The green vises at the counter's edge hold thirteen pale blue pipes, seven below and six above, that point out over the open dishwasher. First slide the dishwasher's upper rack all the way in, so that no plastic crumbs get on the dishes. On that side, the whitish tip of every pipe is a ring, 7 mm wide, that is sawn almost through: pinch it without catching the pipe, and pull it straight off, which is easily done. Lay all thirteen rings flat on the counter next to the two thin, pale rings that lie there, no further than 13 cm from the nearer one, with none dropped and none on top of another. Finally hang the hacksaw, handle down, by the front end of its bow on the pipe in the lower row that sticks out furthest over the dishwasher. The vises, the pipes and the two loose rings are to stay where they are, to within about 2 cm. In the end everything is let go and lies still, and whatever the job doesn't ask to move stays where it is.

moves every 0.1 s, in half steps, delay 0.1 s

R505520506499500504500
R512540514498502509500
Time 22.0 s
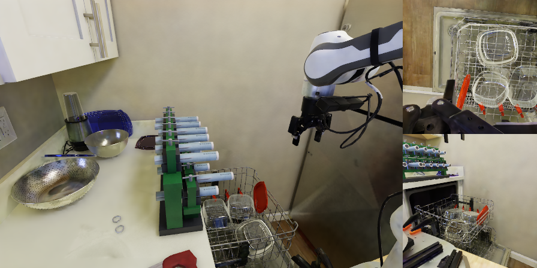C524 R594580403504600498404503472088e626493291

R524576528497502518488
R531606539496502525488
R541638549494502531480
R546656555493502535489
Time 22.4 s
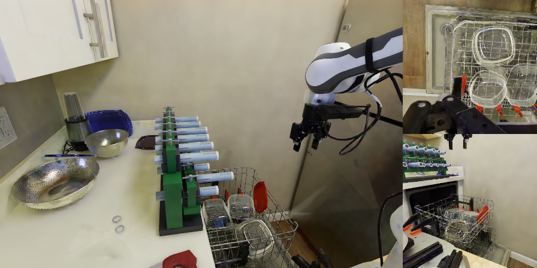C524 R597592407494600496404493474074e626491298

R549666561492504537480
R550670563492504537489
R549670568492504537480
R549672571493502535489
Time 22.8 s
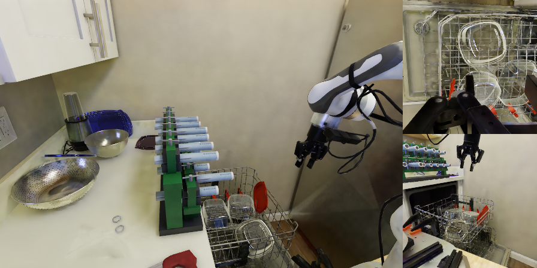C524 R604615414473596493407472477053e623490318

R551670577493502532479
R554672584494502531488
R556676588494500531479
R557678584493500532488
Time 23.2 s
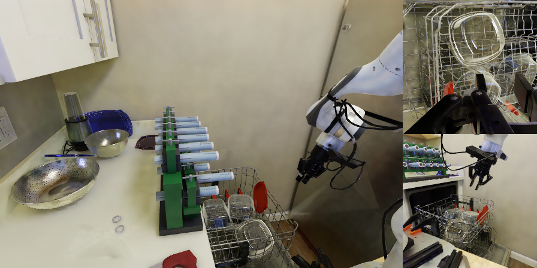C524 R610636421458590491412457481033e618495343

R556678581490498535479
R553678581491500538488
R541674577492500540481
R532670573492500540490
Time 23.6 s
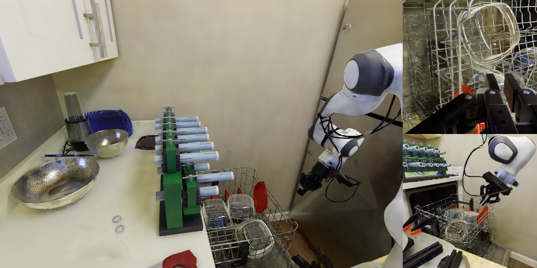C524 R619663431442581488421441485011e619516374

R513658558494500538490
R497648546495500536500
R477630533497500533500
R463618522498500532500
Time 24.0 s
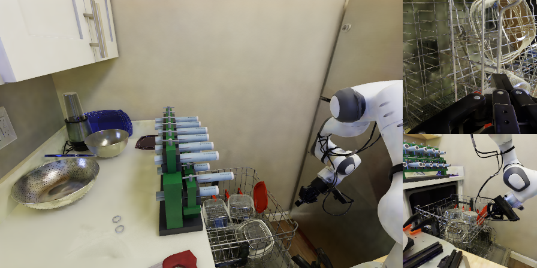C524 R621683436431571485430430488001e626537388

R449582514500498526500
R441552508500500520500
R444520507502500514500
R450500507501500511500
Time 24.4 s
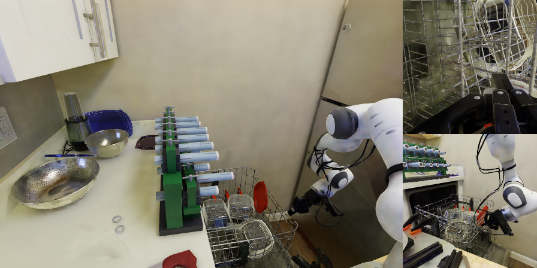C524 R613698436424562484438422489001e630553393

R458490506503500510500
R463490502502500507500
R454490495502502507500
R443492489501502506500
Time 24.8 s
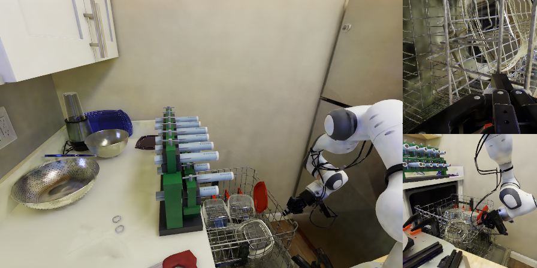C524 R607697436422560484441420489001e630554394

R413492481501502508500
R384492477500500510500
R352492469500500510500
R330492465499500512500
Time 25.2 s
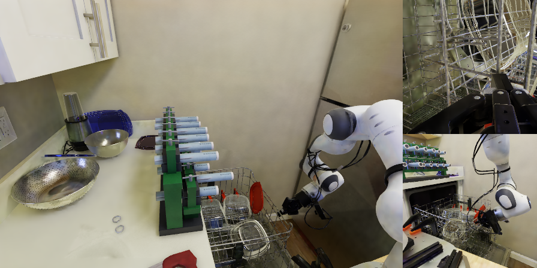C524 R597698435419557484444418490001e627554394

R321490461499500512500
R319490459499500512500
R325490459500500510500
R331490461500500510500
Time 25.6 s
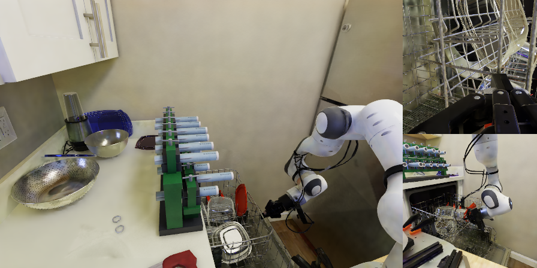C524 R571698430415550483450414491001e620554395

R334490460500500510500
R335492462500500510500
R334492460499502512500
R332492462499502514500
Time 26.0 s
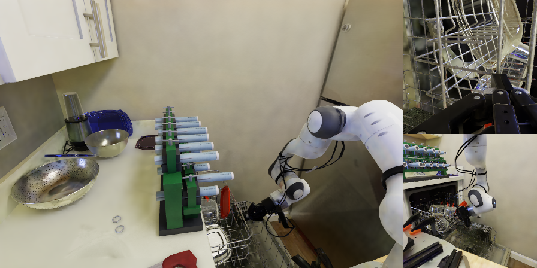C524 R548697425413547482454411492001e613556395

R331492461499500514500
R330494462499500514500
R328498464499500514500
R327500466499500514500
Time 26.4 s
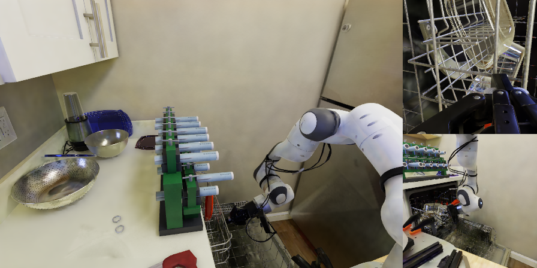C524 R527696421411541482459409493001e606559394

R327500466499500514500
R327502466499500514500
R338502468499500512500
R345504472499500512500
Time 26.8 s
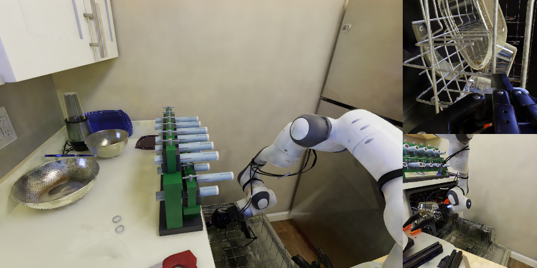C524 R504696416408535482465406494001e598565393

R377504479498500509500
R405504485498500506500
R430506492
R445506496499502502500
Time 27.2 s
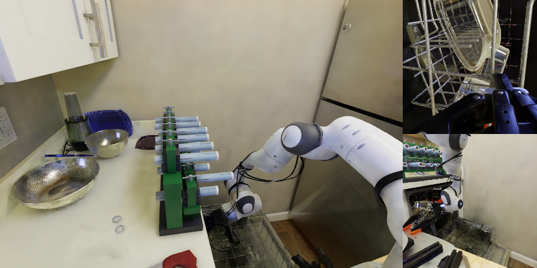C524 R486696412407530481470405493001e591570391

R450508497
R447508497497504500500
R456508499
R467506500
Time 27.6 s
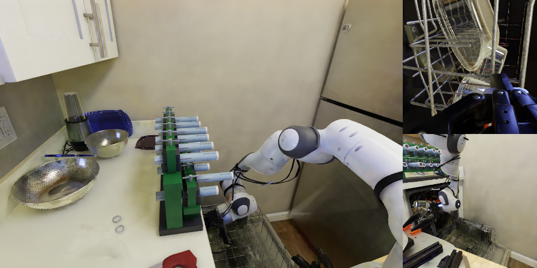C524 R480696411406529481472404493001e588573390

R479506501
R482504501
R480504500
R480504500
R481504498
R481504498
R481504498
R481504498
R481504498
R481504498
R481504498
R510504503
R537504508
R588504517
R636502524
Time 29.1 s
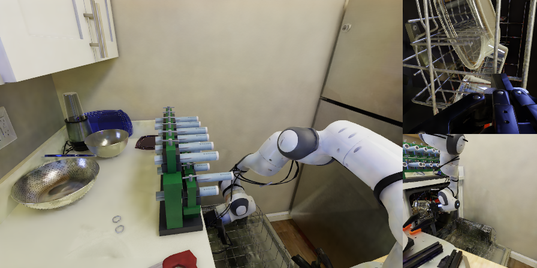C524 R481697412406529482472404493001e589574390

R679496524
R701482521
R707458510
R702438499499496504500
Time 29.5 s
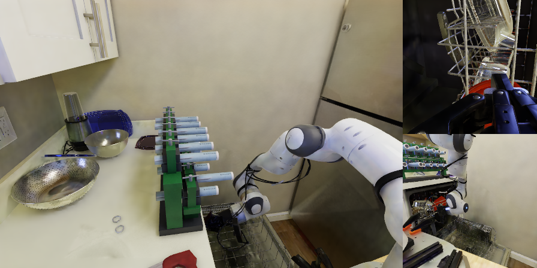C524 R502700418406530484470405495001e598572393

R682402476500494507514
R666374458498494509505
R634342437499494512507
R613320423499494512500
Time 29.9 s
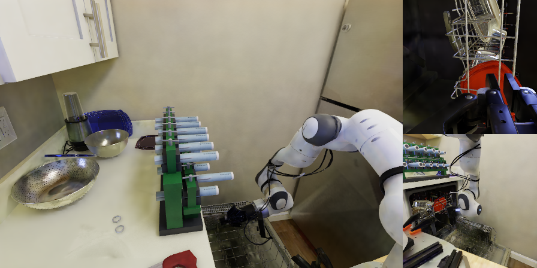C524 R530689420405525484475403496007e614559395

R586304407499494512510
R570296400499494512506
R556294394499496512510
R550292392500496510505
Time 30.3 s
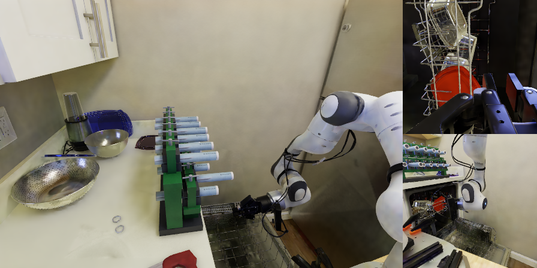C524 R538668413403519483481402498018e621542391

R547294393501498511511
R546294394501498511506
R546296397499500512511
R545296399499500512506
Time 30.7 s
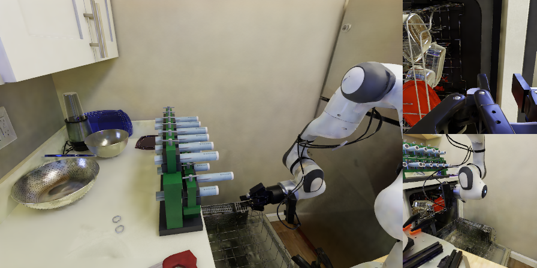C524 R543639400402510482490401498031e623519376

R544298400497502510509
R544300400495502509505
R542316406497502508508
R538332411496502505500
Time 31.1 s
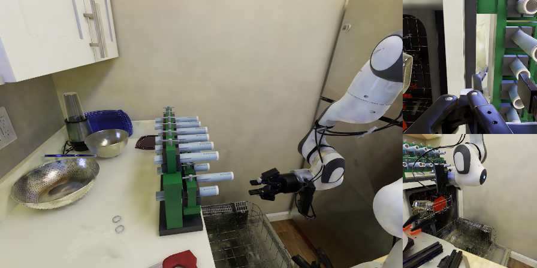C524 R546615391402503483497400499041e623503360

R533366424498502503505
R527392435
R522430451
R518456466
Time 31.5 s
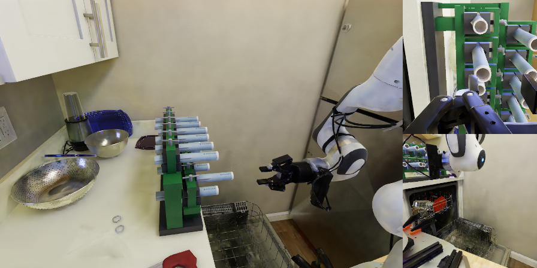C524 R549598384402500483500400499047e619493340

R515472477
R513480483
R514482485
R513482487
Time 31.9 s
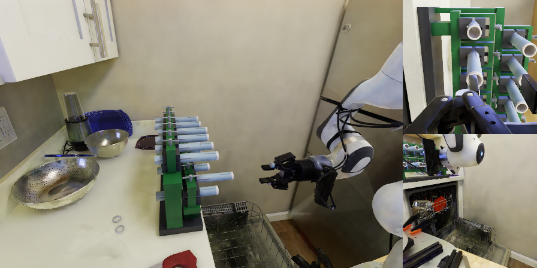C524 R550595381402501483499400499047e617491333

R511484489
R509488492
R505494494
R502498494
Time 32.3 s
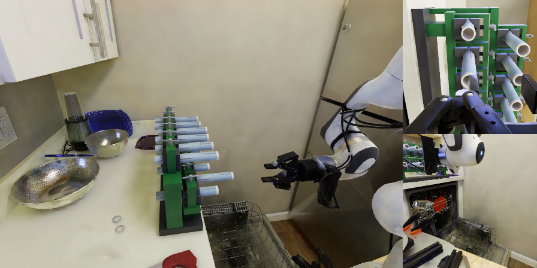C524 R551593380401500484500400500047e617491331

hold
hold
hold
hold
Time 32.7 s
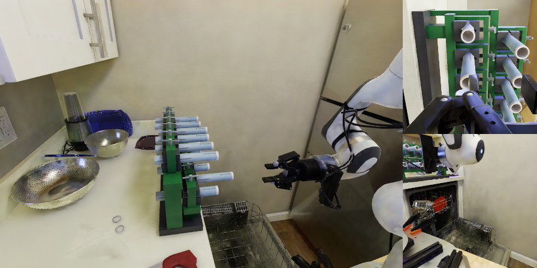C524 R552593380401501484499400500047e616490329

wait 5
R496502502e503502512
R488502503e503502512
R475502503500498503500e502502514
R455502503502498504500e498504516
R438504505e494504518
R424506504505502504500e491504518
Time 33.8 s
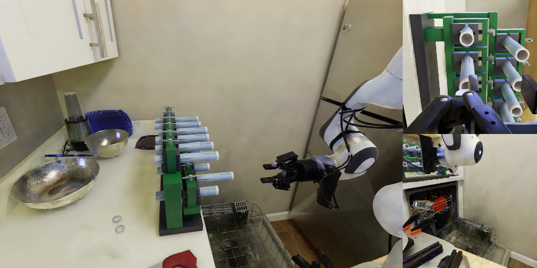C524 R548592379402498482502400501047e616491330

R415512503505502504500e488504519
R410520496504504501500e484506521
R408526492506504499500e481506521
R407532486505504496500e479506521
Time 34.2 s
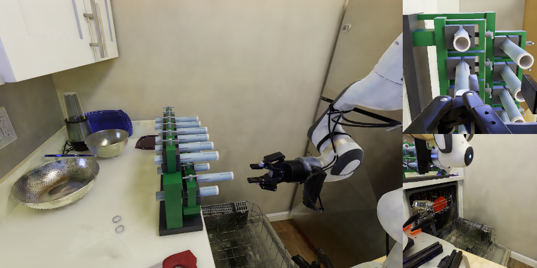C524 R536592377402495482504400502047e614491332

R409534483505504496500e475506519
R413536479504504495500e474506518
R417538477505504494500e471508515
R422540473503502492500e470506512
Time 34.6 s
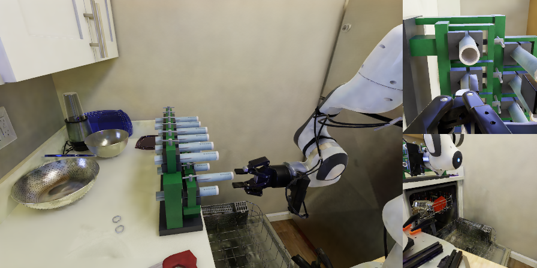C524 R525595374402495482504400502047e611492334

R430538474505502491500e470506510
R440536476505502491500e471506505
R452532481506504492500e475504503
R466528489505504494500e478504503
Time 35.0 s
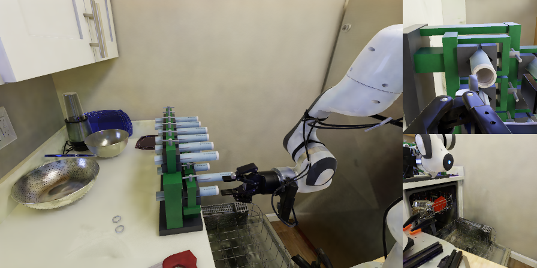C524 R516598369402497482502400503047e608492335

R481522498506504495500e483504502
R489520504506504495500
R491518508506504495500
R491518508505504496500
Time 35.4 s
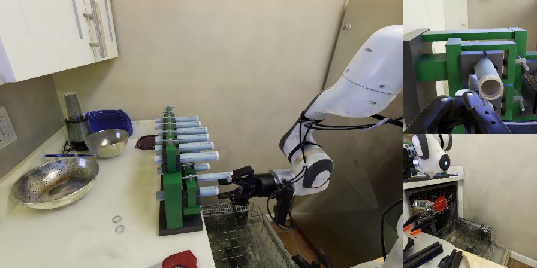C524 R513599367402498482502400502047e607493335

R492518507505504496500
R494516505504504495500
R496512502
R497504500
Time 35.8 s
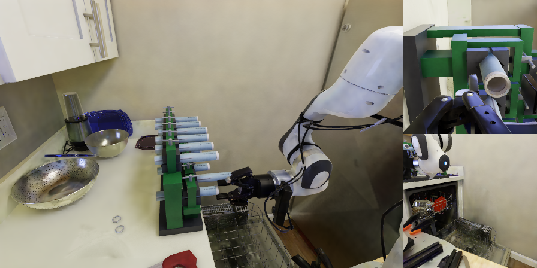C524 R512601368401500483500400501047e606493335

hold
hold
hold
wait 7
R503496500500500500460
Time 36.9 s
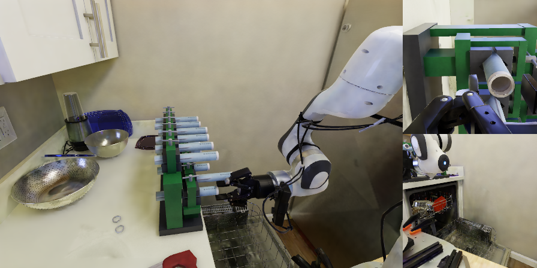C524 R512601368401500484500400500047e606493335

R503496500500500500460
R503498500500500500460
R503498500500500500467
R504500498500500500475
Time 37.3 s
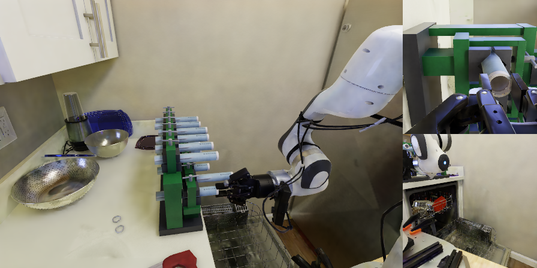C524 R512601368401500484500400500025e606493335

R504500498500500500475
R519500502500500500475
R535500504
R548498484497492490490
R556496463496484482490
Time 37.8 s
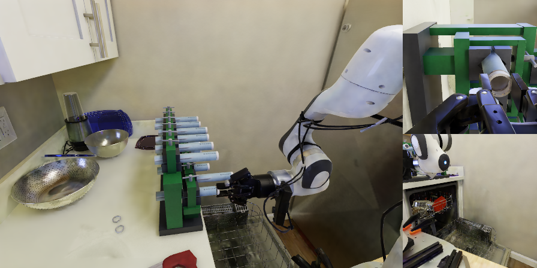C524 R514601368401501484499400500025e607492334

R528492418496472466490
R497486382497462452490
R459482353499456442490
R434482336504452435490
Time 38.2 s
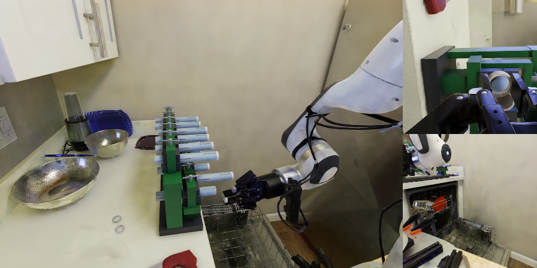C524 R517602359406516471483401501025e612490324

R414486336508454433490
R403494344511458433490
R384502363514464435490
R368512376516470437490
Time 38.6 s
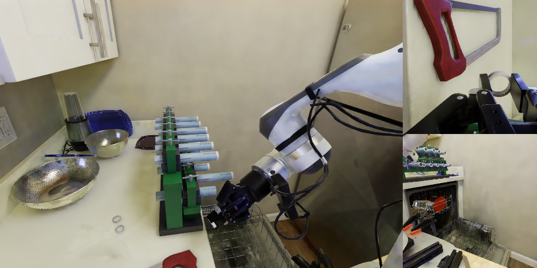C524 R504601333428550453449415487025e616490306

R350522397518478438490
R333530412519486439490
R326538437519494446490
R322544456515500454490
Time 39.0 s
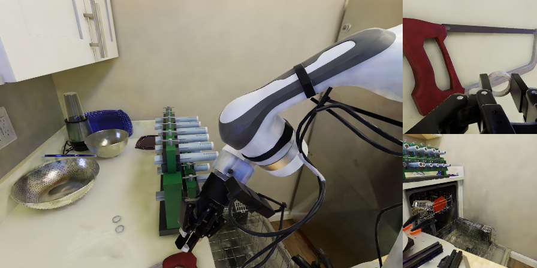C524 R488601321449574457429435472025e611490306

R327548478515506461490
R332552495514512465490
R328556514514518468490
R325558527519522469490
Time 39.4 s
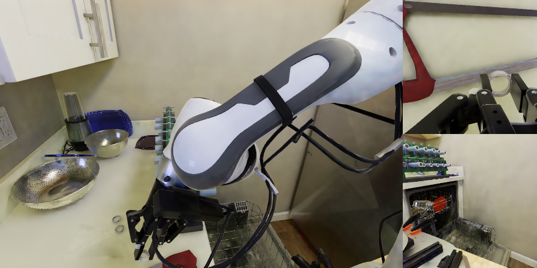C524 R467604318464589471417456467025e594494320

R321562552520524470490
R325570567522526469490
R332576590523526470490
R338580605523526470490
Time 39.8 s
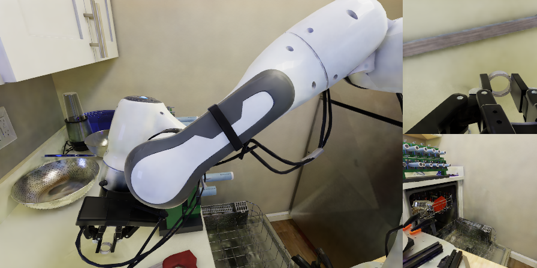C524 R444606325471595487409468473025e575504329

R353590612521524473490
R363596612517520478490
R394606592512514481490
R421614573509508485490
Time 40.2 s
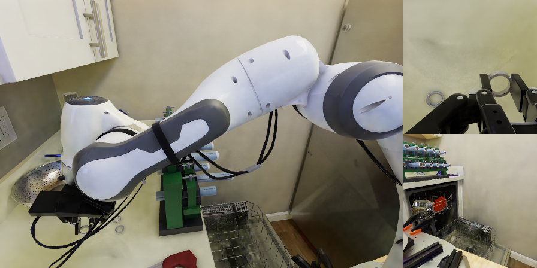C524 R422612342477597500404478482025e555523331

R453612545505504486490
R476604525504502488490
R494582511503500487490
R505564506503500487490
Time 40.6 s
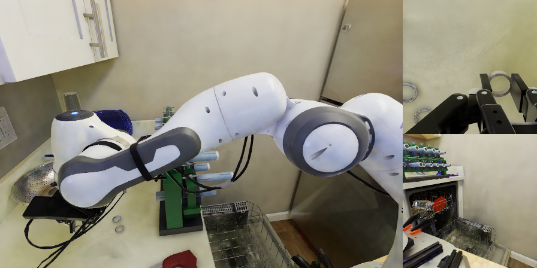C524 R415620347478598502404478484025e547535332

R511552509504500488490
R515548509504500488490
R518550509504500485490
R520552507504500485490
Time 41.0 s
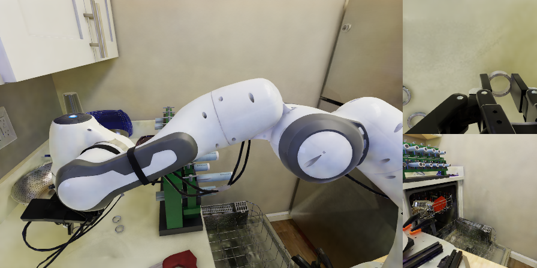C524 R414621347478598502404479484025e546538332

R514546505503500490490
R506534502502500494490
R503516502
hold
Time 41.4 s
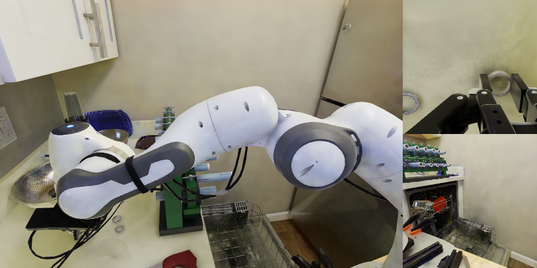C524 R416628348483599503403484483025e545541332

R502492501
R502490501
R503494500
R504498498
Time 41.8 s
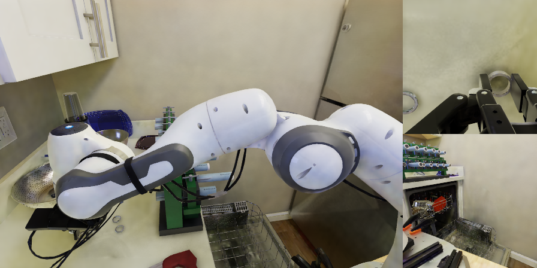C524 R415627348483598503403484483025e544542332

R505500496
R505500496
R505500496
R504500498
R506500499
R506502499
R506506499
R503506500500500500514
R503504500500500500512
R501474498499500502512
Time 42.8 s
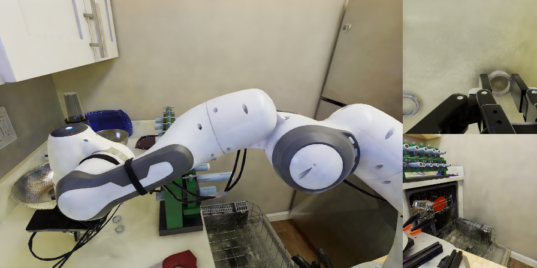C524 R416628348484599503403485483033e545541331

R501446498
R520424477503498510509
R543414454506498515509
R582416427502494517506
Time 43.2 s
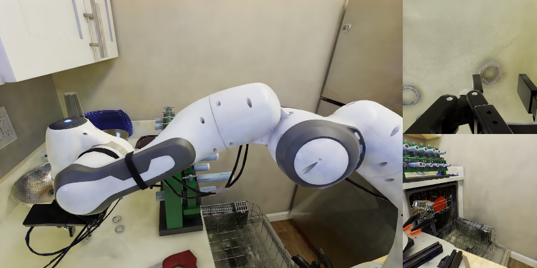C524 R416622347481598504403482483043e547537331

R617422411498490516500
R654430411487484510500
R690452414478480503500
R716476426470476497500
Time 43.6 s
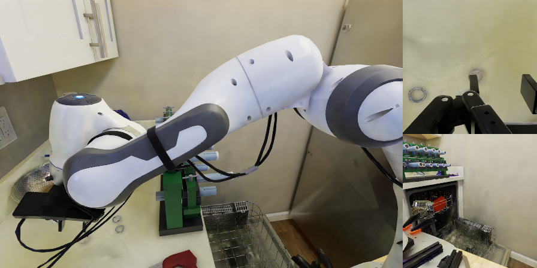C524 R425602334470595499407470479046e562515327

R725488441467474497500
R719480464467474507500
R700454482468478518500
R685430506473484532500
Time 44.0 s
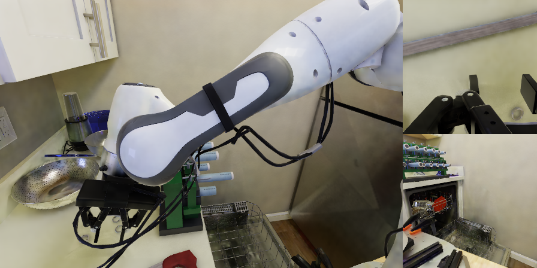C524 R456600325474593476409468475046e584499324

R677418522477488540500
R672416539481494551500
R669418549483498558500
R662420564487506566500
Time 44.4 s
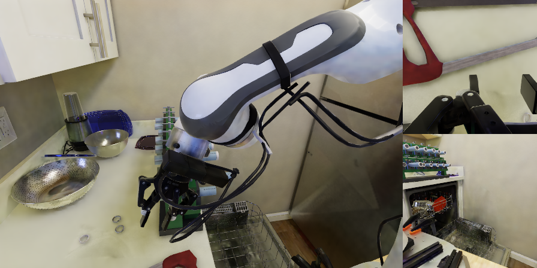C524 R477592329460583462416450479046e605491316

R654422575490510573500
R641426586494516576500
R629430592496520580500e654530447
R613436599501524581500e624530464
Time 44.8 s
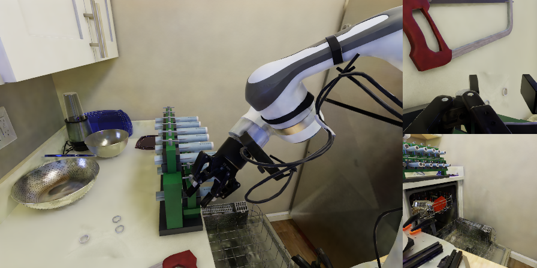C524 R502583343429559461439421492046e631491306

R601440605502526582500
R584448617503528581500
R573454634506530580500
R545466645508530569500
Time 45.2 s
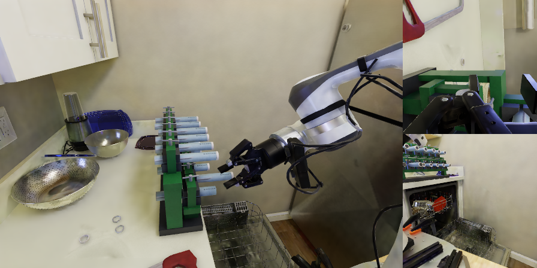C524 R517577357408524470474403503046e642493305

R519482656511530559500
R481498627512522534500
R453510597512514517500
R436512567514508505500
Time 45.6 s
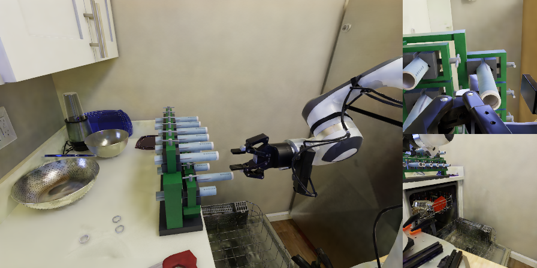C524 R521574370402499482500400506046e638492313

R431506548513504500500
R445502539514502498500
R460500535514502498500
R475498536513504500500
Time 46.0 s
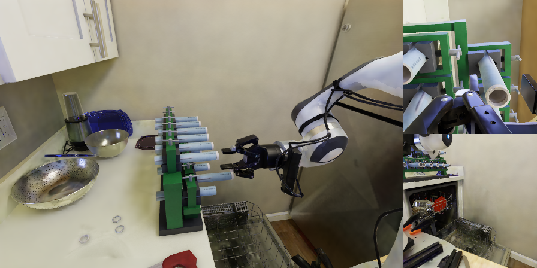C524 R515575372402499482500400505046e632490318

R482498537511504499500
R483498535511504499500
R483498535511504499500
R484500531508504499500
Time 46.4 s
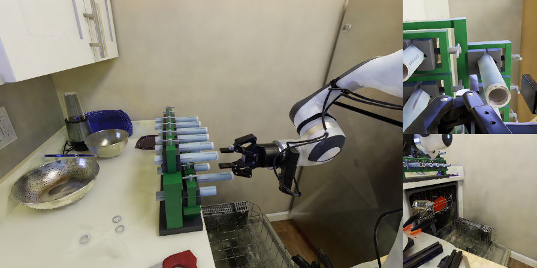C524 R514574373402499482501400503046e630490319

R487504523507502498500
R493508512
R498506506
hold
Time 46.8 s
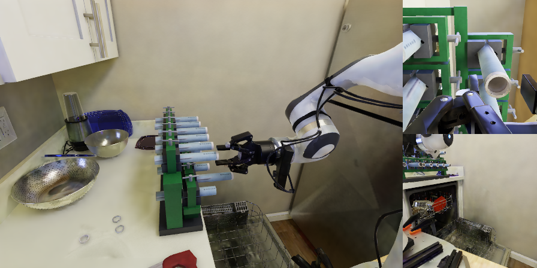C524 R512575376401500483500400500046e628490320

R504500498
R504498498
R504496498
R504496498
R504496498
R504496498
R504496498
R505496496
R504496495
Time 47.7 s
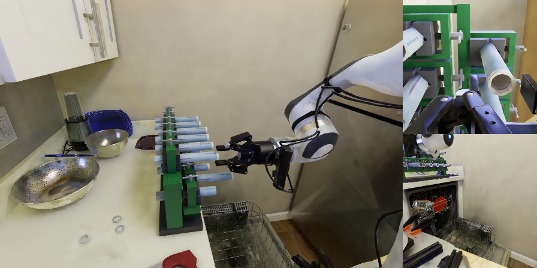C524 R512575377401500483500400499046e627490320

R504498495
R502500497
hold
hold
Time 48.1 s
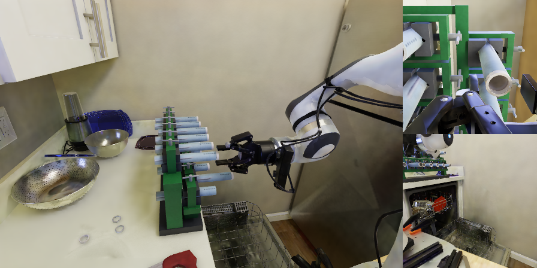C524 R512575376401500483500400499046e628490320

hold
hold
R500500500500500500460
R502500501500500500460
R502500501500500500460
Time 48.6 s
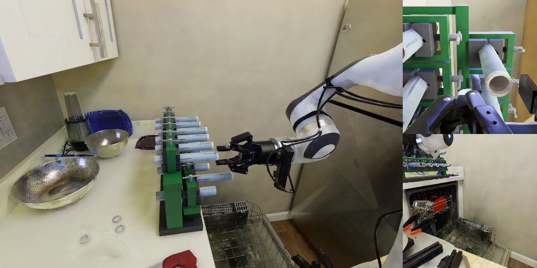C524 R512575376401500483500400500038e628490320

R502500501500500500468
R501500498500500500475
R501500498500500500475
R517500501500500500475
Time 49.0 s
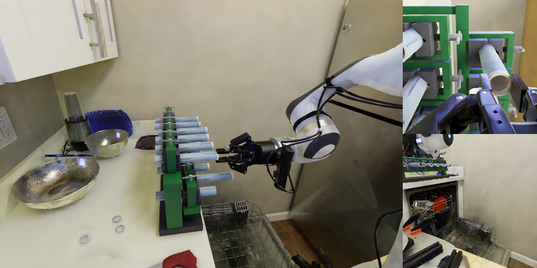C524 R512575376401500484500400500025e629490319

R532500504
R542498482499492489490
R548494461497484480490
R525490418498474463490
R498486385499466452490
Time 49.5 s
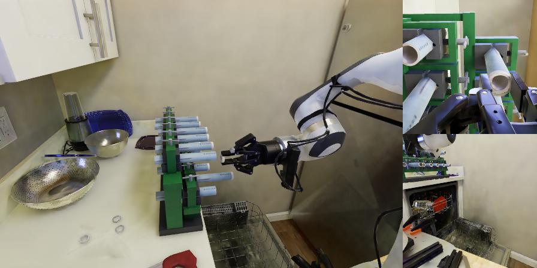C524 R517576374402507479493400500025e632490316

R466490358502462441490
R445496349506460436490
R425512352510462432490
R408524357511464430490
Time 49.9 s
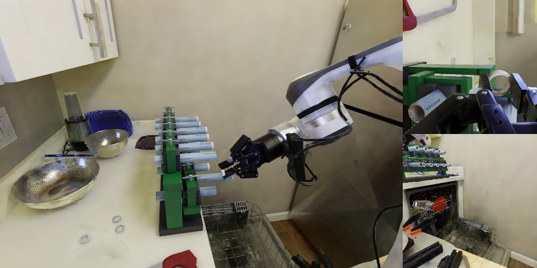C524 R513576354414534462466406495025e639492306

R389540369515470428490
R376554379516472427490
R358572399519478429490
R345586413521482430490
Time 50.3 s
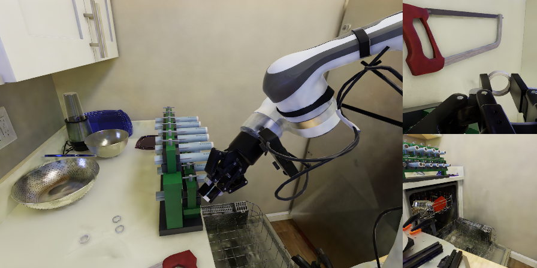C524 R501579334438564456437425479025e633491305

R332600436524488435490
R323610452526494437490
R316616477528502444490
R312618495531508450490
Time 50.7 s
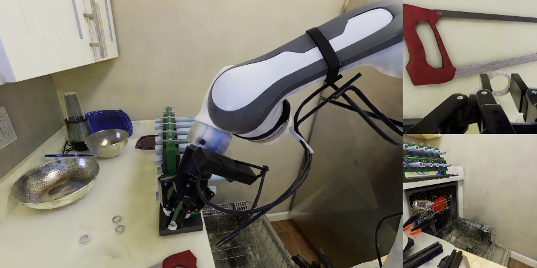C524 R479591324468590469417458464025e607491314

R313620520532514459490
R316620540532520464490
R326616563533524470490
R338612582535526471490
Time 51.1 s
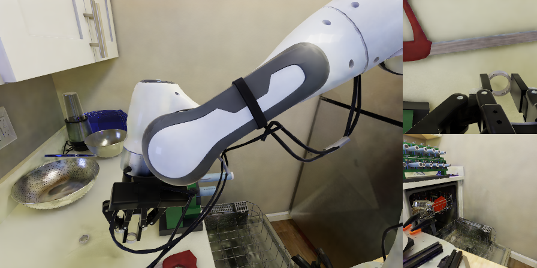C524 R458602328479597487409476465025e584498324

R350598604535528474490
R355588616535530477490
R371576618532526482490
R384570615528522484490
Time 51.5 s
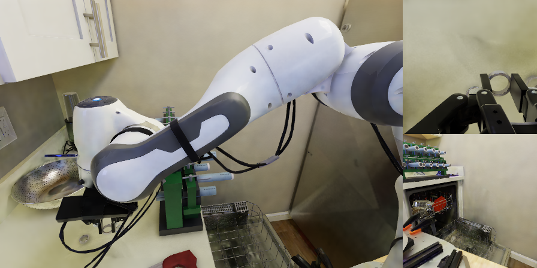C524 R435612345487599508403489477025e560516328

R414576585521516486490
R439582559514510488490
R465586526510504487490
R484584508507502488490
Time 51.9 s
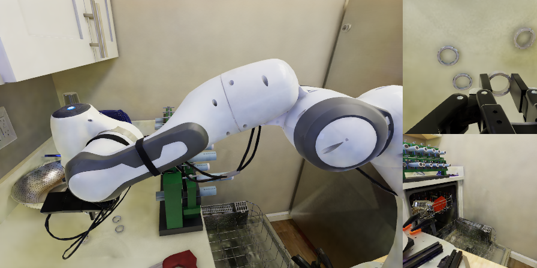C524 R424619357489598515402491483025e549531330

R497566498507500488490
R505550494507500488490
R509538495506500489490
R512534494504500488490
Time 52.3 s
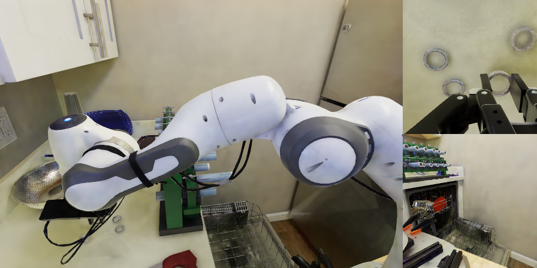C524 R422623358489598516402492484025e546536330

R514534495504500488490
R516536495504500488490
R511534496505500491490
R505526496503500492490
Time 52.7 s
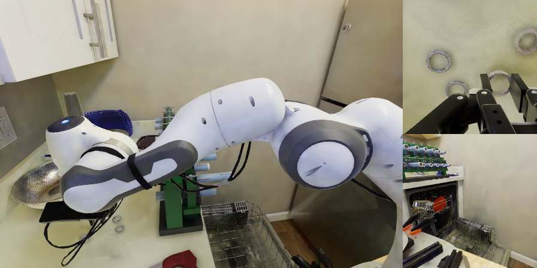C524 R423624358492598517401495484025e546537329

R501514498
hold
R500494503
R500492503
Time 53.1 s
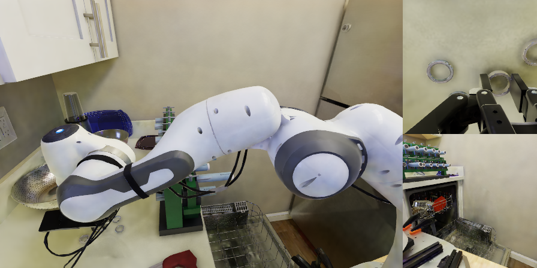C524 R423627357494598518401497484025e544540328

R502494501
R503498500
R504500498
R504502498
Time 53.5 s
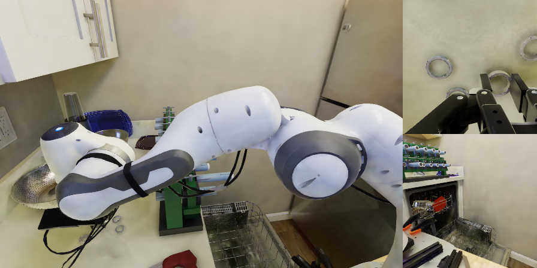C524 R423627357494598518401497484025e544540328

R504502498
R504502498
R504502498
R504504498
R504508498
R504510498
R501508498
R500506500499498502514
R497504500500498503512
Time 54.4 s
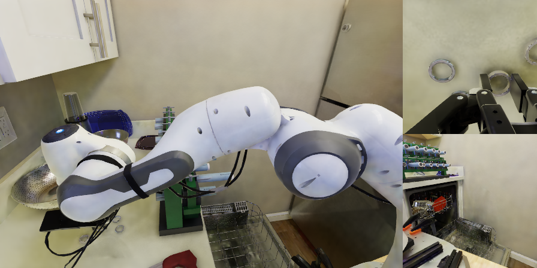C524 R424628357495598518401498484025e544540328

R498478499500498503512
R498450496
R523432467495492506500
R550422438492484507500
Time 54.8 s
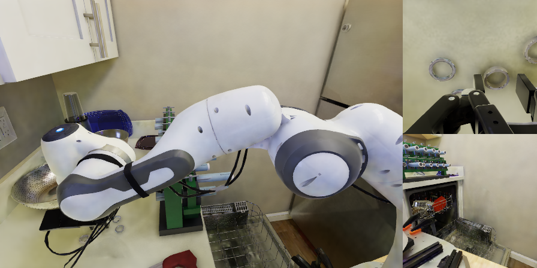C524 R424625357494598518401497484037e546536328

R590430403484476508509
R620440380477470507509
R649452375470468510507
R675468380467468507500
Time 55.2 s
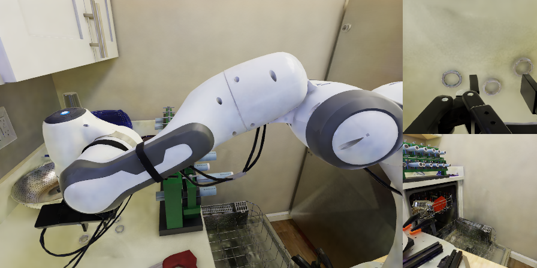C524 R431613343487599509404490474046e556521326

R700488391461468508500
R717508402460470507500
R725514418459472511500
R723506437458476518500
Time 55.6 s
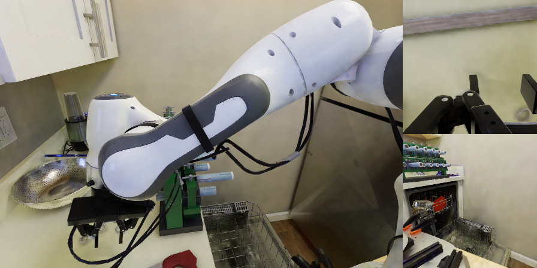C524 R450609328484598487409481464046e572505325

R711486465460484530500
R699468491461490538500
R690460525466498547500
R684458546470506555500
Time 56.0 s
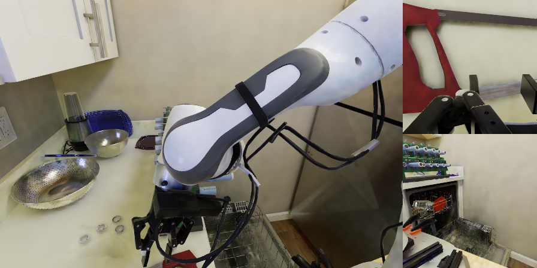C524 R479610320477589460415462464046e594494321

R675458571475514559500
R665456587477518563500
R648454603482524569500
R632452614486528575500
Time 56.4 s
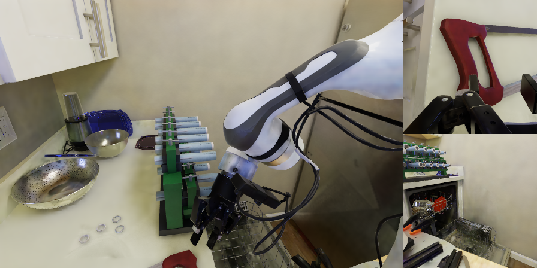C524 R507608332449570449428433480046e617489314

R615454626490532575500
R602458636494536576500
R588462648498540574500
R578468661501542574500
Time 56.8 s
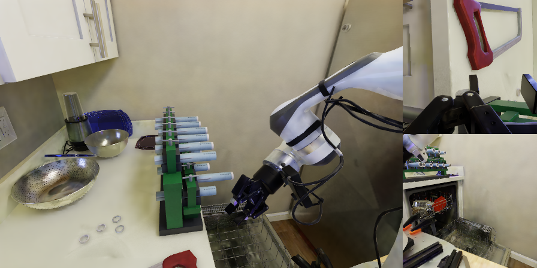C524 R523604347424546454450413494046e627490314

R566478674505542569500
R559492686507542566500
R535510684510538553500
R516524679510532540500
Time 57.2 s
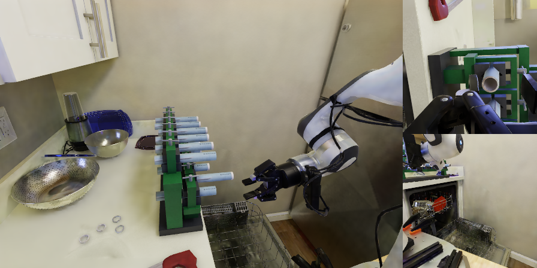C524 R534596370404509475490401504046e622491326

R483534633510520523500
R461536591510510510500
R450530552509504502500
R446518531508500499500
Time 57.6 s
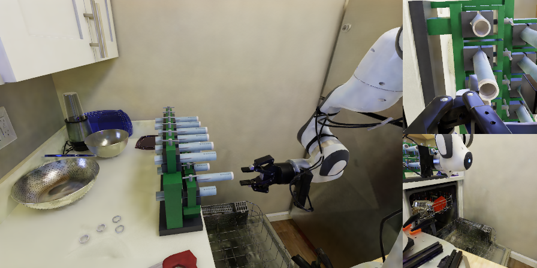C524 R533599383401499483500400504046e610494340

R459508524508500499500
R476504525508502499500
R489506527508504499500
R494506528507504498500
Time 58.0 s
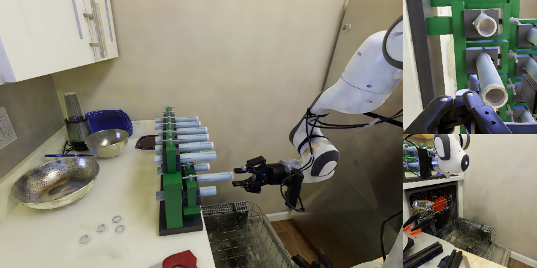C524 R528600383402499482501400503046e606495342

R495508526507504498500
R495508526507504498500
R495508524507504498500
R497510518
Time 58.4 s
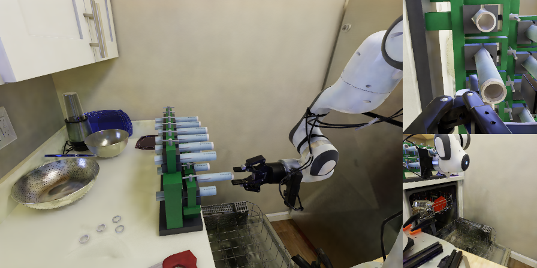C524 R527600385401499483501400501046e606495342

R498510509
R499508502
R498504499
hold
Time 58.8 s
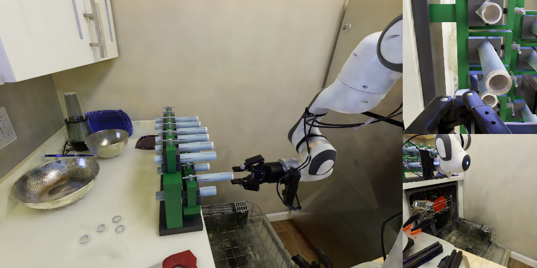C524 R527601387401500484500400500046e605495343

hold
hold
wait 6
R500496500500500500460
R500496500500500500460
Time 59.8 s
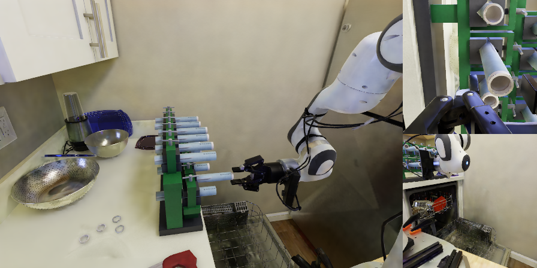C524 R527601387401500484500400500043e605495343

R500496500500500500460
R501496498500500500467
R501500498498500499475
R501500498498500499475
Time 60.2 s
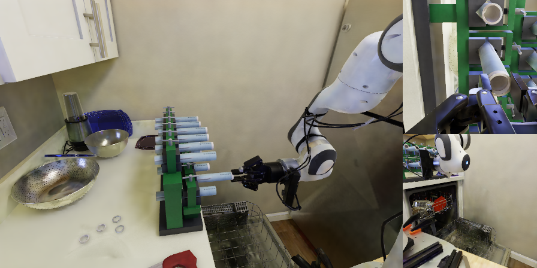C524 R527601387401500484500400499025e605495342

R517500501498500499475
R530500503
R542498482496494492490
R552496459495488484490
R534492413493478470490
R509480373490470460490
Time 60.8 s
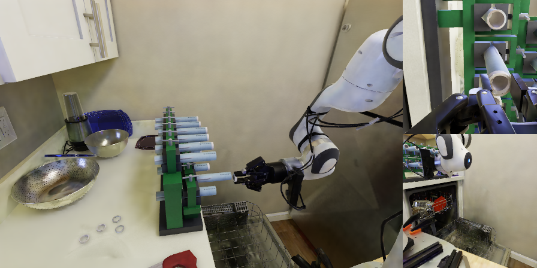C524 R531603383403508479492400500025e610493338

R475472345492466451490
R453466328494462445490
R437470323499462442490
R432478326501464440490
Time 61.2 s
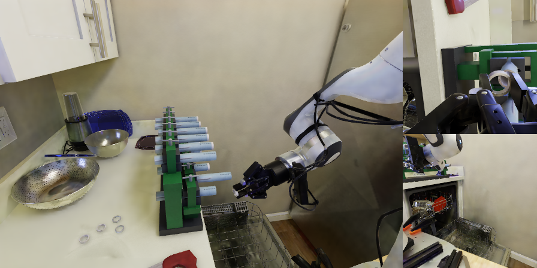C524 R526602365412529463469405500025e621490324

R424490336505468438490
R420502345508470438490
R405514361512474436490
R390520377516478434490
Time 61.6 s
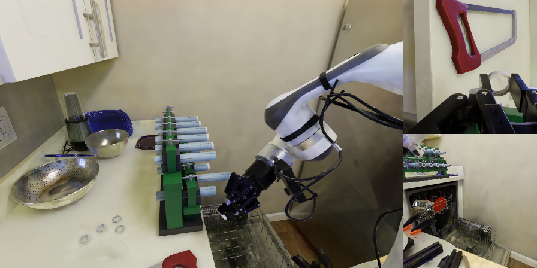C524 R513600340432555452443419489025e628490312

R368530399520484435490
R352540417522490436490
R335554442525498441490
R323564465525504444490
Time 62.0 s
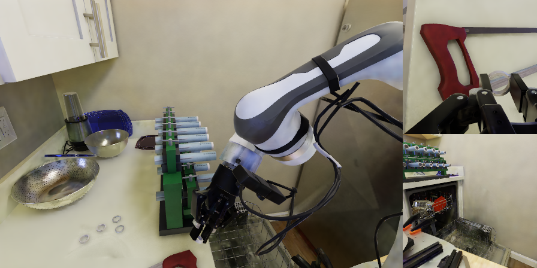C524 R494599323458581459421445473025e616490312

R315572491527510452490
R310574511527516458490
R310576531527520465490
R313576543526522470490
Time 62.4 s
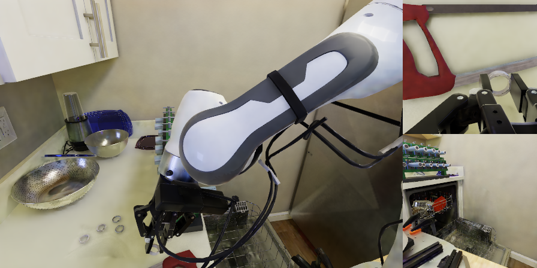C524 R472603321471592475412464470025e596493318

R316576555524522475490
R323578566524524475490
R330580574521522476490
R333582579521522476490
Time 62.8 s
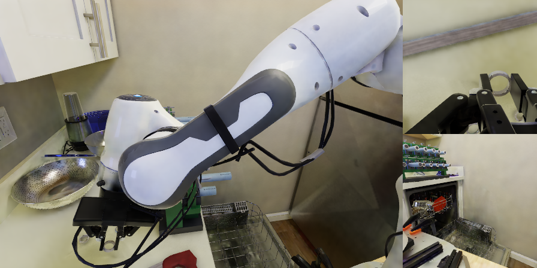C524 R445606326474596490407472476025e574504324

R346588576519518479490
R357594572517514481490
R395602558513510483490
R426608547511508483490
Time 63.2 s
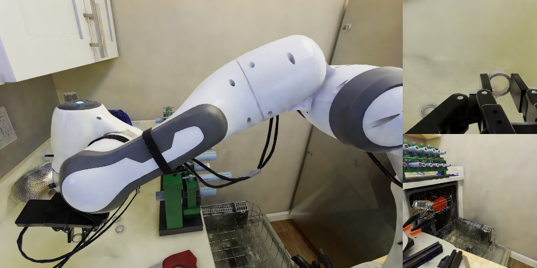C524 R422611334476597499405477481025e555521325

R464606538508506483490
R490598530507504485490
R508578526507502485490
R517562523505502484490
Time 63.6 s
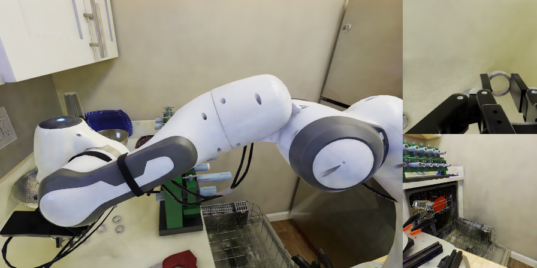C524 R413620336477597500404477483025e546535325

R522550524507502485490
R526546522507502485490
R529548522506502482490
R530550520506502482490
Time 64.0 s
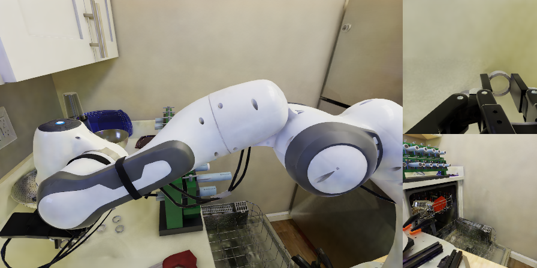C524 R412621337477597501404478483025e545537325

R524546518505502486490
R516534512505502491490
R508518506
R504502501
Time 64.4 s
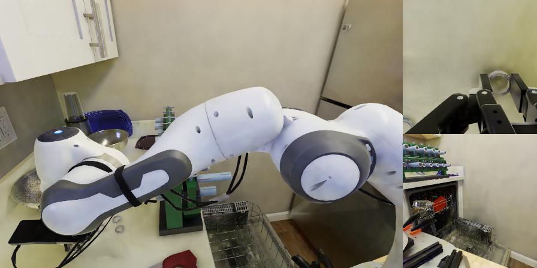C524 R415627339483598503403483483025e544539325

R501494498
R501492498
R503496500
hold
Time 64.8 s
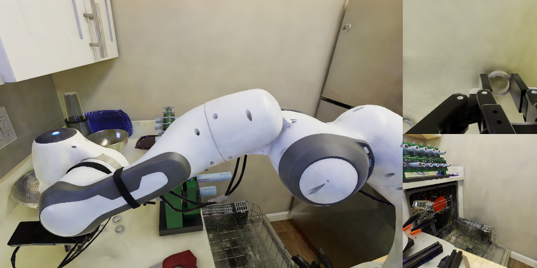C524 R415627339483599504403484483025e544540325

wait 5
R503502500
R503506500
R503508500498500499514
R503508500497500500512
R504478498497498500512
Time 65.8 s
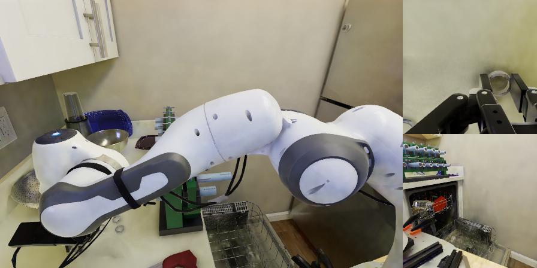C524 R415628339484599504403485483032e544540325

R506448495
R539428472492492504500
R575418452485486506500
R620424429477478507509
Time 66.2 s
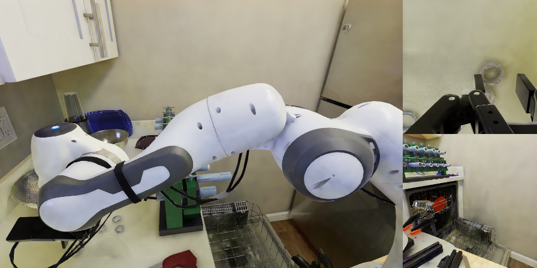C524 R417621338483598502403483483037e548533325

R655432417471474511509
R688446423469472511507
R726478426468472508500
R760520435468472506500
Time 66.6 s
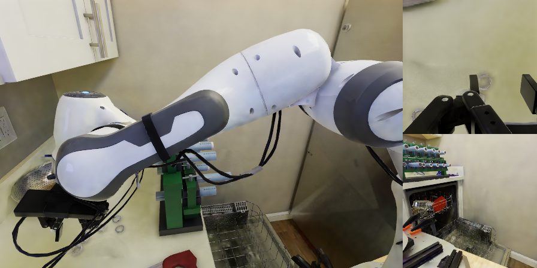C524 R427600328470594486409467476046e564513325

R781556443470474502500
R794578459475476503500
R794578476477482507500
R780558501479488517500
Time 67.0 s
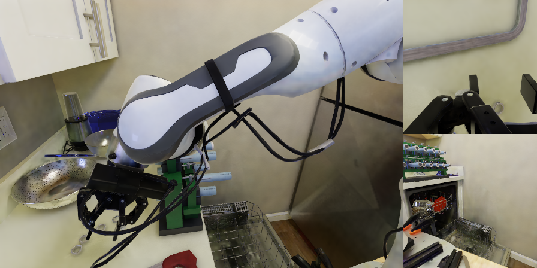C524 R457597321467588465415456472046e587497323

R751520524482494527500
R713474551487500540500
R685442564488502549500
R666426580487506556500
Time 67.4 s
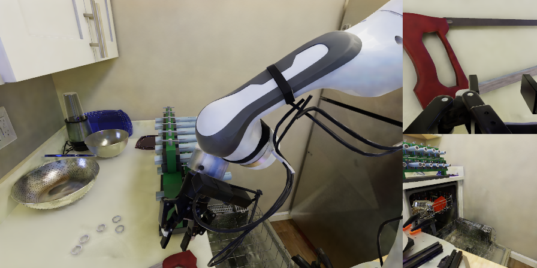C524 R488603325460580456419446476046e608490316

R653422590488510559500
R635420606490516563500
R618422619492520567500
R598420636496524570500
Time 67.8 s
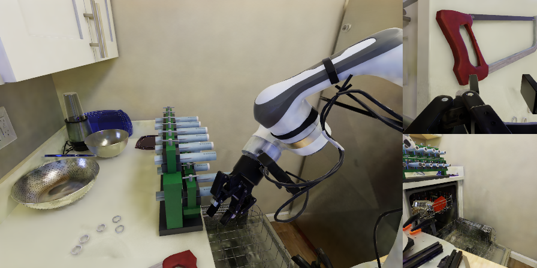C524 R512596339439563453434426487046e630490308

R582422649498528572500
R559422666502532572500
R541426680505536572500
R511430693508538569500
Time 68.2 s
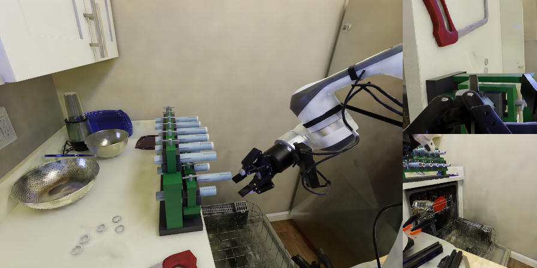C524 R527585361413531463466406500046e638492308

R490440704510540563500
R449456688511532549500
R418472666512526534500
R403492617512514517500
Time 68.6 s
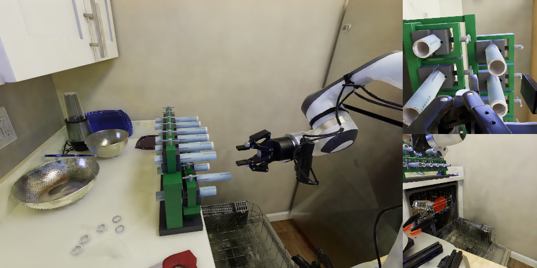C524 R526575380402504479494400505046e633491317

R400502577512506507500
R414506550513502503500
R426502537512502501500
R450498532512504501500
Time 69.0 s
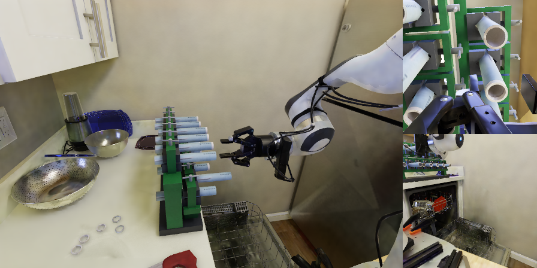C524 R515575388402500482500400505046e622490326

R467498533512504501500
R479498534511504499500
R485498536511504499500
R486498535511504499500
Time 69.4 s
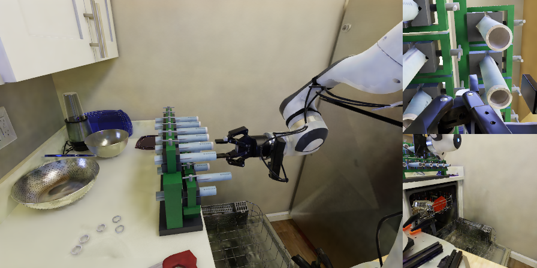C524 R511575387402499482500400505046e619490327

R484498533511504499500
R487502530508504499500
R489506521507504498500
R493508512
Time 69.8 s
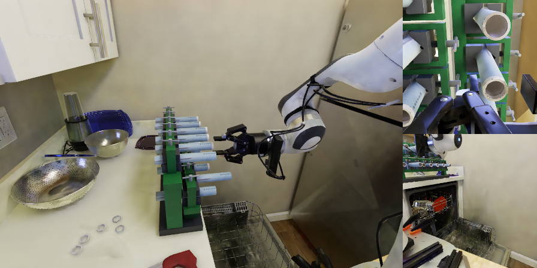C524 R510574391401499483501400501046e618490328

R498506506
hold
R504498498
R504496498
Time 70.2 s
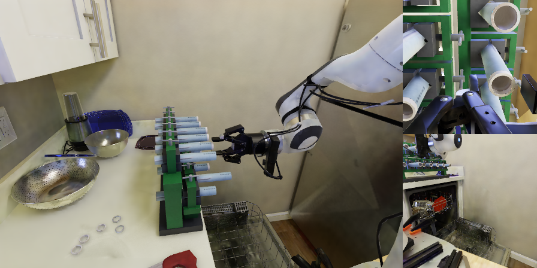C524 R509575392401501483499400499046e616490329

R504496498
R504496498
R502496497
R504496495
R502496494
R504496495
R502496497499500502460
R502496497499500502460
R502498497499500502460
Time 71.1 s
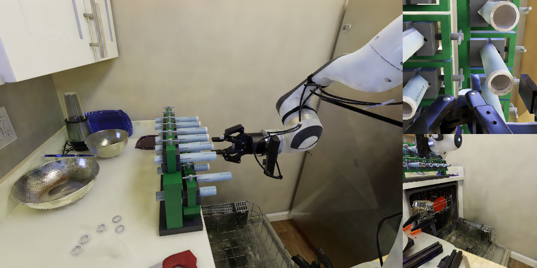C524 R509575392401501484500400499033e616490329

R502498497499500502467
R502502497498500499475
R501502496498498499475
R516500499498498499475
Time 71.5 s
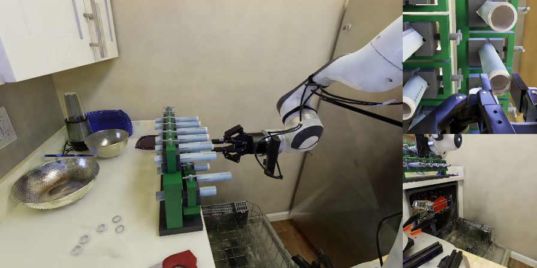C524 R509575392401500484500400500025e617490328

R532500502
R557488498499492494490
R579476493500486490490
R578446464498470476490
R566420437498456466490
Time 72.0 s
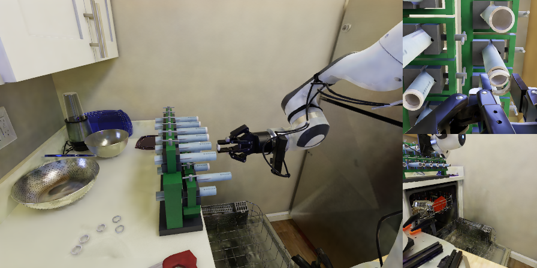C524 R518575391403506478494400499025e622490325

R538412411501448453490
R514414400504448445490
R484438389509450436490
R466462383512454431490
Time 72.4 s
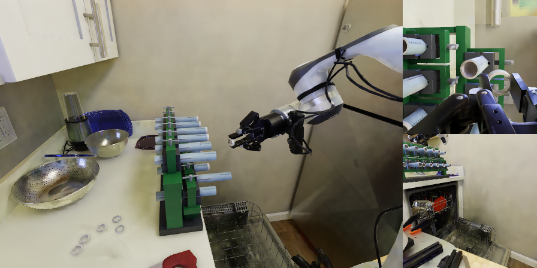C524 R523562375416527453473404493025e632490315

R445494377516460429490
R429516375519464426490
R413540377522470429490
R400556380524476430490
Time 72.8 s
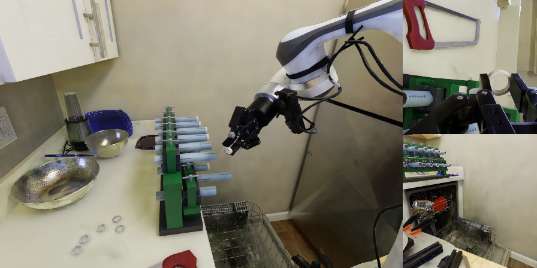C524 R516561357438553443449417478025e634491309

R390574393524486435490
R382588404526492440490
R374602418528498444490
R366610428527502448490
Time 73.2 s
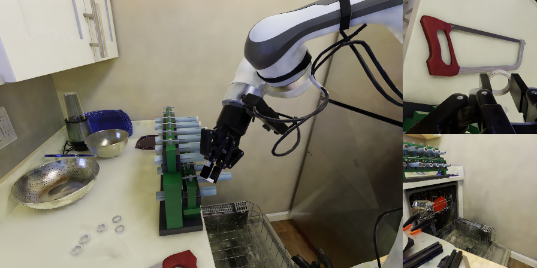C524 R503570338462577448429440463025e626490310

R358616442527508452490
R351620451529512456490
R343624465528518461490
R337626473528522464490
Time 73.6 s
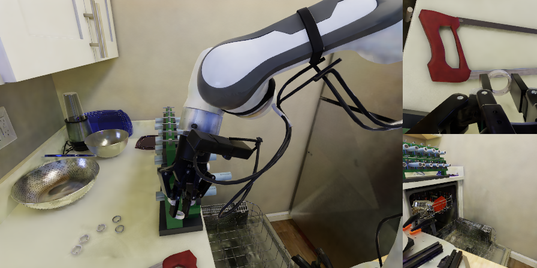C524 R484588327482592466415468458025e606491316

R330626491529526469490
R327626506529528472490
R321622529530530475490
R319618548530530478490
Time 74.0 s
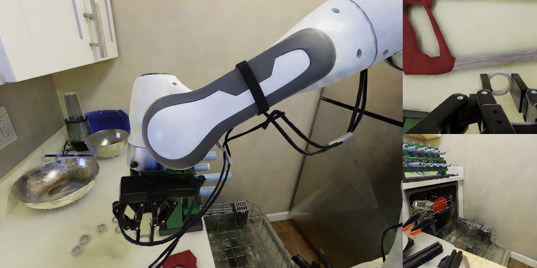C524 R466601325490598481408484464025e586497323

R323608576527530481490
R333600596527530481490
R353584612523526483490
R369572618519522485490
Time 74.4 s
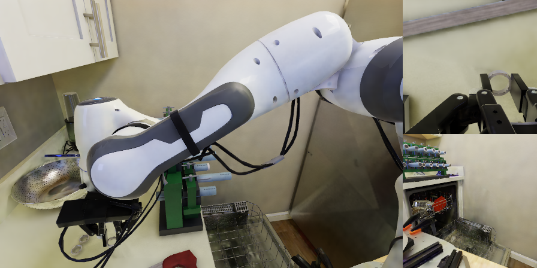C524 R444613334494600495403493476025e563513328

R402570598515514487490
R427572575511510489490
R457574540509506489490
R477574517507502490490
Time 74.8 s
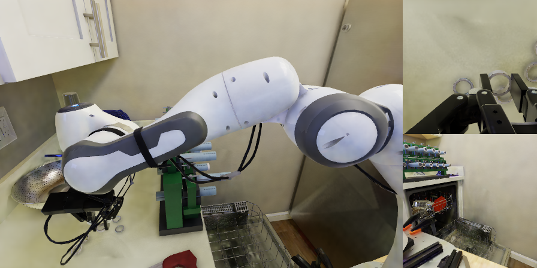C524 R430619349496600500402496483025e550529331

R491558505507500490490
R499544502507500490490
R502532501507500490490
R505526504507500490490
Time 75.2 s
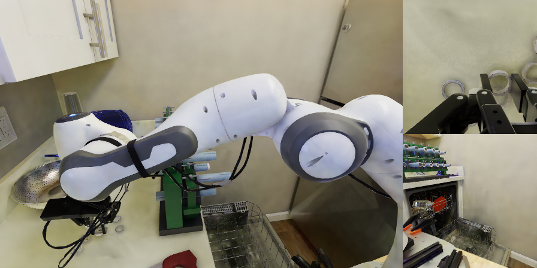C524 R427624350496600500401496484025e547536331

R508528503507500490490
R510530503507500490490
R507528500506500492490
R503520500504502495490
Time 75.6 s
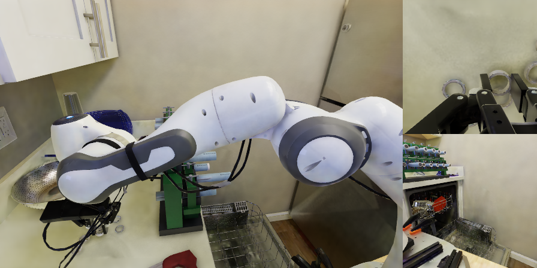C524 R428626350499600503401499483025e546537330

R500510500
hold
R500496503
R502494501
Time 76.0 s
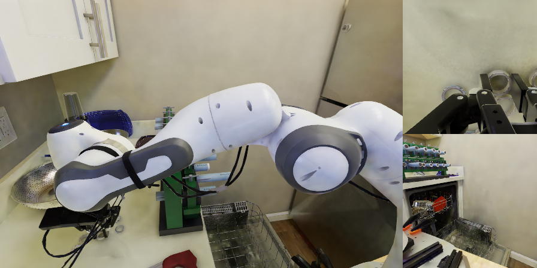C524 R428628350500600504401501484025e545539330

R503496500
R503498500
R504500498
R504500498
R504500498
R504500498
R504500498
R504502498
R504506498
R504508498498500499514
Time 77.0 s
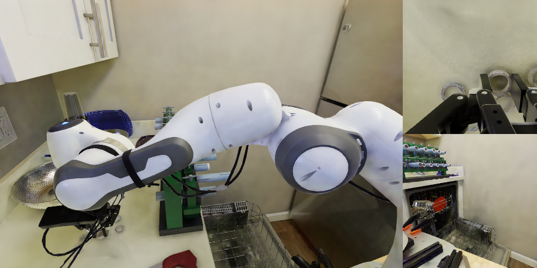C524 R428628350500600504401501484025e545539330

R503508500500500500512
R504478495499498502512
R506452492499498502505
R533436460495488504500
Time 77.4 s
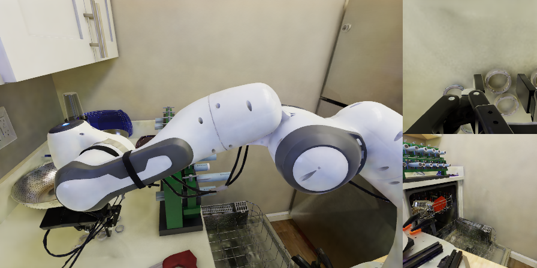C524 R428627350500600504401500484037e546537329

R564430430490480503500
R604438398484472505509
R632446384478466509509
R661458389476466512506
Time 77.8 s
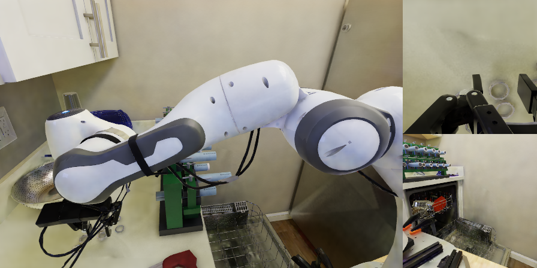C524 R434617339497600498403496475047e554524328

R694476399474466510500
R726504416471468508500
R752532429470470507500
R769550449468474508500
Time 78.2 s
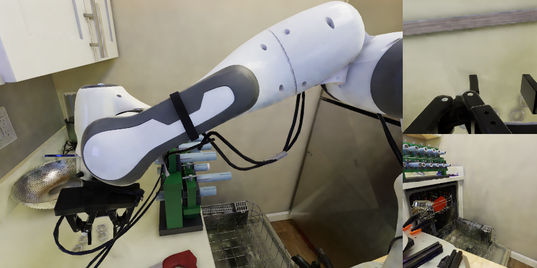C524 R446604327487598485408483464046e570507326

R772554467469478511500
R766544495471486518500
R749522517473492525500
R713488548476498537500
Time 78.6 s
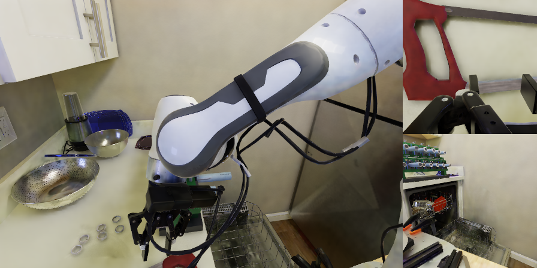C524 R480609321486592464413471459046e593494322

R686462567479504544500
R665450584481508548500
R655448591479510550500
R638448603480512553500
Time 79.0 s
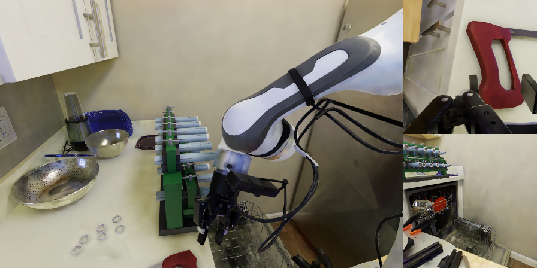C524 R509608332471583453418452467046e616489315

R625448613482516557500
R605450629485520559500
R591452641486524560500
R573456654490528563500
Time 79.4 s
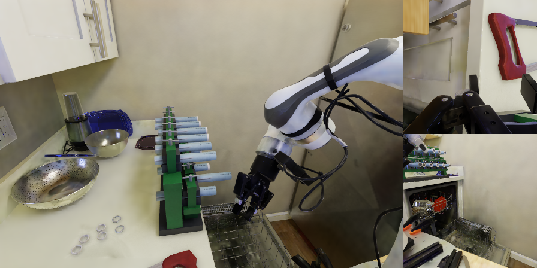C524 R530604348448567447430431481046e630490312

R560462668492530562500
R541472683496534565500
R526482699500538566500
R496498709504540564500
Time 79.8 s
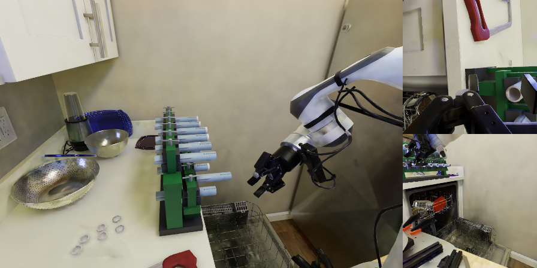C524 R540596371418537456459409500046e628490320

R475514710508542562500
R427534681511538554500
R387552650515534547500
R366560596517522531500
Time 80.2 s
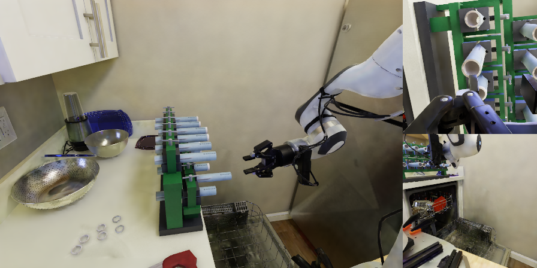C524 R535593392404510475488401506046e615492335

R356558553515512519500
R376542526514504508500
R400524519512502504500
R427510522512502501500
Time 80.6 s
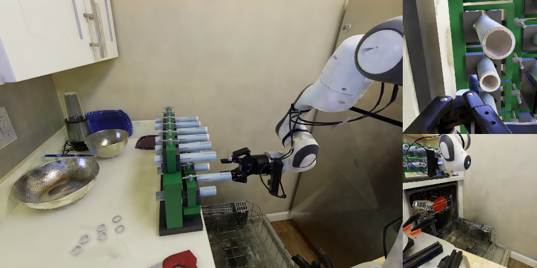C524 R514600396402499482500400505046e597499347

R443506525510504500500
R464508528510504497500
R475512526511504496500
R484516528509504495500
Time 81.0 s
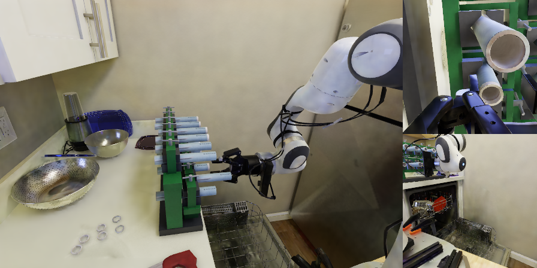C524 R509599396402497481502400504046e594500347

R486516527509504495500
R486516527509504495500
R486518527509504495500
R489514521508504496500
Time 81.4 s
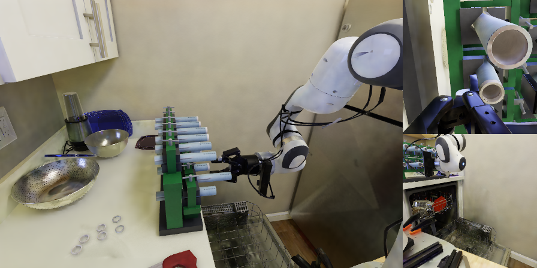C524 R509600398402499483501400502046e593500347

R490512513505502496500
R495508506
R499504502
hold
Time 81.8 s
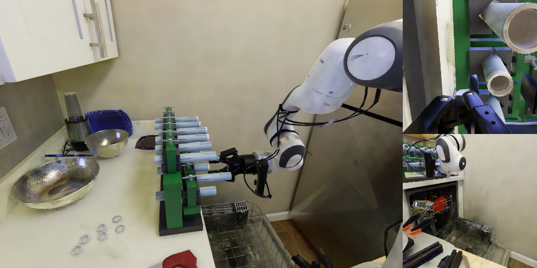C524 R507601400401501483499400500046e592501348

hold
R503496500
R503496500
R503496500
R503496500
R501496498
R501496498
R501496498
R503496500499500502460
R503496500499500502460
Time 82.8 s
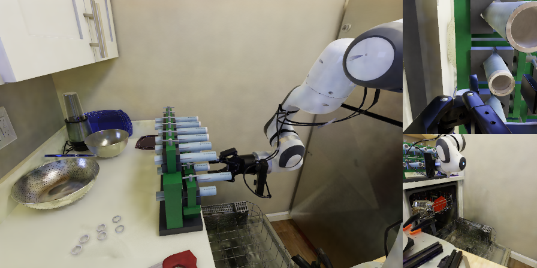C524 R507601400401501483499400500045e592501348

R503496500499500502460
R501496498499500502468
R502502497500500500475
R502502497500500500475
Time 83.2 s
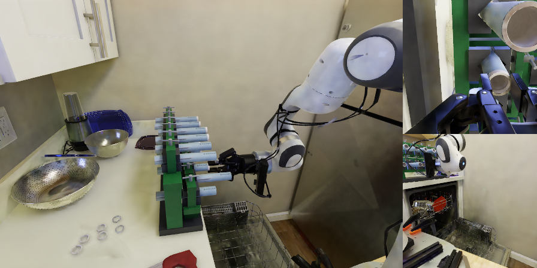C524 R507601400401500483500400500025e593501348

R517502501500500500475
R533502503
R557490508501498496490
R579480515503498492490
R600444508505486481490
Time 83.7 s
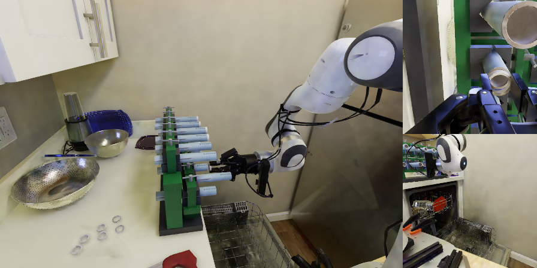C524 R510601401401501483499400500025e594500347

R606408496506476469490
R594392459503464457490
R579384430502458448490
R551402391499456442490
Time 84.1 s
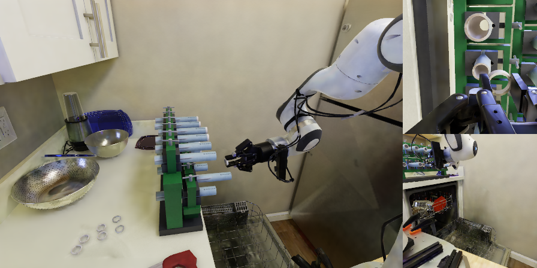C524 R526591398407520468481402496025e609494338

R532428363500456437490
R504464337502460436490
R488490322502466436490
R469516320505474438490
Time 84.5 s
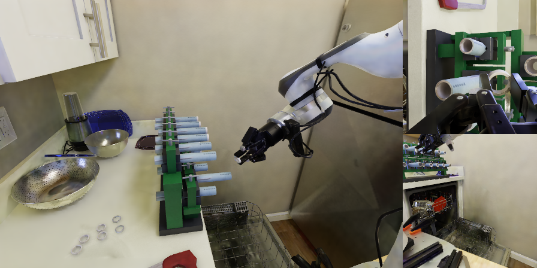C524 R529582380424542450457410490025e624490323

R460530326508480440490
R449542337512488441490
R439548347515492444490
R424552363520498447490
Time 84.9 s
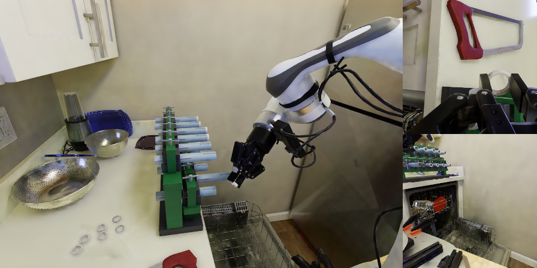C524 R520587351448565445433429480025e630490312

R409556375523502450490
R393560393527508452490
R379564407529510452490
R358566429530512455490
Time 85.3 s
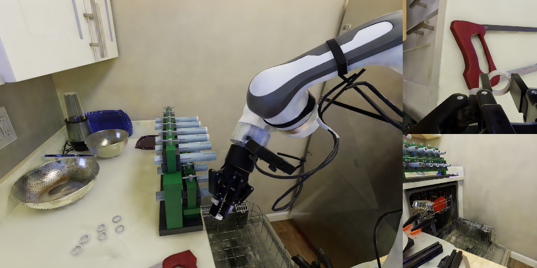C524 R507595332464582456418450474025e624490310

R338568441530514458490
R321570463528516461490
R310572478528516464490
R303572497526518467490
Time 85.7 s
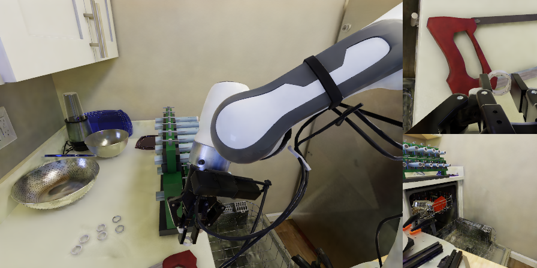C524 R487602324479594475408472473025e606491315

R297572511525518471490
R297570528522518474490
R301570539520516475490
R311568559520516475490
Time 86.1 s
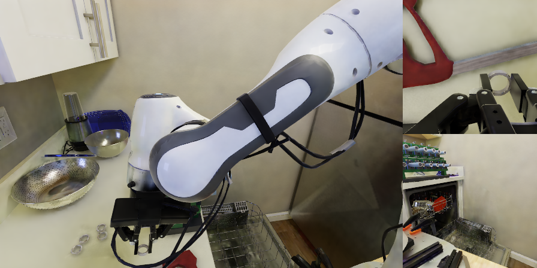C524 R464608325486598488404484476025e584498324

R316566573518514476490
R332566580516512479490
R345568580513510483490
R379570569511508486490
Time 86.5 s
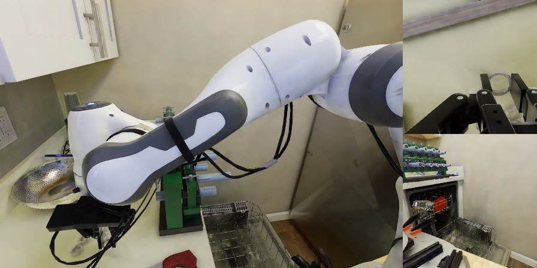C524 R438615335494600496402493481025e559518329

R410572555509506489490
R446570534507504490490
R471564521506502492490
R487546513506502492490
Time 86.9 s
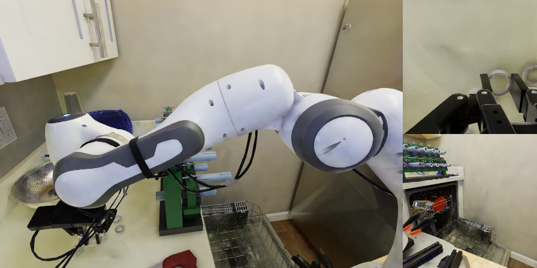C524 R428623340495600497402495483025e549532330

R498530509506500492490
R503518510506500492490
R505516509506500492490
R510516510507500490490
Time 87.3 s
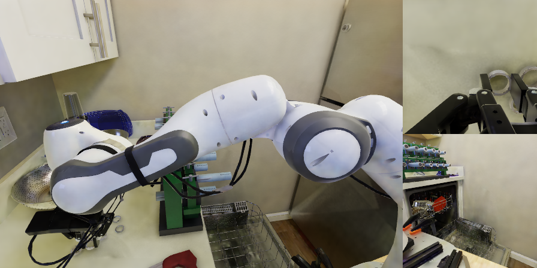C524 R426625340495600497402494483025e547536330

R510520510507500490490
R507518508506500492490
R502514504
R500508503
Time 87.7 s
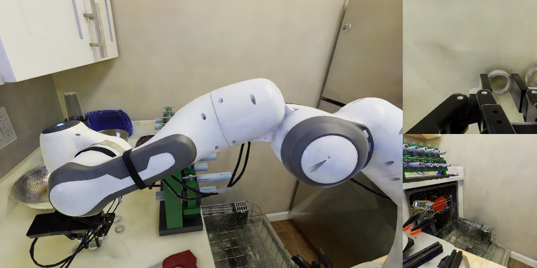C524 R427627342499600500402499483025e546538329

hold
hold
R502496501
R503496500
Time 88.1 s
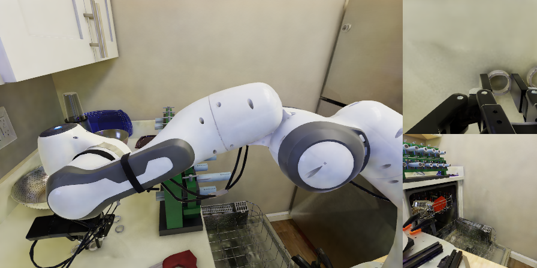C524 R426628342499600500401499483025e545539329

R504498498
R504498498
R504498498
R504498498
R504498498
R504498498
R504502498
R504504498
R504506498500500500514
R504508498500500500512
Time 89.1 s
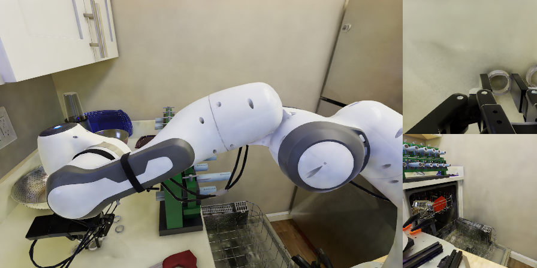C524 R426628342499600500401499483025e545539329

R505480496499500502512
R508454493
R542436472495492504500
R577428449490484503500
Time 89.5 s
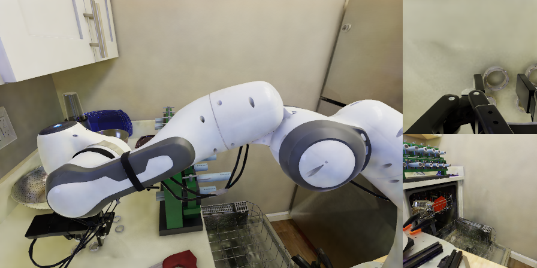C524 R427625342498600501401498483037e547535329

R623436425482476504509
R653444416477470507509
R681456422473470512506
R712474428471470511500
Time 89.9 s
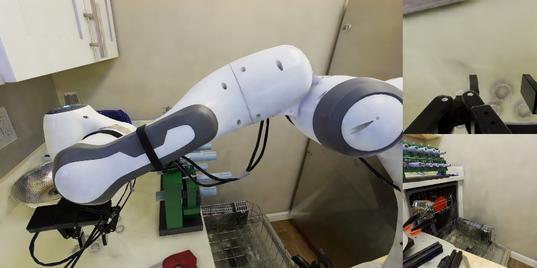C524 R435613333494600493404493475046e556521328

R742504438470472507500
R767534445471474505500
R776550462470480510500
R774548478470484512500
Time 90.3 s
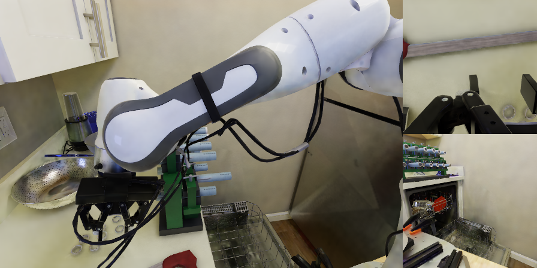C524 R459601323486595473410476464046e581500325

R763532506473490522500
R739506527474496533500
R700468558477504546500
R674444578480510555500
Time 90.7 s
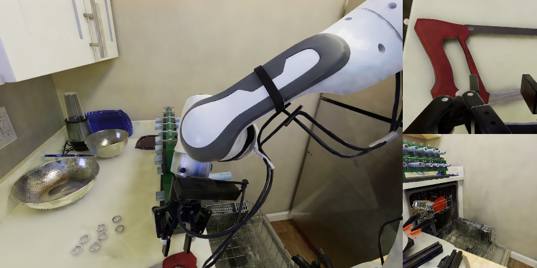C524 R494606325479587455413462467046e605491318

R655434597482514559500
R641428606481518564500
R617428620484520566500
R598428631488524569500
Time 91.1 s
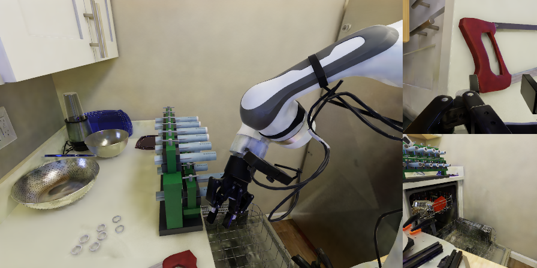C524 R513599338457574449423440479046e624489311

R574430643492528570500
R557432655495530569500
R537434665498532569500
R524438675502534567500
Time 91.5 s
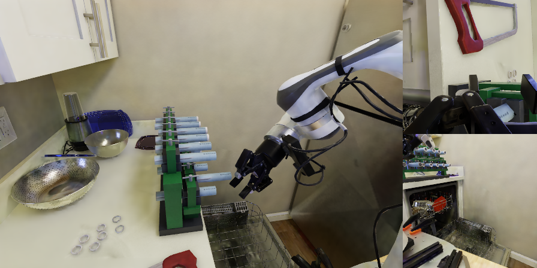C524 R527589361425548454448415496046e633490311

R505446688506536565500
R490452700508536562500
R467460704510534556500
R448470705513534553500
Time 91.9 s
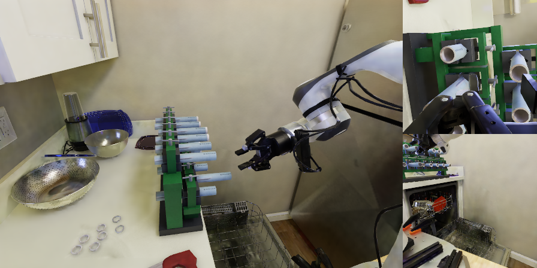C524 R528578384406517470480402505046e628490320

R422484674514526538500
R403498642515520527500
R402510594513512513500
R408510561511506506500
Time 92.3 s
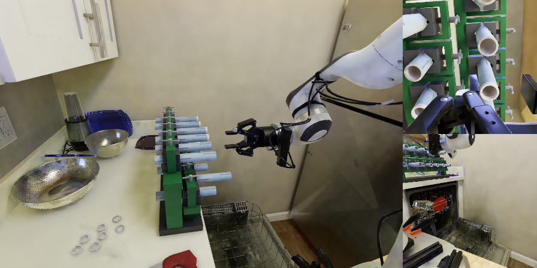C524 R518574403402500482499400504046e615491332

R425508536510502503500
R439506526509504502500
R461506525510504500500
R475508526508506499500
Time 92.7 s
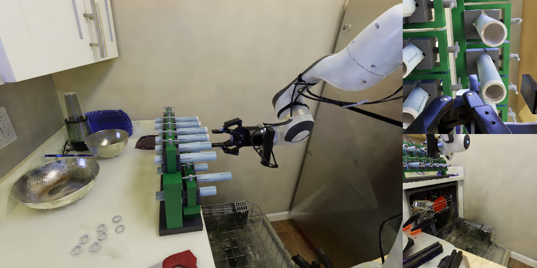C524 R509574404402499481500400504046e608493336

R486508527508506499500
R489508527508506499500
R489510527510506497500
R490510525510506497500
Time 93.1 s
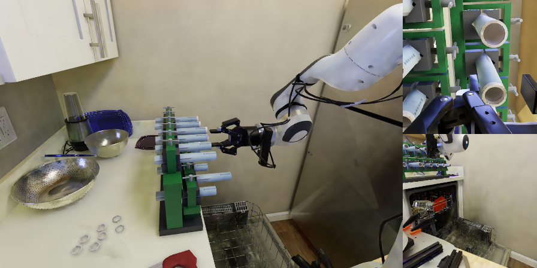C524 R508574405402498481501400503046e607493336

R490510523507504498500
R492510517504504498500
R495508509
R499504504
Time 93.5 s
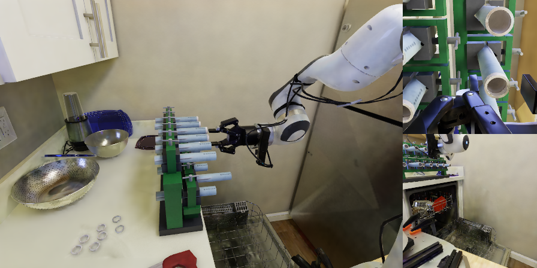C524 R506575407401500483500400500046e606493337

hold
R503496500
R503496500
R503496500
R504496498
R504496498
R504496498
R502496497
R502496497
R501496496
R501496496
R501498496
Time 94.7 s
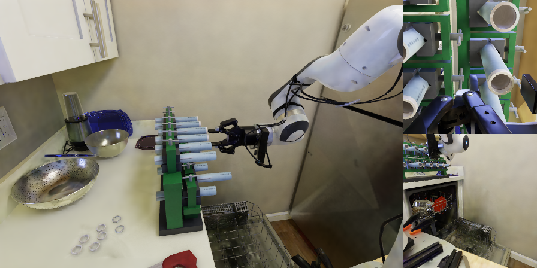C524 R506575408401500484500400500046e606493338

hold
hold
hold
hold
hold
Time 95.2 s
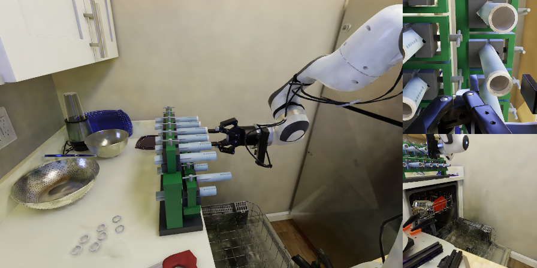C524 R506575407401500484500400500046e606493337

hold
hold
hold
R500500503500500500460
R500500503500500500460
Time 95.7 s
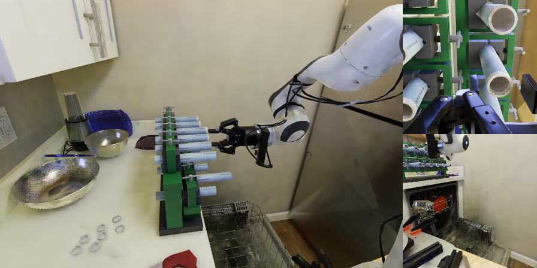C524 R507575407401500484500400500045e606493337

R499500502500500500460
R500500500500500500468
R500502500501498498476
R500502500501498498476
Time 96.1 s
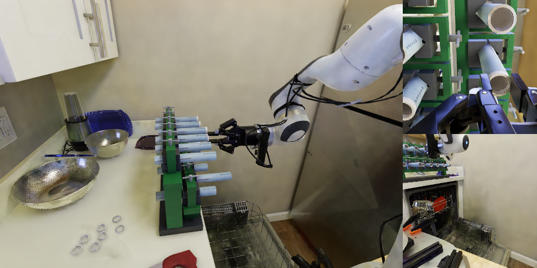C524 R507575407401500484500400500025e606493337

R514500501501498498476
R529500505
R554488496498496493490
R573474488496492489490
R579444450492484474490
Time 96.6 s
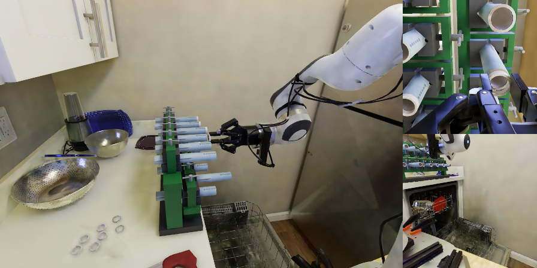C524 R511575408402502482497400500025e610492334

R574416413491476463490
R549404371493470450490
R529402344497466442490
R501428324500468437490
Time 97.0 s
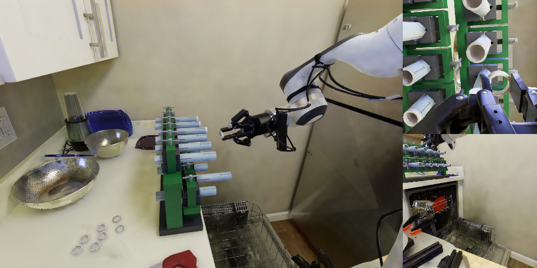C524 R519564394409523467475403502025e623490323

R481458319504468435490
R460500323509472436490
R445530332510474437490
R429558347514480440490
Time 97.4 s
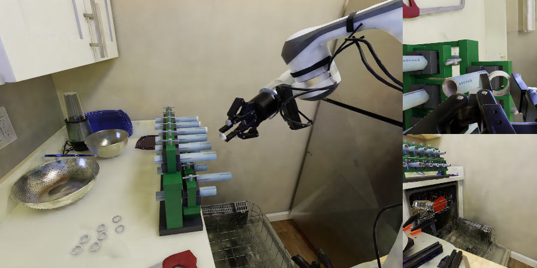C524 R515557371424548456450414493025e634491309

R420572358514482443490
R411584373516486447490
R401590386516488449490
R389600402518492453490
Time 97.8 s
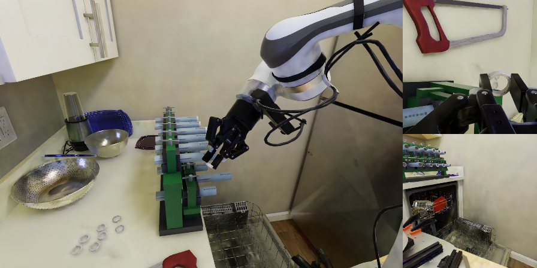C524 R502568345447573457427435479025e630491306

R377606413517496455490
R367612423517498458490
R361616431518500461490
R354620441518504463490
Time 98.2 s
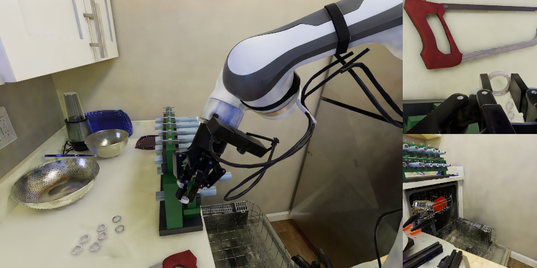C524 R487582332464587467416454472025e615490311

R347622446518506463490
R339624457518510466490
R333624465517512468490
R325624482518516471490
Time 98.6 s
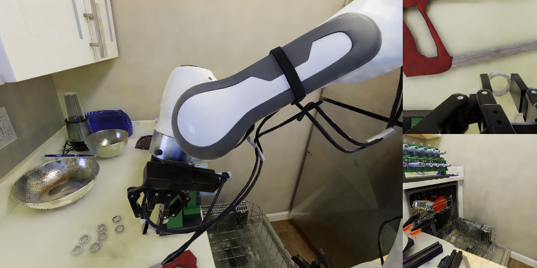C524 R468597324477595481409472470025e593494320

R321624493518518471490
R321618513519520472490
R326612530520520470490
R338598550518520473490
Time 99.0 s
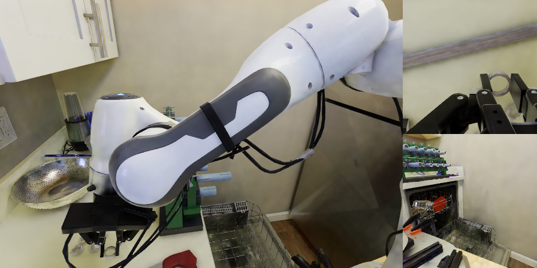C524 R447608323484598490405482475025e572506327

R350586561517518475490
R385582558513512480490
R415582551509508485490
R449580534507504488490
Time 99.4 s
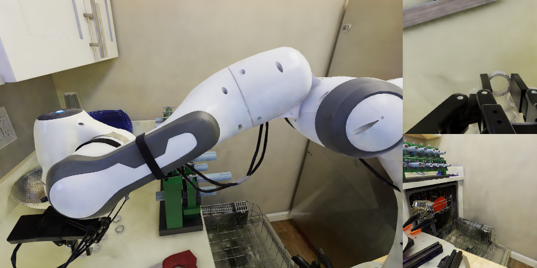C524 R426618330490599497402490482025e551527327

R478578519507502488490
R495562509507500488490
R505546504507500488490
R510534503507500488490
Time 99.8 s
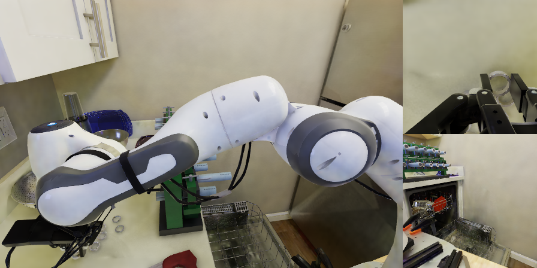C524 R421623332490599497402490484025e546536328

R515530504507500488490
R516530505507500488490
R519534505507500488490
R515532504506500489490
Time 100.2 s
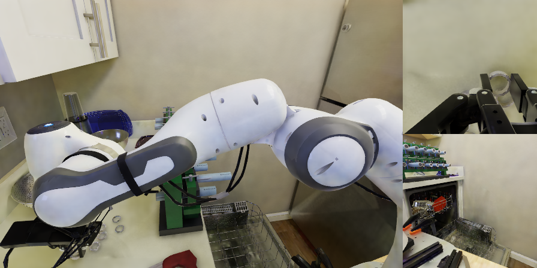C524 R422624332493600498402492483025e545538327

R509524502505500494490
R504512501
hold
R502494501
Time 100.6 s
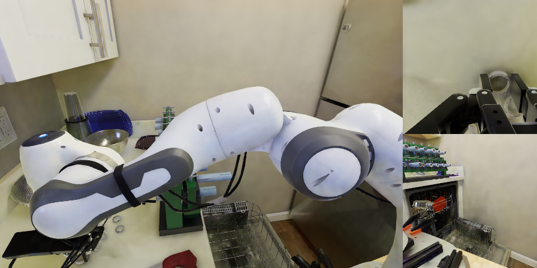C524 R423628332496600501401496483025e544540326

R502492501
R502494501
R503498500
R504500501
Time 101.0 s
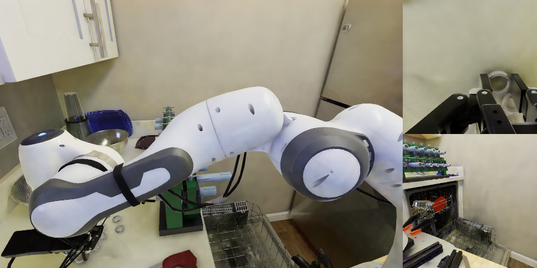C524 R422627333495600501401496483025e544540326

R504500501
R504500501
R504500501
R506500499
R506502499
R506506499
R503506500
R501506498
R500504500499500502514
R498504499499500502512
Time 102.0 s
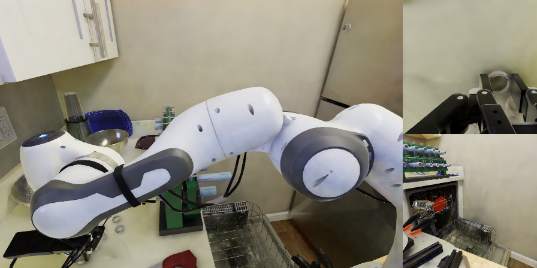C524 R423628333496600501401496484025e544540326

R502476497499498502512
R505450494499498502505
R543434480496492502500
R584430466494486501500
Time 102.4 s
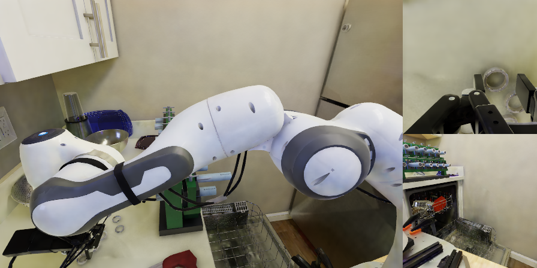C524 R423625333495600501401495483037e546536326

R632438453489478501509
R664444447484474505509
R695456450478472506506
R732484454477472500500
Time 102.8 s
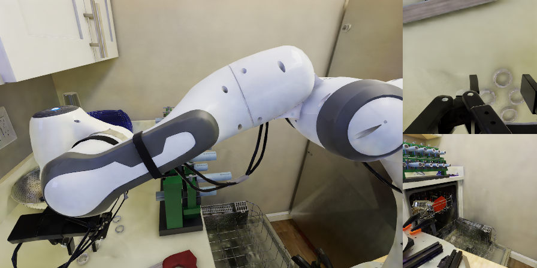C524 R431611329490599496403490476046e556521326

R763520457475472496500
R780550461475472493500
R786560473472474496500
R779552485472476501500
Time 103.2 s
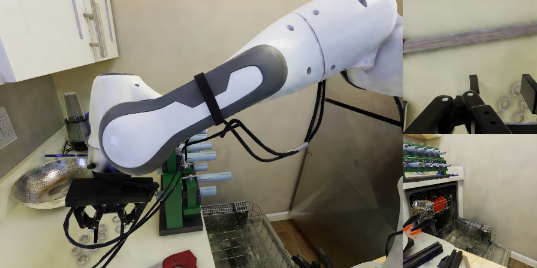C524 R454599325486597482408480466046e578501325

R758524506470482512500
R723484525472486524500
R685444549472492536500
R665422561470494542500
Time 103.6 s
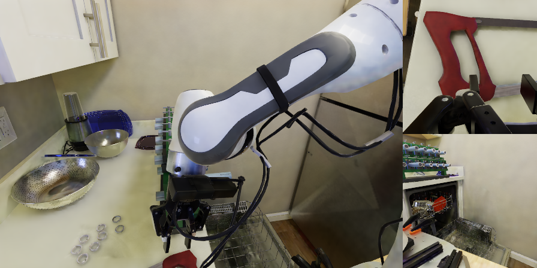C524 R491605325488592463411473463046e601492319

R648412576471498548500
R634412588470502552500
R614414605473508558500
R597418617475512562500
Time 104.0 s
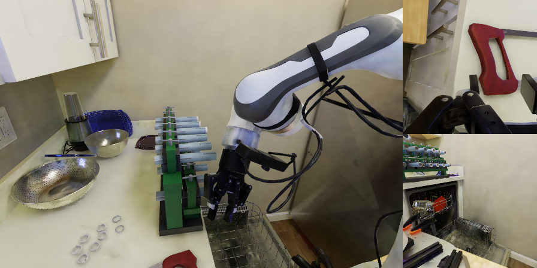C524 R517594340467578447420448472046e624489312

R573426634480518565500
R557432649483522568500
R534444665488528569500
R519456679492532570500
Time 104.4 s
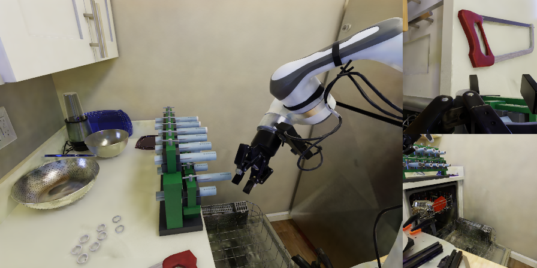C524 R529585360439556444438422489046e631490313

R498478690497538566500
R482496703501540564500
R463522709506540560500
R452544710511540559500
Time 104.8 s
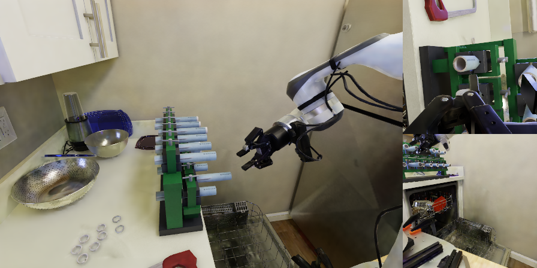C524 R530581380415531457465407502046e627490321

R435578700514538551500
R422604687516536542500
R409618652515526529500
R401618618514518521500
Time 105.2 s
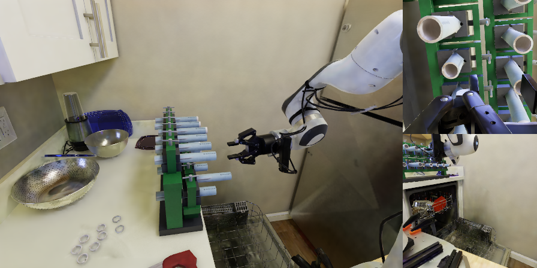C524 R523587404403506477493400506046e608494340

R405592578514508511500
R413562551511502506500
R426530537510500503500
R436510527509500502500
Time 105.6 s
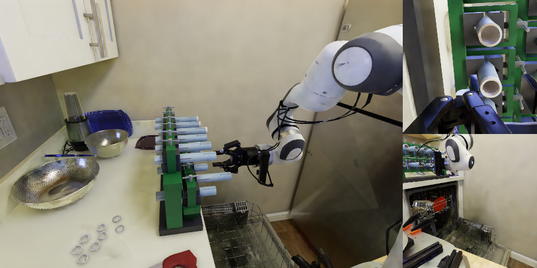C524 R510600412401500483499400504046e591504353

R455502523509500502500
R469506521508502499500
R477510523508502499500
R483514522507502498500
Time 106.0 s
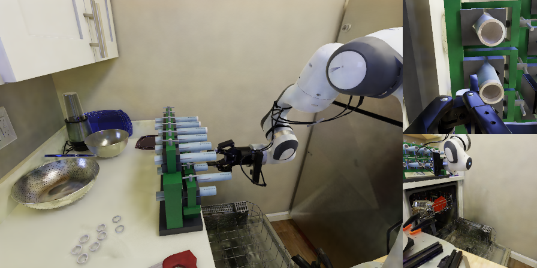C524 R506599412402499482501400503046e589505353

R483514522507502498500
R483514522507502498500
R484514518507502498500
R487514513505502496500
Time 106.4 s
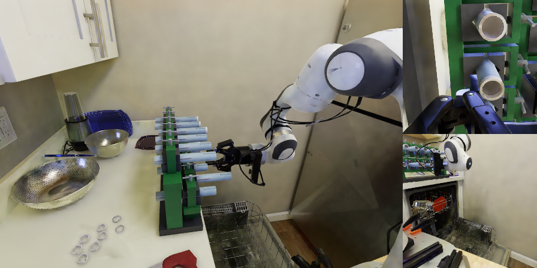C524 R505600414401499483501400501046e589506354

R492510507
R498504503
hold
R501496498
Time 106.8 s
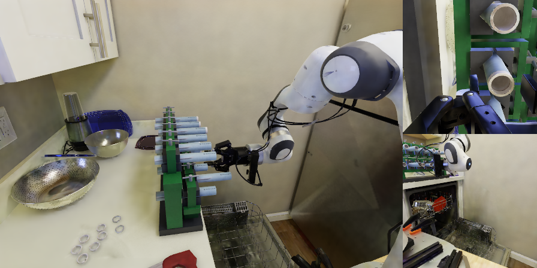C524 R504601415401500483500400500046e587507355

R501496498
R502496497
R502496497
R502496497
R502496497
R502496497
R502496497
R502496497500500500460
R501496498500500500460
R502496497500500500460
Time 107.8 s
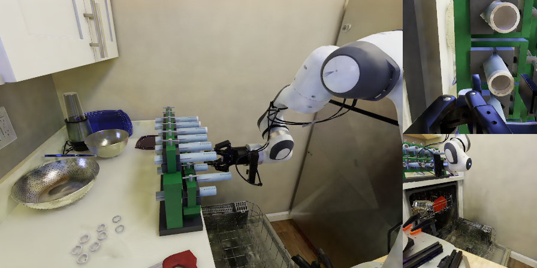C524 R504601415401501483499400500033e588507355

R502498497499500502468
R502500497499500502475
R502500497499500502475
R518500499499500502475
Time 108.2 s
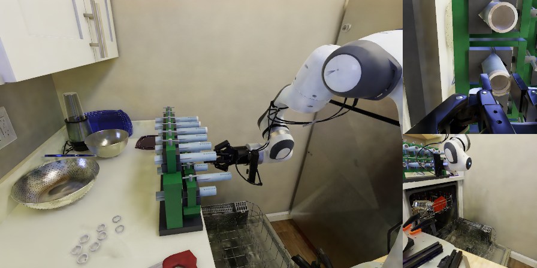C524 R504601416401501484499400500025e588506354

R534500501
R560488494498494496490
R584478486497488490490
R603446455494476478490
R613418428490466467490
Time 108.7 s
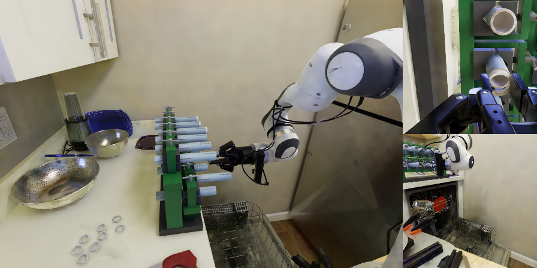C524 R511602414402505481495400499025e591504352

R604398394490458454490
R593392372491456445490
R567400350496456439490
R547410334502454436490
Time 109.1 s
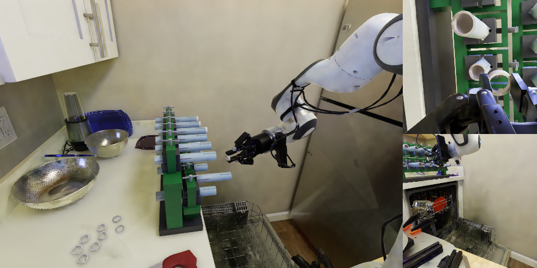C524 R527588397414527456470405499025e609494338

R520432323506458434490
R499452320510460435490
R473476325514468435490
R458496331519474436490
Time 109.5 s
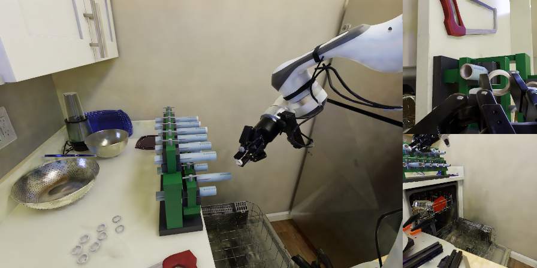C524 R529580373436549441447416488025e624490322

R435516344524482440490
R421530356527488442490
R404544376530494448490
R390552390533500450490
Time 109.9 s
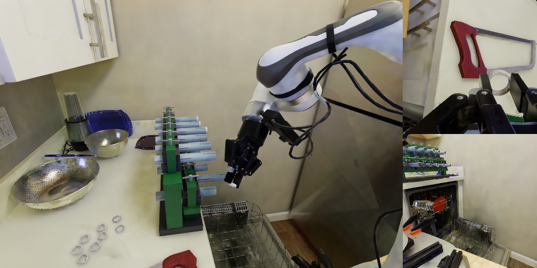C524 R516582344463572442427439471025e628490313

R374560411535506454490
R358566426536510457490
R339572447535514461490
R325580459535518464490
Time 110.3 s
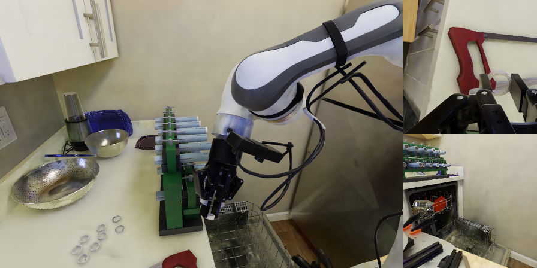C524 R500590328478588459416461463025e618490313

R313586477536522467490
R305590488536524470490
R299592509535528474490
R295594527534530476490
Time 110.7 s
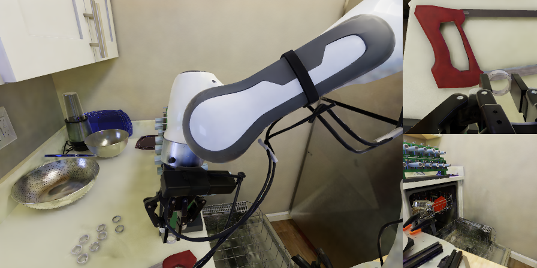C524 R481599324487597478409479464025e600492318

R299594552533532477490
R303594573533532480490
R327594597527530481490
R347590610523526483490
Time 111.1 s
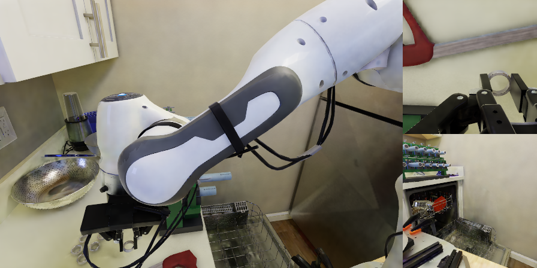C524 R453611330492600499403492475025e572505324

R388586600517520485490
R421582583513514487490
R453576555509510489490
R474568533507508490490
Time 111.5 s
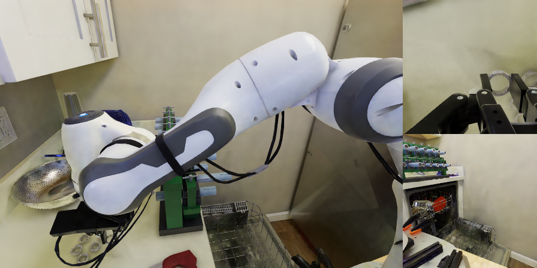C524 R439621341495600505402496480025e558518327

R489548521505508491490
R494532518505506494490
R497520518505506494490
R500516520505506494490
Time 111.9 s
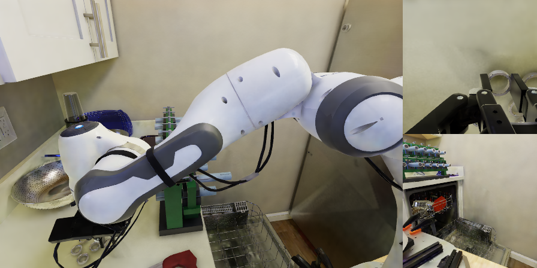C524 R438625341496600505402497481025e554522327

R500518520505506494490
R503518520505506494490
R502518517503506492490
R501514511502504494490
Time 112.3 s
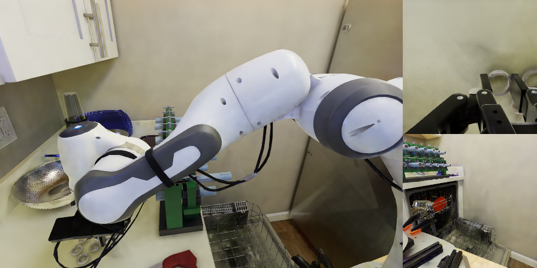C524 R438626343498600506402499483025e554523327

R499508504
hold
hold
R501496498
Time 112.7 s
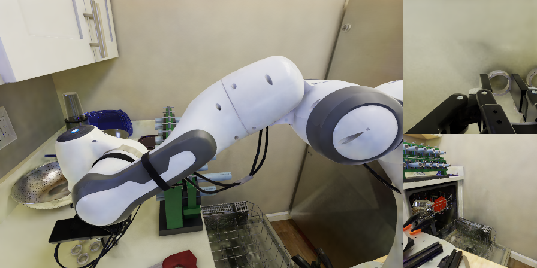C524 R438628344500600507401501484025e552525328

R503496500
R503498500
R504498501
R504498501
R504500501
R504498498
R504498498
R504502498
R504504498
R504506498
R504508498
R504510498500500500514
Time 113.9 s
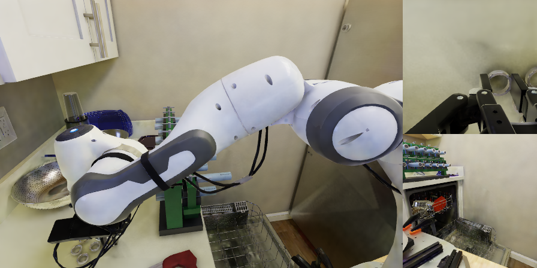C524 R438627344500600507401501484025e552525328

R503508500500500500512
R502480497499498502512
R504452495
R529422469495488506506
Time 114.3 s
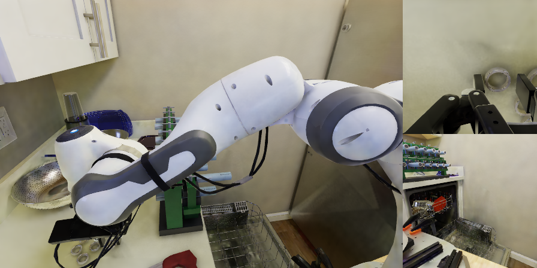C524 R438627344500600507401501484037e553524327

R555400444491480511506
R598396419482470514507
R632400404472464516500
R662414410463462519500
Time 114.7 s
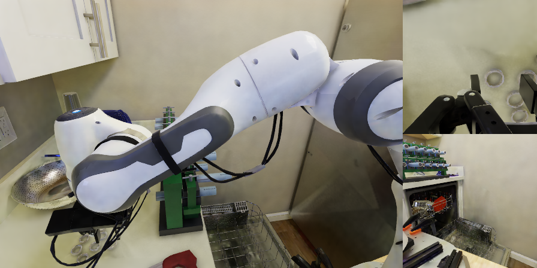C524 R442615337496600503403496476045e561515326

R683424426460464520500
R696434452457468523500
R702440471456472524500
R700446495457478530500
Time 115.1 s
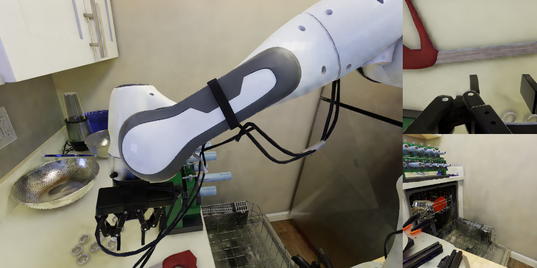C524 R468602324490596475410481461046e585498323

R697448516459484534500
R694452540461490538500
R689452557463496542500
R674454578466504547500
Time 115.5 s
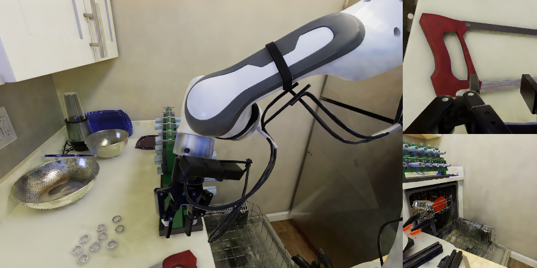C524 R491596327481587455416462462046e606491318

R659456592471510551500
R638458609476518557500
R621460621479522560500
R599462637485528562500
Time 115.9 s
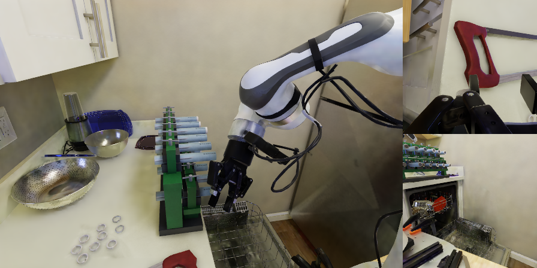C524 R514591343460572443425439475046e624489314

R582462649488532564500
R560464662494536566500
R544466673498540564500
R524470682502542562500
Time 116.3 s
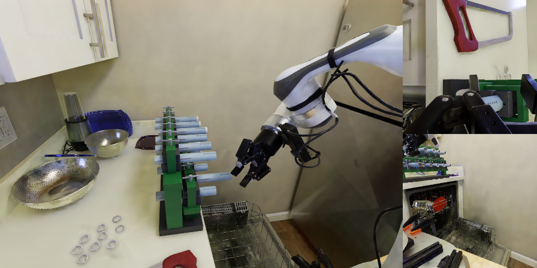C524 R527585364432550447445417492046e631490315

R509476691504542561500
R488480700507540556500
R474484707508538552500
R453490706510534546500
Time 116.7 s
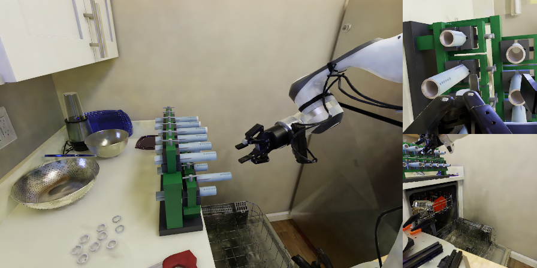C524 R529577391408519467478402503046e623491326

R435494702511530539500
R416500678511524529500
R406504652510518520500
R407508605510510510500
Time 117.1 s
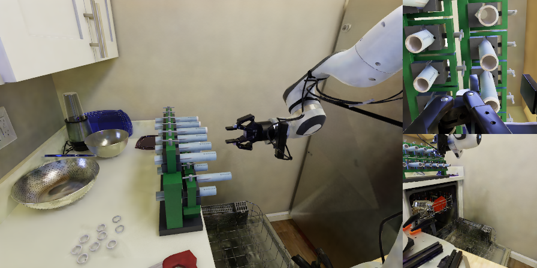C524 R520574416402502481498400504046e608494339

R415510568509506505500
R428510538509502502500
R441510525507504500500
R462510524506504499500
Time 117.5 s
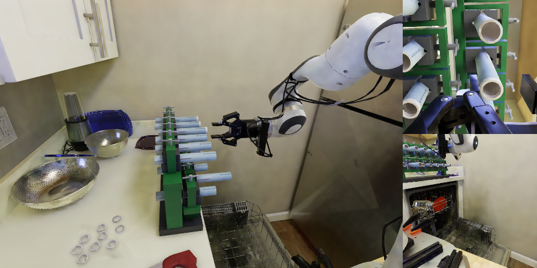C524 R508573420402499481500400502046e600497345

R477512523506506499500
R488514526504508498500
R493514525504508498500
R495514524505508496500
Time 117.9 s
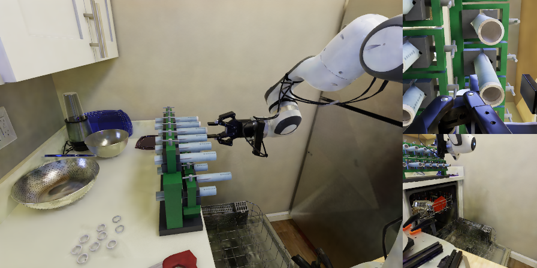C524 R506573420402499480501400502046e599498345

R495514524505506496500
R494514521505506496500
R493510515
R497508510
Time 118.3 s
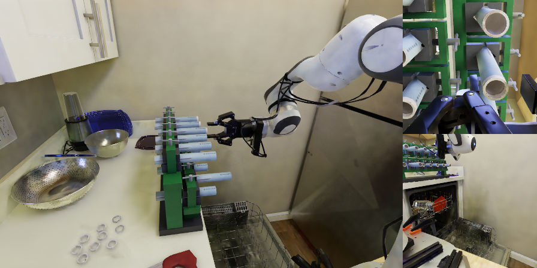C524 R506574423401500483500400500046e598498346

R501502506
R503500502
R504498501
hold
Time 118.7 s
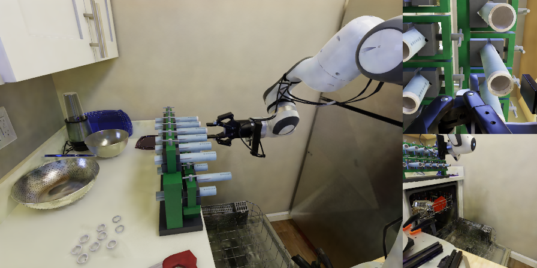C524 R505575424401501483499400500046e598498346

R501498496
R501498496
R501498496
R501498496
R501498496
R501498496
R501498498500500500460
R501498498500500500460
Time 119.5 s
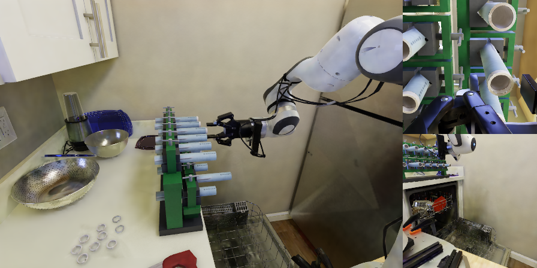C524 R505575424401501484499400500044e598498346

R501498498500500500460
R502498497500500500468
R502500497500500500476
R501500496500500500476
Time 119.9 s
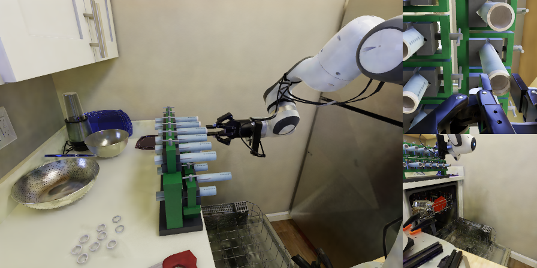C524 R505575424401500484500400500025e598498346

R516500499500500500476
R532500502
R556492493499496494490
R581482484497492490490
R582454442497482475490
R570426402492476464490
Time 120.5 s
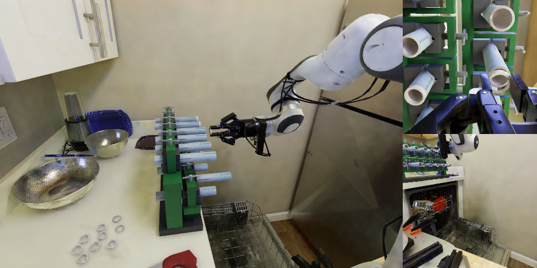C524 R513575423402506480494400498025e603496342

R539408361492470451490
R515402340495470444490
R490414323498472440490
R475430316502474438490
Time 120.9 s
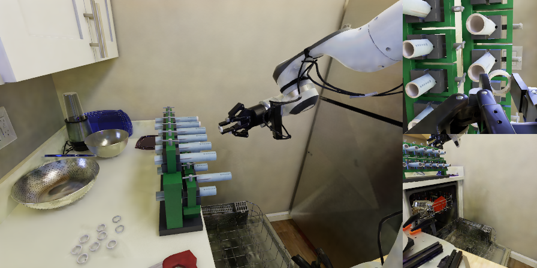C524 R517563403412531463468405496025e617491329

R465458316505478438490
R459480320508482438490
R452504329510486437490
R447520336513488437490
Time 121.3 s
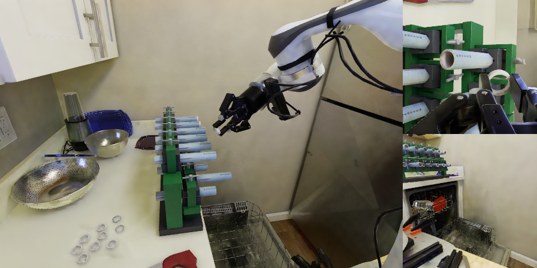C524 R510556375432558455442420485025e628490315

R439540347516492439490
R430556355519494442490
R420574371521498446490
R413584383522502449490
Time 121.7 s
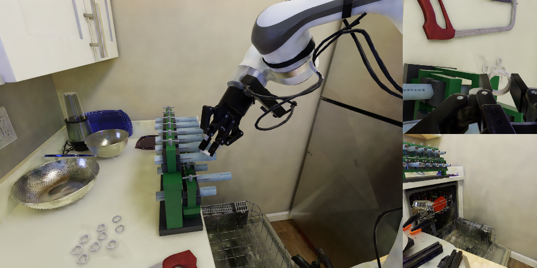C524 R501563351454579459424442472025e627490310

R402600402522506451490
R392612414523508454490
R381624431523512457490
R374632444522514459490
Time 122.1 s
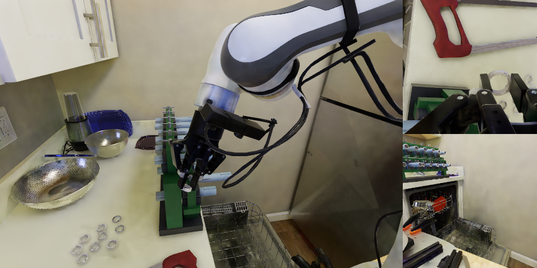C524 R491575336471591472414462466025e618490311

R365636459520518465490
R358638472518520466490
R349638487518522471490
R342638499516524472490
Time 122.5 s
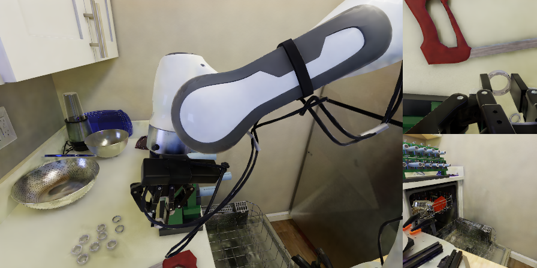C524 R473595328487598488406484468025e594494320

R332630515514526475490
R328626527513526477490
R337612538511524479490
R345600547510522480490
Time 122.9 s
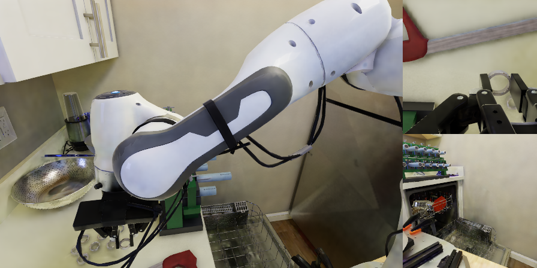C524 R451611329494600496403493476025e570507327

R379590543507516485490
R410584535505514486490
R449576524504510488490
R475568516504508488490
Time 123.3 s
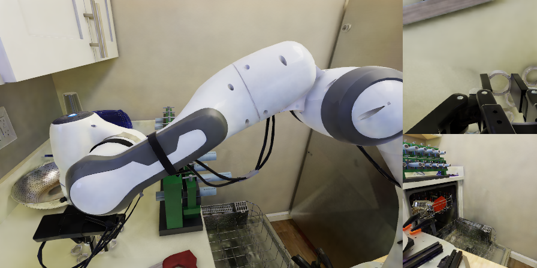C524 R436620333496600498402496480025e556521330

R493550510505506491490
R501534508505506491490
R507524508505506491490
R508518509505506491490
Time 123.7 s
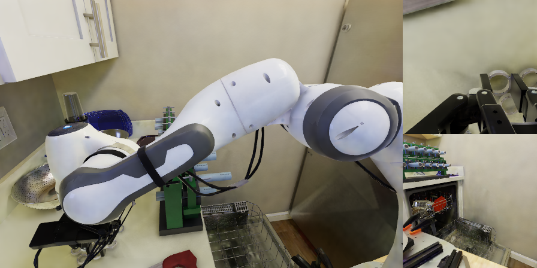C524 R433625334496600498402496481025e552527330

R508520509505506491490
R511522509505506491490
R508522506505506491490
R505516504502504494490
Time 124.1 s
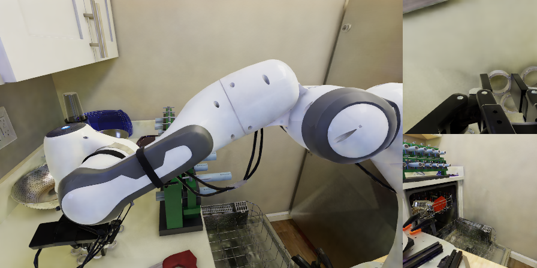C524 R434626335498600499402498482025e551528329

R502508501
hold
R500496503
R502496501
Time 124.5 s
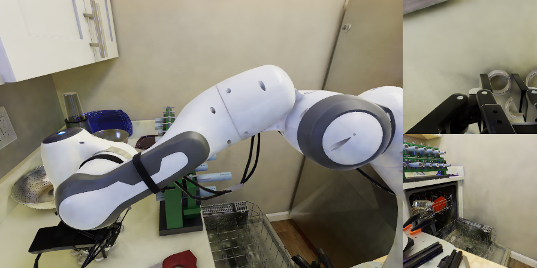C524 R434628335500600500401500483025e550530329

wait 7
R503502500
R503504500
R503506500
R503508500
R503508500500500500514
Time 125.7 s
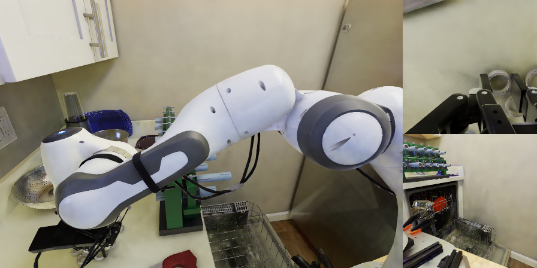C524 R434628335501600500401501484025e550530329

R500506500500500500512
R503478500502498501512
R504450498500498503505
R541428483499490504500
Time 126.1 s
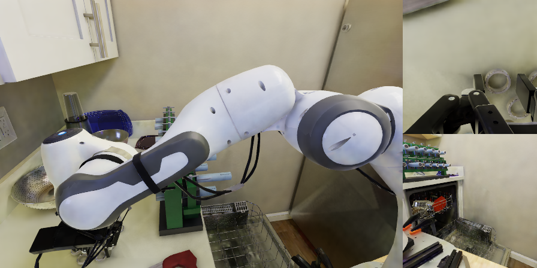C524 R434627335501600500401500483037e551528329

R577412469498484506500
R627410456493476510509
R662412450487470513509
R687420460481468515506
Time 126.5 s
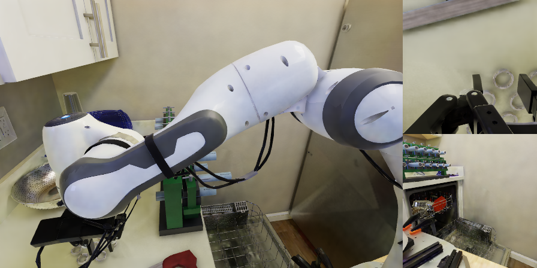C524 R440617331498600499403498477043e558518328

R708430468478468516500
R719442484474470518500
R719448494473474519500
R707442513472478524500
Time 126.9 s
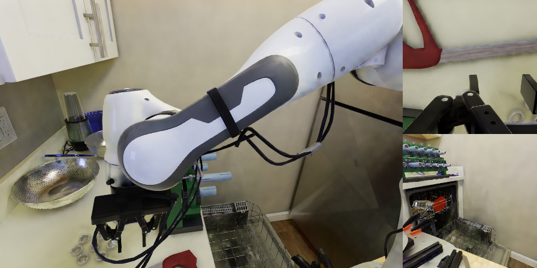C524 R465606326494599484408488464046e581500325

R697436526471480528500
R684432543469484534500
R680430555468488536500
R668430571467492540500
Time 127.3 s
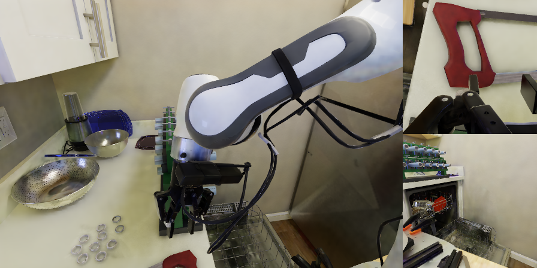C524 R492598330486593466413472459046e606491317

R657430581466496544500
R637436598467502550500
R621440611469508554500
R598448628473516558500
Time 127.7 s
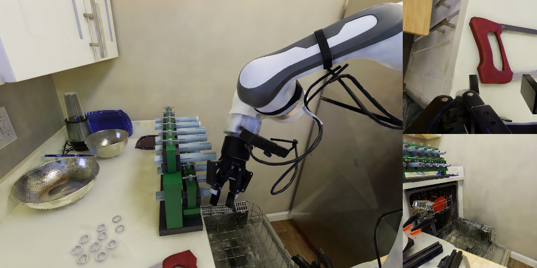C524 R518589346467579448422447468046e625489312

R580456639476520560500
R556466654481526564500
R539476666486530565500
R516494679491534564500
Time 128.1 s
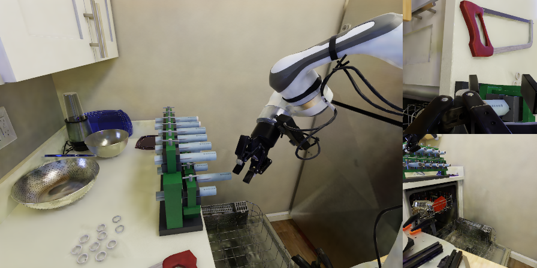C524 R529583364443561445436425483046e630490314

R499508691494536564500
R480522699499536560500
R467536707503538558500
R451554705505536552500
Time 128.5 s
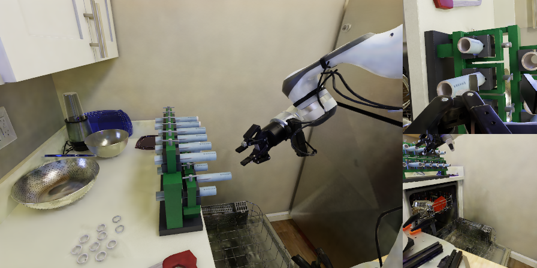C524 R531582391414530459466406500046e620491328

R441566702508536549500
R425582690510532543500
R412592680512528537500
R403590650512520527500
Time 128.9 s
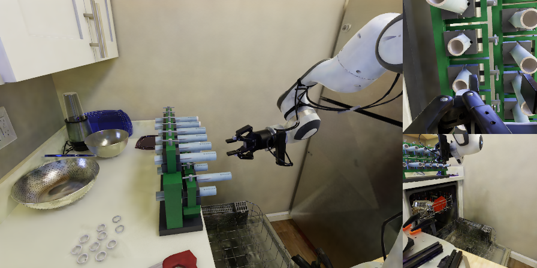C524 R523588413404510475488401504046e603497345

R395586624510514520500
R404562585509506512500
R416540557507504508500
R435520536506502505500
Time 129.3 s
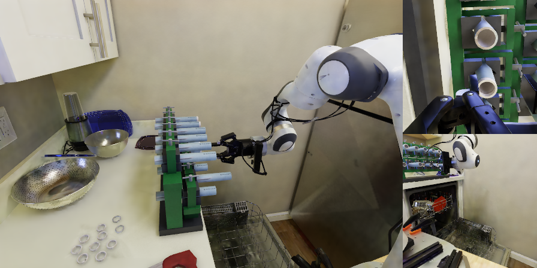C524 R509599427402501482498400503046e589509359

R446506524508502503500
R464504520506502502500
R477506520506504499500
R486510522504504498500
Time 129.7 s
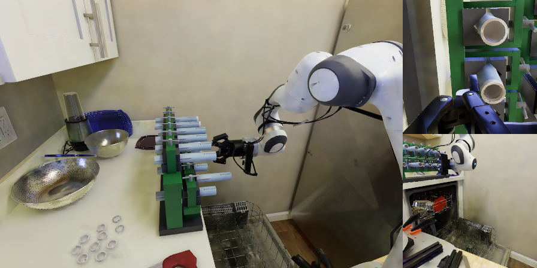C524 R502599428402499481501400502046e586512361

R491512521504506498500
R491514521504506498500
R491514521504506498500
R492514517504504498500
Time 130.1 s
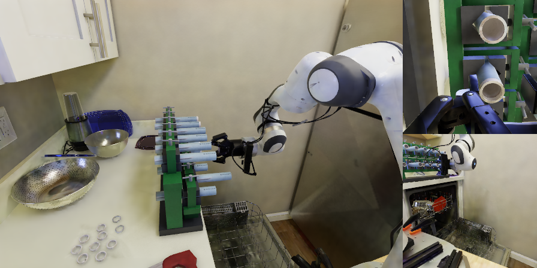C524 R501599429402499482501400502046e585513361

R493510512
R495506506
R498502503
hold
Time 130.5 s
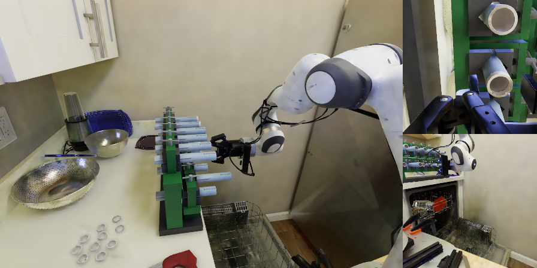C524 R500601431401500483500400500046e585514362

hold
hold
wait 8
R501498498500500500460
R501498498500500500460
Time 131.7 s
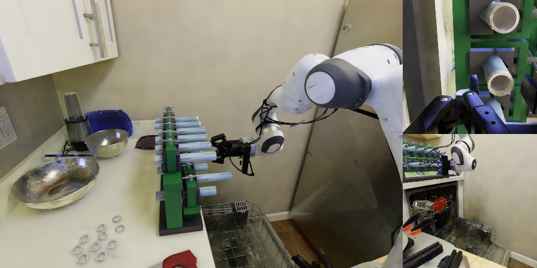C524 R500601431401500483500400500045e585514362

R501498498500500500460
R501498498500500500468
R502502497498500499476
R502502497498500499476
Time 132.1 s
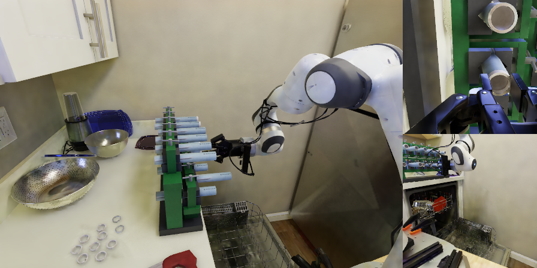C524 R500601431401500483500400500025e585514362

R517500498498500499476
R532500502
R557492488498496493490
R580484478497490488490
R599464440495480476490
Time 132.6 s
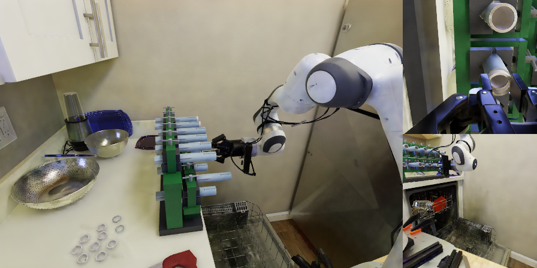C524 R505602431402503482497400500025e587512361

R605440406492472468490
R600420370490466460490
R593412349491464453490
R577416334493464447490
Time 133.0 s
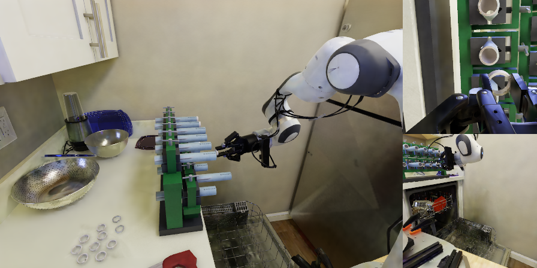C524 R518597420407517468483402500025e595504355

R564422325494464445490
R550432317498466443490
R543442313501466443490
R527452311504470442490
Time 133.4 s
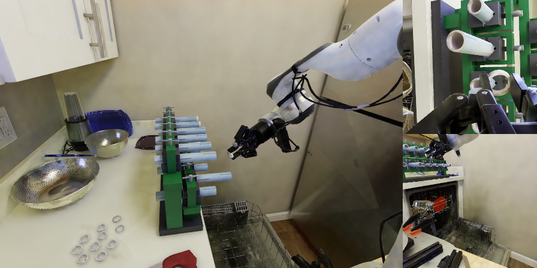C524 R528585393426543448454412492025e612492334

R512462310509472442490
R491478314514476443490
R476490318517480442490
R454508331523486444490
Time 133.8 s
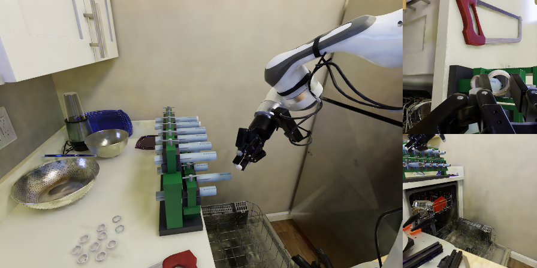C524 R528581368448561441436426480025e625490319

R437522343527492445490
R414538363529498449490
R399546379531504453490
R382558401532510459490
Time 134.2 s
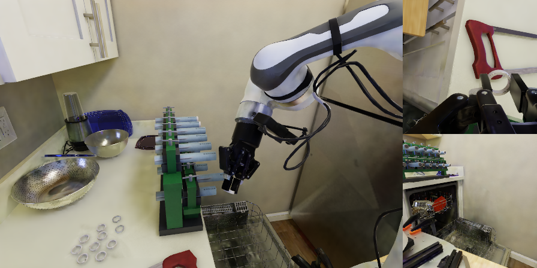C524 R517583344470580449421448466025e627490311

R365562419530512460490
R347568440530516465490
R333572455528520466490
R323578468528522471490
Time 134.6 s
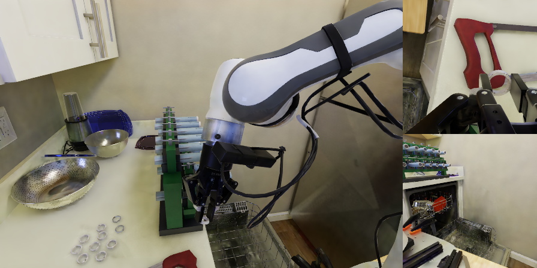C524 R500591330482593467413470462025e617490312

R315582474526524472490
R310586485524526475490
R306588493523528477490
R305592504521530479490
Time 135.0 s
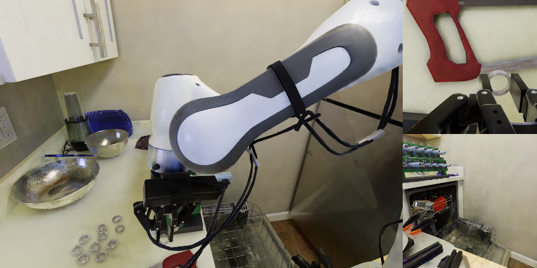C524 R477601325490598484407486467025e594494320

R306594510523530480490
R323598520520528480490
R338600527517524481490
R380596529512520484490
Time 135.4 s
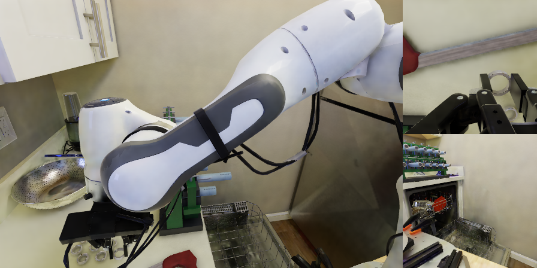C524 R449613324495600496403494477025e568508326

R415592528508514486490
R453580522507510488490
R478568519507508488490
R493546515507506490490
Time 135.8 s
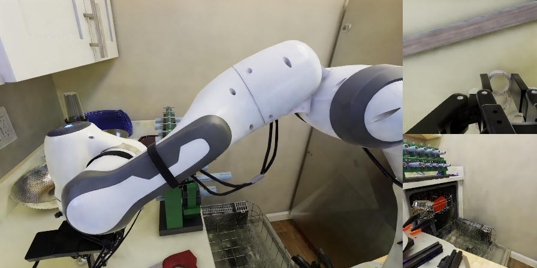C524 R438623326496600497402495481025e556520326

R503530512507506490490
R506520512507506490490
R506516512507506490490
R509516512507506490490
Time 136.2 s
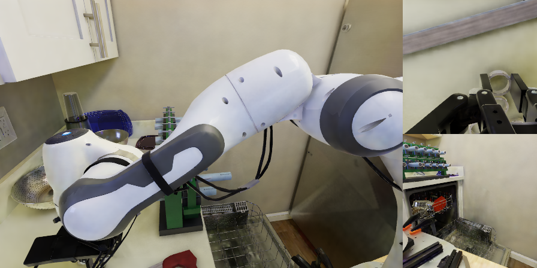C524 R437625326496600497402496481025e554523326

R510520513507506490490
R508518509506504492490
R504514505504502495490
R500506503
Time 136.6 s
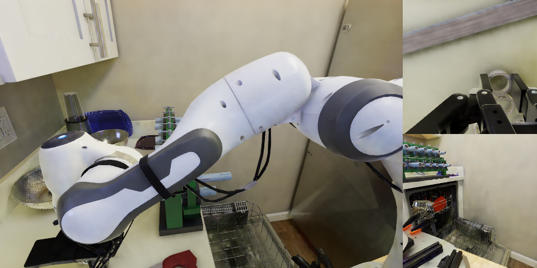C524 R438627327500600500401500483025e553524326

hold
hold
hold
hold
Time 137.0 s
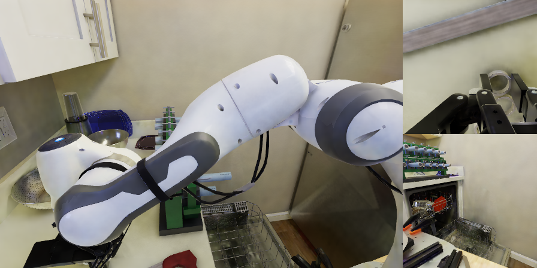C524 R438627328500600500401500483025e552525325

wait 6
R503502500
R503506500
R503508500
R503510500
R503510500500500500514
R501508498500500500512
R503480500499500502512
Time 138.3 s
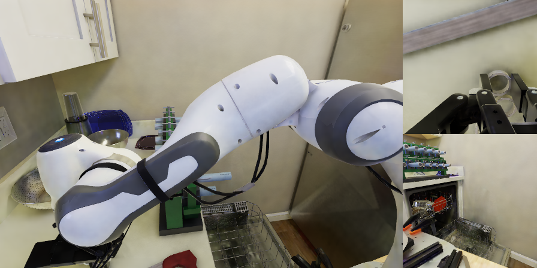C524 R438628328501600500401501483029e552525325

R504452498499500502505
R534420496494496508500
R565394492490492513500
R609380490483486519509
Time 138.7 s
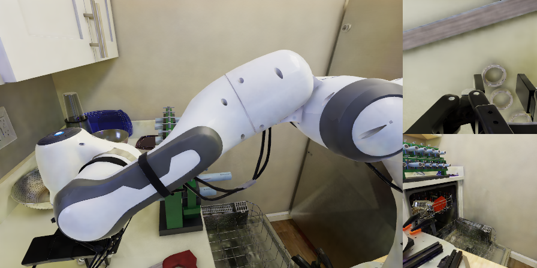C524 R438623328499600500401499483037e555521325

R642376493477482523509
R667382502473480525506
R681390511472480526500
R685398519472482526500
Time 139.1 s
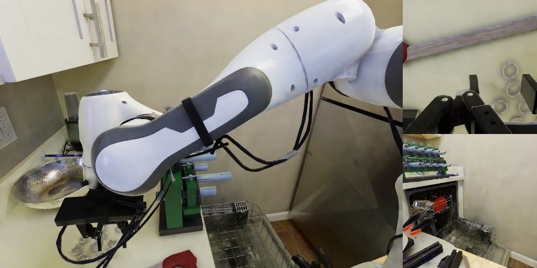C524 R456603327490598485404486475046e576503325

R685404526472484526500
R677408535471486528500
R674410543471488528500
R670412555469490527500
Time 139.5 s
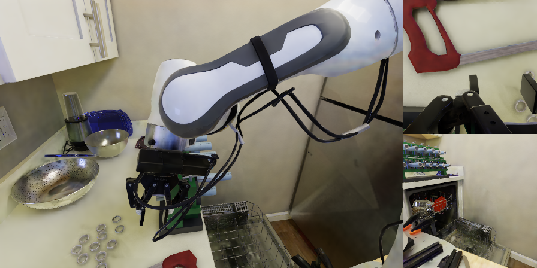C524 R476591331482594470408474472046e598492320

R664414563468490528500
R652418574470494532500
R642422584470496535500
R628432599472500539500
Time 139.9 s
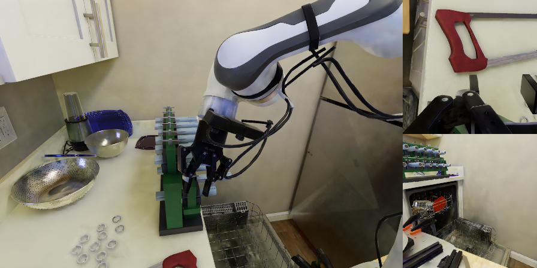C524 R500579342474585455413459474046e617489315

R614436611474504543500
R595448626479510547500
R581454638484514551500
R561466650489520554500
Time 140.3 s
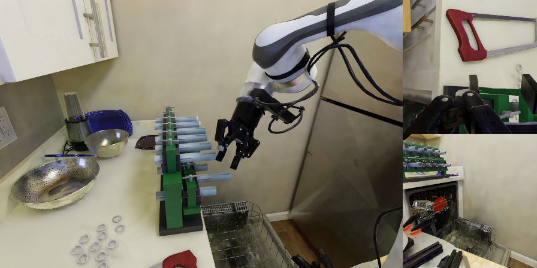C524 R520569363455570445423438485046e627490314

R548474661493524558500
R528486670496528560500
R513498679500530563500
R493508689504532564500
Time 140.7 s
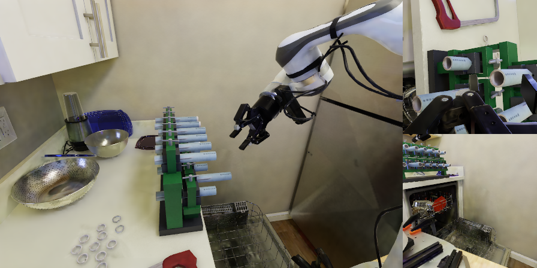C524 R528566385429550451444417498046e626490319

R482516698507534563500
R464526702509536560500
R452536703512536557500
R434546697514532551500
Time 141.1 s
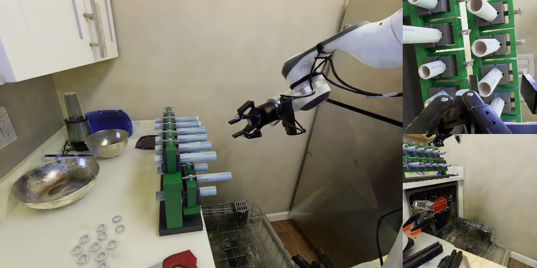C524 R526566407410526465471405505046e618491330

R421552691516530548500
R406552662515522537500
R395550634512516527500
R401538590509508515500
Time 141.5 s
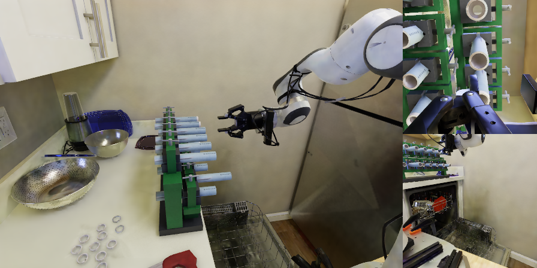C524 R515571430402504480495400504046e601498347

R412524559508504509500
R432510536508502503500
R446502524506504502500
R466502522506506499500
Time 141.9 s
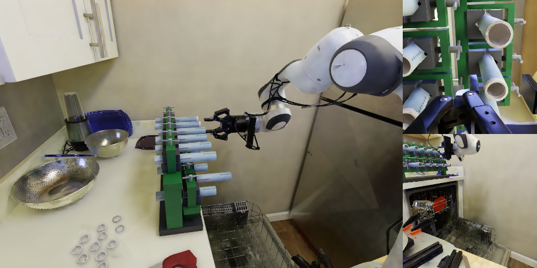C524 R501574436402499481500400502046e592505354

R479506524506506499500
R488510526504508498500
R492510527504508498500
R493512525504508498500
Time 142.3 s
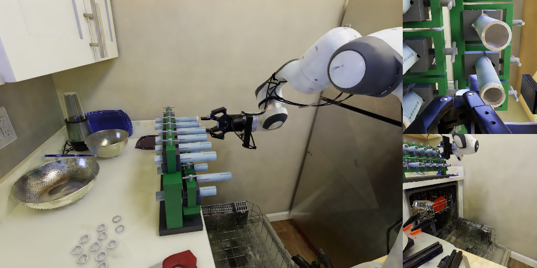C524 R500573435402499480501400502046e591505354

R493512525504508498500
R493512520504506498500
R493508512
R495506506
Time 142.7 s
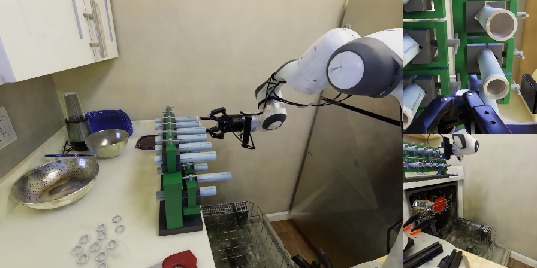C524 R499575438401500483500400500046e591505355

hold
hold
hold
hold
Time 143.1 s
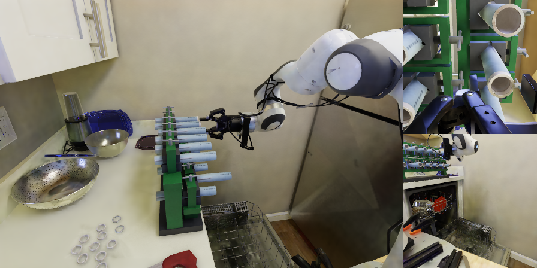C524 R499575439401500484500400500046e590506355

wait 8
R501498498500500500460
R503498500500500500460
R503498500500500500460
R504498498500500500468
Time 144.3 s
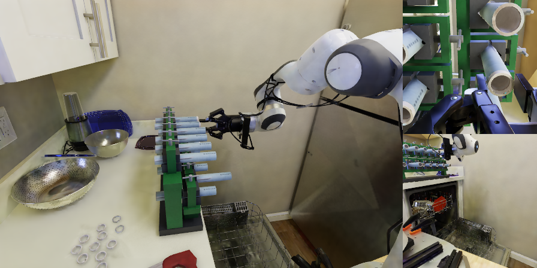C524 R499575439401500484500400500029e590506355

R502502497498500499475
R502502497498500499475
R518500499498500499475
R533500503
R560494494498496493490
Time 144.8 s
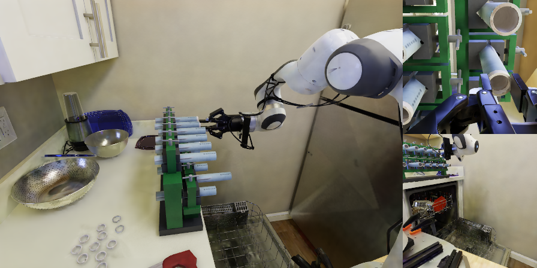C524 R499575439401500484500400500025e591505355

R584486486494494488490
R607466449490486474490
R615444412484480465490
R609430372483474454490
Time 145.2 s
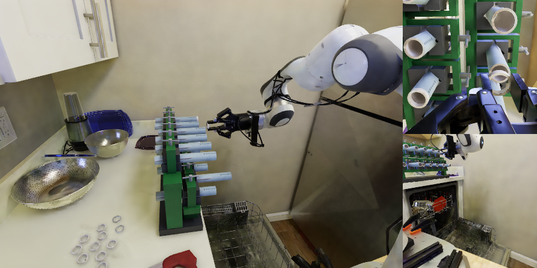C524 R512575436403511478488401501025e597502351

R600424347480472447490
R577434327484474439490
R559446315486474436490
R533466306490476437490
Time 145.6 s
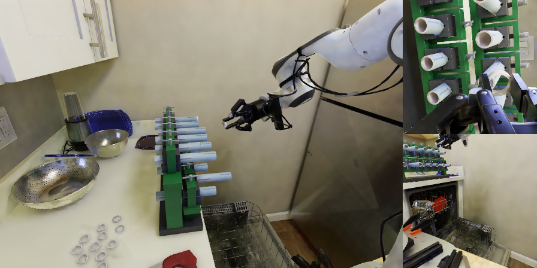C524 R525565415415536461460409503025e612493336

R516480303495478438490
R496498305499480439490
R482510310502482441490
R466524318507486445490
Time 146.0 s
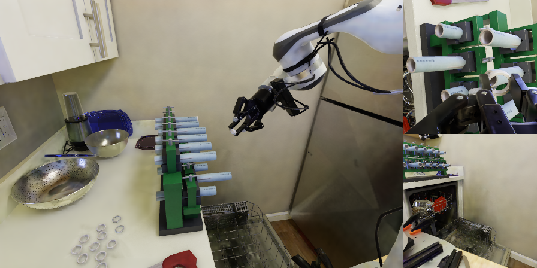C524 R525562391433557452437423496025e623490322

R456536327510488447490
R442548339513492450490
R432556349517496452490
R418562364520498457490
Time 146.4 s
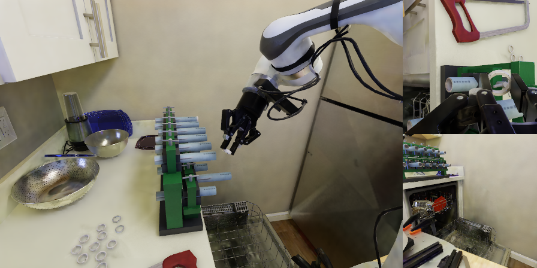C524 R515568362457576452418445484025e627490312

R411568373523500460490
R401574389525502464490
R390582400527504465490
R377588418528506466490
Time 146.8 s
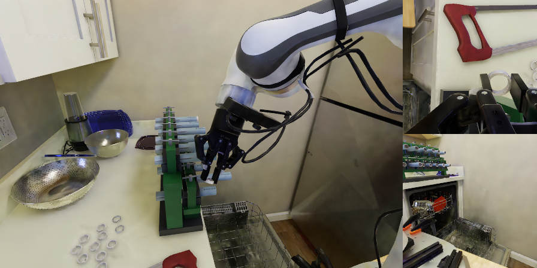C524 R502577342473589463410463476025e621489311

R362592430529508469490
R349596447532512472490
R340602458532514474490
R335608479535516477490
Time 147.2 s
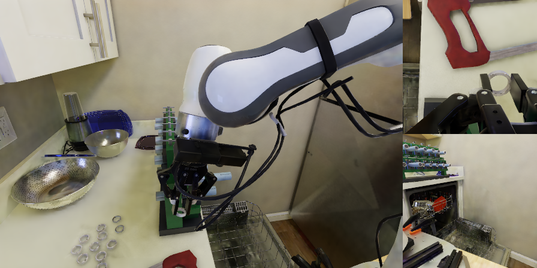C524 R487588332483597480406478473025e608490315

R331612494534518478490
R333618523535520481490
R337622548535520484490
R365620578531520486490
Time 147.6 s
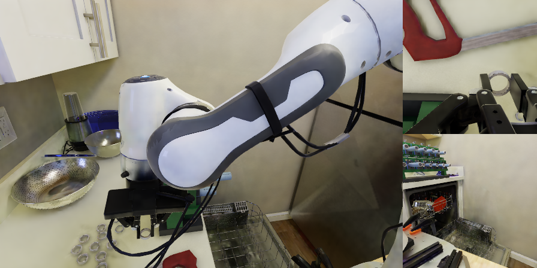C524 R463604331491600503403492476025e583499324

R392616598527518488490
R432602589519516489490
R462588572513512490490
R481570544509510492490
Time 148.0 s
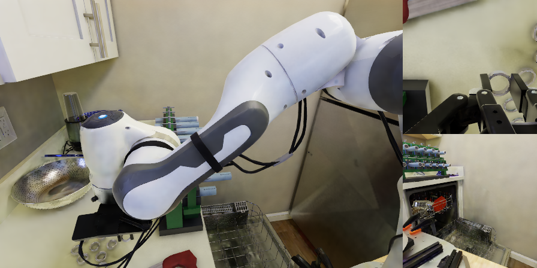C524 R451618341494599512402496480025e567509328

R492556524508508493490
R494538511506506495490
R495526506505506496490
R497518508505506496490
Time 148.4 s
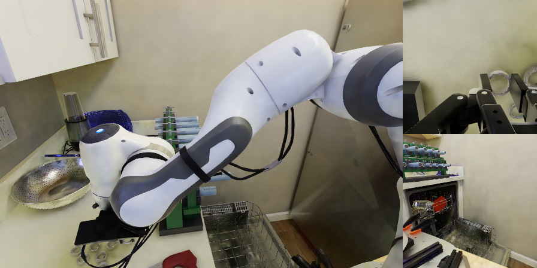C524 R450625344496599513402499481025e563513330

R497514510505506496490
R499514512505504496490
R500516513505504496490
R501516508505504496490
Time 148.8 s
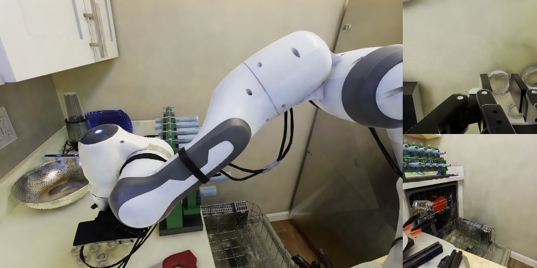C524 R449625345496599514402499482025e562514330

R501512506
R502506501
hold
R504496501
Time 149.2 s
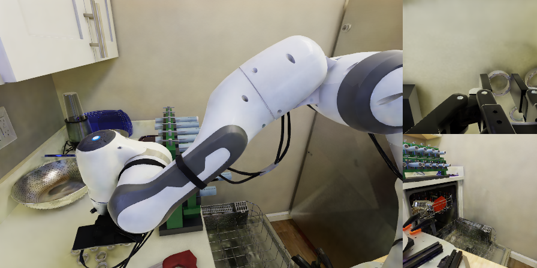C524 R449628345497599516401500483025e561515329

R506494502
R506496502
R504496501
R506498499
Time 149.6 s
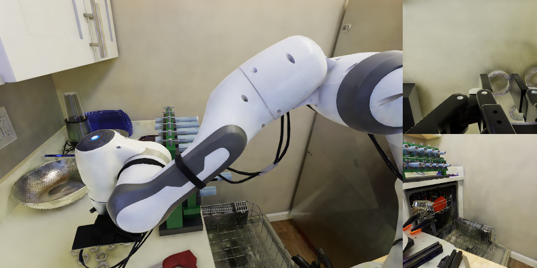C524 R449627345498599516401500484025e561515329

R503498500
R503498500
hold
R503500500
R503504500
R503504500500500500514
R503506500500500500512
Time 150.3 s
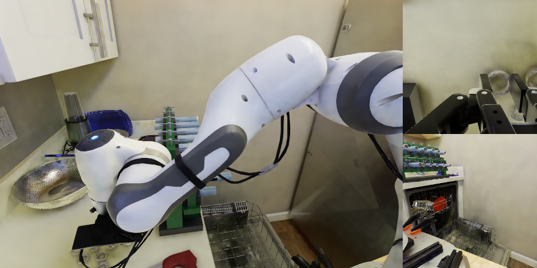C524 R449627345498599516401500484025e561515329

R502478497500500500512
R502450494
R518418461497496500509
R533394427493490500509
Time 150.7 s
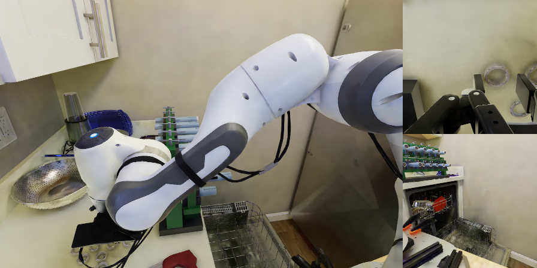C524 R449625346498599516401501484039e562514328

R573388405477480497506
R614390398465472496500
R653400426454468497500
R677406457448468503500
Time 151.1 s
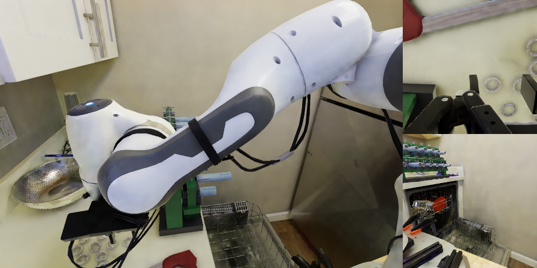C524 R458607331499600503403499474046e574504325

R693416492449470511500
R697422513448472518500
R697428533454478527500
R691432543456482534500
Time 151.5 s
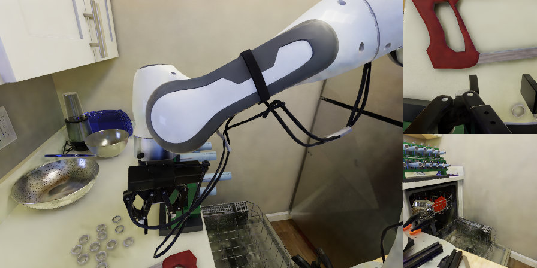C524 R482594331496597474408486463046e596493321

R681440563461488541500
R672444574463494548500
R658452593470500555500
R645458604472506559500
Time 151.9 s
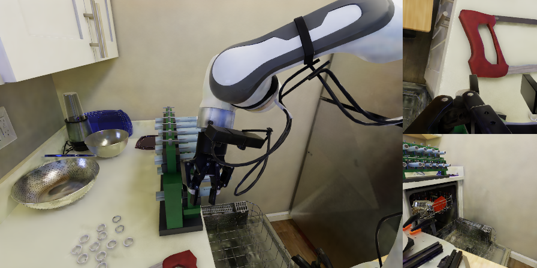C524 R507585343480587455414462465046e617489315

R627466618477512566500
R611472628480518568500
R589482644485524569500
R572490656489528570500
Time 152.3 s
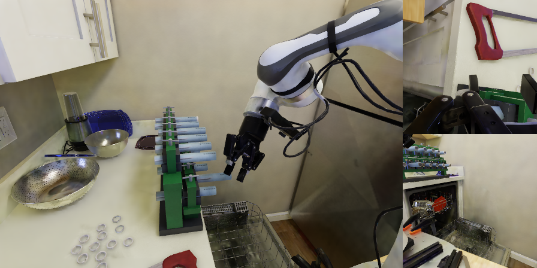C524 R526581363452570447429434477046e629490313

R549500669492530570500
R532512681494532566500
R509530691497534563500
R492542704498536559500
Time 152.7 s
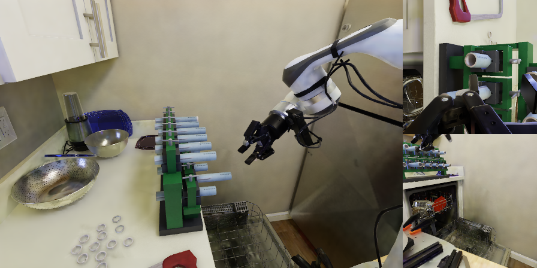C524 R534578382426547453451413491046e628490319

R472556710501534551500
R459570714502532547500
R443582709505528539500
R432590703505526536500
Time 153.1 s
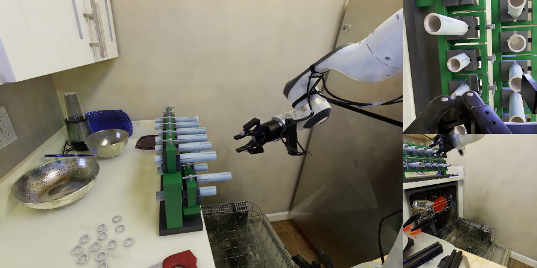C524 R530582411407518469481402501046e609495340

R417596691507524530500
R404598681505520526500
R398592656505514519500
R394582635505510514500
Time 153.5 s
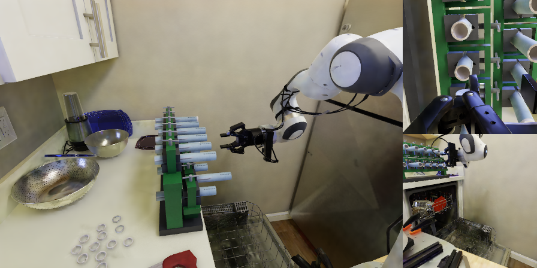C524 R516592435402504480496400502046e592508359

R406564599505506509500
R421546570504506505500
R439530546
R452522536501506498500
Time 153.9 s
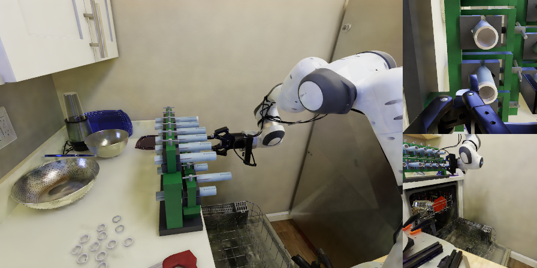C524 R504598443402500480500400501046e585519367

R471518531500508497500
R484520531500508497500
R492522530498510496500
R498524529498510496500
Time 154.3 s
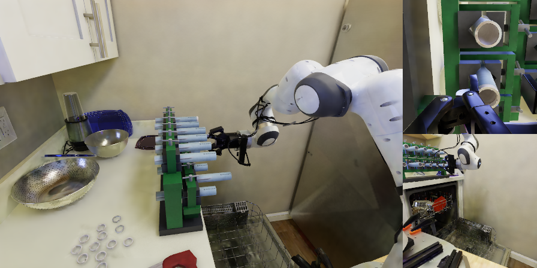C524 R499598443402498479502400499046e583521368

R498524529498510496500
R498524529498510496500
R497520523498508496500
R499514514
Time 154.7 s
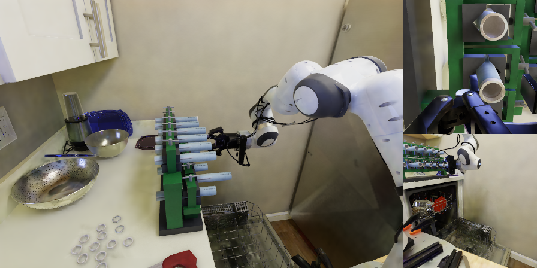C524 R499600445402499482501400500046e583521369

R501506508
R504500505
R503498502
hold
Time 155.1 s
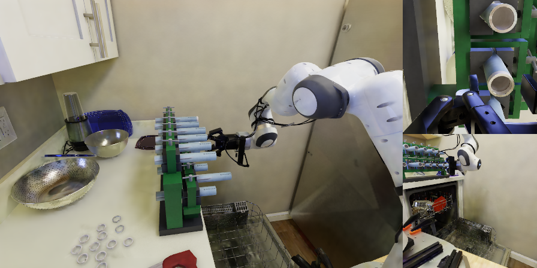C524 R499601447401500484500400500046e583522369

hold
R500498497
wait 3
R500498497500500500460
R500500497500500500460
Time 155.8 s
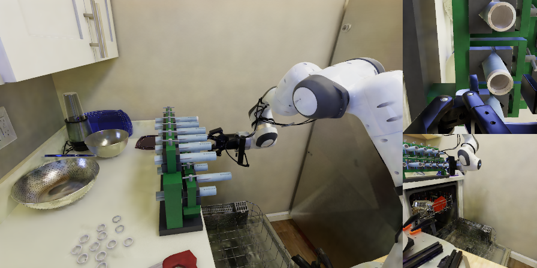C524 R499601447401500484500400500042e583522369

R500500497500500500460
R500500497500500500468
R500502497501500498476
R501502496501500498476
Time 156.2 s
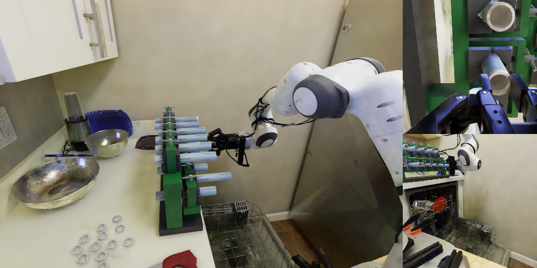C524 R499601447401500484500400500025e583522369

R516500499501500498476
R532500502
R557494488499496494490
R581490477499494492490
R605474439498486483490
R614454401496480479490
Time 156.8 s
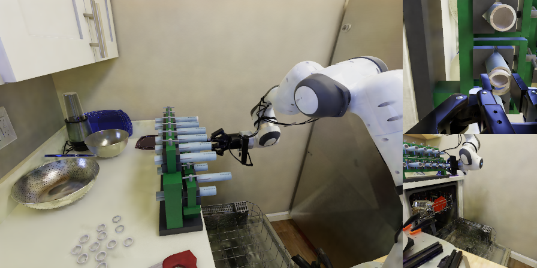C524 R504602447402504482496400500025e585520369

R609434364494474472490
R600422340493472470490
R587420322496470466490
R574426312498468463490
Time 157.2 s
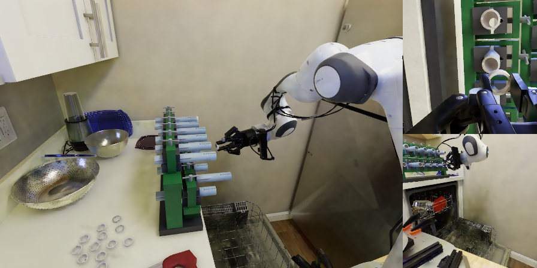C524 R520597432407518469481402500025e592509360

R560436307502468458490
R552440305503470457490
R540444304504470455490
R531448302507470455490
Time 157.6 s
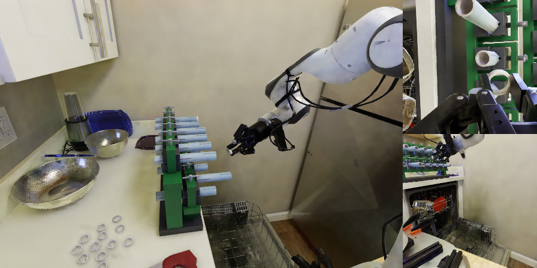C524 R529588403423541451457410493025e607495340

R517454301510470455490
R504462301513472454490
R486472305517474452490
R475482309518476451490
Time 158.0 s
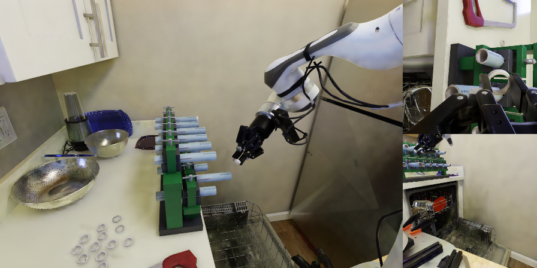C524 R529583379442558443441422481025e620490325

R457494320521480450490
R442504332523484450490
R423518350527490452490
R408528367528496454490
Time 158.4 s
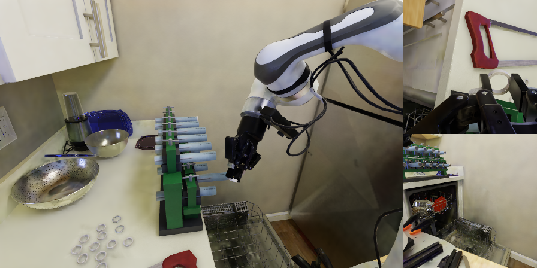C524 R518581349468578446425444465025e627490314

R391538389530502458490
R374542408530506460490
R356552432529510462490
R342562447530514465490
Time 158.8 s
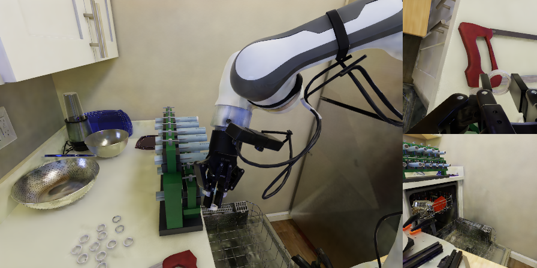C524 R502585332483591462415466459025e618490313

R332574469530520468490
R325584482529524469490
R323592500528528474490
R321598513527530478490
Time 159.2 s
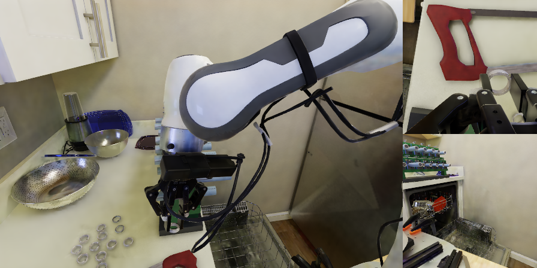C524 R480594326492598480408485464025e597493319

R326606533527530481490
R330612544526532482490
R353618553521528486490
R374622562518524486490
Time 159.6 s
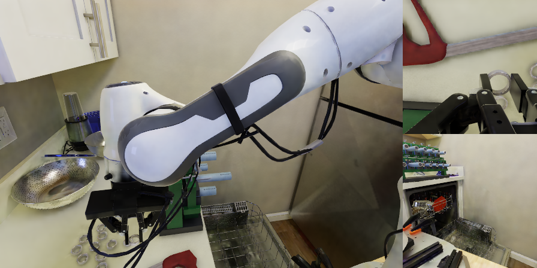C524 R456607330496600494403494477025e575504325

R416614557514516488490
R446600547510510490490
R474580530506506492490
R488562519505502494490
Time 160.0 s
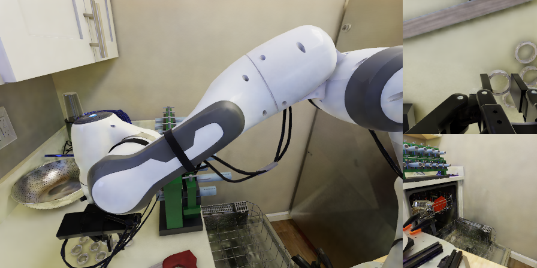C524 R446622335498600498401498483025e561515328

R496540515505502494490
R501526511505500494490
R503518512505500494490
R506516512505500494490
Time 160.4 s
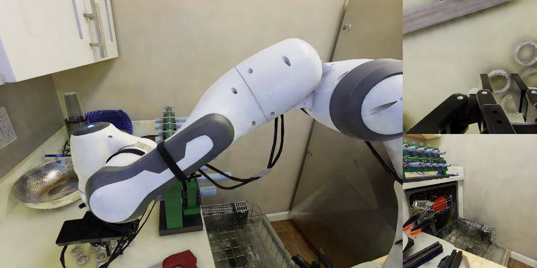C524 R445625336498600498401498483025e558518328

R507516513505500494490
R510518513505500494490
R510516510505500494490
R508512506
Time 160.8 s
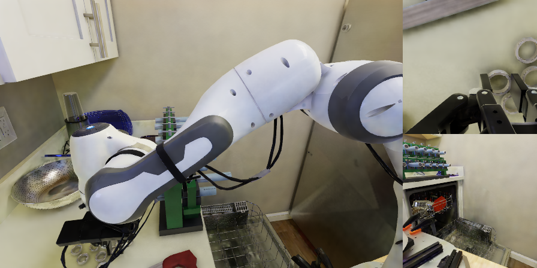C524 R445626337499600499401498483025e558518328

R506504502
R504498501
R503496500
R503496500
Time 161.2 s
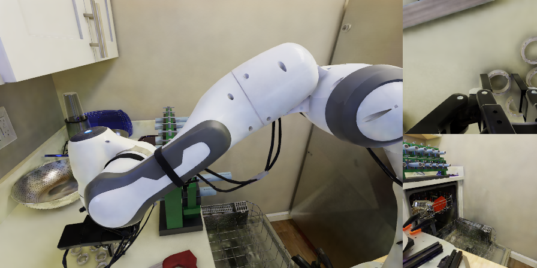C524 R445628337500600500401500483025e557519328

hold
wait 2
R503504500
R503506500
R503508500500500500514
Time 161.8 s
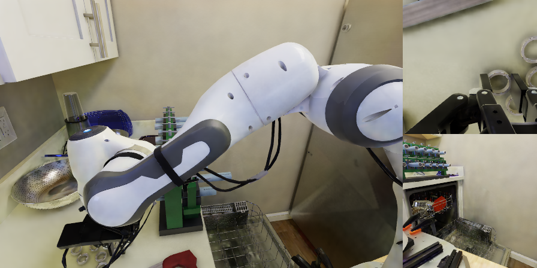C524 R445627337501600500401501483025e557519328

R503510500500500500512
R503482500499500502512
R504452498
R525412484496498505500
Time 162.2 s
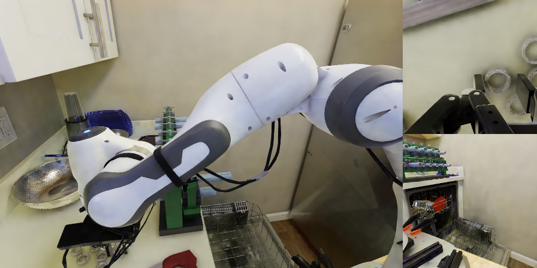C524 R445627337501600500401501483037e558518327

R546378470494494508500
R580356455487488510509
R613348445481482511509
R641350454476476512506
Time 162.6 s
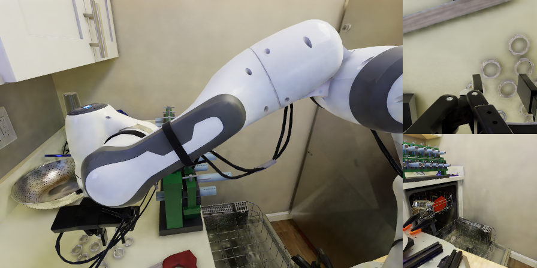C524 R447612334497600498402497482043e565511326

R658356468472474514500
R667364492469474517500
R668370511468474518500
R666380534470474522500
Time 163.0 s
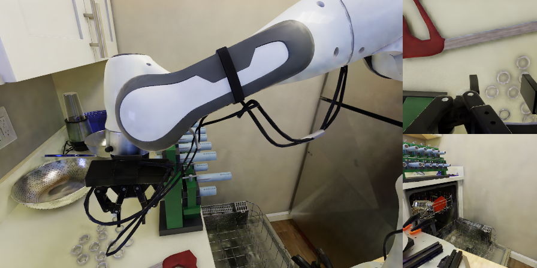C524 R467587331492598482405487472046e588496322

R658386551469476527500
R646398572470480532500
R637406588472484536500
R624418605474488543500
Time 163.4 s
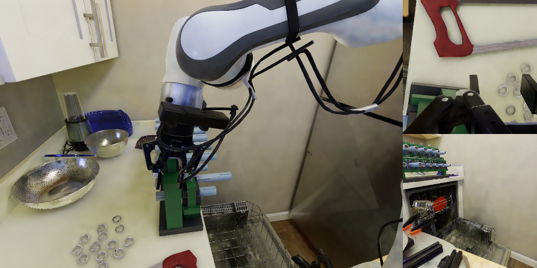C524 R485572340484593468410473467046e606490319

R611428615476492547500
R597440627478498551500
R585450636481502554500
R570464645485508556500
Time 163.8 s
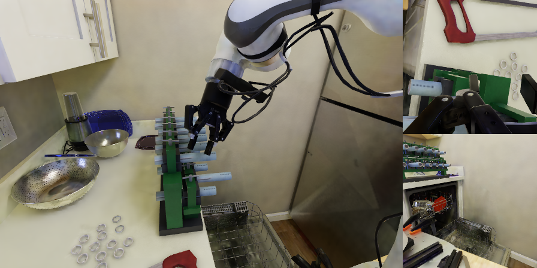C524 R502559363464582455419449471046e619489318

R560472652488512559500
R548484658488516561500
R538492663491520561500
R526506674492522562500
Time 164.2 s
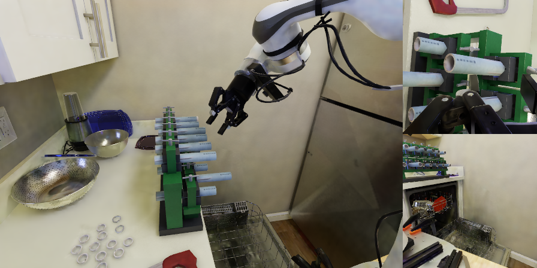C524 R512554386439564454436426482046e621490322

R518516680495526562500
R507528687498528562500
R500536694499530560500
R490546697501530558500
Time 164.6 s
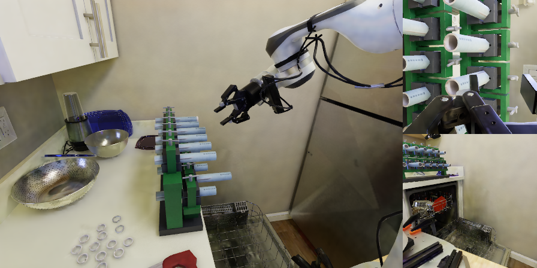C524 R515555407418542460457410493046e616491330

R483558699502530557500
R473572696504530551500
R466584696505528546500
R451590672505524536500
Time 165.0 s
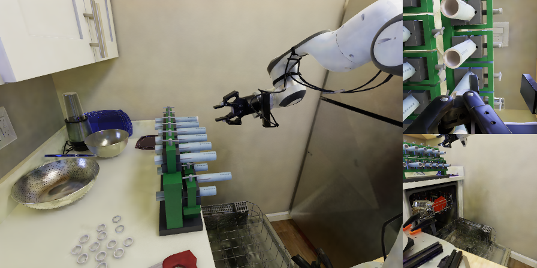C524 R512563436404513475487401501046e600499348

R438588649505518529500
R432568604505512519500
R434546570506508512500
R444522543505506506500
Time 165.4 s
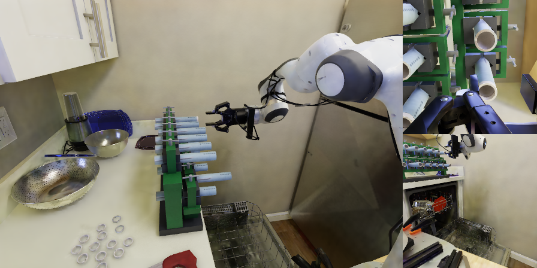C524 R502574451402502481498400502046e589511361

R454504530506506505500
R474500528505508504500
R489504527503510502500
R498510529503510500500
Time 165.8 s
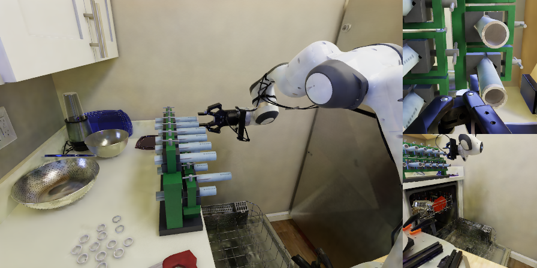C524 R496573451402500479500400501046e586514364

R502512530503512500500
R502514530503512500500
R504514528501512498500
R503512522502508501500
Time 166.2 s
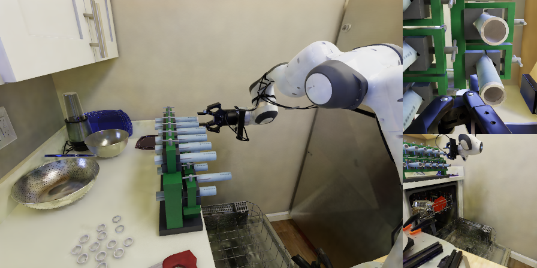C524 R496574453402501481499400501046e586514364

R503508515502506501500
R503504510
R504502505
hold
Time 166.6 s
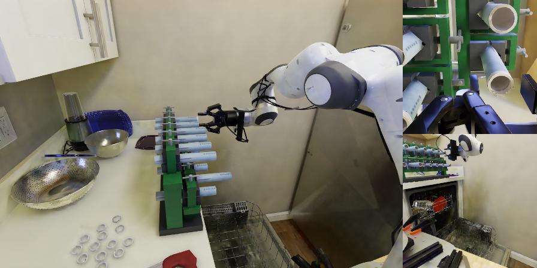C524 R497575455401500484500400501046e586515365

hold
hold
R500496497
hold
hold
hold
R500498497
R498498499
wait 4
R497498498
R497498498
R497498498
hold
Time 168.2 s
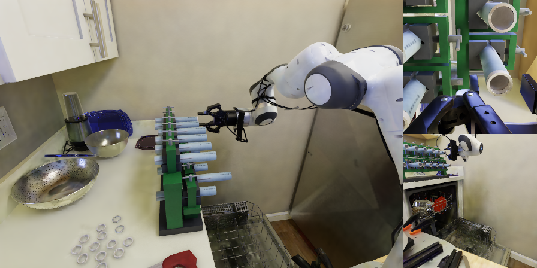C524 R496575455401500483500400500046e586515365

hold
hold
R500498500500500500460
R501498498500500500460
R501500498498500499460
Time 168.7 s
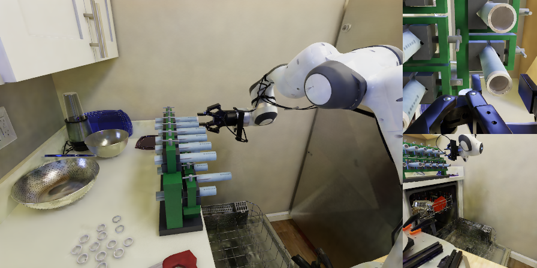C524 R496575454401500483500400500037e586515365

R501500498498500499468
R501500498498500499475
R501500498498500499475
R517500501498500499475
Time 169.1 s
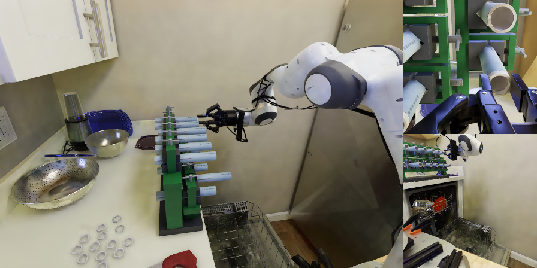C524 R496575455401500483500400500025e587514364

R533498503
R556490490498496493490
R579480475497494488490
R592460432495486474490
R593438389494478462490
R576424349494474455490
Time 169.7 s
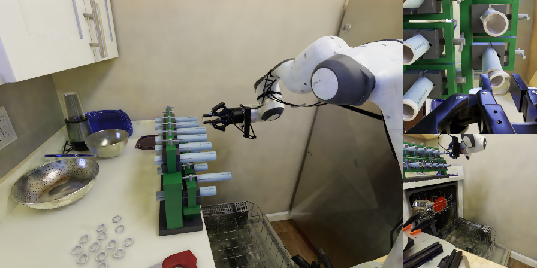C524 R505573452402509480491400500025e591510361

R561418325495474451490
R543428313497476448490
R533438306500476447490
R522452305503478447490
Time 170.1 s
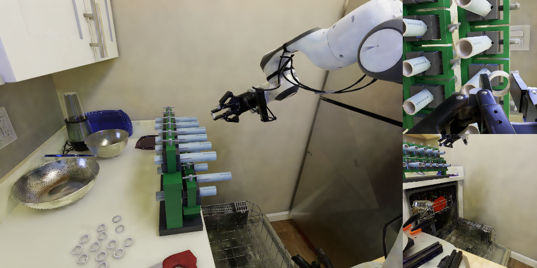C524 R513561430412533466466406497025e602497345

R516462305507480448490
R504474304509482449490
R497484306512482449490
R487498311515484448490
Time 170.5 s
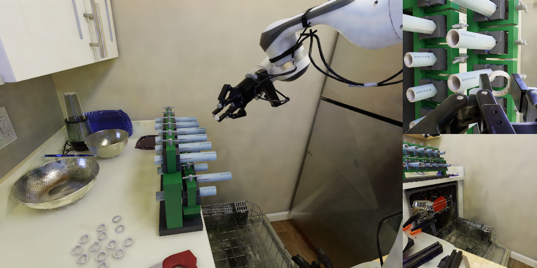C524 R512553398431559458440421487025e618490326

R479512317518486451490
R467530326519490452490
R458542334522492451490
R449560347524496453490
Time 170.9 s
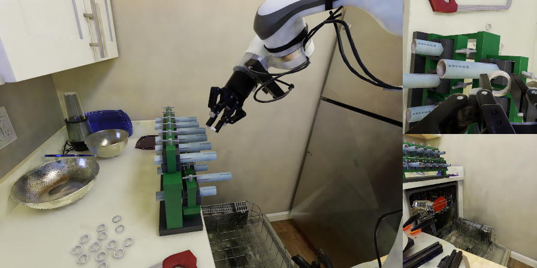C524 R507554374449575459426437476025e625489317

R439572360525500454490
R427588376526504457490
R417598388524508458490
R405612407525510461490
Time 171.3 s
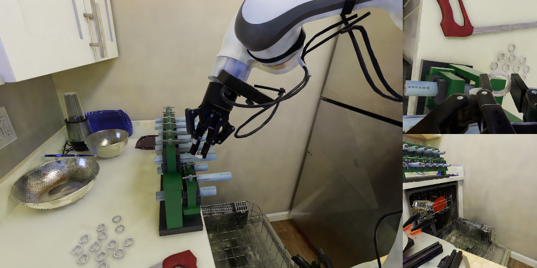C524 R495563347469591472414460468025e622489312

R396622422524512463490
R385630439521514466490
R375634449518516466490
R368640464516520469490
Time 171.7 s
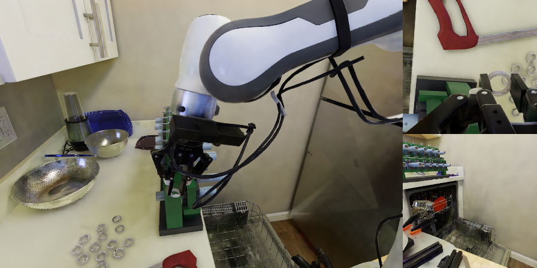C524 R482580333482598486407479469025e607491315

R364646474515520471490
R363654485512522474490
R362658495511522476490
R374658507509518479490
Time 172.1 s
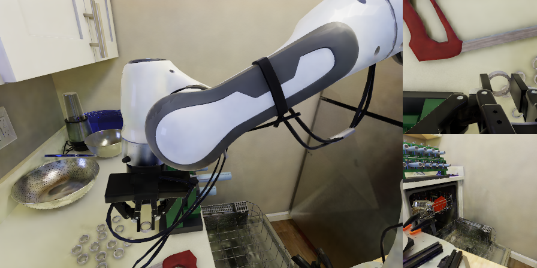C524 R465599328493600496403492476025e585497322

R385656515508516483490
R416638521505512486490
R439618524506510489490
R465592523503506492490
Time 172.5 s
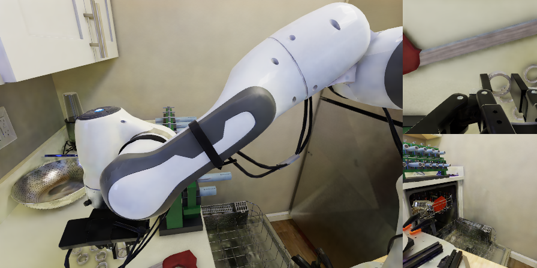C524 R453616327497600498402497481025e568508326

R480572523503504492490
R491548521502504494490
R497532520504502495490
R500524520504502495490
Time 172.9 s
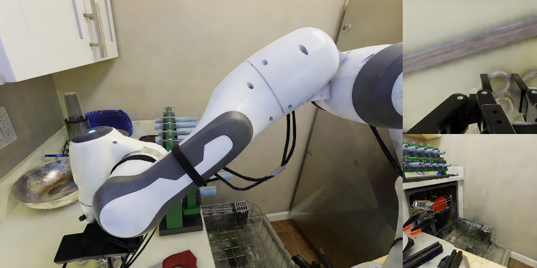C524 R450625327498600498402498482025e562513327

R501520518505502494490
R504522518505502494490
R504522518505502494490
R505522516503502492490
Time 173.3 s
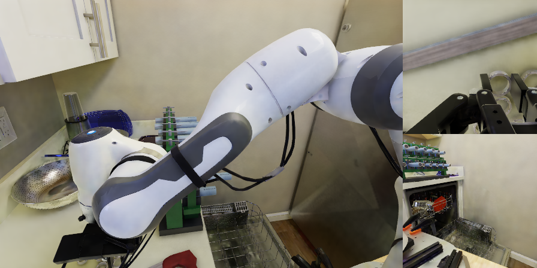C524 R449625328498600499402498483025e562514327

R504516511502502494490
R504508505
R504500501
R504496498
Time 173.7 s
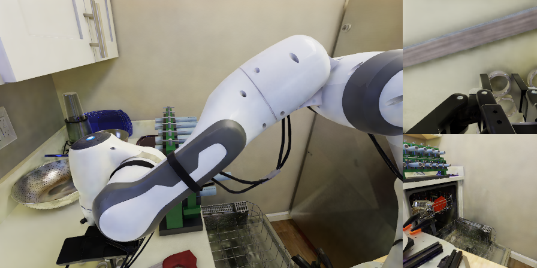C524 R449628330500600500401500484025e560515327

R504494498
R503496500
R504498501
R504498501
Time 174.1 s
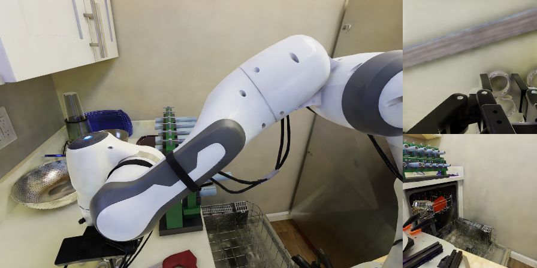C524 R449627330501600500401501484025e560515327

R504498501
R504498501
R504498501
R504498501
R503502500
R503506500
R503506500500500500514
R503508500500500500512
R506480499499498502512
R507452498
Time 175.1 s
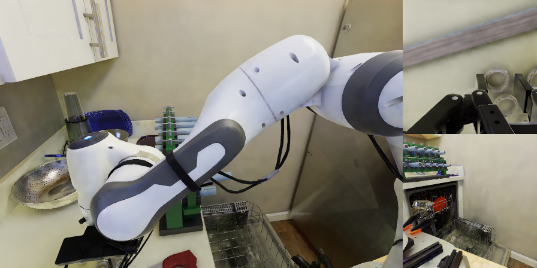C524 R450628330501600500401501484037e561515327

R526410495498492506500
R546376493498486509500
R579354493493480512509
R606344496488474516509
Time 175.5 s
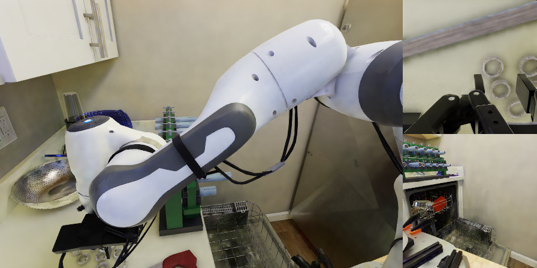C524 R451614330497600501402497480040e568508326

R629346506484470518506
R641352517481470518500
R646362529478470519500
R648370538477470520500
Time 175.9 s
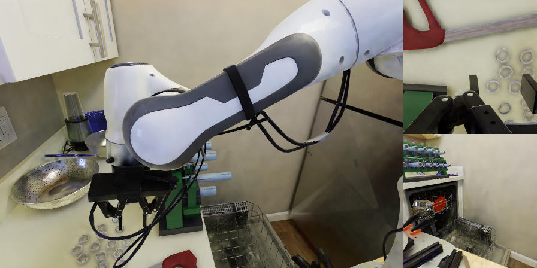C524 R464593332490599493405488470046e586497323

R644380553475472523500
R640388564473474525500
R633400580471478528500
R626408589470482532500
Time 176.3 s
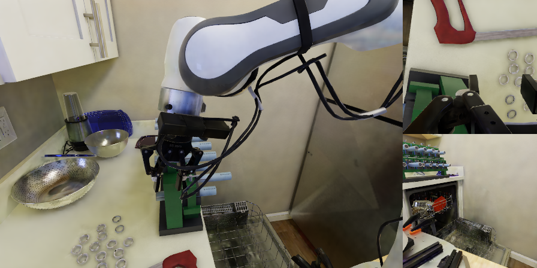C524 R484574341483596478411475462046e607490318

R614424605469486537500
R605436616470490540500
R591454631471496544500
R580466639473500545500
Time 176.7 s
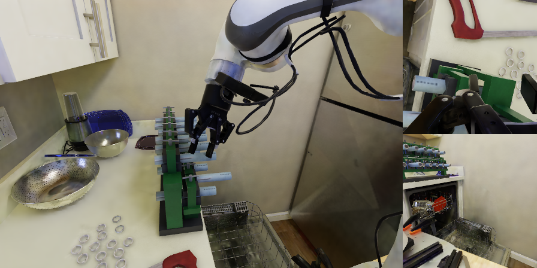C524 R504561361468586460419453465046e621489316

R565484648477506550500
R555496655479510550500
R540514664483514552500
R531528673485516552500
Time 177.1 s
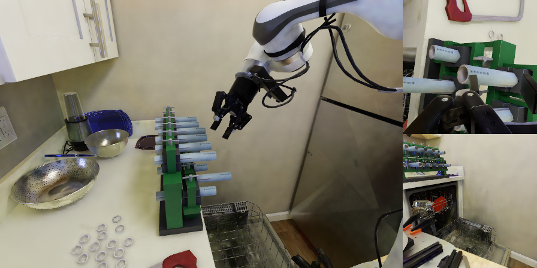C524 R514558380449572453429434475046e623489320

R518544680489520554500
R509552686491522554500
R499564691495524552500
R494574695497524550500
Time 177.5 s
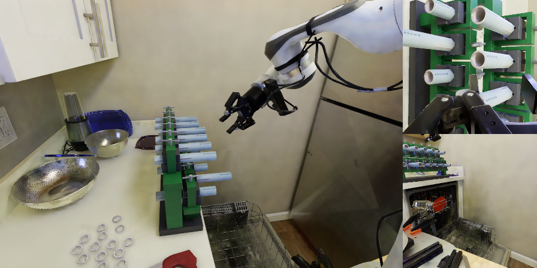C524 R520562403426551455448415489046e616491330

R487586694499526550500
R483596693501526548500
R476608689503526545500
R471616685504526544500
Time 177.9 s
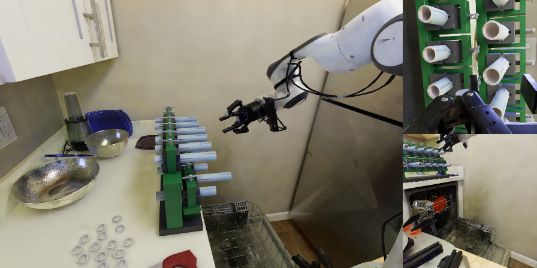C524 R520572428410527466471404500046e603498347

R462622678507524540500
R452628670506522538500
R439622648507516530500
R430616628506512525500
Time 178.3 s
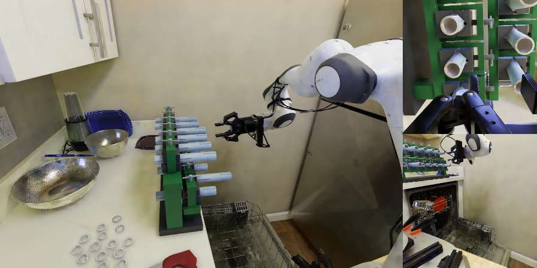C524 R514589452402507480492400503046e591515367

R428586591505508516500
R430558562507504510500
R440532539507504508500
R450516529506504505500
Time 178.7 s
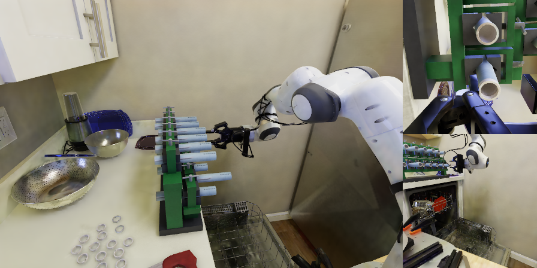C524 R503599460402500481499400502046e586528376

R468512528506506502500
R484516528504508498500
R491520528504510498500
R496522528501510498500
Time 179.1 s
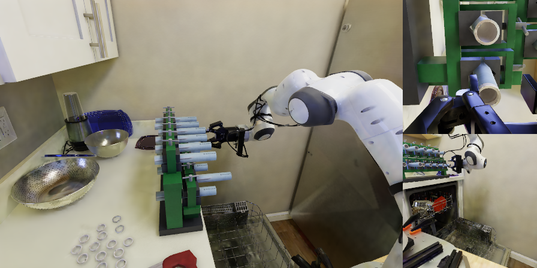C524 R500598460402499479500400501046e585530377

R498522526501510498500
R498522526501510498500
R497520520501508498500
R497514513
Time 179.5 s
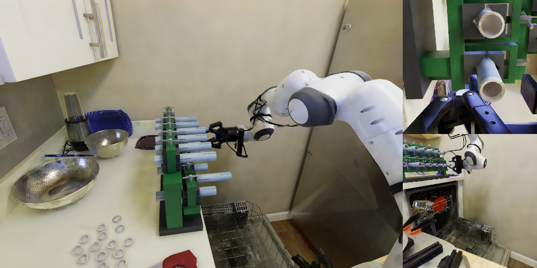C524 R500599462402501482499400501046e585531377

R498506509
R501500506
R503498502
R504496501
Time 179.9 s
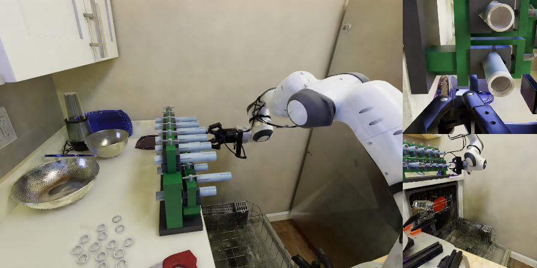C524 R499601463401501484499400501046e585532378

hold
hold
R498500496
R498500496
R500500497
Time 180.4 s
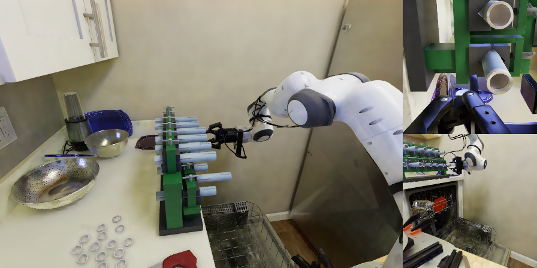C524 R499601464401501484499400500046e585532378

hold
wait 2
R501500498500498500460
R501500498500498500460
R501500498500498500460
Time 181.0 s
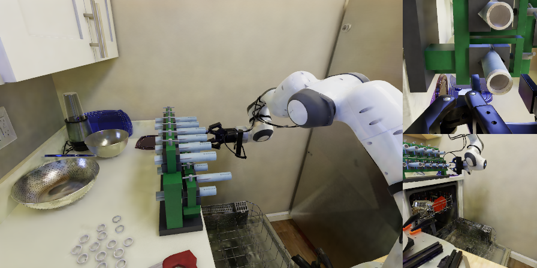C524 R499601464401500484500400500038e585532378

R502500497500498500468
R502500497500498500476
R502500497500498500476
R518500499500498500476
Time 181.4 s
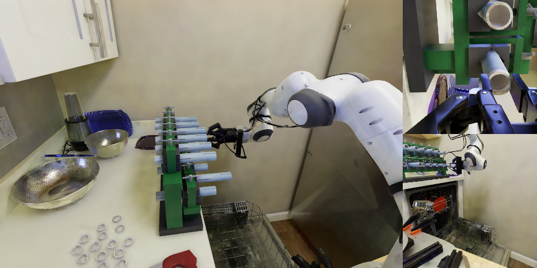C524 R499601464401500484500400500025e586532378

R532500502
R557496488498498496490
R579490475498496493490
R598480434495492484490
R608464399494490475490
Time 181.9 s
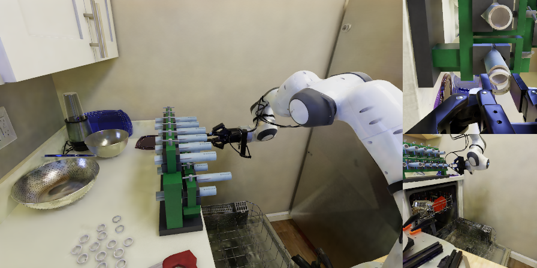C524 R508602463402504481495400500025e588528377

R606450362493488467490
R603438337494488462490
R589438316492486458490
R577444307493488457490
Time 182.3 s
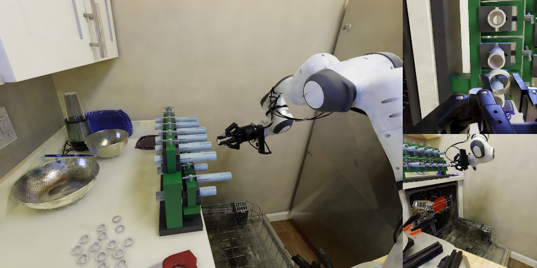C524 R522599448406520472480402499025e593517369

R564452302495488454490
R554458299497488452490
R543462296499486452490
R537466294502486451490
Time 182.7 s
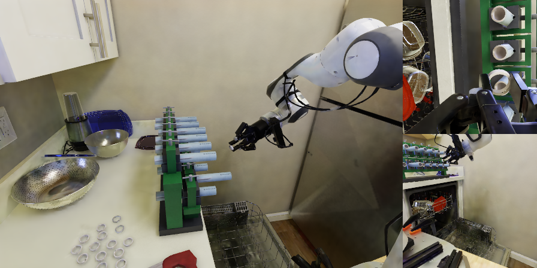C524 R533593420420544460453412495025e603499348

R523472293507486452490
R513476293509486452490
R497482294512486451490
R488488296515486451490
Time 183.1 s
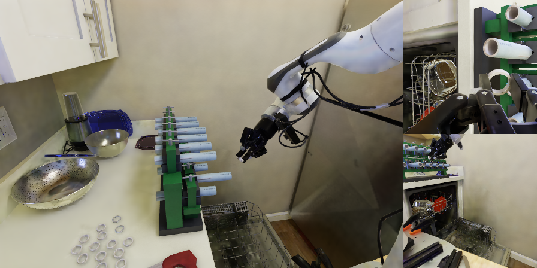C524 R535591392440565453433427485025e618491328

R472498304518488453490
R460506313521490453490
R443516325524494455490
R432524336527496458490
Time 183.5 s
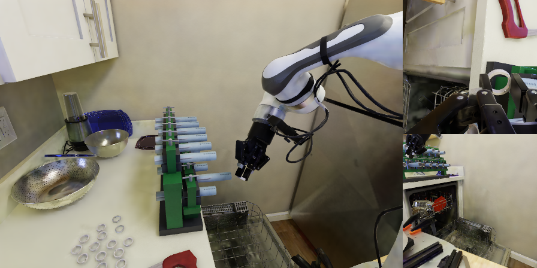C524 R530591367460579454421445473025e627490314

R415532351530500460490
R401538366531502463490
R384542385531506466490
R367546400532510469490
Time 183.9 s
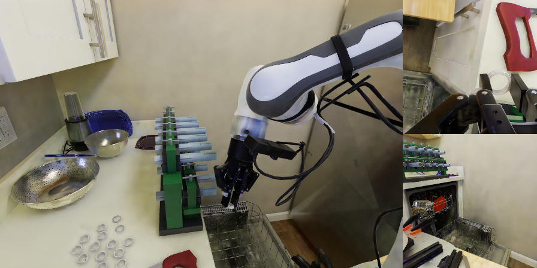C524 R516595341482593468413470462025e624490309

R347552423532514474490
R332558436533516477490
R319562457532522482490
R309566469531526486490
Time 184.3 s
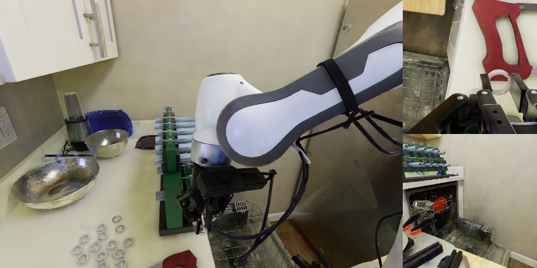C524 R496602331493599489408490461025e608491313

R305570491532530492490
R304574508532534494490
R322580532528534499490
R345584550526534500490
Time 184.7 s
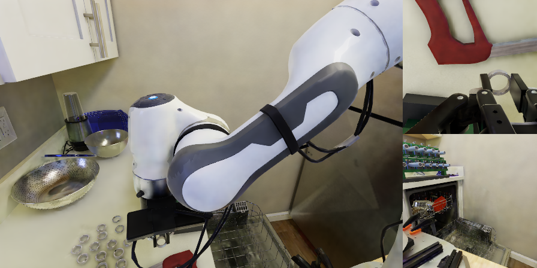C524 R470611331495600509404498472025e585498323

R395584551517526498490
R434578543511520499490
R466564522507512498490
R482548507504508498490
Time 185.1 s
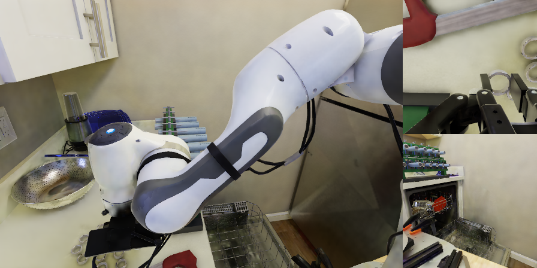C524 R459622338497599516402500480025e570507329

R489528494503506500490
R492512491
R493504492
R494502495
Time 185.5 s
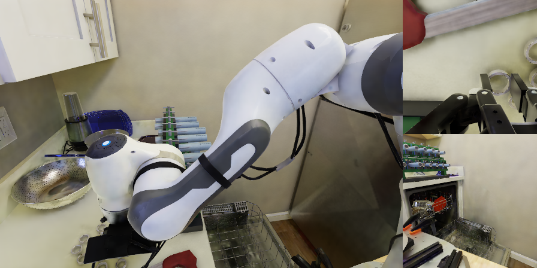C524 R457626339498599516402501481025e567510330

R495502496
R496502495
R498502493
R496502495
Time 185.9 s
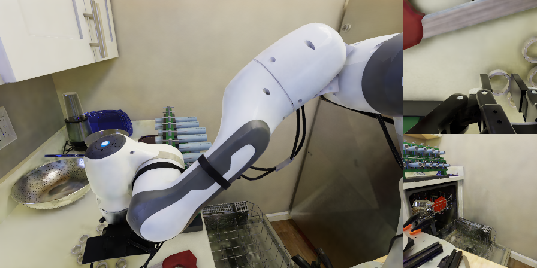C524 R457626339498599517401501483025e566510329

hold
hold
hold
hold
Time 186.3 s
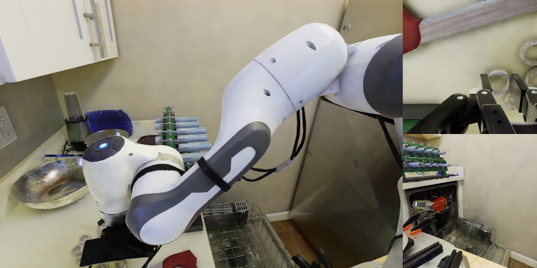C524 R457627338498598517401501484025e566510329

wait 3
R501504498
R501506498
R501508498
R501510498
R500508500500500500514
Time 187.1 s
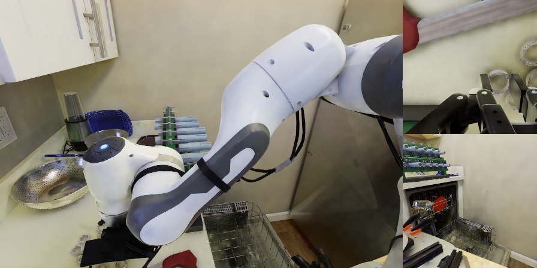C524 R457627338498598517401501483025e566510329

R502506501500500500512
R503480500500502500516
R503456500500504500508
R509446495496522502500
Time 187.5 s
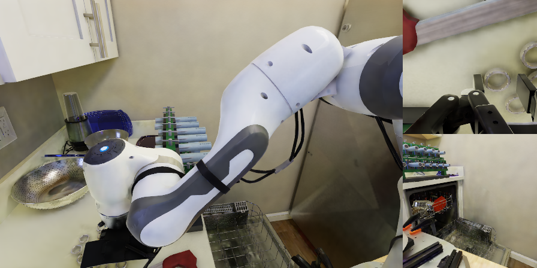C524 R456627339497598517401500483041e566510329

R521442489494540501500
R541446479490560500500
R552450472490572500500
R565464462488578499500
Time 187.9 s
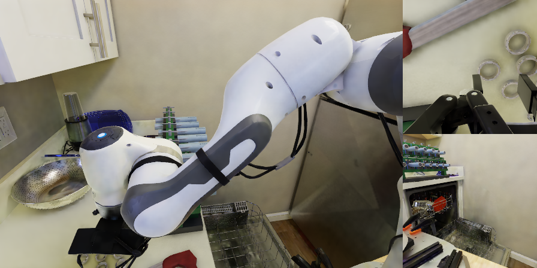C524 R455622338497599515400496503040e568509328

R575478454488580499500
R584500453487582500500
R588514454487582500500
R578520461487582500500
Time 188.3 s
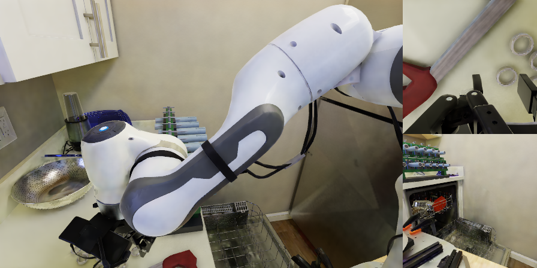C524 R461620332500599510409496541040e571506325

R566518467488584503500
R554508473486582505500
R545498477488582506500
R540500480488568506500
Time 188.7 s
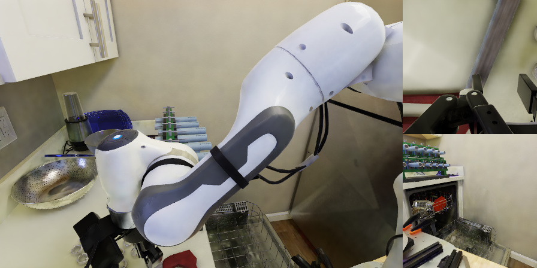C524 R468624328502600505433498574040e573504323

R536506482491554505500
R532506484493534502500
R528502486496520502500
R523496487496510502500
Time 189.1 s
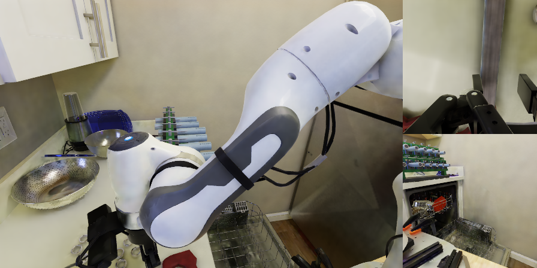C524 R470626327501600501454499589040e574503323

R520490487496506502500
R519488489
R520488490
R518490493
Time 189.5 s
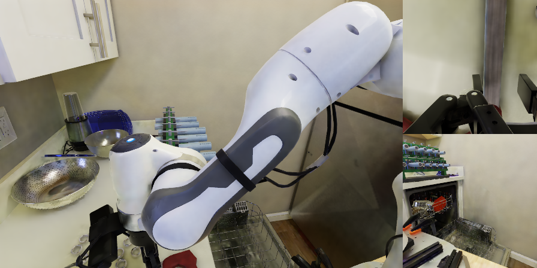C524 R471626326500600500457500590040e575502323

R514492495
R508496496
hold
hold
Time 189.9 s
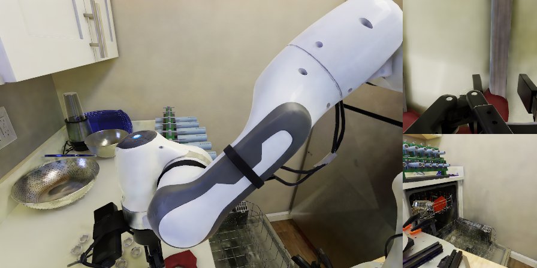C524 R473625326500600500458500591040e577501322

R496504502
R496504502
R494504501
R494504501
R496504499
R496504499
R496504499
R494504501
R488510499
R481518498
R483524499
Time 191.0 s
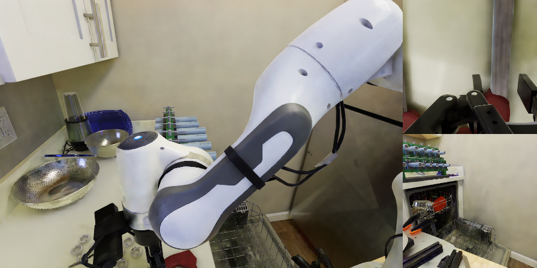C524 R473626326500600500457500590040e576501322

R486528499
R489526501
R490520503
R492510504e489506489
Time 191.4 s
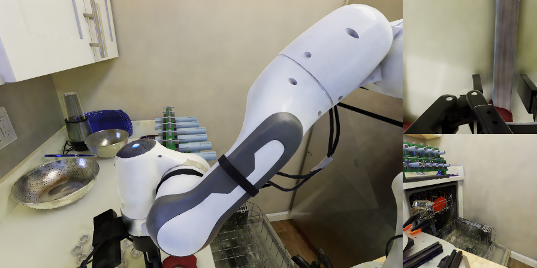C524 R472630325500600499457501590040e574503322

R492502504e493504490
R494500501
R496500499
R494500501
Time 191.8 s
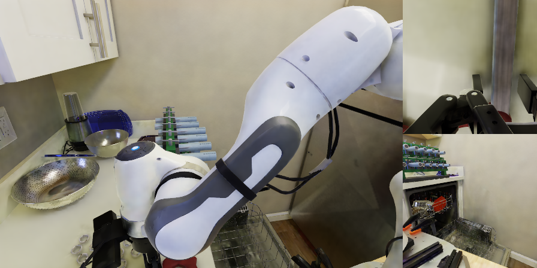C524 R471630325500600500457500590040e573503321

R496500502
hold
hold
hold
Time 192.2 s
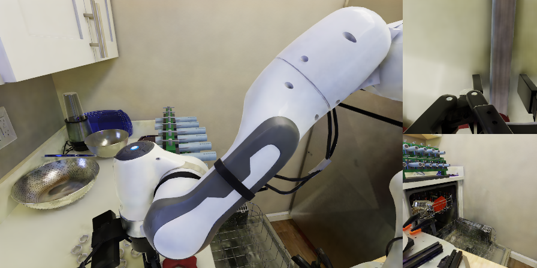C524 R471630326500600500457500590040e573503321

hold
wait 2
R501500498501498498460
R501500498501498498460
R504502498501498498464
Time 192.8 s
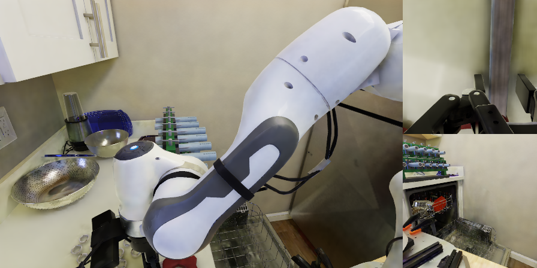C524 R470630326499600500457500590032e573504321

R504504501500500497473
R506504505500500497482
R506504505500500497482
R506504505500500497482e499500489
R506504505e498500486
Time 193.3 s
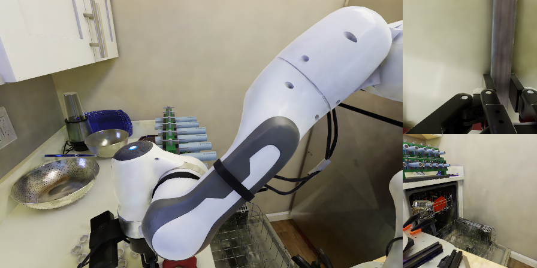C524 R470630325499600500456500590019e573504321

R512482504
R519460502
R523440500
R525420497
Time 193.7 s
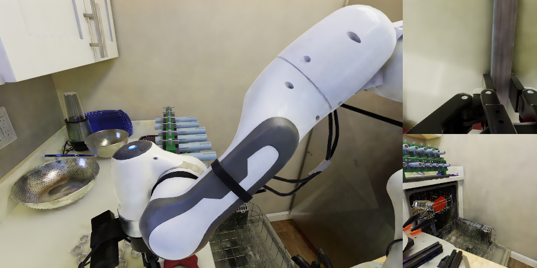C524 R471630326501600500456501590019e573503319

R518422493
R510430490500500507490
R507444490500500507490
R507456490500500507490
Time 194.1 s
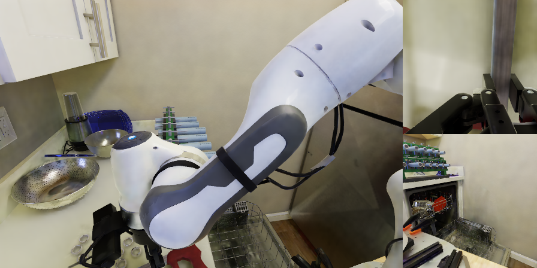C524 R473625327503600500456501590019e576502319

R507462490
R505462491
R503462492
R502470494
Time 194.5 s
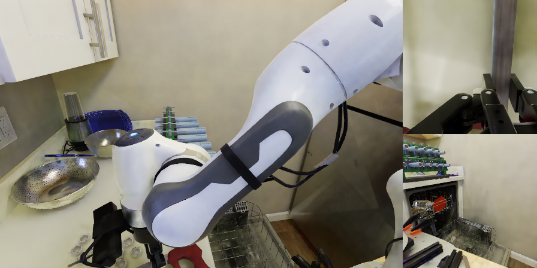C524 R474623326502600500456501590019e577501319

R502482497
R501494498
R499504502
R496508502
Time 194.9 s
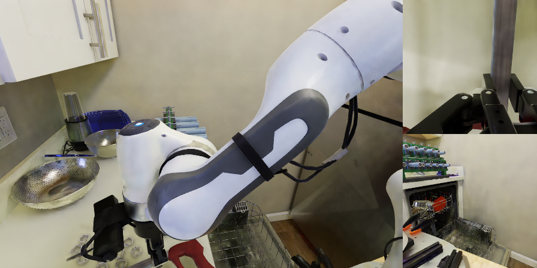C524 R475619325500600500456500590019e581499319

R494508501
R492506501
R490506500
R490506500
R490504500
R490504500
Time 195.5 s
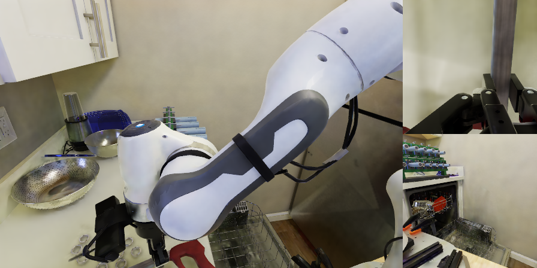C524 R475620325501600500456500590019e581499319

R490502500
R490500500
R493500500
R496498499
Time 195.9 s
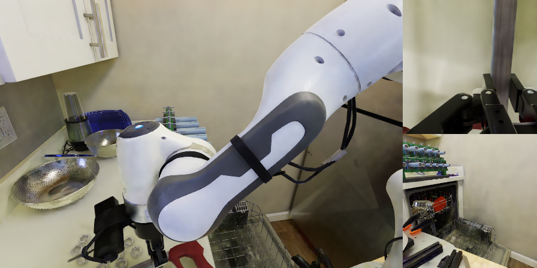C524 R474620325500600500456500590019e580499319

hold
hold
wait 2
R529488489489494504490
R553474480477486507490
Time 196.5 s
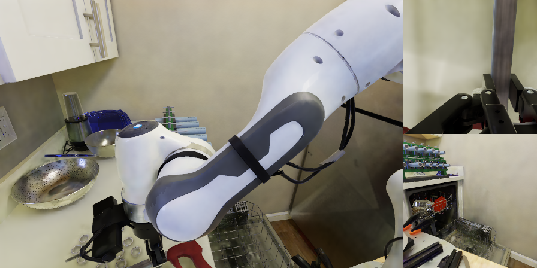C524 R473620325500600499456501590019e581498319

R588462477465476516490
R620452481457470523490
R645446495456468531490
R660446505458468536490
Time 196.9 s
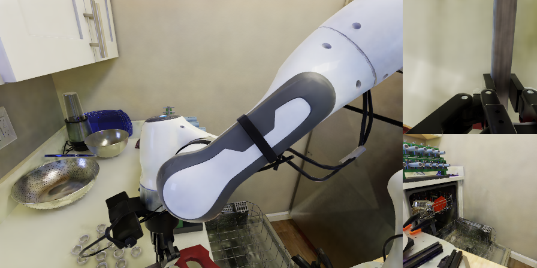C524 R480617321494598480447514583019e588496319

R670450522461470541490
R674452533461472544490
R676458550463476548490
R676460560462480549490
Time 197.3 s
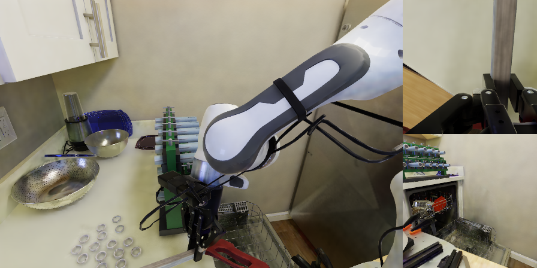C524 R503611327479587456431518570019e610490320

R668464574464490553490
R656468582465496556490
R638478593469506557490
R621486598472514556490
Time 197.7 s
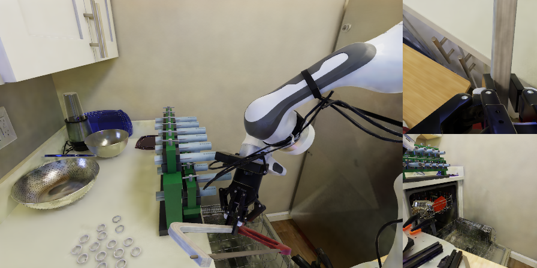C524 R522609341462573443425512565019e624490322

R601502608475522556490
R586512614476528555490e441504553
R569534624475532552490e377510585
R557552632476536547490
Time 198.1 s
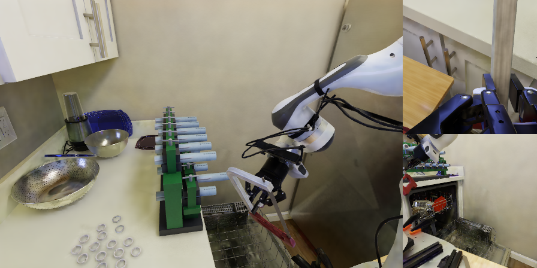C524 R539609361433548444434496575019e623491329

R541578640476538542490
R532598643475538539490
R518620635475536536490e280654704
R509638623473536535490e319688706
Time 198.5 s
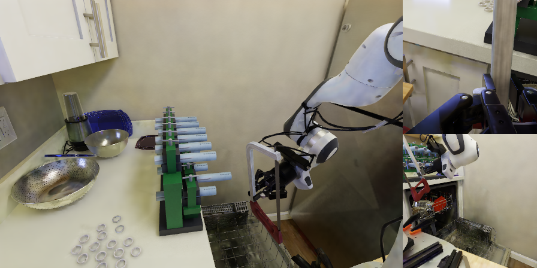C524 R544618383412526460456490589019e601500347

R492654602473532532490
R479660583473528532490
R466644554475522529490
R456624534478516526490
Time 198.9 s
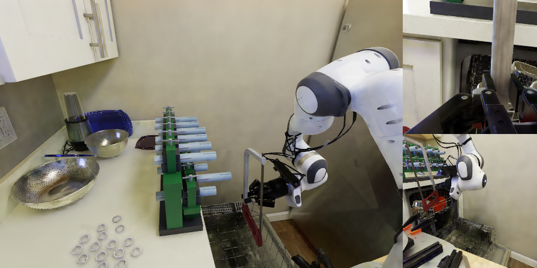C524 R541641398404511476475493597019e582524369

R443586512483508519490
R433554499486504515490
R429520491489500511490
R429496484488500509490
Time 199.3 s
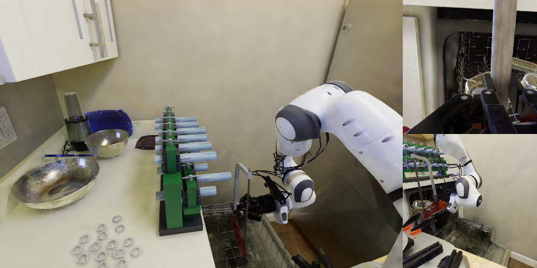C524 R533655400402505480479494598019e577540377

R432488480488500506490
R434488477488500503490
R441494478487500500490
R449500478486500499490
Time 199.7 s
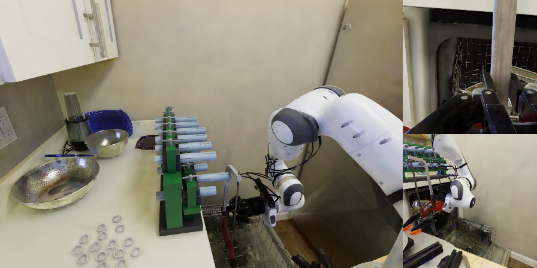C524 R522655399402502480480492598019e574542376

R468506483486500499490
R483514487486500499490
R497522488486500499490
R503532490486500499490
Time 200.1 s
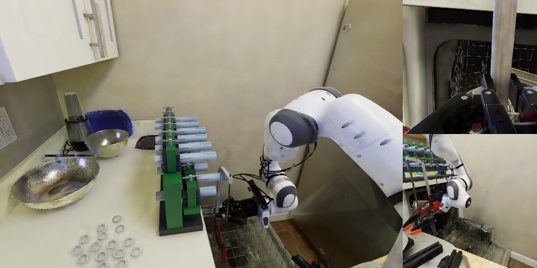C524 R515656398402501479479492597019e571543375

R507532488487500497490
R510532490487500497490
R513532490486502495490
R516532489486502495490
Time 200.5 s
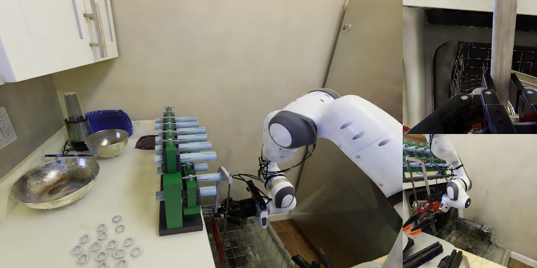C524 R514656398402500478479492597019e571544375

R516532489486502495490
R516532489486502495490
R515530491489502494490
R516528492490502493490
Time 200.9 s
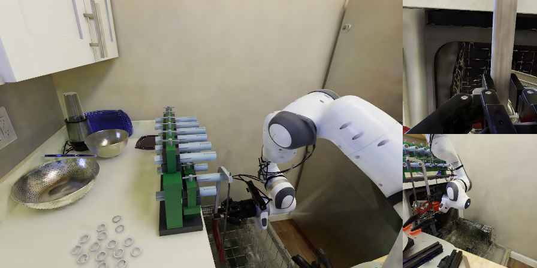C524 R514657398402499479479495598019e571544375

R515528494492502494490
R512526494495500494490
R510524493496500495490
R510524493496500495490
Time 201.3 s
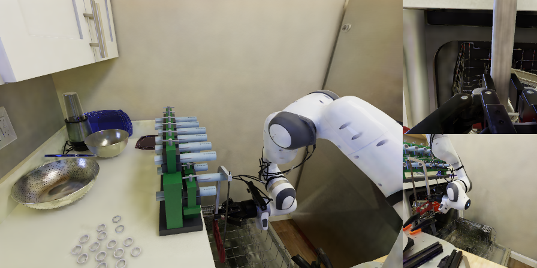C524 R515657398402499479479497598019e572545376

R510524493496500495490
R510524493496500495490
R510524493496500495490
R510524493496500495490
R510524493496500495490
R510524493496500495490
R510524493496500495490
R510524493496500495490
R510514493496500495490
R510504493496500495490
R510504493496500495514
R512504494496500495508
R512504494496500495526
R510500493498500496518
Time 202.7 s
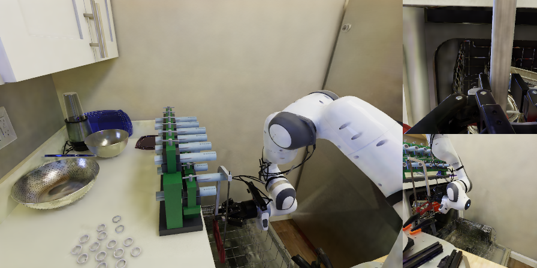C524 R515658398402500480480497598030e572545376

R521496496497500498514
R531494499497500498505
R552492502
R569490502
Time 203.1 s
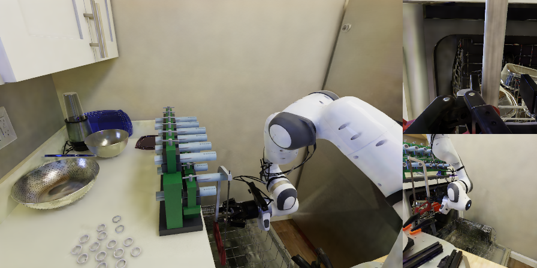C524 R517659399402501481481497598044e572545377

R589486505
R604482506
R599480506499496504500
R590482501501496506500
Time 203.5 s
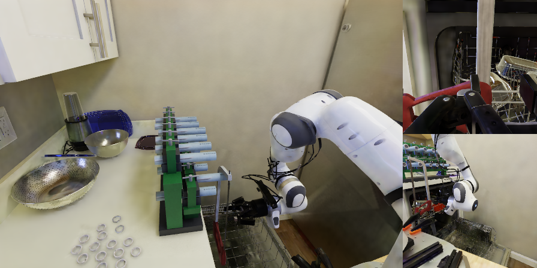C524 R531660402402504481481499598044e577546380

R556482493501496506500
R528484486501494506500
R507484480501494506500
R501484478502492507500
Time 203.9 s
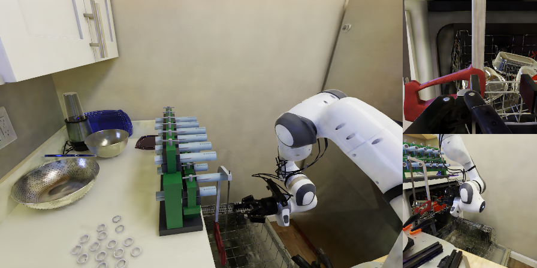C524 R538659404402504482482500598044e580546382

R500484480502494507500
R500484480502494507500
R499488484502494504500
R501492488
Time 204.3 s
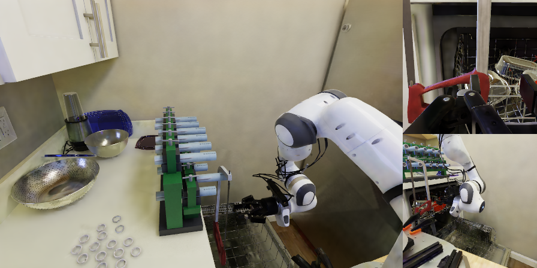C524 R538658403402502480480499598044e580546382

R502496494
hold
hold
hold
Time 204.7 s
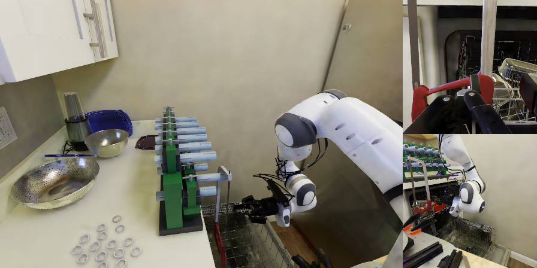C524 R538657401402501479479498598044e580546382

hold
hold
hold
hold
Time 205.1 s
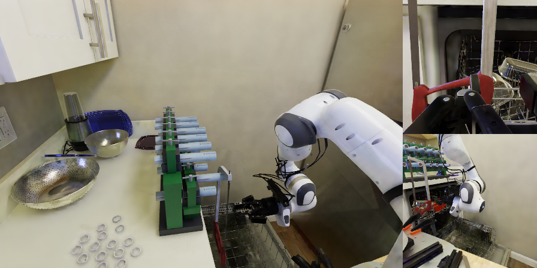C524 R538657401402501479479498598044e580546382

hold
hold
hold
hold
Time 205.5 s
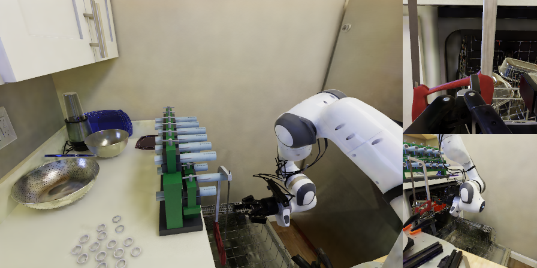C524 R538657401402501479479498598044e580546382

hold
hold
hold
hold
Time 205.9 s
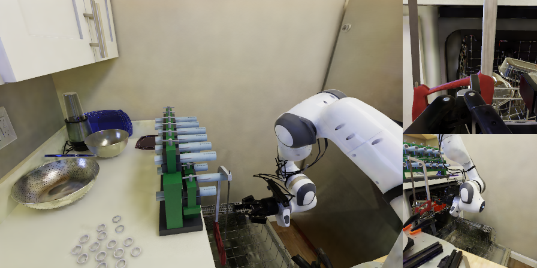C524 R538658401402501479479498598044e580546382

done
